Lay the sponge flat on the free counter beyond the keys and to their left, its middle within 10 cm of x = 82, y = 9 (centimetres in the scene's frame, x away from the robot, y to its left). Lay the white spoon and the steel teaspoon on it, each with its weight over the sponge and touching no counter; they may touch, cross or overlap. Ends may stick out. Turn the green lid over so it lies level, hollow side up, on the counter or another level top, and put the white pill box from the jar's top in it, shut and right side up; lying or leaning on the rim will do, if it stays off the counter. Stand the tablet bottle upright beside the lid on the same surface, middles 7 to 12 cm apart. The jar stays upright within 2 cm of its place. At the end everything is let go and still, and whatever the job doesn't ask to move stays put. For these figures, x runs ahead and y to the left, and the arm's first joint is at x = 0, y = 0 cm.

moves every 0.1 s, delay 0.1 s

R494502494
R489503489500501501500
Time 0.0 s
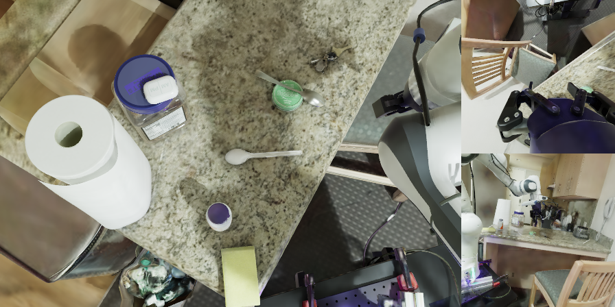C575 R589674320518596520405523479086e596591190

R479506479
R470506470500502503500
R465506464500502504500
R464506460501502504500
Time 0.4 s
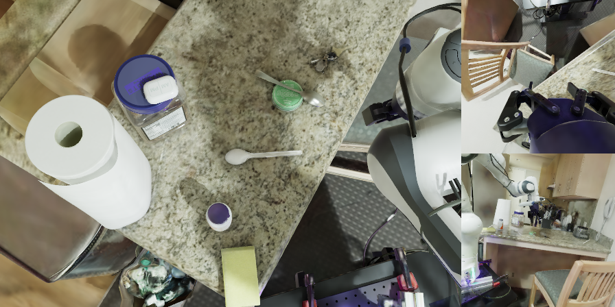C575 R582677316518597519405522479086e596591187

R465506458501503504500
R465506456501503504500
R474504465500503504500
R475505465500503503500
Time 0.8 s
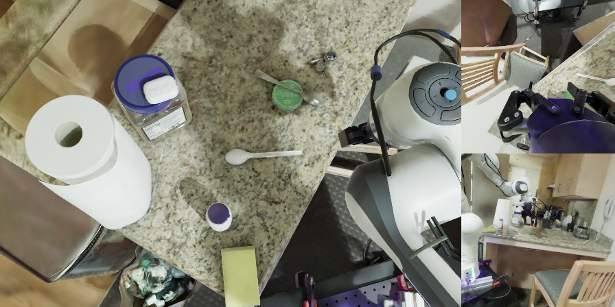C575 R571680306515597520404519480086e597592181

R474505464500503504500
R469507461500503504500
R474505466500503503500
R474505465500503503500
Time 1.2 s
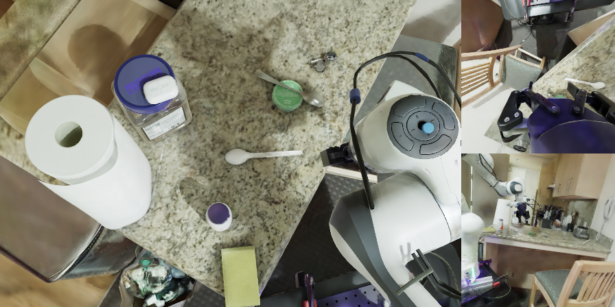C575 R563682297513597520403516482086e599594175

R473505464500503503500
R470507461499503503500
R476505467499503503500
R476505466499503503500
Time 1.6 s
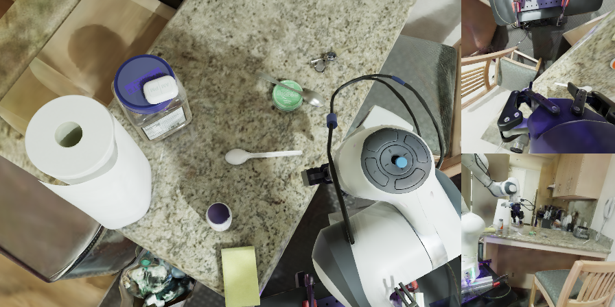C575 R554685289510598519402514483086e600595171

R475505465499503503500
R471507461499503503500
R476505467500503502500
R476505466500503502500
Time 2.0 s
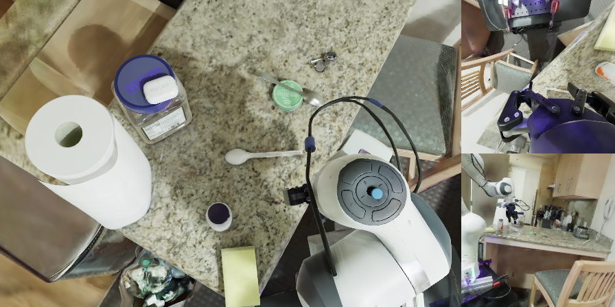C575 R546687280508598519402511484086e602597168

R475505466500503503500
R471507463499503503500
R477505469499503503500
R476506468500503503500
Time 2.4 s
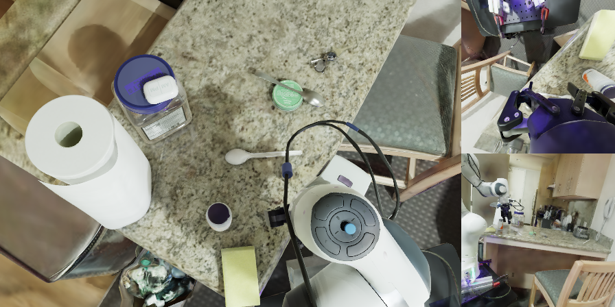C575 R537689272506598518402509485086e603598165

R475506467500503503500
R470507464500503503500
R476506471500503503500
R475506471500503503500
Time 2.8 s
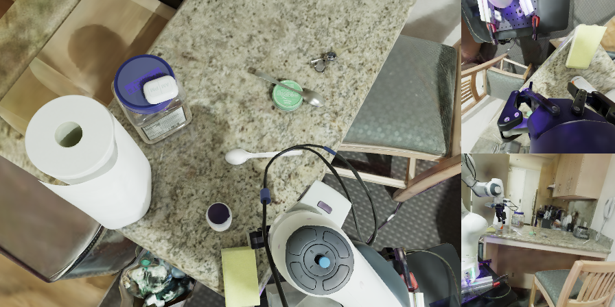C575 R529691263505598518401507487086e605599164

R473507470500503504500
R469508467500503504500
R474507473501503504500
R475507475501503504500
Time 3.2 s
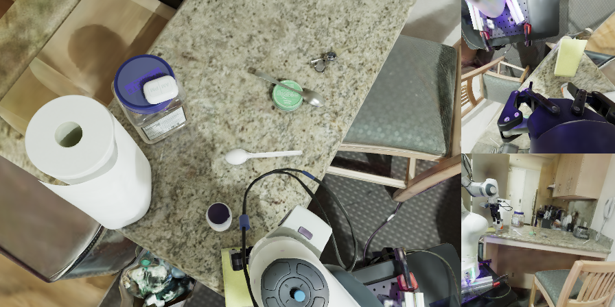C575 R521693254503598517401505488086e606599164

R476507478500503504500
R477507479500503503500
R479507481500502503500
R481507484499502503500
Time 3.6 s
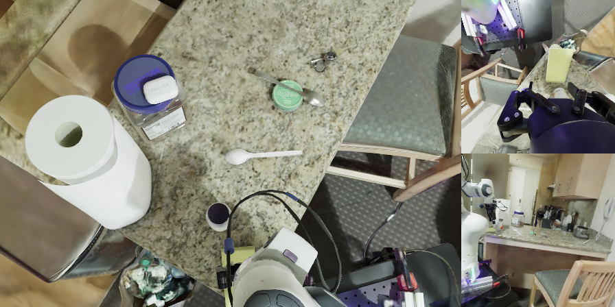C575 R516695248501598518401503489086e606599163

R483505487499502503500
R485504489499502503500
R485504490
R486503490
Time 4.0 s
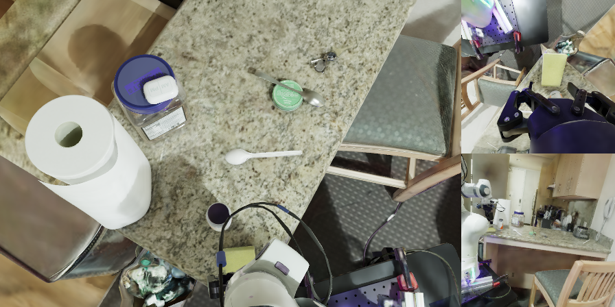C575 R513696245500598518401502490086e606599163

R486503490
R486502491
R487502492
R488501494
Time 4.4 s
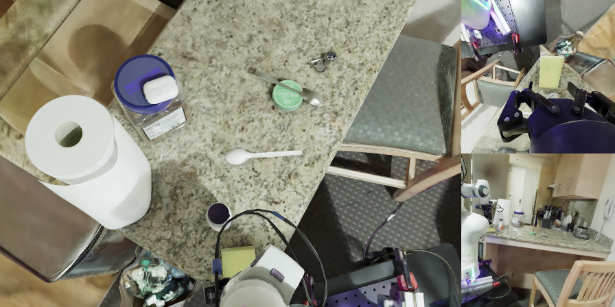C575 R511697243500598518400502490086e606599164

R490500496
R490499497
R491499497
R491499497
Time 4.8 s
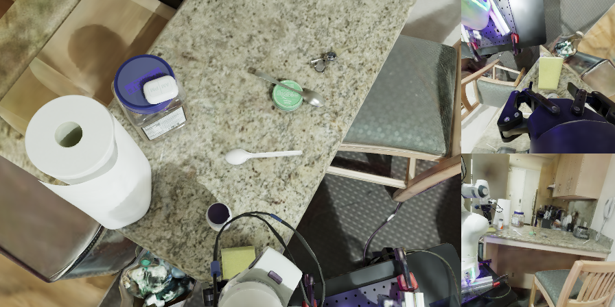C575 R511697242500598518400501490086e605599164

R493499497
R495500498
R497500500
hold
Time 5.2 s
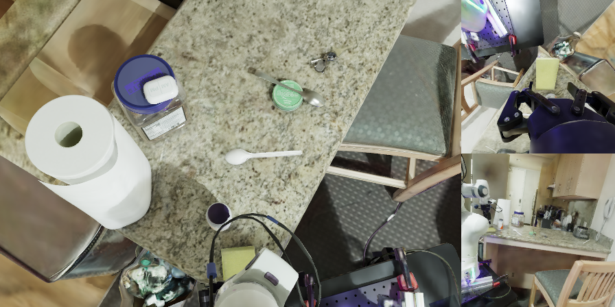C575 R509697241499598517400500491086e605599165

hold
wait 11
R501505501
R501510502
R502520503
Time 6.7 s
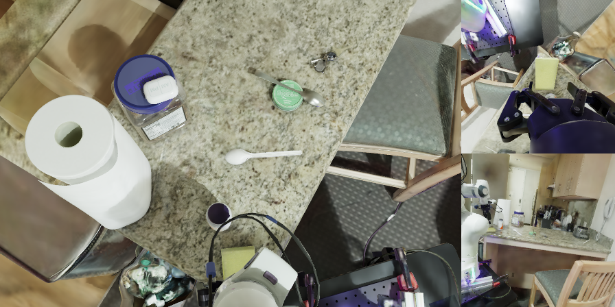C575 R508697242498598517400500491086e604598165

R503528503
R504531503499499500500
R503528502
R502524501
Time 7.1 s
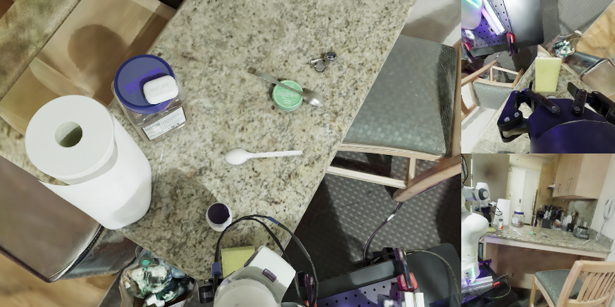C575 R509704243498598518400500491086e602597167

R502520500
R502517499
R502516499
R502514498
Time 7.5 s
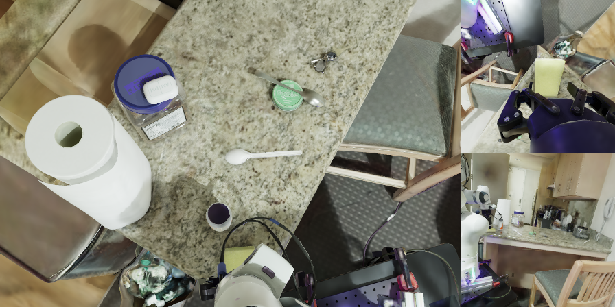C575 R509708244498598517400500490086e599596169

R502514498
R502514498
R503512499
R503510499
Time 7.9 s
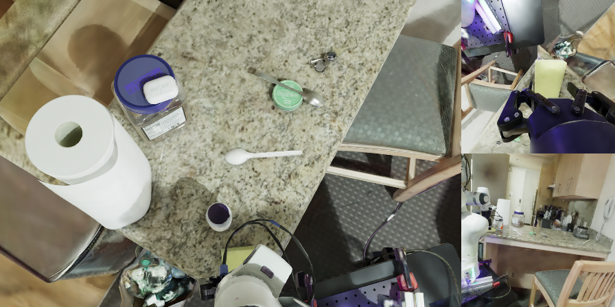C575 R508710243498598517401500490086e598596170

R503507499
R503506498
R503505498
R503505498
R502505498
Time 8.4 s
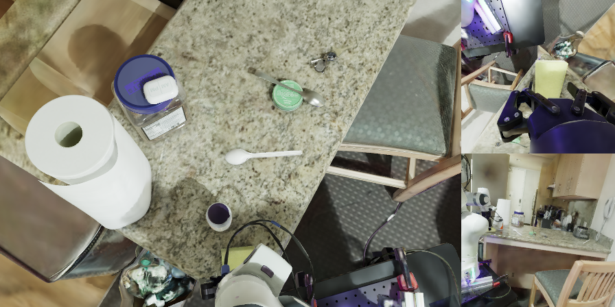C575 R509712244498599517400500490086e598595171

R501503498
R500502499
hold
hold
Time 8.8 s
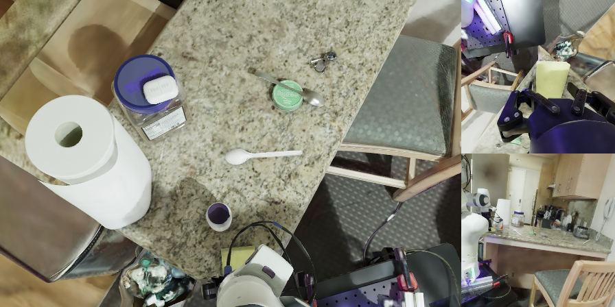C575 R509712243498599517400500491086e598595171

hold
R500499499500500500460
R500499499500500500460
R500499499500500500460
R500499499500500500460
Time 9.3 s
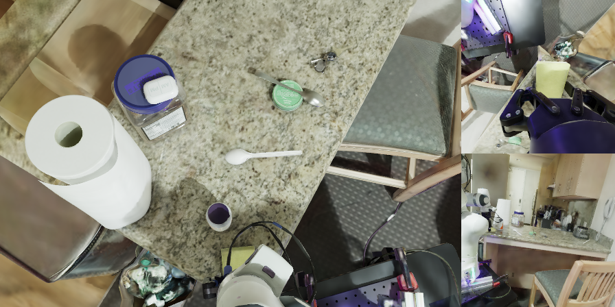C575 R509712243498599517400500491065e598595171

R500499499500500500460
R500499499500500500460
R500499500500500500460
R500499500500500500460
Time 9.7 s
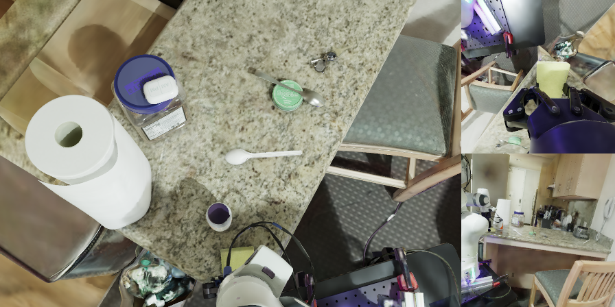C575 R509712243498599517400500491059e598595171

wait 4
R500492500
R500484500
R500462500500498500490
R502443500500496499490
R502427502500494499490
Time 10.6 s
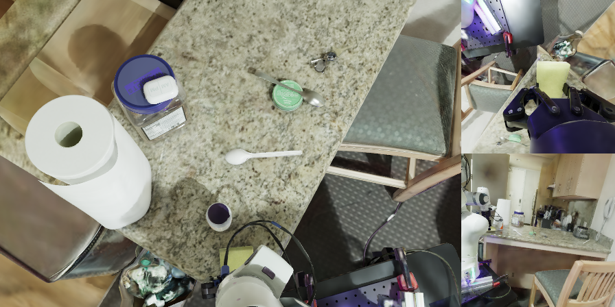C575 R508706243497599517400499491059e601597169

R504418504500493499490
R505421518501492498490
R506427532501491497490
R506447544501492496490
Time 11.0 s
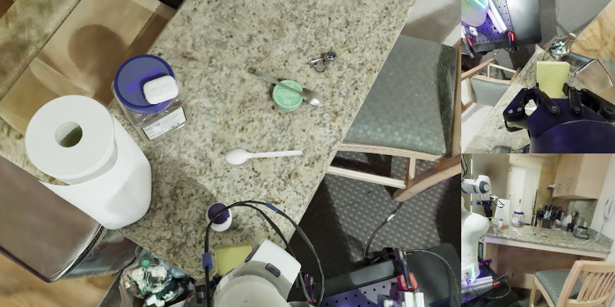C575 R507683245494598517401496485059e606599165

R506465552500493496490
R505479555499494495490
R504490543498495495490
R502493544498495495490
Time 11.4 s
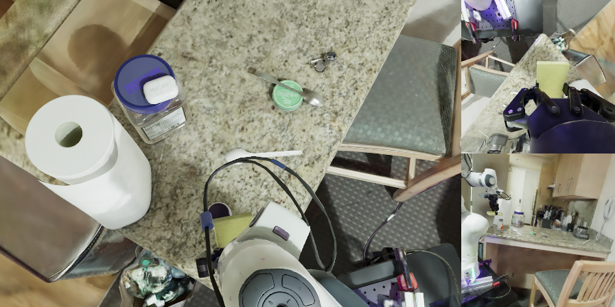C575 R508674258492598518402496480059e604597168

R501493547499495495490
R501492553500495495490
R501493545500496496490
R500494547500495496490
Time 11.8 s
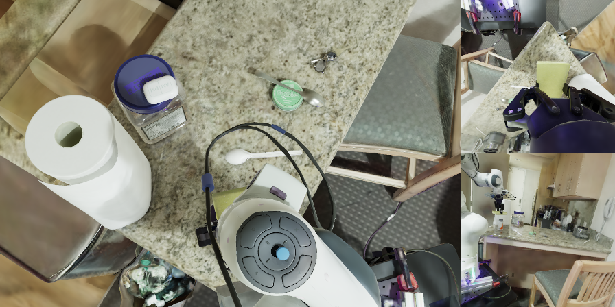C575 R508672269493598517403497478059e599594175

R499494550500495496490
R499492556501494496490
R499494548501495497490
R499495550500495497490
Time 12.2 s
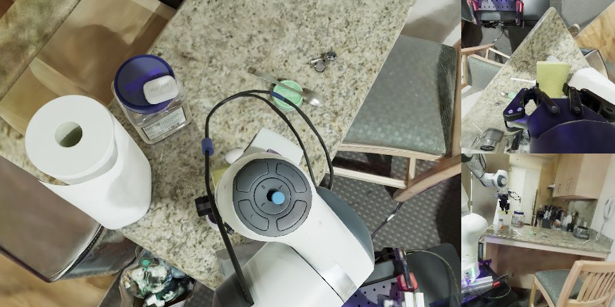C575 R507670280493598516403498475059e595592183

R499494553501495497490
R499493558501495497490
R500494549501495497490
R500496551501495497490
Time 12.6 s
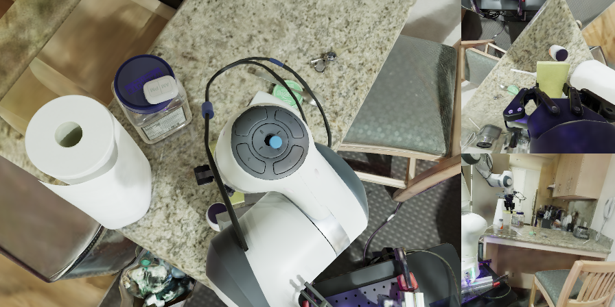C575 R507669292493598516404497473059e591591191

R500496553501495497490
R501495558501495497490
R501496549501496497490
R502498551500495497490
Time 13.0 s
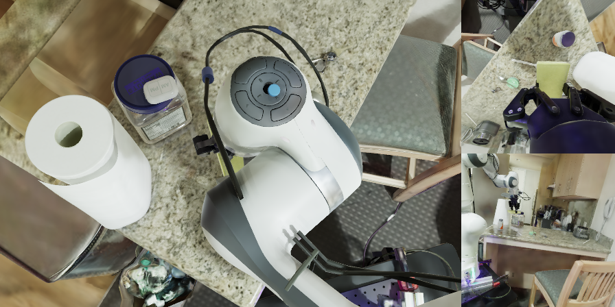C575 R506667304492598516405497470059e587590200

R502499552500495497490
R503498557500495496490
R504499548500496496490
R505501549500495496490
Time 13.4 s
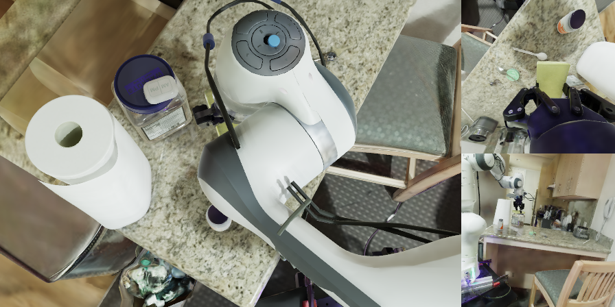C575 R505667316491598517405497468059e584591209

R506502551500495496490
R507502555500494496490
R508502546499495496490
R508506548499495496490
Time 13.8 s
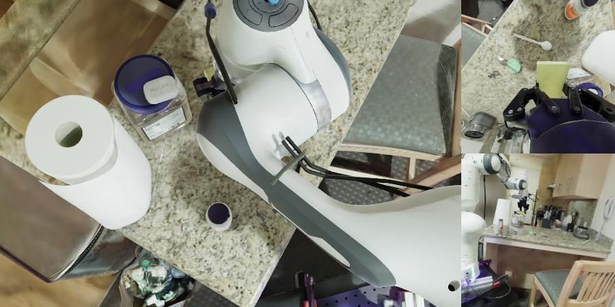C575 R506667328490598517406497465059e581593218

R508508550499495496490
R509510555500494495490
R509508546500495495490
R510513546500494496490
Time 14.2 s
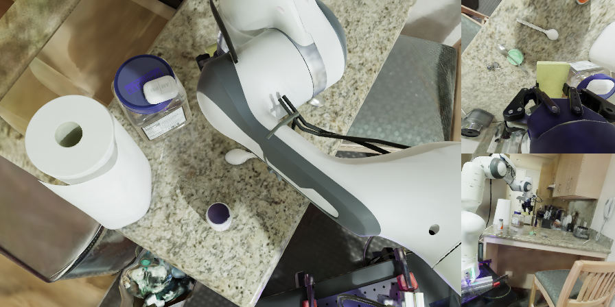C575 R506670340490598516407497462059e579597228

R511516547499494496490
R513519550500493496490
R512516543500494496490
R513521541500494496490
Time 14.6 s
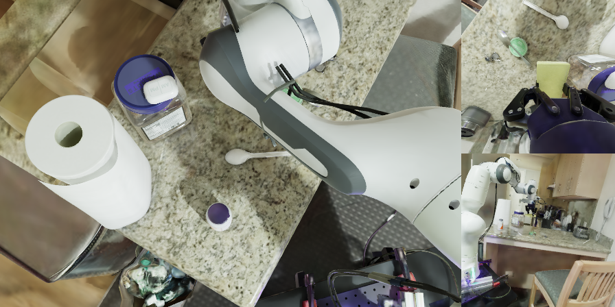C575 R508675350489598516409497459059e576601236

R514525541500494496490
R515530543500494496490
R514525537501495496490
R514528538501495497490
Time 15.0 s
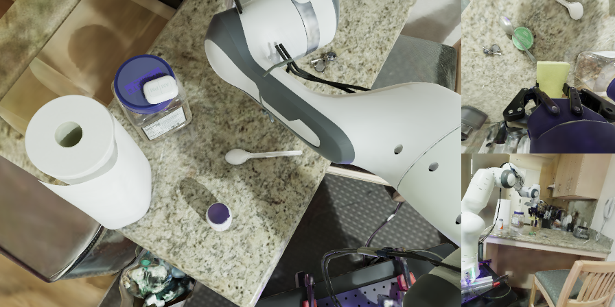C575 R510682358490599514410497456059e575606244

R513530539502495497490
R514534542502495498490
R513528537503495498490
R513532535503495498490
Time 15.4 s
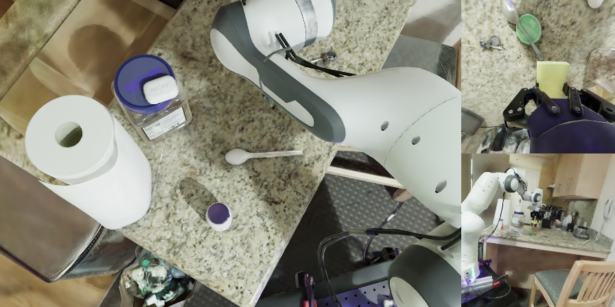C575 R512691365490599513412497453059e574611250

R512533533503495497490
R512534531502495497490
R511531529502496497490
R510528526503496498490
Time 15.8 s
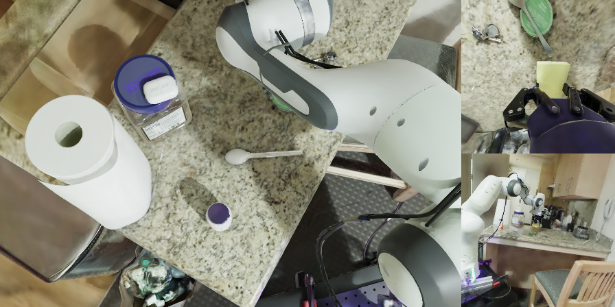C575 R514701370489599512413497451059e574616256

R509524522503497498490
R509520519503497497490
R509516516503497497490
R509513515503497497490
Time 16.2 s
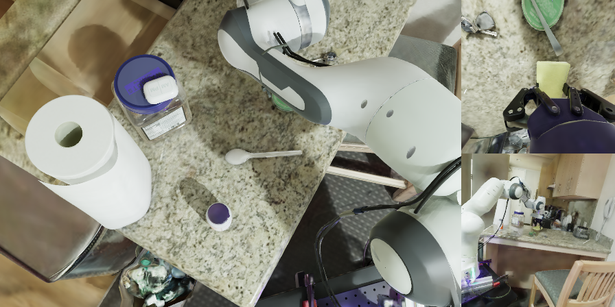C575 R514707373489599513413497451059e573620259

R509512514503498497490
R509509514503498497490
R509509513502498497490
R509510512502498497490
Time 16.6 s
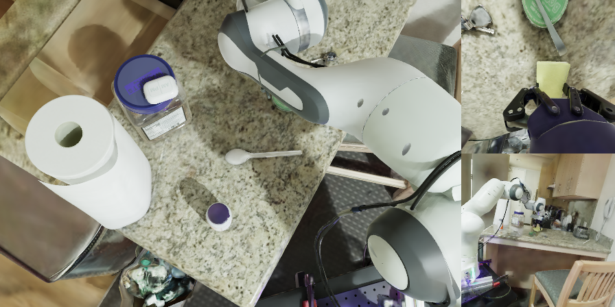C575 R514710374489599513413497450059e573621260

R509510512503498497490
R509508512503498497490
R509506512503498497490
R509504511503498497490
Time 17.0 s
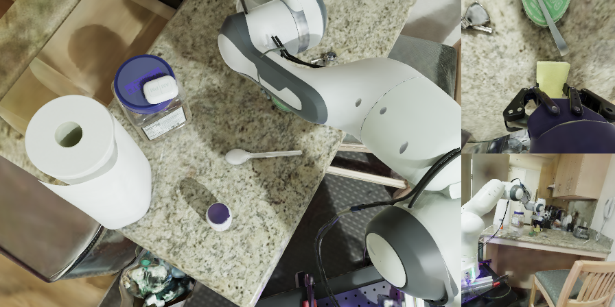C575 R514711374489599513413497451059e573621260

R509503511503498497490
R509503510502498497490
R509503510502498497490
R507503509502498498490
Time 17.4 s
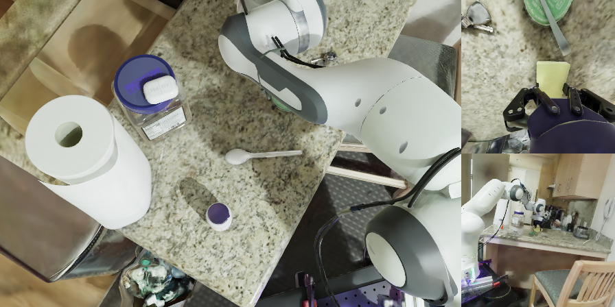C575 R515711375490599514413498450059e573622260

R504502507
R502501505
R500500502
hold
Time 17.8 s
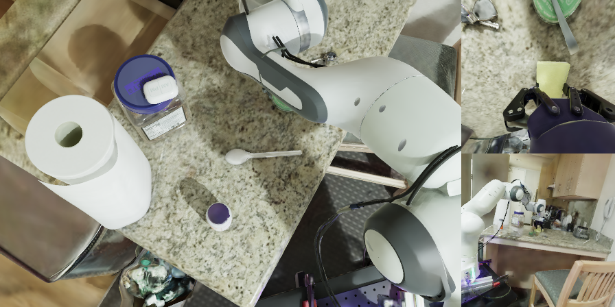C575 R516712377491598515414500449059e573622261

hold
hold
hold
R500500499500500500527
R500500499500500500527
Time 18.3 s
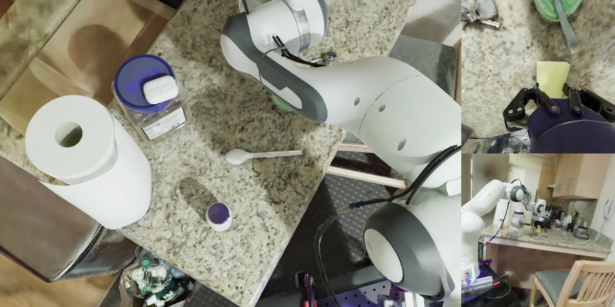C575 R516712377491598515414500449059e573623261

R500500499500500500527
R500500499500500500521
R500500499500500500512
hold
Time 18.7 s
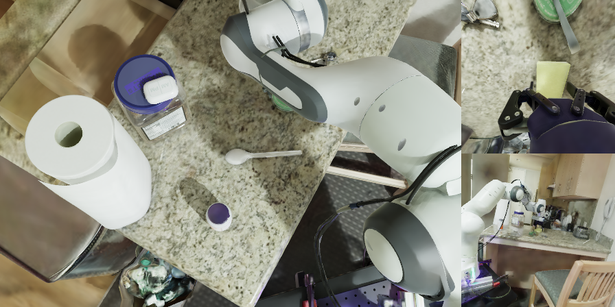C575 R516712377491598515414500449086e573623261

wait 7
R500494499
R500489499
R500481499500499500500
R500474499500497501500
R501469497501490502460
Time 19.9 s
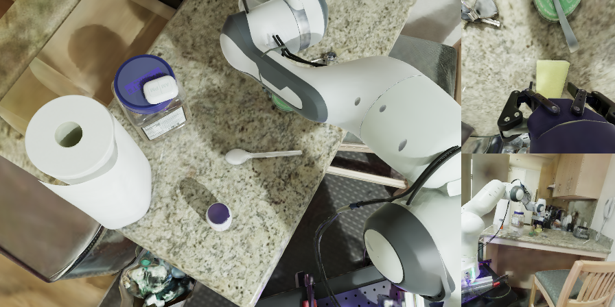C575 R515709378490598516415500448086e573622261

R503466493501484503460
R508468482502479504461
R512472470502477505471
R515479456501478506480
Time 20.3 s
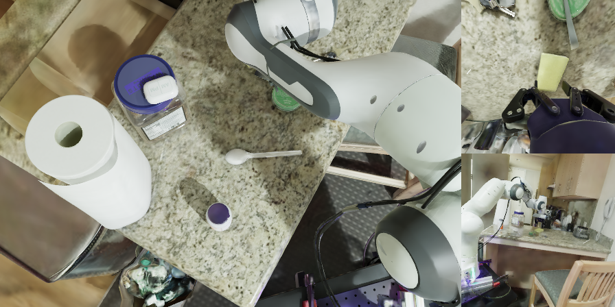C575 R516701378485597518426501433055e577617258

R517483448502480506489
R518487445502482505500
R515491454501488503500
R514493458501489503500
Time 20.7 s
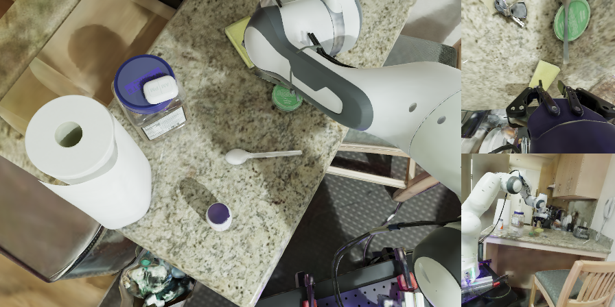C575 R520697367477596517440500420044e582609250

R511494463501490503500
R510495467501491504500
R510495471501492504500
R509495474501494504500
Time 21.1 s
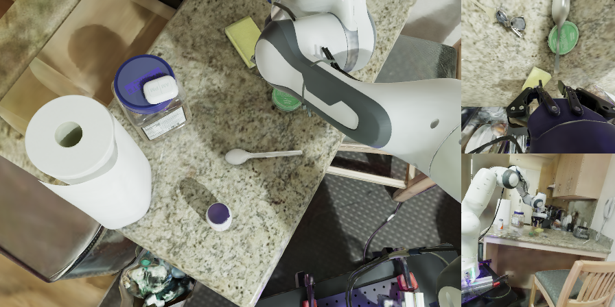C575 R523696360474595516449501414044e585604244

R507495478500495503500
R505495482500497503500
R504495484500497503500
R503495485500497503500
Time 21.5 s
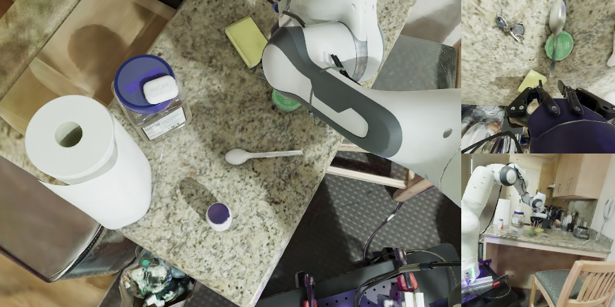C575 R524695356473595515454501411044e586601240

R504495484500497503500
R504495485501497503500
R503495487500498503500
R502495490
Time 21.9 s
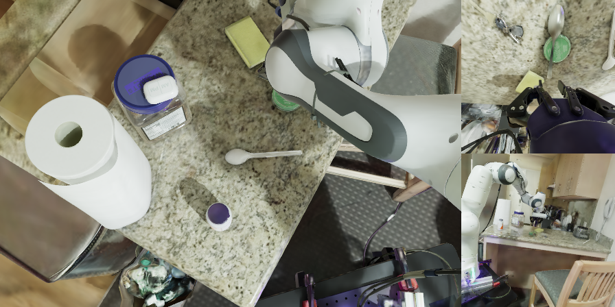C575 R525695354471595515457501410044e587600238

R501496492
R501496493500501503500
R500496493500501503500
R501496494
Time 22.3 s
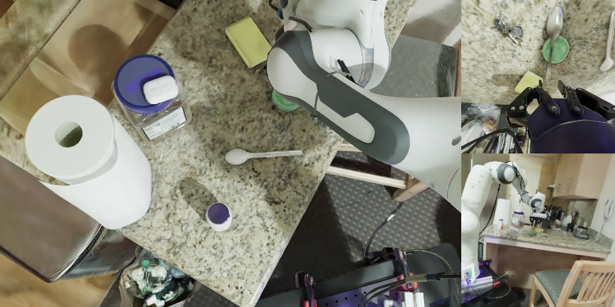C575 R525695353470594515457500410044e587600237

R501497496
R500498498
hold
hold
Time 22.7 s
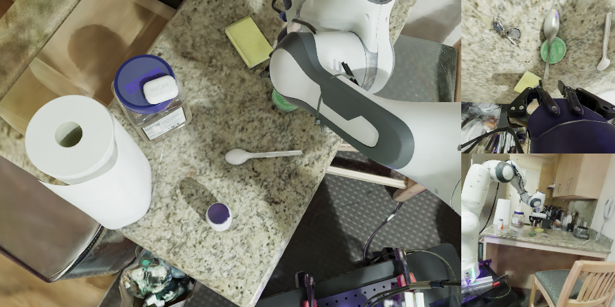C575 R525694351469594515457500410044e587599235

hold
hold
hold
hold
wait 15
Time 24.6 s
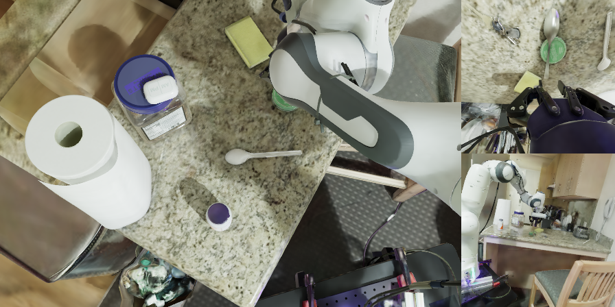C575 R525694352469594515457500410044e587599236

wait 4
R500506499
R500511499
R500520499
R501526499500499500500
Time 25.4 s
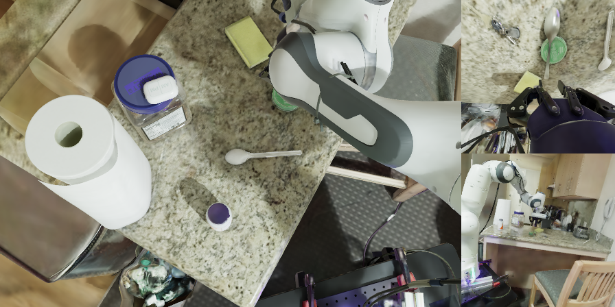C575 R525696352469594515457500410044e587600237

R501528498
R501525497
R501521496
R501516496
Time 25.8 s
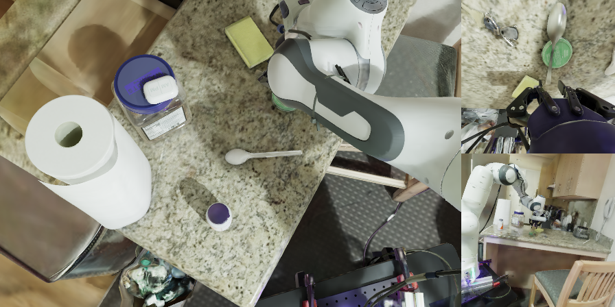C575 R525703352468594514458499409044e587601240

R501513495
R502512495
R502510495
R502510495
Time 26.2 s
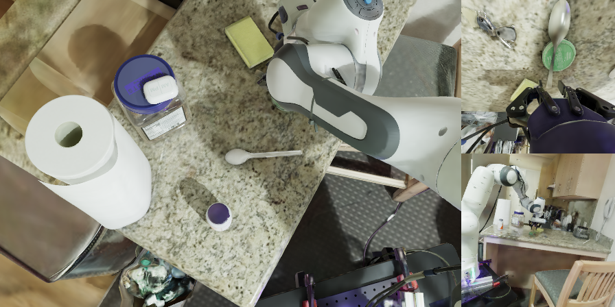C575 R525706352468594514458499409044e587602241

R501511496
R501509496
R501507496
R501505495
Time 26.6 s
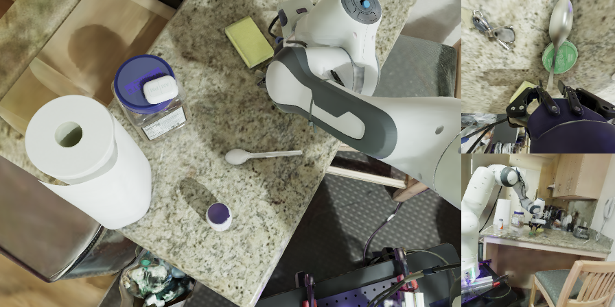C575 R525709352468594514458499409044e587602242

R502503495
R502502495
R502500496
R503499497
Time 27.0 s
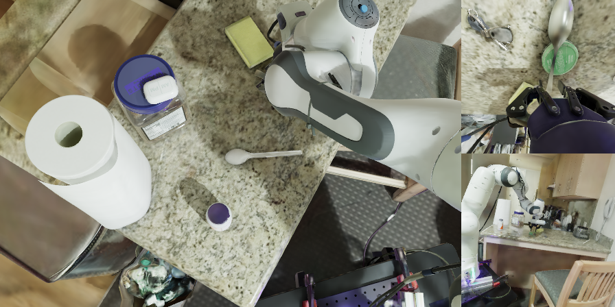C575 R525710352468594514458499409044e587602242

R503497498
R503497498
R503497499
R503499499
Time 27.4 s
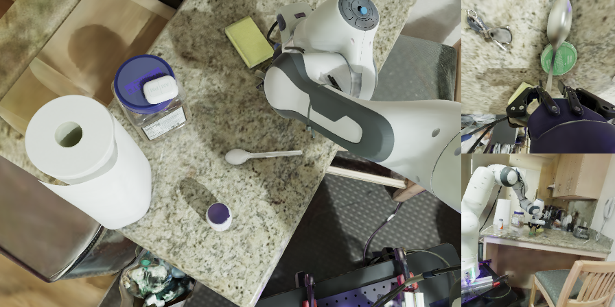C575 R525709351468594515458500409044e587602242

R502500500
hold
hold
hold
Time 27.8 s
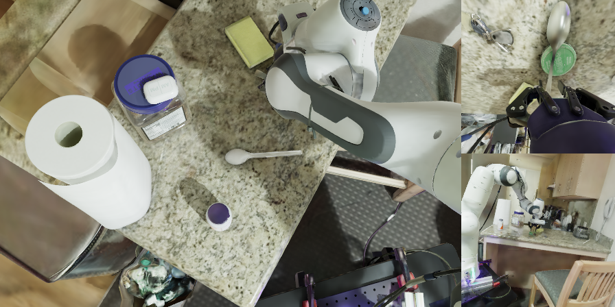C575 R525709351469594515458500409044e587602241

hold
R500501500500499500460
R500500500500499500460
R500500500500499500460
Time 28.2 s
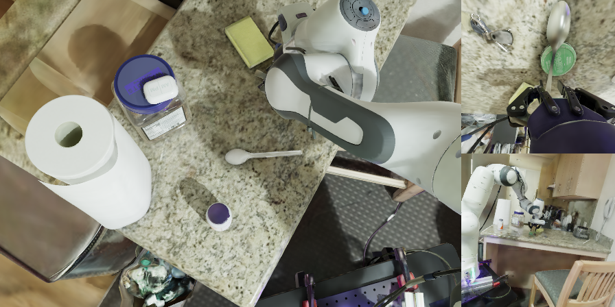C575 R525709351469594515458500409032e587602241

R500500500499499500468
R500500500499500500478
R500500500499500500487
R500500500499500500487
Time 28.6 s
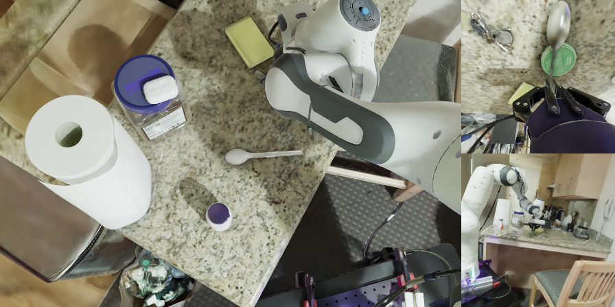C575 R525709351469594515458500409013e587602241

R500500500499500500487
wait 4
R500494502
R499488502500501500490
R497478508500508500490
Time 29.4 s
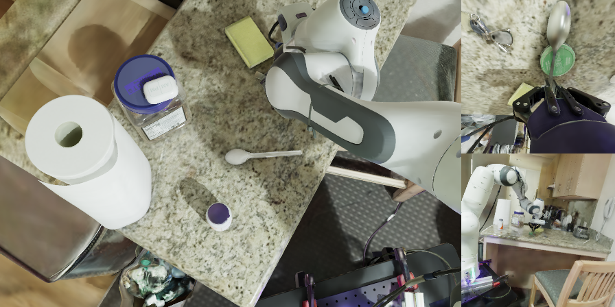C575 R525709351469594514458499409013e587602241

R496469513501515500490
R492469524501519499490
R488472533500520499490
R486479534500518499490
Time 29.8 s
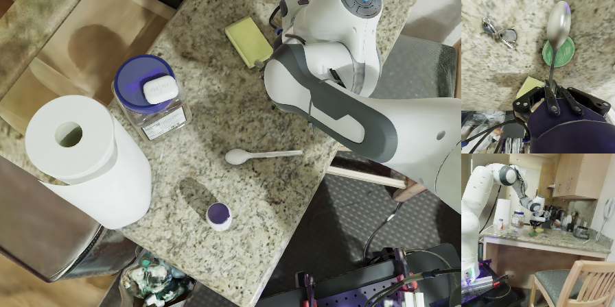C575 R524700356471594519445500416013e586602241

R483488541500517500490
R481496547500516501490
R480501551499516501490
R479504554499516501490
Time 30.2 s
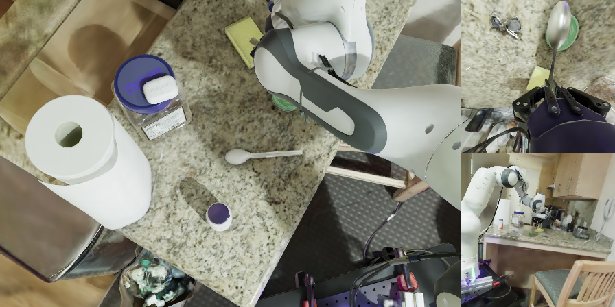C575 R521696366475594523433500426013e583606246

R477505557500516500490
R477505557500516500490
R477510553500517501490
R479513548500516501490
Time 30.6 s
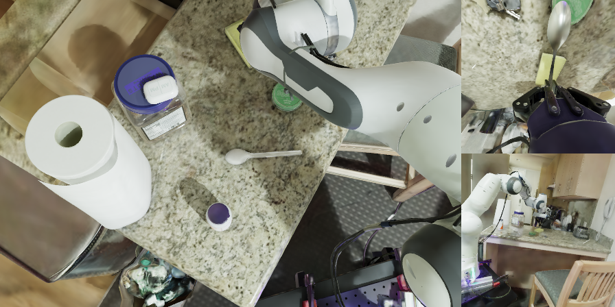C575 R517697380479594526422500437013e578614255

R481515542501515501490
R484513535501512500490
R487514526501508500490
R490513520501505500490
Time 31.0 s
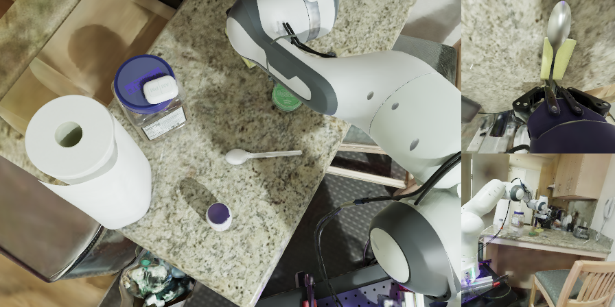C575 R513701388482594528416500446013e574623261

R492513515501503500490
R494512512
R494511511
R494509509
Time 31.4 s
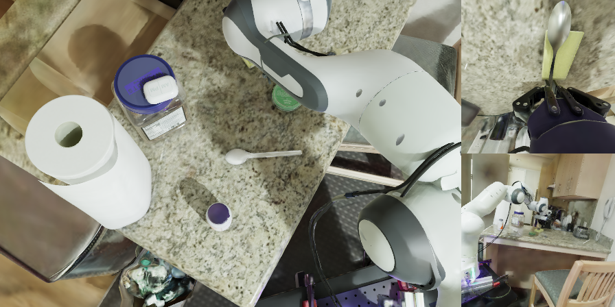C575 R512704391482594528415500447013e572627264

R495509508
R495509507
R495508506
R495506506
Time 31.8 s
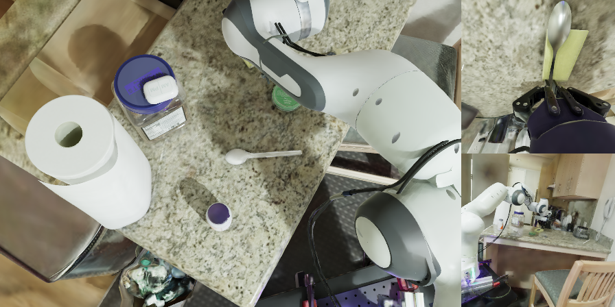C575 R512707391483595527415500447013e572628265

R495503507
R495502507
R495501507
R495502506
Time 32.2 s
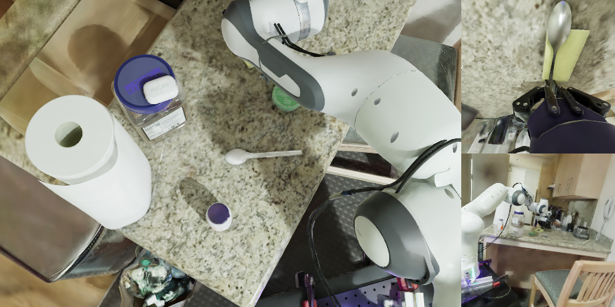C575 R512707391483595528415500448013e572629265

R496502505
R497501504
R499500503
hold
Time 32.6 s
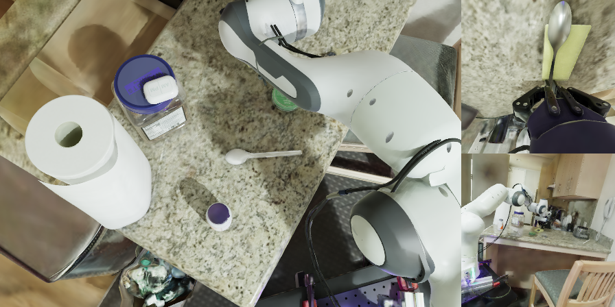C575 R511708393483594529414500449013e571630266

hold
hold
hold
hold
R500500499500500500514
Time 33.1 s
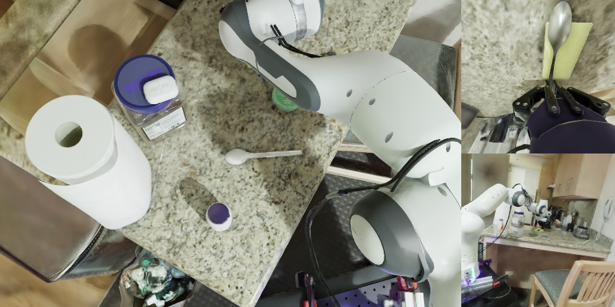C575 R511707393483594529414500449013e571630266

R501500499500500500511
R501500499500500500511
hold
hold
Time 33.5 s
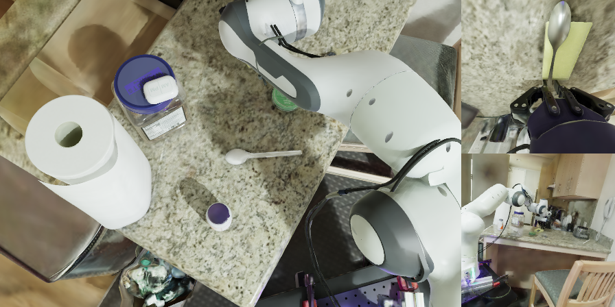C575 R511707393483594530414500449024e571630266

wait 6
R500495498
R500489498
R500481498499499500500
R500473498499497500500
R501469492498491499520
R502468485497484497520
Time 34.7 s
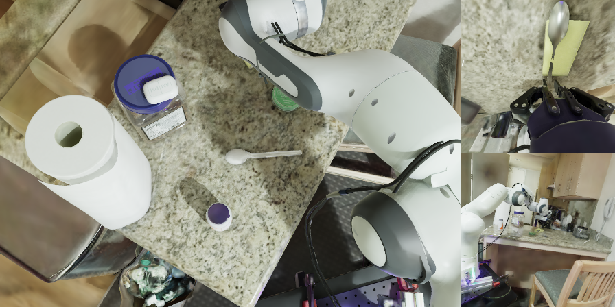C575 R511702394483594531415501448027e572628265

R503475470496481497518
R504482458496480498509
R506489448495481498500
R507494440495481498500
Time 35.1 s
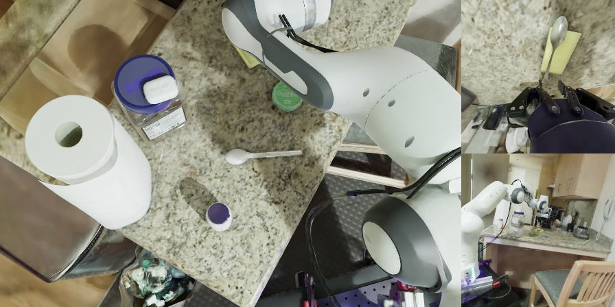C575 R512697388481594527425504434045e574623261

R507496436495482498500
R506497434496482499500
R505497447497486500500
R505498448498486501500
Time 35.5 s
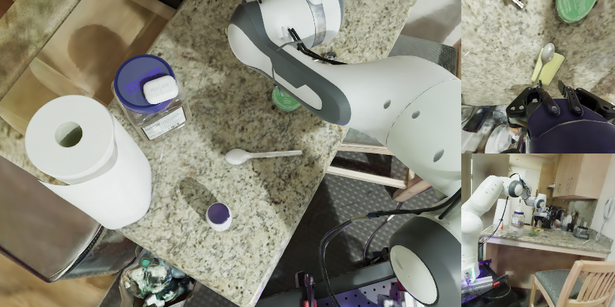C575 R514696373481596521436504423045e578613254

R505498447498485501500
R505498443498483501500
R504497453498486501500
R505496452498486501500
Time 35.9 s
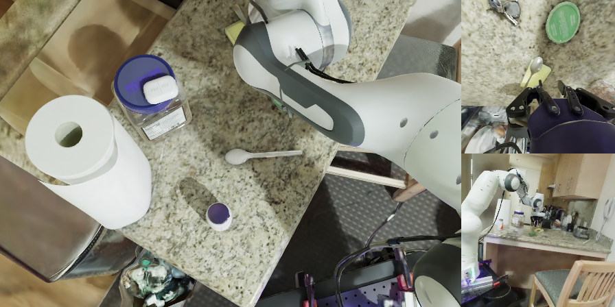C575 R515697361481597516447504415045e581607247

R505496450498484500500
R505497445498483500500
R503496455499486501500
R503495453499486501500
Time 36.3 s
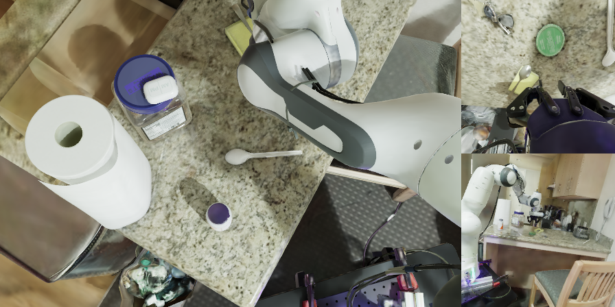C575 R517698349481597512459503409045e582601239

R504495451499485501500
R504496447499483501500
R503496457499486501500
R504495455499486501500
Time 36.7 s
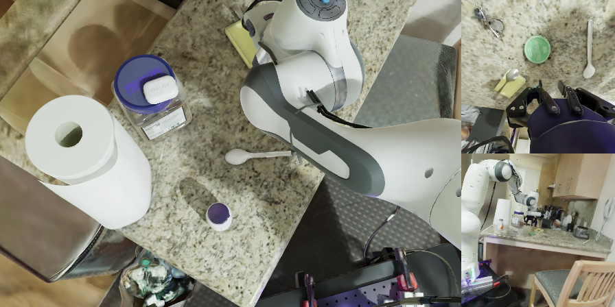C575 R518698337481598508472503404045e583597231

R504495452499485500500
R505496447498483500500
R504495456498486500500
R504494457498487500500
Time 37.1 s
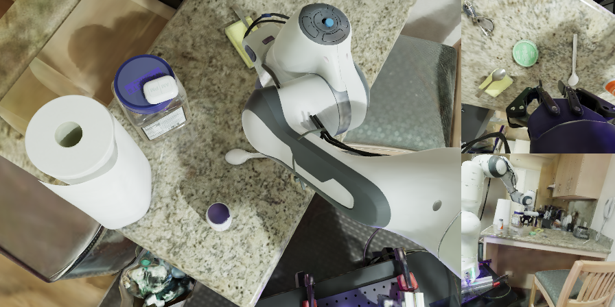C575 R520698326482598506485503401045e584594223

R504494459497488501500
R503495460497488501500
R502495464497489501500
R500494468498491501500
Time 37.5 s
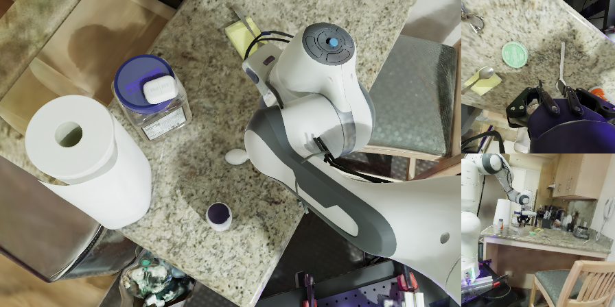C575 R522699317483599503495502400045e584592216

R498494472498492501500
R497494475498493502500
R496494477497493502500
R496494479497494502500
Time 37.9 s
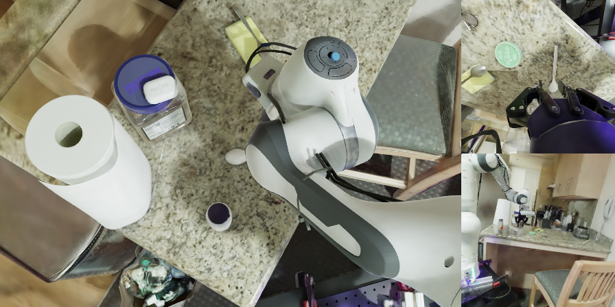C575 R523699312484599502500502400045e584592212

R496494480497494502500
R495494480497494502500
R494494483497495502500
R494493486498496502500
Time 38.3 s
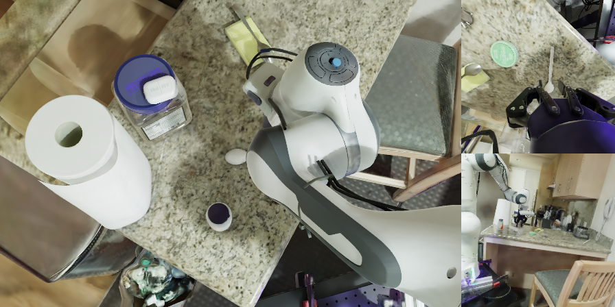C575 R524699309485599501504502400045e584591210

R494493488498497503500
R494493489498497503500
R493494490498497503500
R493494491498497503500
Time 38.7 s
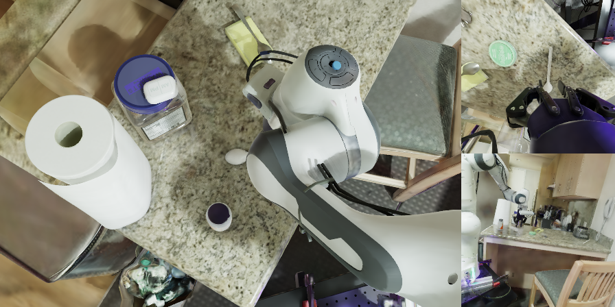C575 R523698309484599501505502400045e584591208

R494495492498498502500
R496496494
R498498497
hold
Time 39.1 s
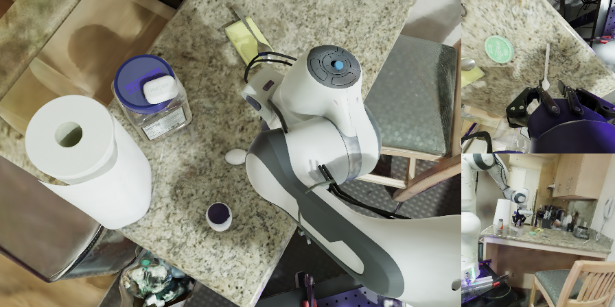C575 R522697306482598499507500400045e584591207

hold
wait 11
R499506501
R499510501
R499520502
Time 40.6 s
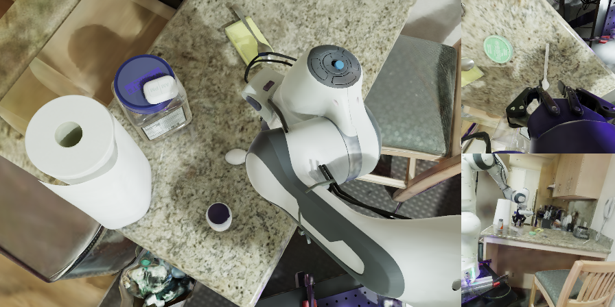C575 R522698306483598498507499400045e584591208

R499525503
R499527505
R499524506
R499520506
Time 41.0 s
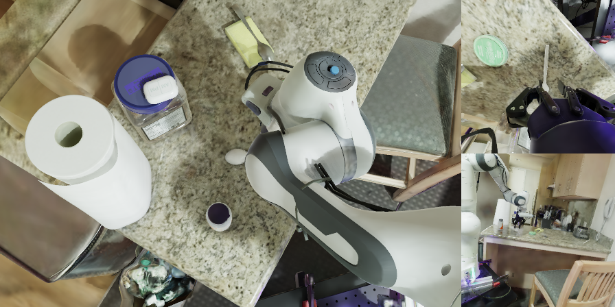C575 R522705306482598496506497400045e584592211

R498516506503499500500
R498513506503499500500
R499511506503499500500
R499509506503499500500
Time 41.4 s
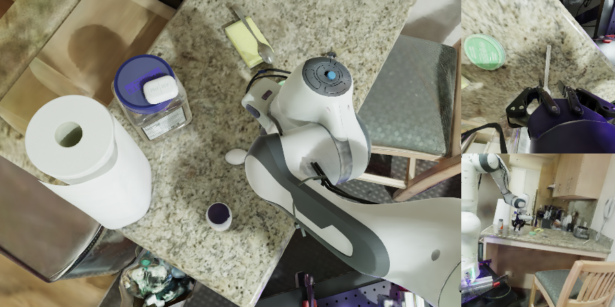C575 R522709306482598496506497400045e584592214

R499510506504500499500
R499510506504500499500
R500509505504500499500
R500507505503499499500
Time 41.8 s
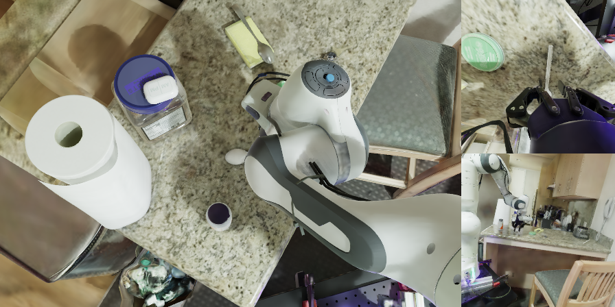C575 R522711306482598496506497400045e584592215

R500504505503499499500
R500503505504499499500
R500502506504499499500
R500502505504499499500
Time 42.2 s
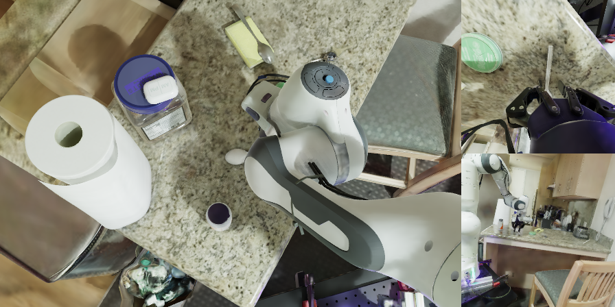C575 R522712306482598496506498400045e584592216

R500502504503499499500
R500501502
hold
hold
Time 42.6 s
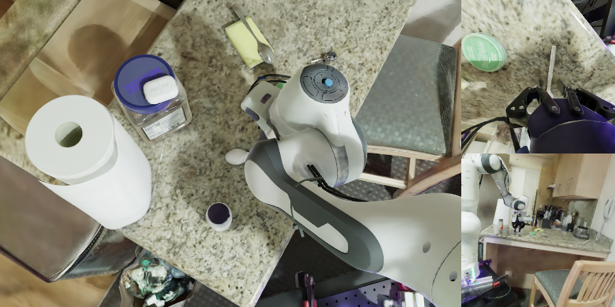C575 R522712307482598499507500400045e584592216

hold
hold
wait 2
R501500500500501500460
R501500500500501500460
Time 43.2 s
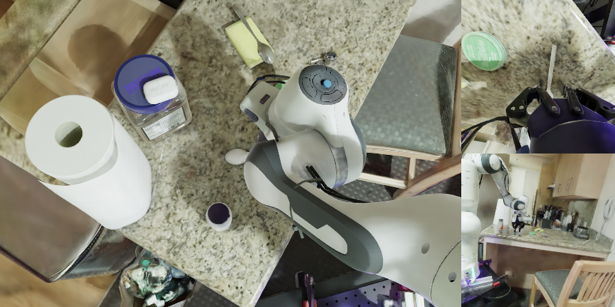C575 R522712307482598499508500400042e583592216

R501500500500501500460
R501500500500501500468
R501500500500501500477
R501500500500500500486
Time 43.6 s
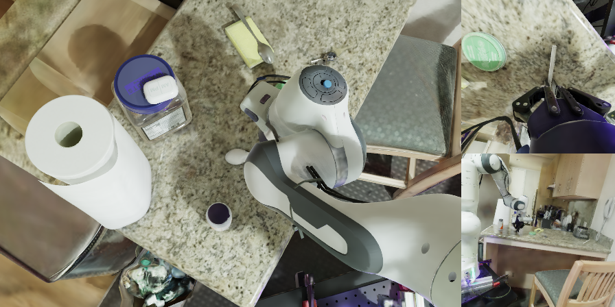C575 R522712307482598499507500400009e583592216

R500500499500500500492
R500500499500500500492
R500500499500500500492
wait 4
R500494500500501500492
R500488500500502500492
R500478504500509500492
R499470509500515500492
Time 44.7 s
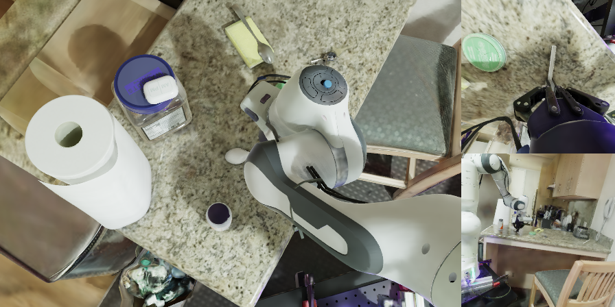C575 R522711308482598500504501400009e584592215

R497466520499520500492
R496465530498523500492
R495472540498522499492
R495480547497521499492
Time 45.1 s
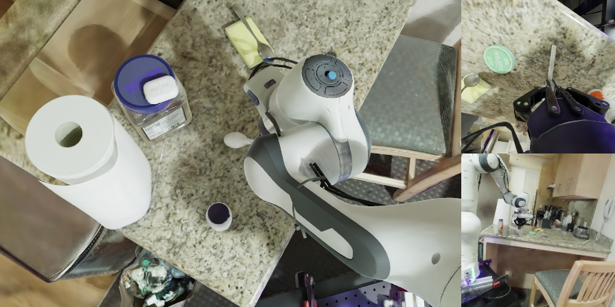C575 R521702314482598506482503402009e584592215

R493488547496518500492
R492495550495518500492
R492497553495519500492
R492498548496517500492
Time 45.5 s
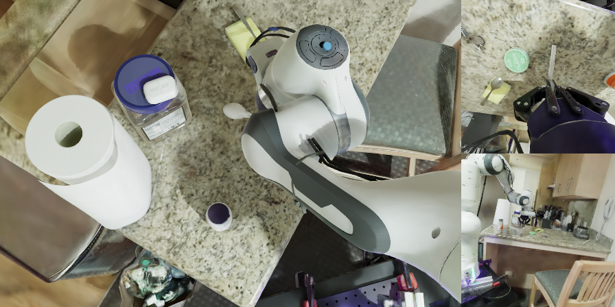C575 R520699327484598510462503407009e583594222

R491497549496517500492
R491497550496518500492
R491496545496516500492
R491496547496517500492
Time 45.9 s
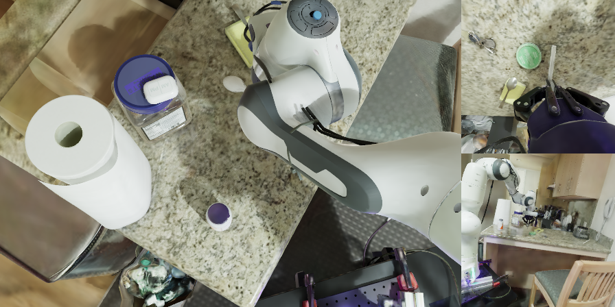C575 R518698340485598512446503416009e582598232

R491496549496518500492
R492497545496516500492
R492498548497516500492
R492500551497517500492
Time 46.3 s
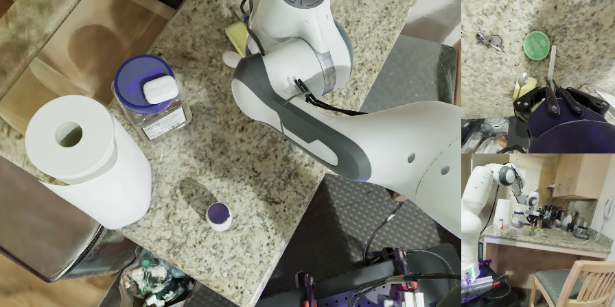C575 R516697352486598514432501426009e580603241

R493500550497517499492
R493505547497518499492
R493509543497518499492
R495510537497517499492
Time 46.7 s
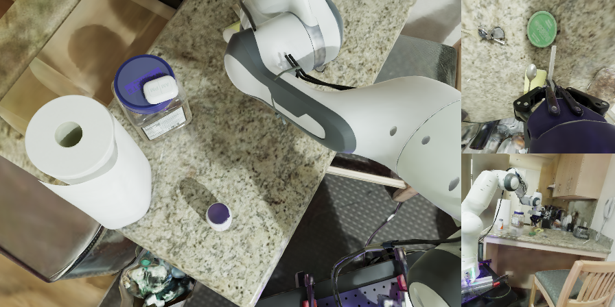C575 R514698364489598516420501440009e577609249

R496513529497511499492
R498514521497506499492
R500513516497503499492
R502511512497502499492
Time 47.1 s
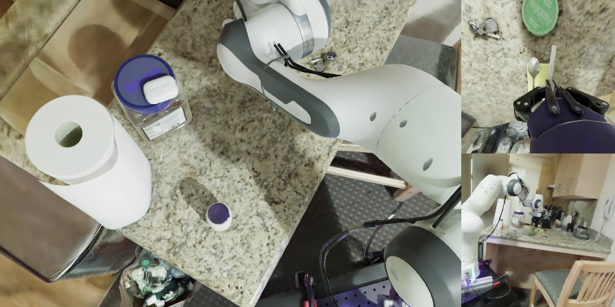C575 R513702370490598517415500447009e575615255

R502509511
R502507509
R502507508
R502508506
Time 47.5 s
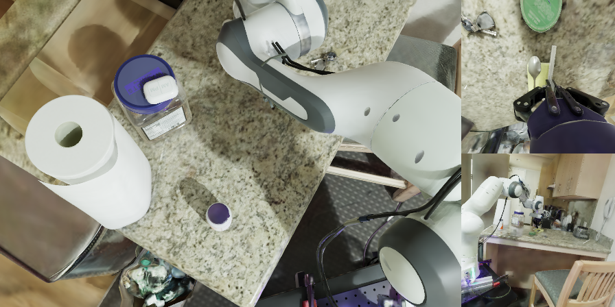C575 R512705371490598516415500448009e574617257

R503507506
R503505506
R503502507
R502500507
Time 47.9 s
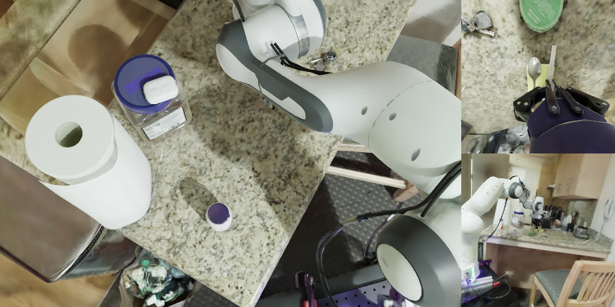C575 R513707371490598515415500448009e574618257

R502500507
R502500506
R502500506
R502500505
R502500503
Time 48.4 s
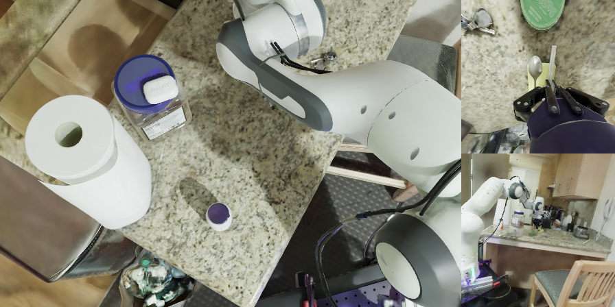C575 R513707372491598516415500448009e574618258

hold
hold
hold
hold
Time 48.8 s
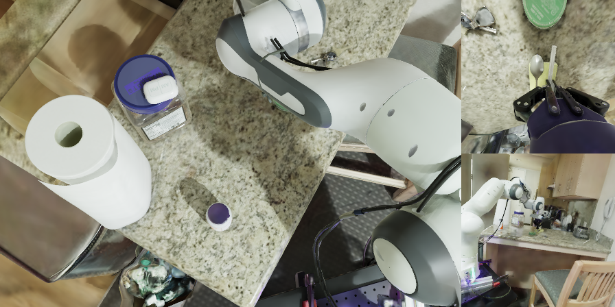C575 R513707373491599515414500448009e574619259

hold
hold
R500500499500500500516
R500500499500500500516
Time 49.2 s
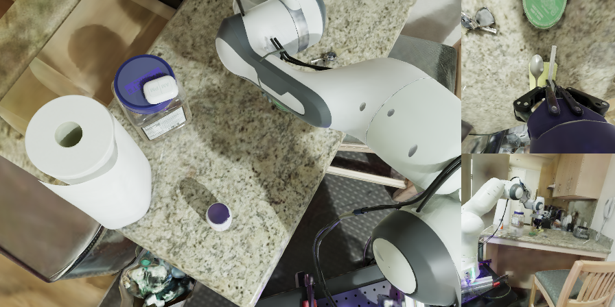C575 R513707373491599514414500448009e574619259

R500500499500500500515
R501500499500500500507
hold
hold
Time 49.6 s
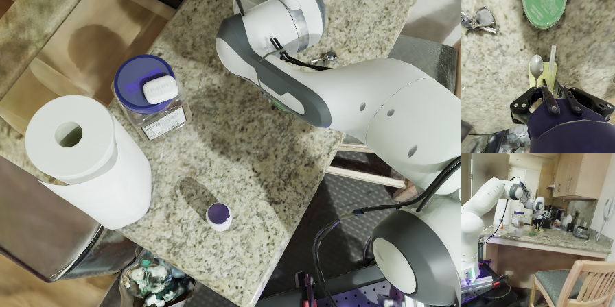C575 R513707373491599515414500448025e574619258

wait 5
R501495499
R501490499
R501483499501499501500
R500477499
R501472498504495505500
R501470497506491508500
R506475491509487512540
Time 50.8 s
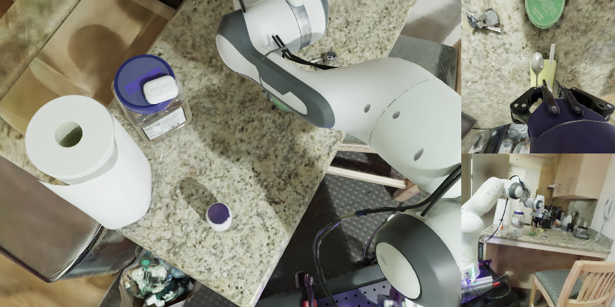C575 R513700374489598518416501446025e576616256

R510481483511485516540
R520488471512484517540
R529492461513484516540
R527494463511488511540
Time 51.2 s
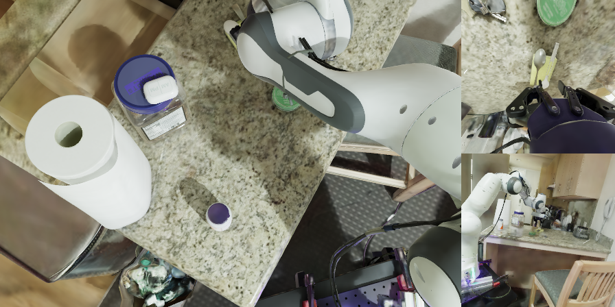C575 R516696371470592524425494434053e582609250

R531496459511489510533
R531497457512489510524
R528498461511490509516
R534499461512490509507
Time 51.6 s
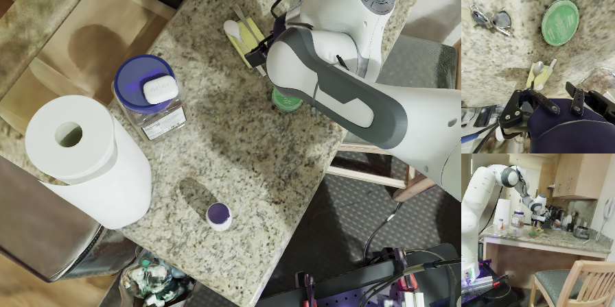C575 R523696361456586527435491425087e589601240

R536499461514489511500
R537499462516488512500
R538499465516489510500
R533499469513491507500
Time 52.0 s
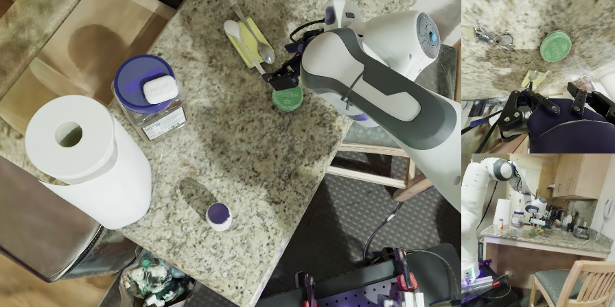C575 R531696352442575531446492416086e591596231

R526498472511492506500
R519496476509493506500
R516496480508494505500
R515496483507495504500
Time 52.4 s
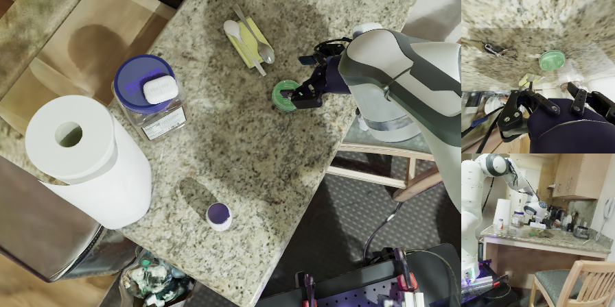C575 R537697345434569531453495412086e592594225

R514496487507496504500
R512496489506498503500
R512496490506498503500
R512496491505498503500
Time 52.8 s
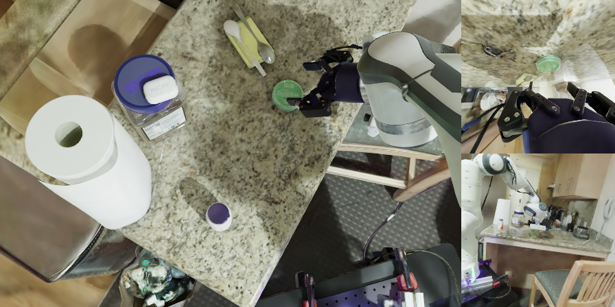C575 R539697342431565530458497409086e591593223

R512496491505498504500
R511496493505499503500
R510496496504500502500
R507496497503501501500
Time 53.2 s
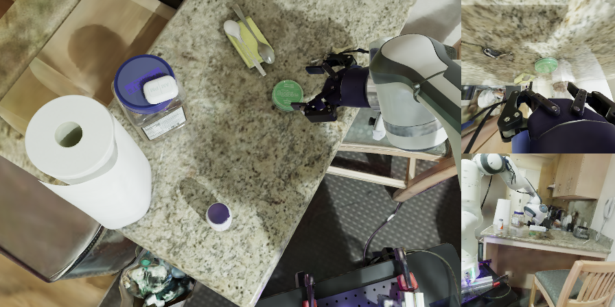C575 R540697340428563530460498408086e591593222

R506495498503502501500
R506495499503502501500
R506495499503502501500
R505497499
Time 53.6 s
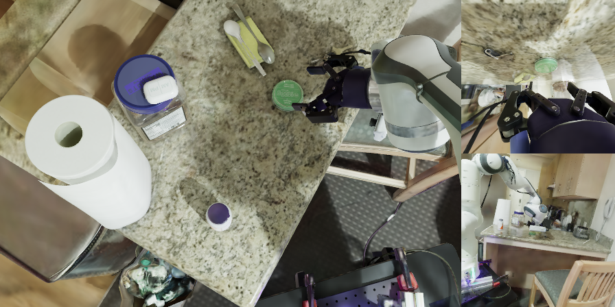C575 R541696340428562531460499409086e591593221

R504498499
R502499499
hold
hold
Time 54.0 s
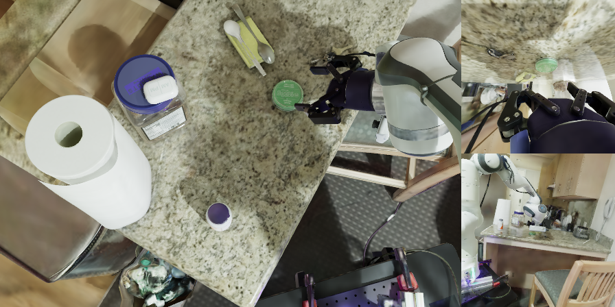C575 R542696339428562533459500409086e591593219

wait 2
R497506502
R495512504
R491522506
R488530509
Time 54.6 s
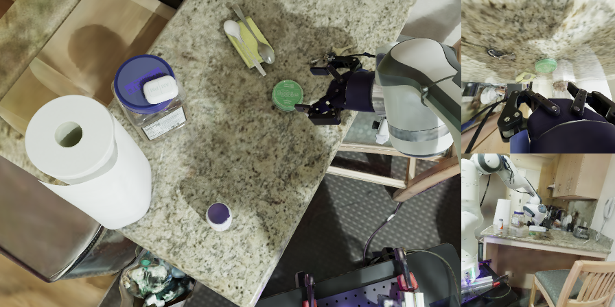C575 R542697339428561532459500409086e591593220

R487534511
R487531513
R488526514
R488521516
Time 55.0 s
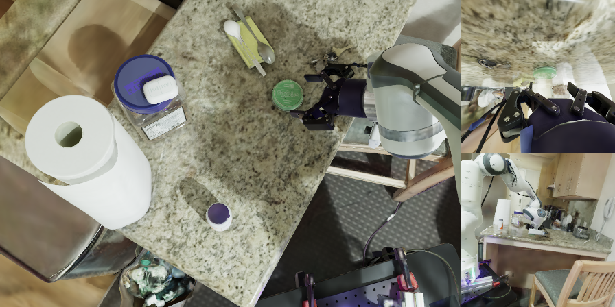C575 R540705339427561531460499408086e593594225

R489517516
R490515515
R490514515
R491512514
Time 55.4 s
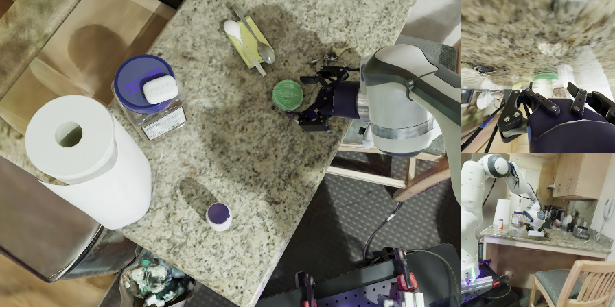C575 R538708340427561531460499408086e594596229

R491512513
R491512513
R491511513
R492510512
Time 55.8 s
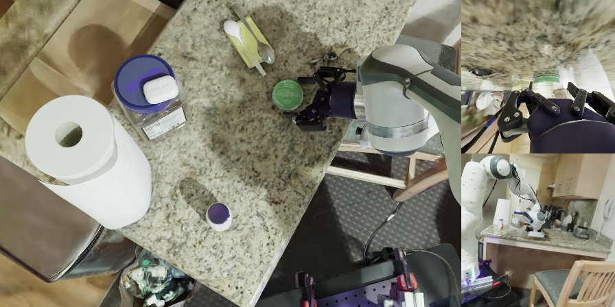C575 R537710341427561531460499408086e595596231

R493508512
R494506511
R494505511
R494505511
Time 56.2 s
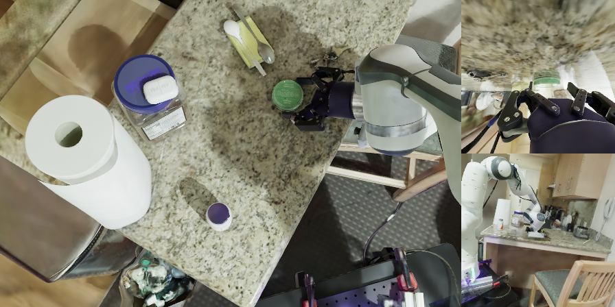C575 R537710341427561531460499408086e595597232

R494505511
R495505509
R496504506
R499503504
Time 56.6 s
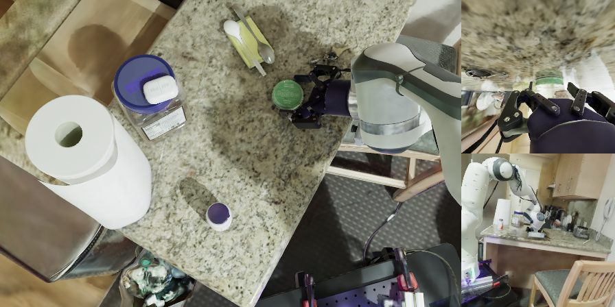C575 R535712343428562532459500409086e596598234

R501501502
hold
R501499499
R501498498
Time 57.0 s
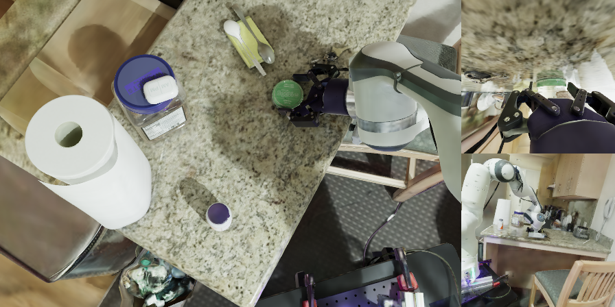C575 R535712344428561533459500409086e596598235

R501499498
R501499498
R501499498
R501499498
R501499498
R501499498
R501499498
R501499498
R501499498
R501499498
R501499498
R501500498
R501501498
R501501498
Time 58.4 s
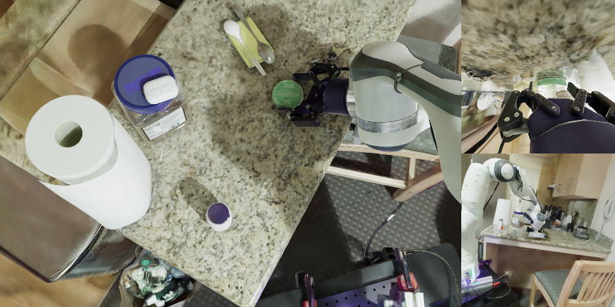C575 R535712344428562533459500409086e596598235

hold
hold
hold
hold
R500499500500500500460
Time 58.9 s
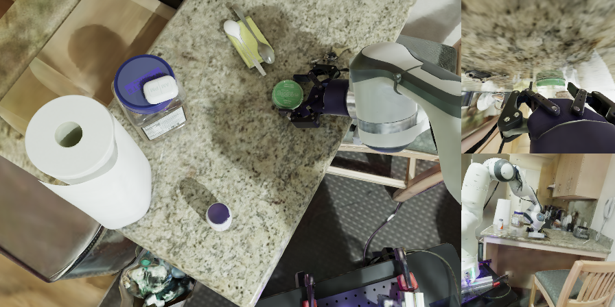C575 R536712343428562533459500409086e596598234

R500499500500500500460
R499499500500500501460
R499500500500500501460
R499500500500499500460
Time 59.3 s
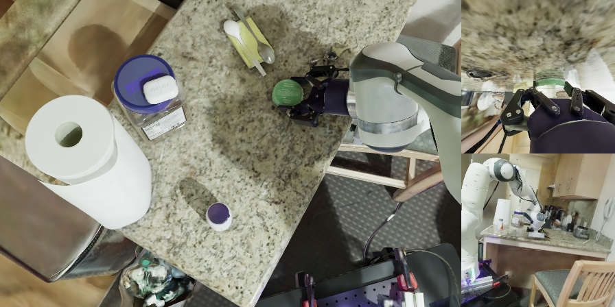C575 R536712344428562533458500409071e596598234

R499500500500499500460
R499500500500499500460
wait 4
R500494500500499501490
R500487499501499502490
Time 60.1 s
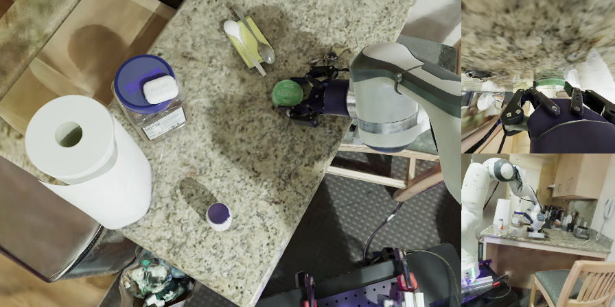C575 R535712343428561532459500409071e596598234

R499475491502500505490
R499464483504500507490
R499467478504501507490
R501475475503501505490
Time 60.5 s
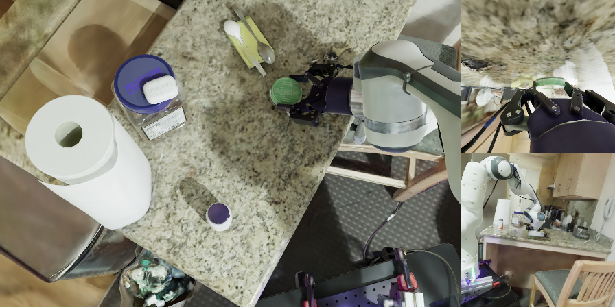C575 R534704341423555533460499408071e594596229

R502486480485514510490
R502494487466526516490
R502498493452535522490
R502499497445539525490
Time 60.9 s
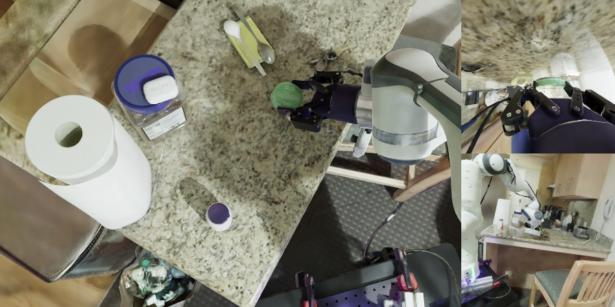C575 R534701336423554534446473420071e592594223

R501499499442541526490
R501499499440542527490
R500499499440542527490
R499499499440543527490
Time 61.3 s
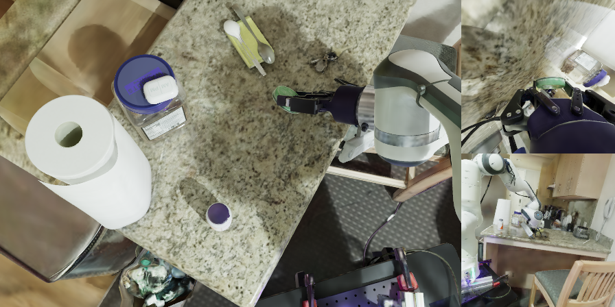C575 R534700336422553534438425476071e591593223

R499499499439543527490
R498499499439543527490
R499500499439543526490
R499500499439543526490
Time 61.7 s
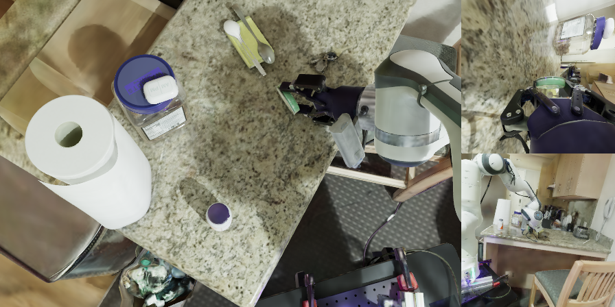C575 R534700336422553534465419547071e591593222

R499500499439543526490
R500501499438543526490
R500501499438544526490
R500501499438544526490
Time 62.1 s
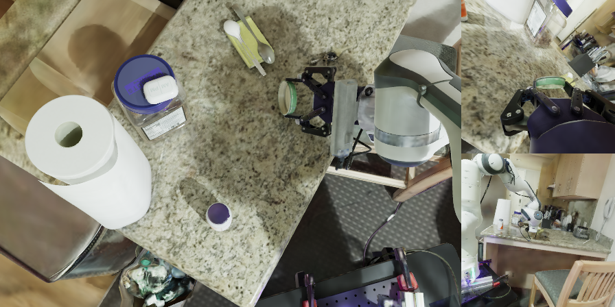C575 R534700336422552533511459590071e591593222

R499503500455532521490
R499504500473520516490
R497508501490511516490
R495511501498506519490
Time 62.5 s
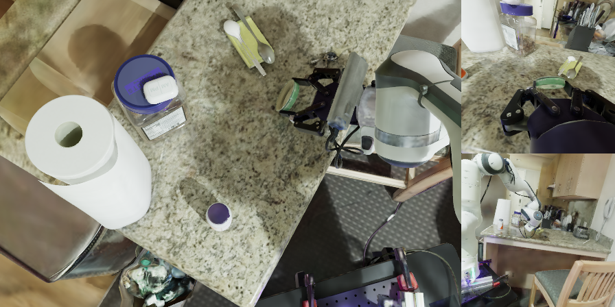C575 R534699336420549535538495593071e592594223

R495515503503503522490
R496519505506502523490
R499520506505502519490
R501521507503502515490
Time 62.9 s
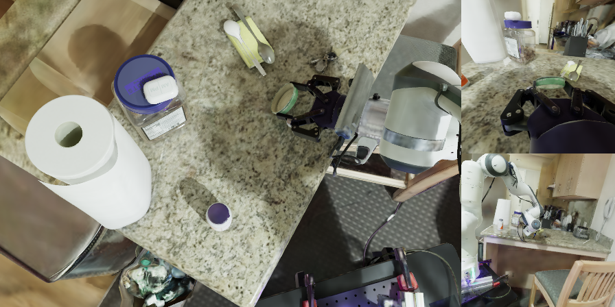C575 R532702335413530538539498592071e595596228

R504521505501502509490
R506520503500502505490
R508519502499502503490
R510519501
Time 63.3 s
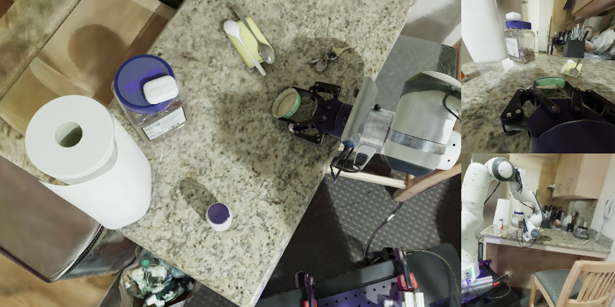C575 R534706335411523539539498592071e600598235

R512524499497502498490
R514529497496502496490
R512529495495502495490
R512532493494501494490
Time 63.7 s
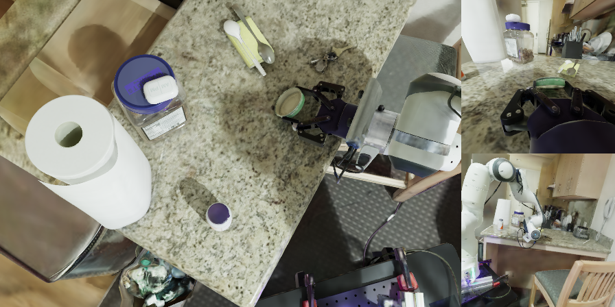C575 R536706336411522540540498592071e601599235

R513535492494501492490
R514537491493501491490
R515538490493501491490
R515540489492501490490
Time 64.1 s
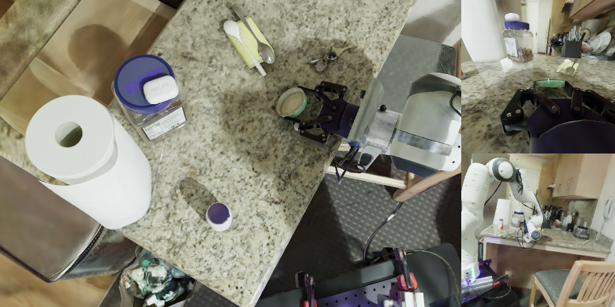C575 R538707336411523540540497591071e601599235

R515541488492501489490
R513540488492500489490
R510535488492500491490
R506529491493500493490
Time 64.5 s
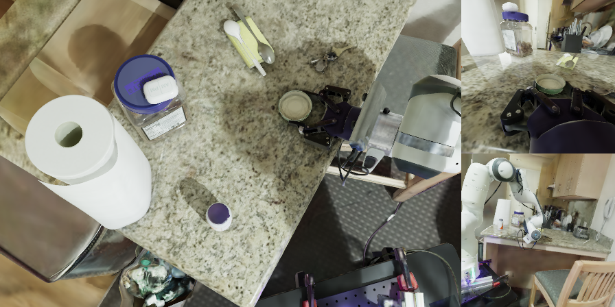C575 R540711335413528540541497591071e601599235

R506529491493500493490
R506529491493500493490
R506529491493500493490
R506529491493500493490
R506529491493500493490
R506529491493500493490
R506529491493500493490
R503514495497500496490
R499499500500500500490
R499499500500500500516
R499499500500500500516
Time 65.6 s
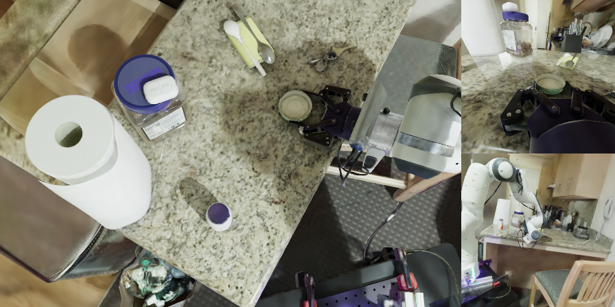C575 R540710335413528540541497591071e601599235

R500500500499500500516
R500500500499500500510
hold
hold
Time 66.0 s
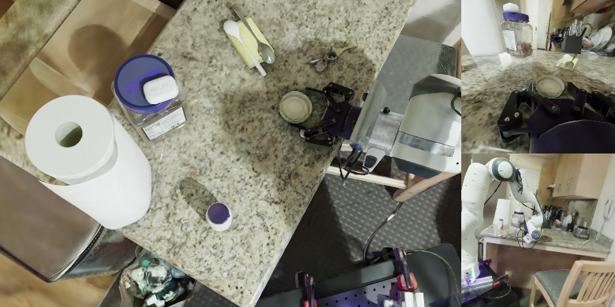C575 R540710335413528540541496591086e601599235

hold
hold
hold
hold
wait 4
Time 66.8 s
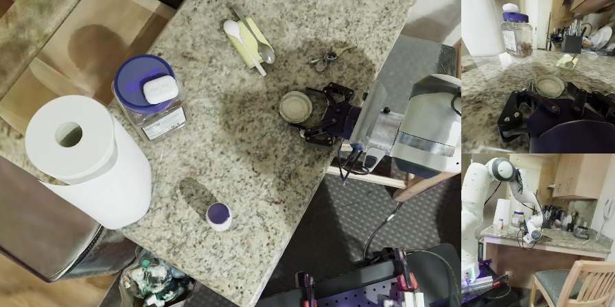C575 R540710335413528540541497591086e601599235

hold
hold
R504499497
R509496495
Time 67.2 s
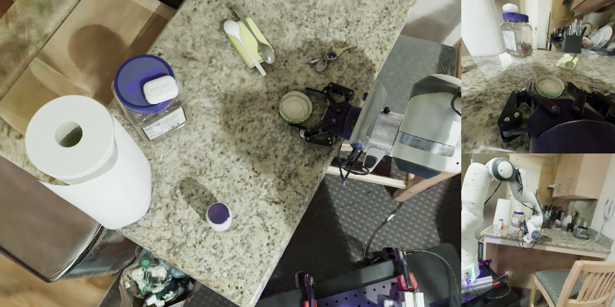C575 R540710335413528540541497591086e601598235

R513491494
R516485491500499499500
R511472491500495494500
R506461491500491490500
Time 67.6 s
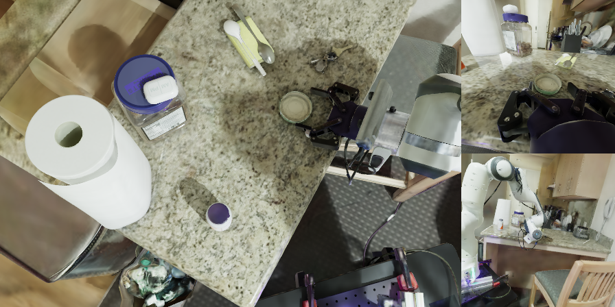C575 R544708335413530538539497592086e600597232

R488451491500488485480
R472445493500486482480
R452445493500485481483
R440449494500486480492
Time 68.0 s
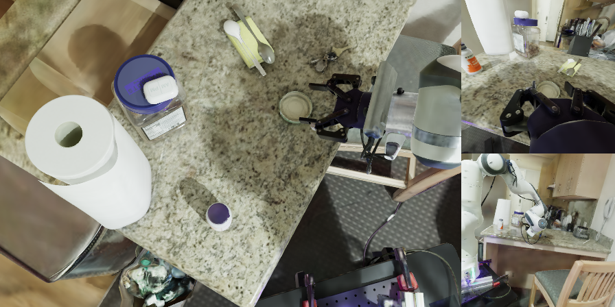C575 R539695332413543525524494597066e594593222

R435453495500486479500
R435456496500486479500
R436457499501485479500
R436458501501485480500
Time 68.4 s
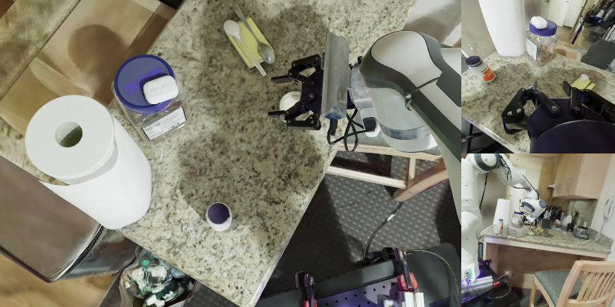C575 R520681328423563509505492600066e587592215

R435458503501485481500
R434458505500485482500
R431458505499484483500
R429458505497482484500
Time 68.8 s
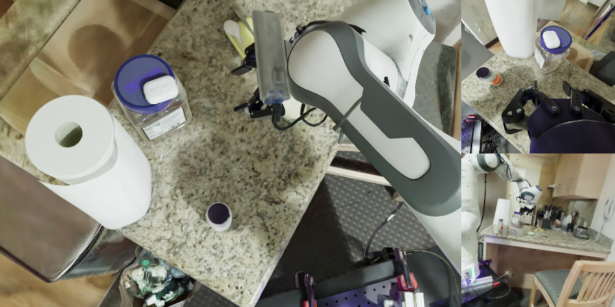C575 R502669326440580500488491599066e585593217

R431459506496482485500
R432461507495482486500
R444470509494486490500
R454478510494489494500
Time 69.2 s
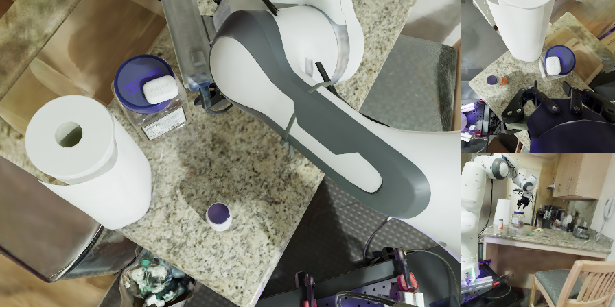C575 R484656324458591492471495596066e583597230

R470489510494493498500
R481496508495495501500
R488499505496496502500
R491499501496496502500
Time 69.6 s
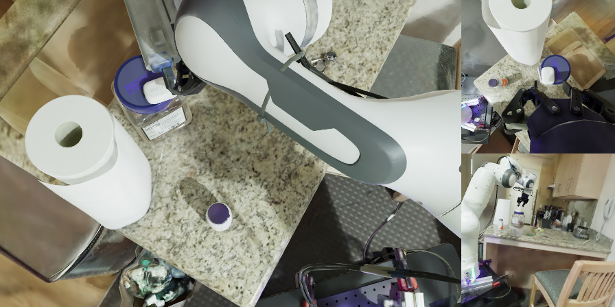C575 R479654327461591489468498595066e580602240

R491499498497496501500
R491499497498496501500
R492500498498497501500
R495501499
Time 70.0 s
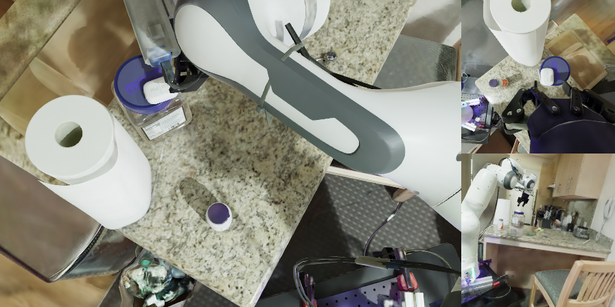C575 R477654327461591486466500594066e580604243

hold
hold
hold
hold
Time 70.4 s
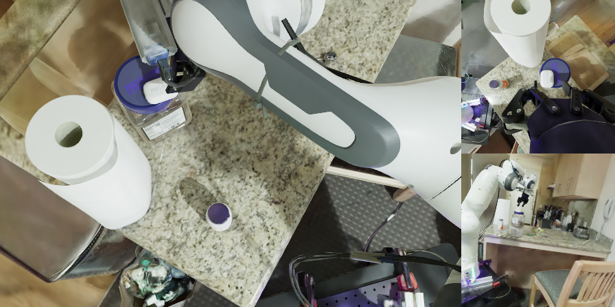C575 R477654327460590484466501594066e579605244

hold
hold
hold
hold
hold
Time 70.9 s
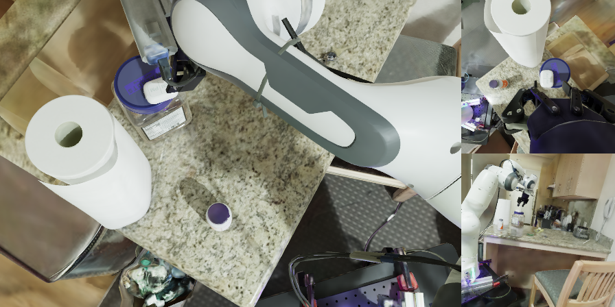C575 R477654327460590485465501594066e579605244

hold
hold
hold
hold
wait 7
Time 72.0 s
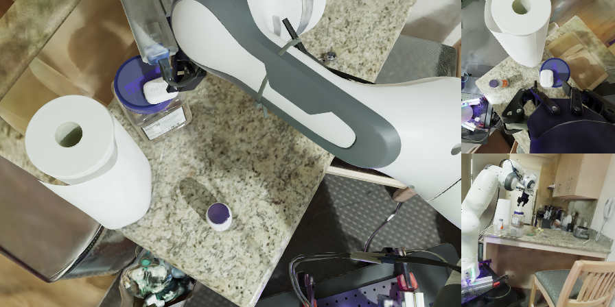C575 R477654327460591485465500594066e579605244

hold
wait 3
R497504500
R495508499
R491517499
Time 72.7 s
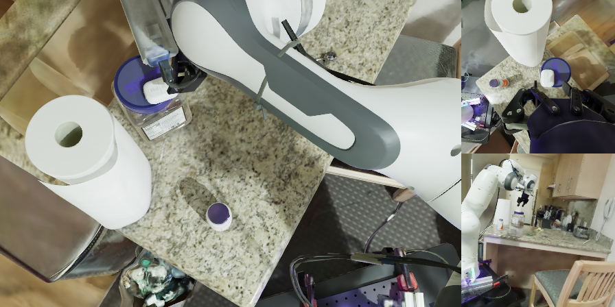C575 R477655326461591484465501594066e579605243

R488521499
R485522501
R486520502
R487517503
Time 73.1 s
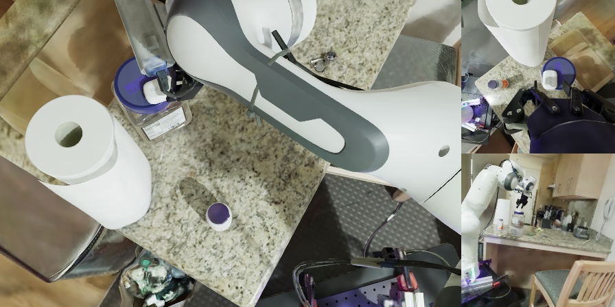C575 R475660325462591484465502594066e579605243

R487514504
R488512505
R488511505
R488509505
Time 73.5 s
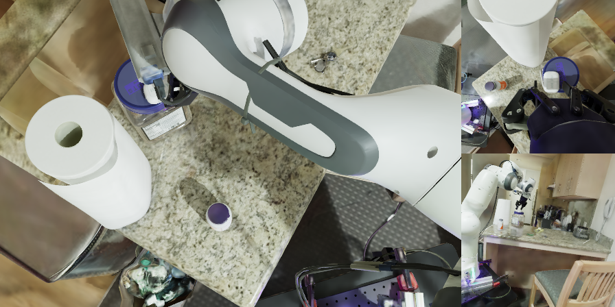C575 R474664324462591484465502594066e578605243

R488510505
R488510505
R488509505
R489507506
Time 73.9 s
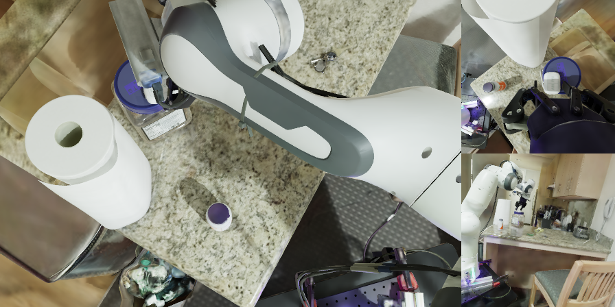C575 R474666324462591484465502594066e578605243

R490505506
R490503506
R490503506
R490503506
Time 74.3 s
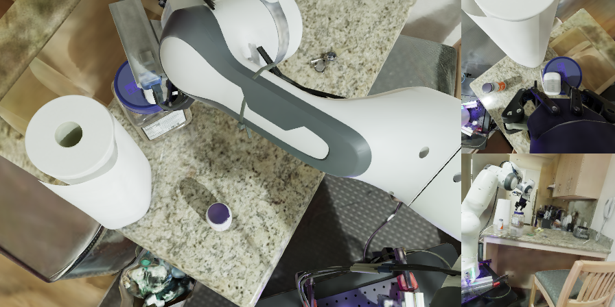C575 R473666324462591484465502594066e578605244

R492503505
R494502504
R497500503
R498498502
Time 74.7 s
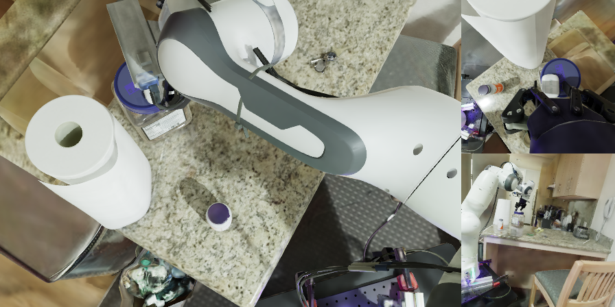C575 R471668325460591485465501594066e578606244

R499497502
R499497501
R500498501
hold
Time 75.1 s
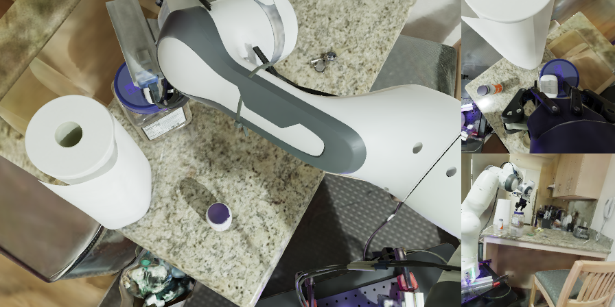C575 R471667326460590485465500594066e577606245

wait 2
R501501499
R501500498
R501500498
R502500498
R502500499
R502500499
R501499499
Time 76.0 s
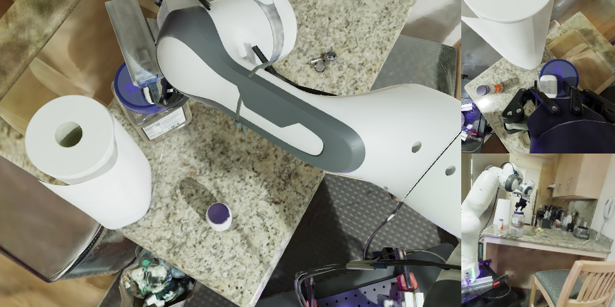C575 R471667326460590485465500594066e577606245

hold
hold
hold
hold
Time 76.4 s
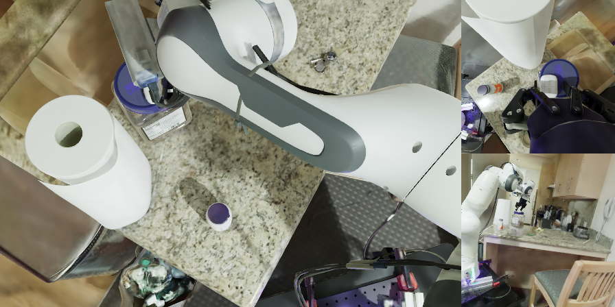C575 R471667326460591485465500594066e577606245

hold
R500500500500501500460
R500500500500501500460
R500500500500501500460
R500500500500501500460
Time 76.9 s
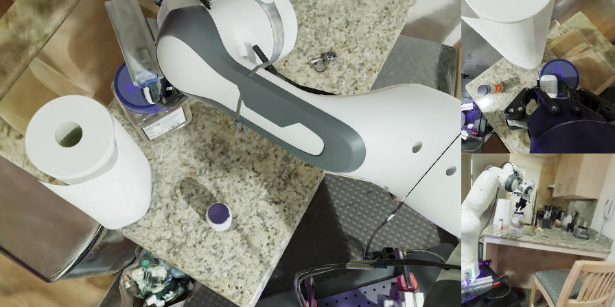C575 R471667326460591485465500594045e577606245

R500500500500501500460
R500500500500501500460
R500500500501501500460
hold
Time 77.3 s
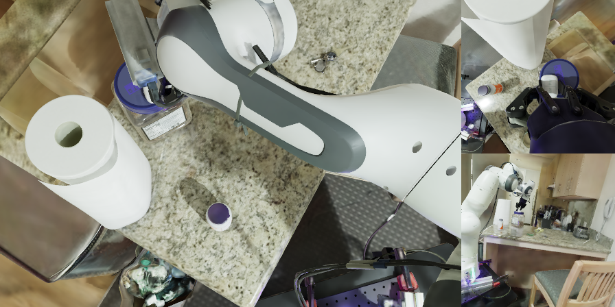C575 R471667326460591485466501594045e577606245

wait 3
R502493500
R504486500
R519485502
R533486504
R542490504
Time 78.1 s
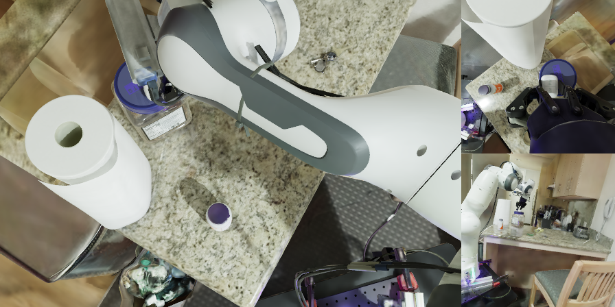C575 R473664327460591488467499594045e579605243

R548498501
R550504497497497501490
R551509495497497501490
R539507493498497501490
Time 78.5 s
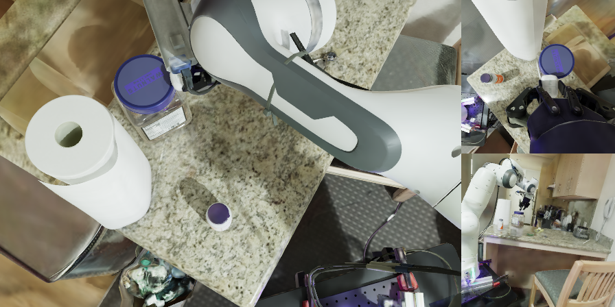C575 R487664331461591488468499595045e582602240

R538509493498497501490
R539511493498497501490
R544514495499498502490
R536510495499498502490
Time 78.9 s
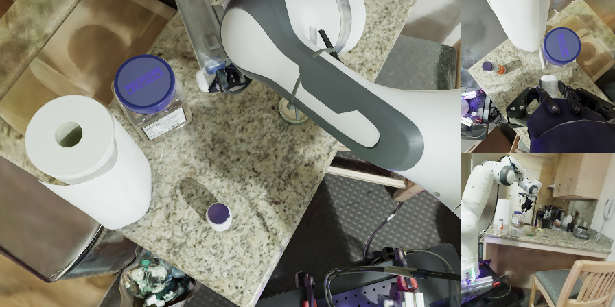C575 R498668331462591487467500594045e585600237

R537512496
R536515497500498502490
R540518497500498503490
R531514498500499503490
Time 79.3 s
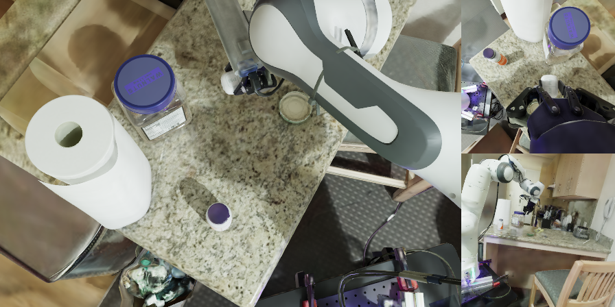C575 R509673332463592485466501594045e587598234

R531516499500499503490
R531518500501499503490
R535522501501499504490
R527517501501499504490
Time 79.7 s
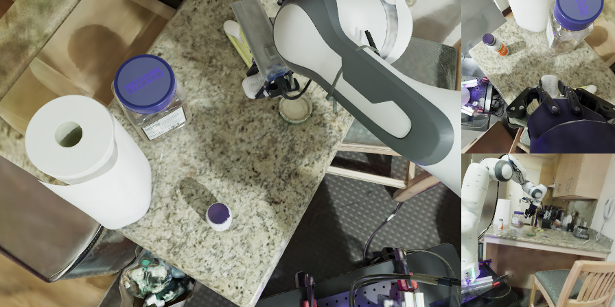C575 R519679333463592485466502594045e589597233

R528519501501500504490
R528521501501500504490
R532525501502499503490
R525519500502499503490
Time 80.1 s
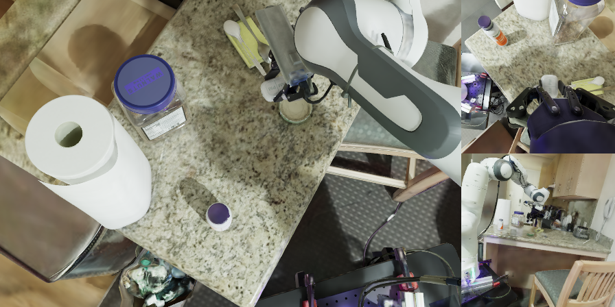C575 R529687334463592485466502594045e591597233

R522523500501499504490
R518525500501499504490
R517528501501499504490
R515527502501499504490
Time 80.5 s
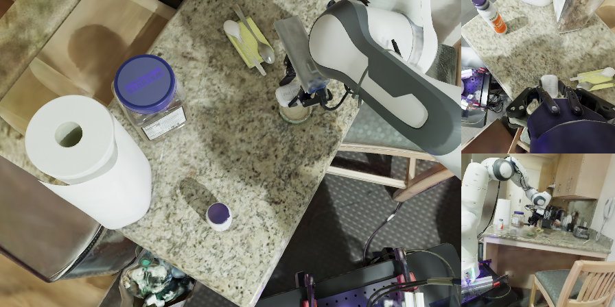C575 R536694334463592485466502594045e592597233

R509525502501499504490
R505522503501500504490
R501518502501500504490
R500515502501499504490
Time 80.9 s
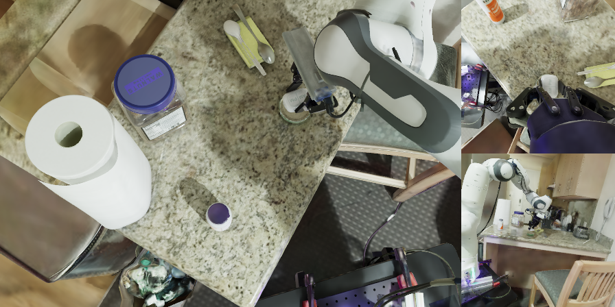C575 R539701334463592485466502594045e593598235

R499513502501499504490
R499511503501499504490
R499511503501499504490
R499511503501499504490
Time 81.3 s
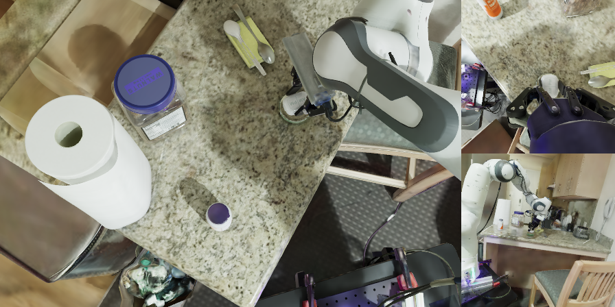C575 R540704334463592485466502594045e593598236

R498510503501499504490
R498507503500499504490
R498505503500500504490
R498503503501500504490
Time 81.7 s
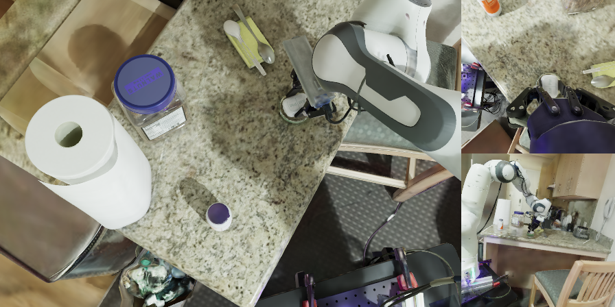C575 R540707333463592485466502594045e594599236

R497502503501499504490
R497501503501499504490
R497501503501499504490
R498501503
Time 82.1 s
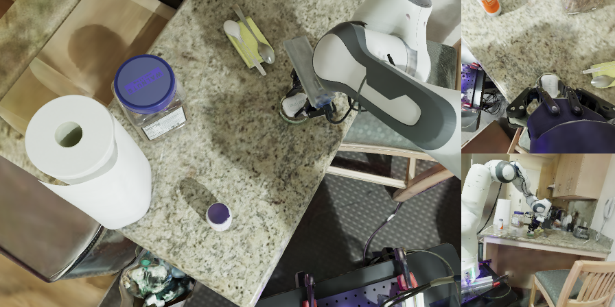C575 R540707334461591485466501594045e594599237

R498502502
R498501501
R498501500
hold
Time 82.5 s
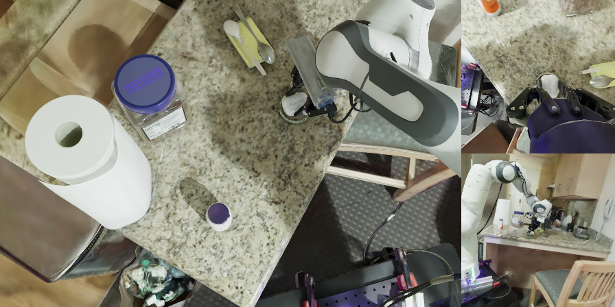C575 R539707334460590485465500594045e594599237

hold
hold
hold
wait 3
R500499500500500499517
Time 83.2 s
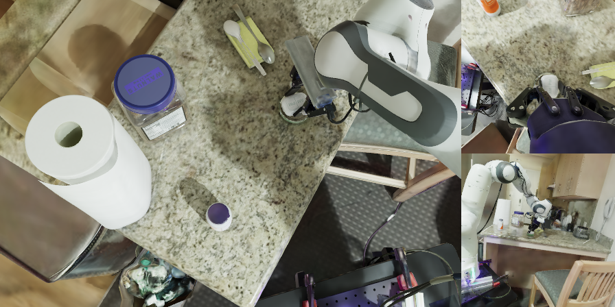C575 R539707334460590486465500594045e594599237

R500499500500500499517
R500499500500500499517
R501499500500500499511
hold
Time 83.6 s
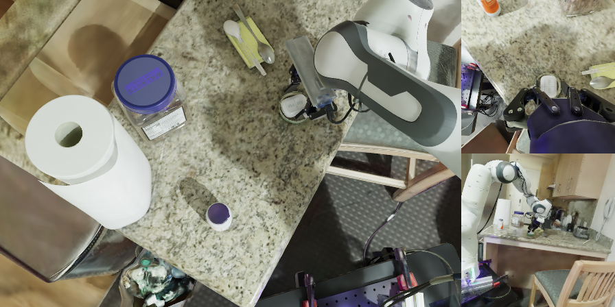C575 R539707334460590485465500594062e594599237

hold
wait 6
R501494500
R501489499
R500481499
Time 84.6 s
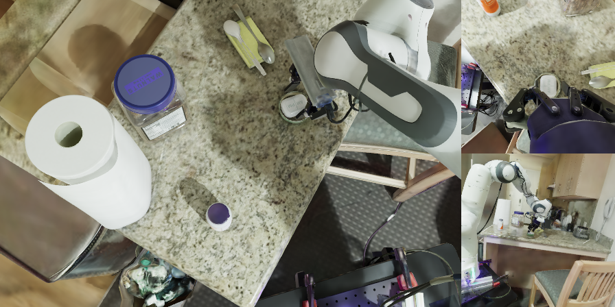C575 R539706335460591486466499594061e593599236

R500474497
R492469481498499500515
R485465467498498500515
R478471455498498501513
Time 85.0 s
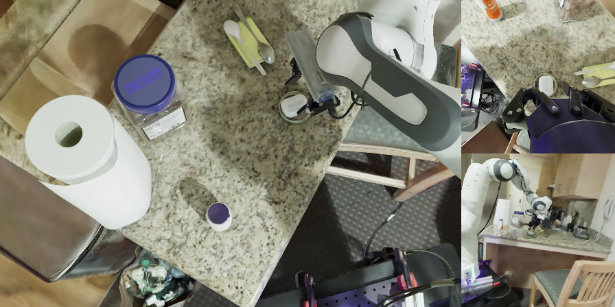C575 R538699334462591487465499594072e592597232

R474477448498499502500
R474485444
R482492454
R483494455498500501500
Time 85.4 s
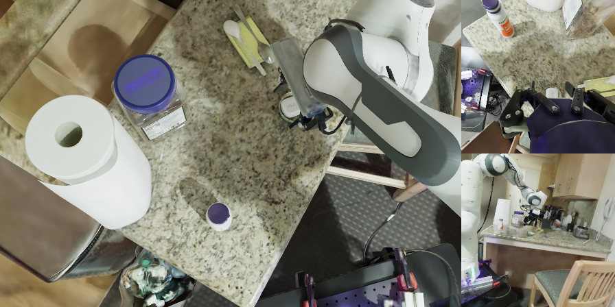C575 R530692322462591486463499593076e588594222

R482495454
R479494451497499502500
R483495458498499502500
R482494457
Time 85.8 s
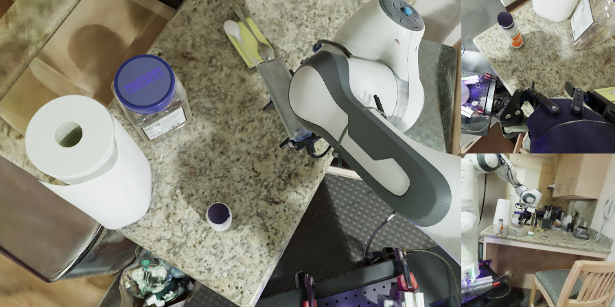C575 R525690312462591485462499592076e585592213

R481494455
R478493450
R483495458
R483495457498500501500
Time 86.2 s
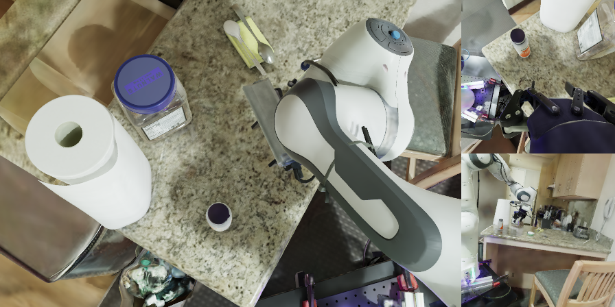C575 R519687301462591485461499592076e583591203

R483495456
R479494452
R483496460
R485496462498500501500
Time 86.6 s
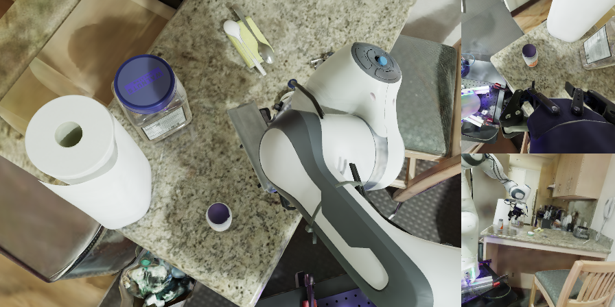C575 R513685291462591485460499592076e582591194

R487497465
R487498467
R487498469
R489499473498500501500
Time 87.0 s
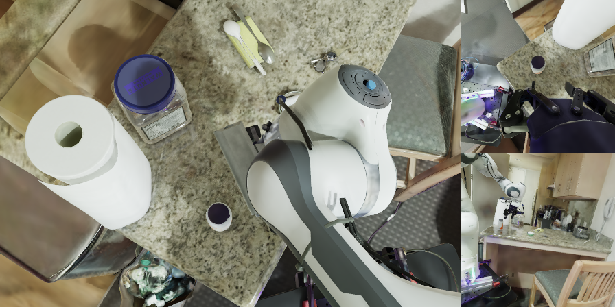C575 R509683283462591485460499592076e582592187

R491500477
R493501480
R493502482497500502500
R494502483497500502500
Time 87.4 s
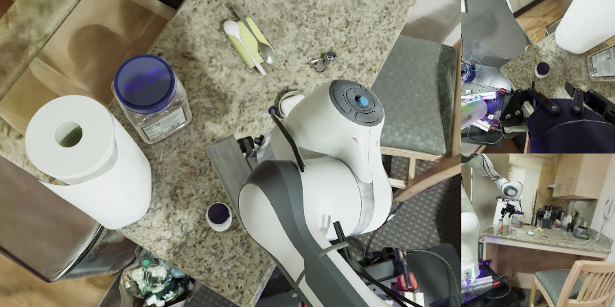C575 R507682279463592485459498591076e582593183

R493502484497500502500
R493502484497500502500
R494502485497501502500
R495503488497501502500
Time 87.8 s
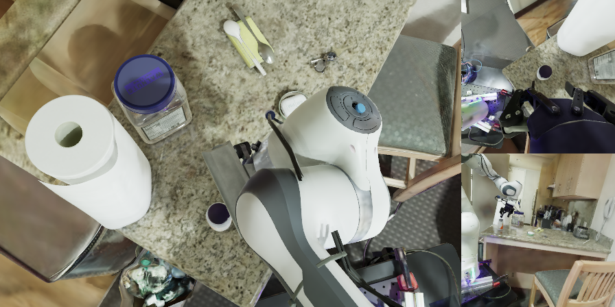C575 R506682276463591485459499591076e582593181

R497503490498501502500
R497503491
R497504492497500501500
R497504492497500501500
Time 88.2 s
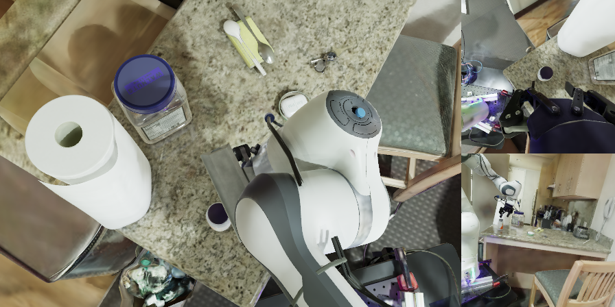C575 R505682275462591485459499591076e582593180

R498503494
R500502497
hold
R502500501
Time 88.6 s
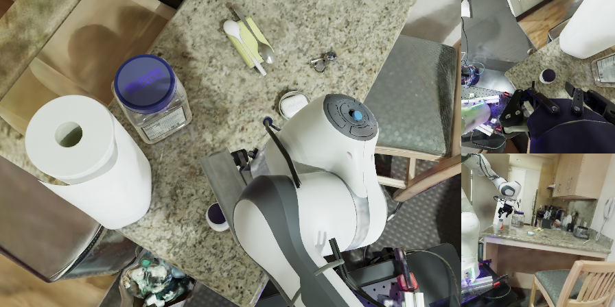C575 R505683273462591482459501591076e582593180

hold
hold
hold
hold
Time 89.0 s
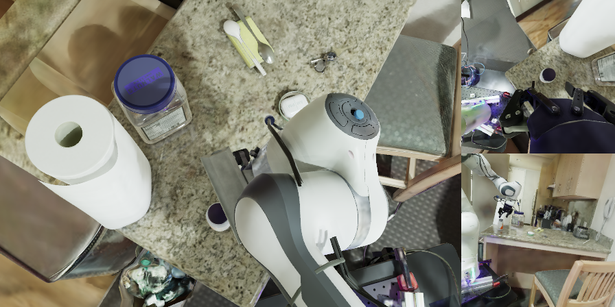C575 R505683274462591482460501591076e581594180

R497505500
R494511499
R490521497
R487528498
R486531500
R487528502
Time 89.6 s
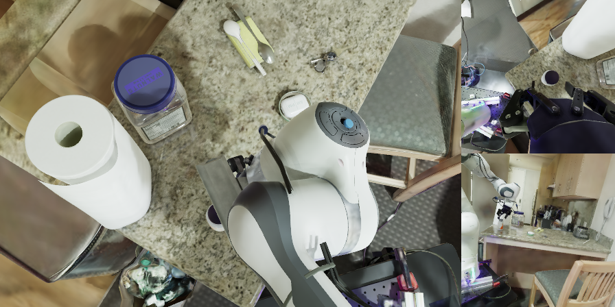C575 R503688271463591482459501591076e580593180

R487524503
R488520504
R488517504
R489515503
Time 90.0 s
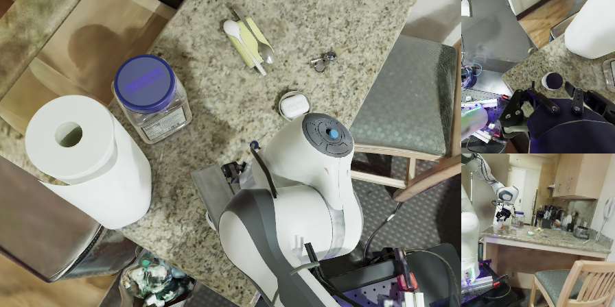C575 R501693270463591481459502591076e580593183

R490514503
R491512503
R491512503
R491512503
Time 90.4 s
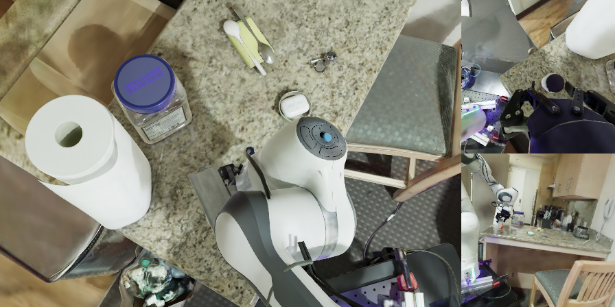C575 R500696270463591481459502591076e580593185

R491511503
R492509503
R493507503
R493506503
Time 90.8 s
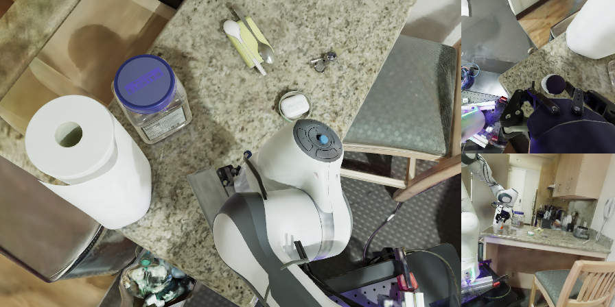C575 R499697270463591481459502591076e580592186

R493505503
R494505502
R496503501
R499502501
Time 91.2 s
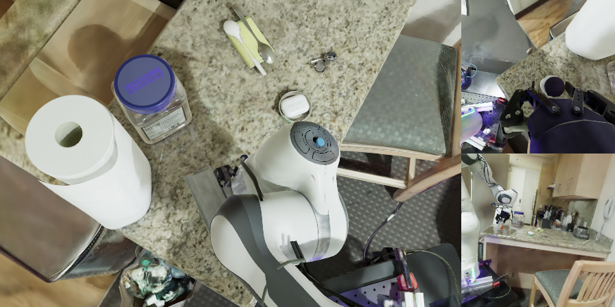C575 R497699271462591482459500591076e580592188

hold
hold
R501498501
R501498500
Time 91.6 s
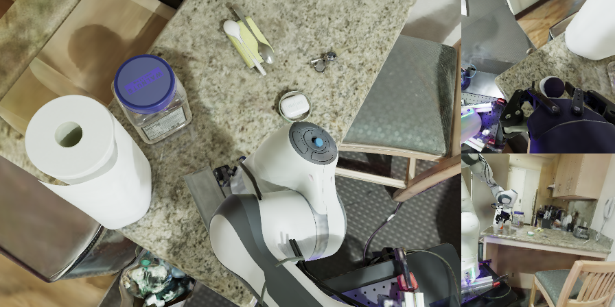C575 R497699271462591482459500591076e580592188

hold
hold
hold
R501499500500500500460
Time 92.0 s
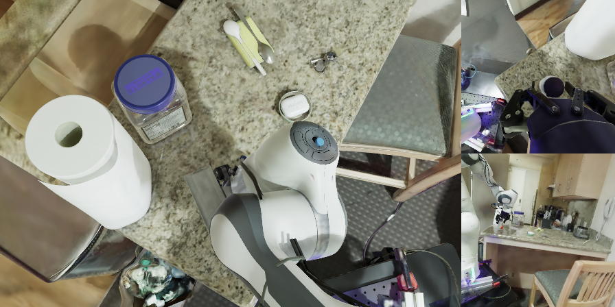C575 R497699271461591482459500591076e580592189

R501499500500500500460
R501499500500500500460
R500499499500500500460
R500499499500500500460
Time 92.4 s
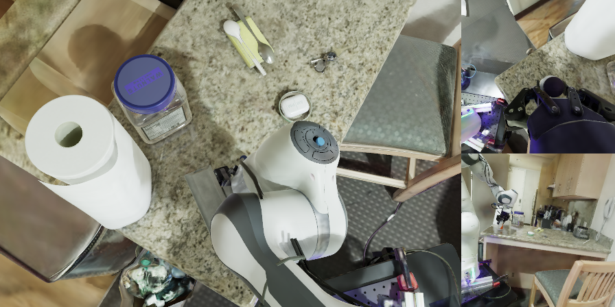C575 R497699271461591483459500591051e580592189

R500499499500500500460
R500499499500500500460
R500499499500500500460
hold
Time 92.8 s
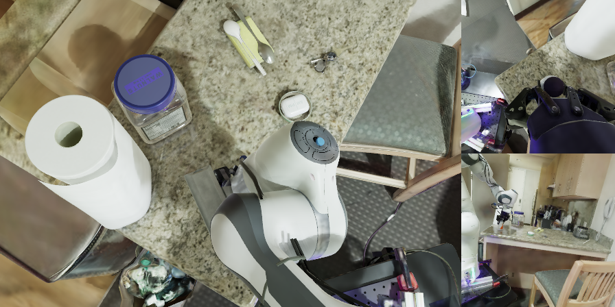C575 R497699271461591483459500591051e580592188

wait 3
R502492501
R503485502
R511482514
R517480526
R522481534
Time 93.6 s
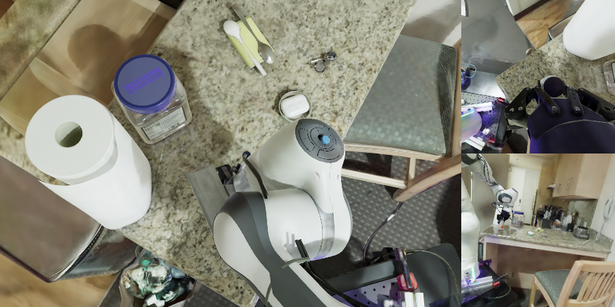C575 R499695273460590484460499592051e580592187

R527487541
R529493544
R528498546498498498490
R520501537498498498490
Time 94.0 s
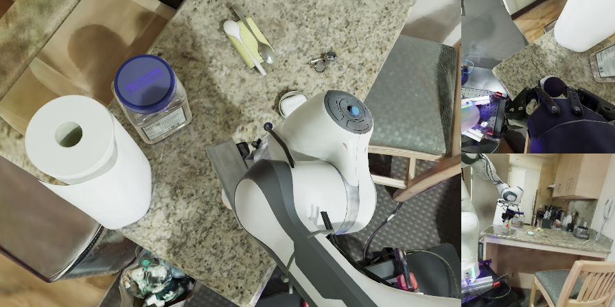C575 R507691284460590486461497592051e581592190

R520503537497498499490
R521503539497498499490
R525502543497498498490
R520502537497498498490
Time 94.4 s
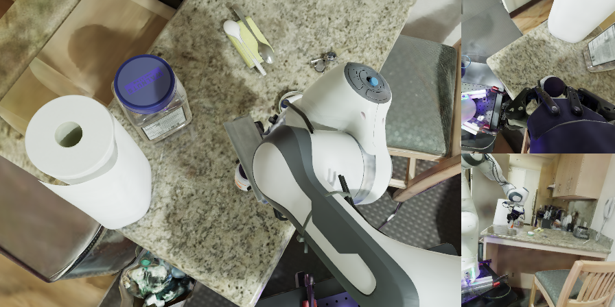C575 R514691294460590486461497592051e582591198

R521503539497497499490
R521505539497497499490
R522506539498497499490
R520506537498498499490
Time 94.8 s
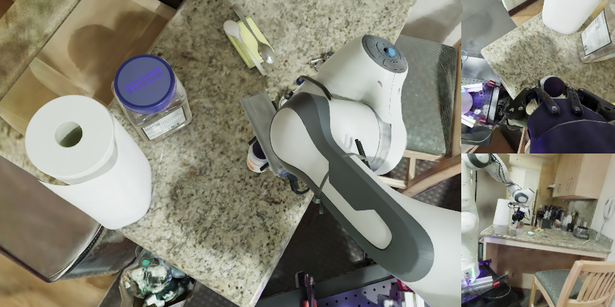C575 R520692303460590486461497592051e584591205

R514505527497498498490
R511508522497498498490
R509510519498498498490
R509512518498498498490
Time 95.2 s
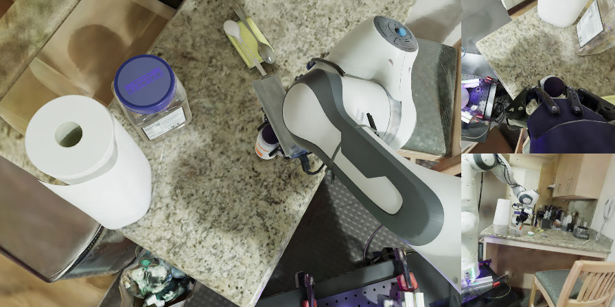C575 R523693309460590485461498592051e585591212

R510512517499498498490
R509511517
R508511517
R507512516
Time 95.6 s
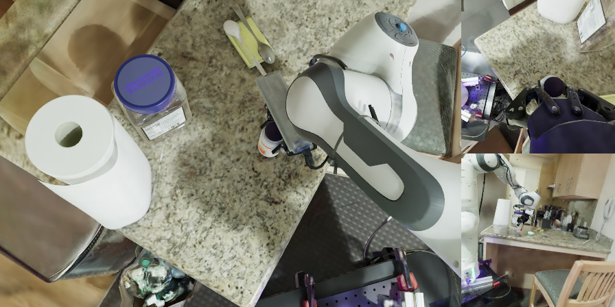C575 R525695311460590483460499592051e586592215

R505513514
R504513513
R504511513
R504509512
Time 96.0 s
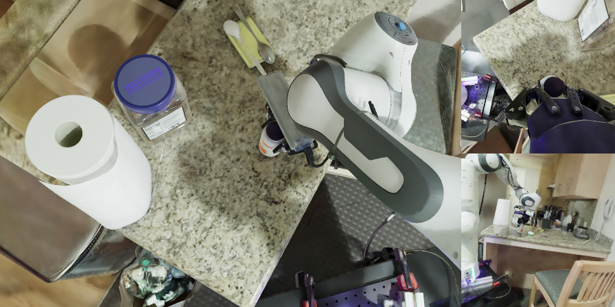C575 R525697311460590483460500592051e586592216

R504507512
R504506512
R504506512
R504506512
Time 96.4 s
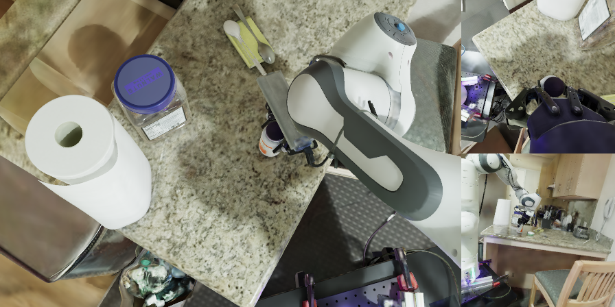C575 R526698312460590483460500592051e586592217

R502505510
R501504507
R500502504
hold
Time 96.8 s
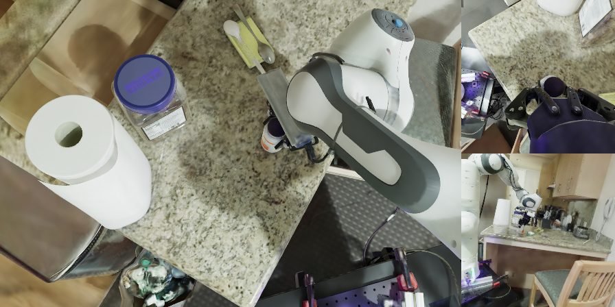C575 R527699314461591483459499591051e587593219

hold
R499500498
R499500498
R499500498
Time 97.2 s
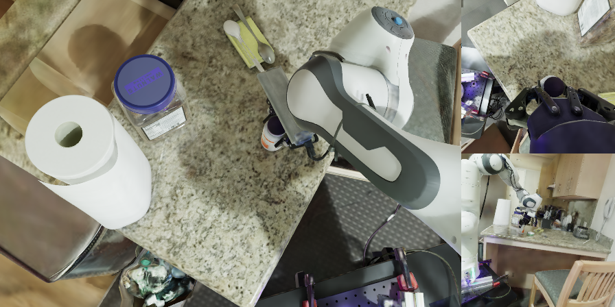C575 R526699315461591483459499591051e587593220

R499500498
hold
hold
hold
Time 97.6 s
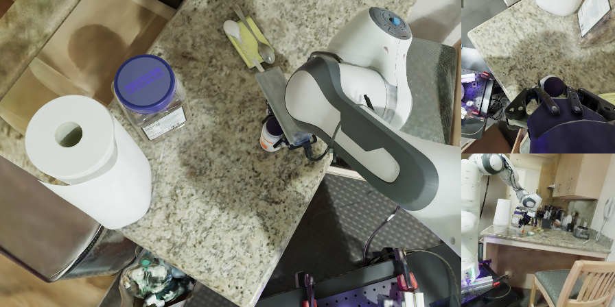C575 R526699314461591483459500591051e587593220

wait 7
R501500499500500500536
R501500499500500500536
R501500499500500500536
R501500499500500500528
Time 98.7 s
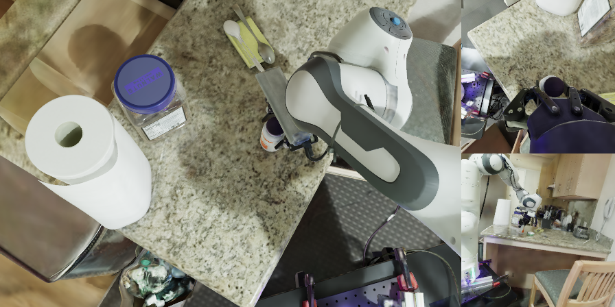C575 R526699314461591483460500591067e587593220

R501500499500500500519
R501500499500500500511
hold
hold
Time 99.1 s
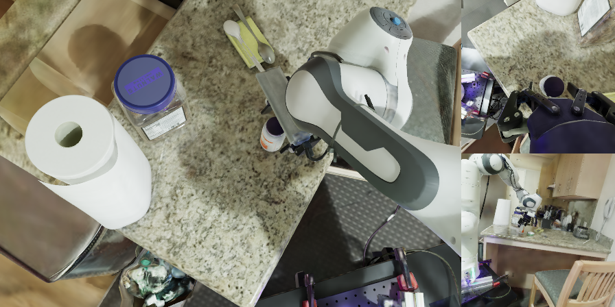C575 R526699315461591483460500591086e587593220

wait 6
R502494501
R504489502
R507481503
R510475504
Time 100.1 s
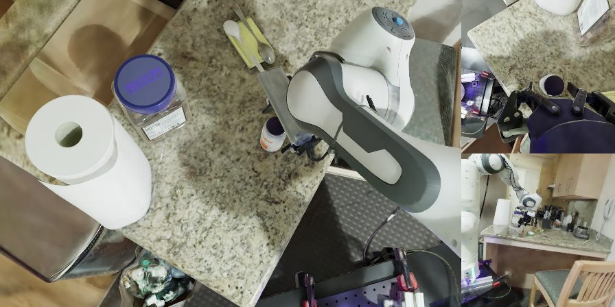C575 R527698315462591484460499592086e587593218

R515460505
R519448508
R519450508
R516457508
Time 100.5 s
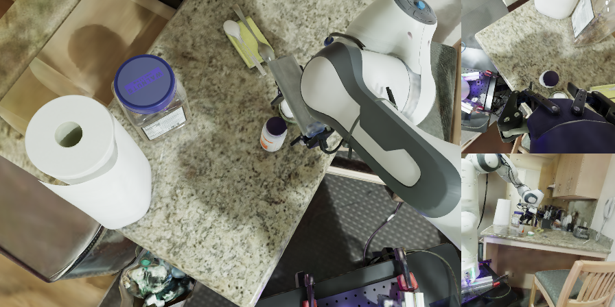C575 R532686317461591485461498592086e587592215

R510474504
R505487502497498500500
R502495501497498500500
R501497501497498500500
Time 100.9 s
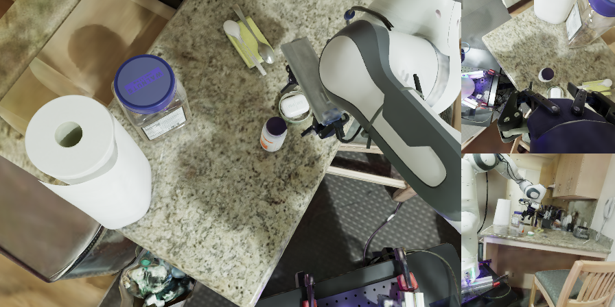C575 R534680318461591485461498592086e587591213

R501497501497498500500
R501497501498498500500
R500498503
R499499503
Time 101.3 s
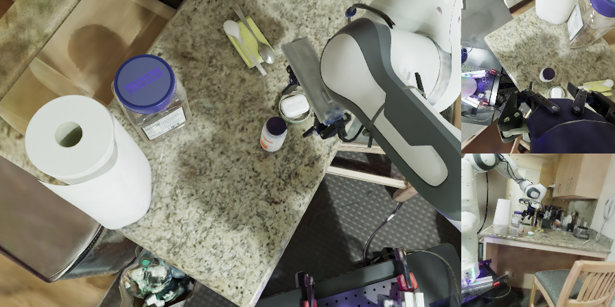C575 R535679317462591484460499592086e587592213

R498501503
R498501502
R498501501
hold
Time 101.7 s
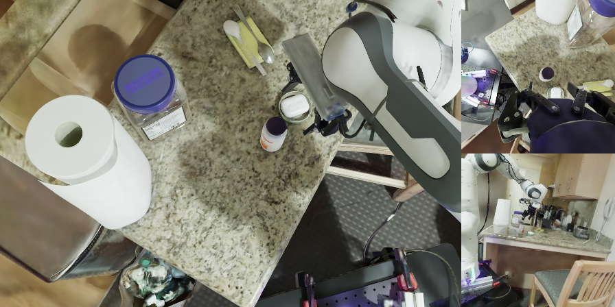C575 R535680318461591483460500591086e588592215

hold
hold
hold
hold
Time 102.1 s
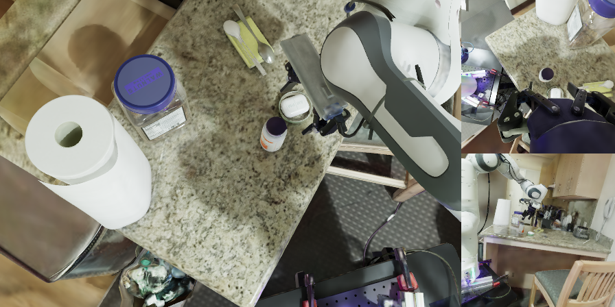C575 R534680318461590483459500591086e588592215

hold
hold
hold
hold
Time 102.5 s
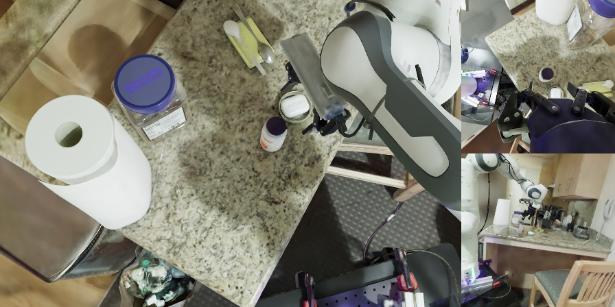C575 R534680318461590483459500591086e588592215

hold
hold
hold
hold
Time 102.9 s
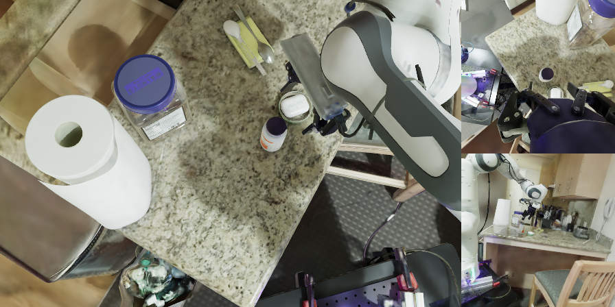C575 R534680318461591483459500591086e588592215

hold
hold
hold
R501501499
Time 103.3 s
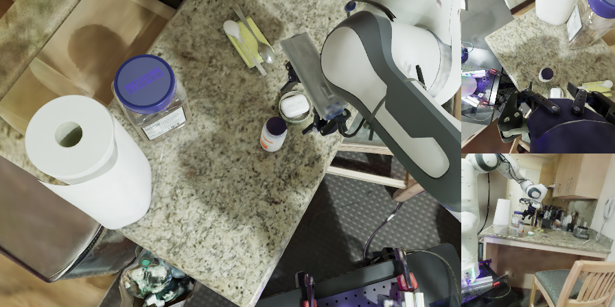C575 R534679318461591483459500591086e588592215

done
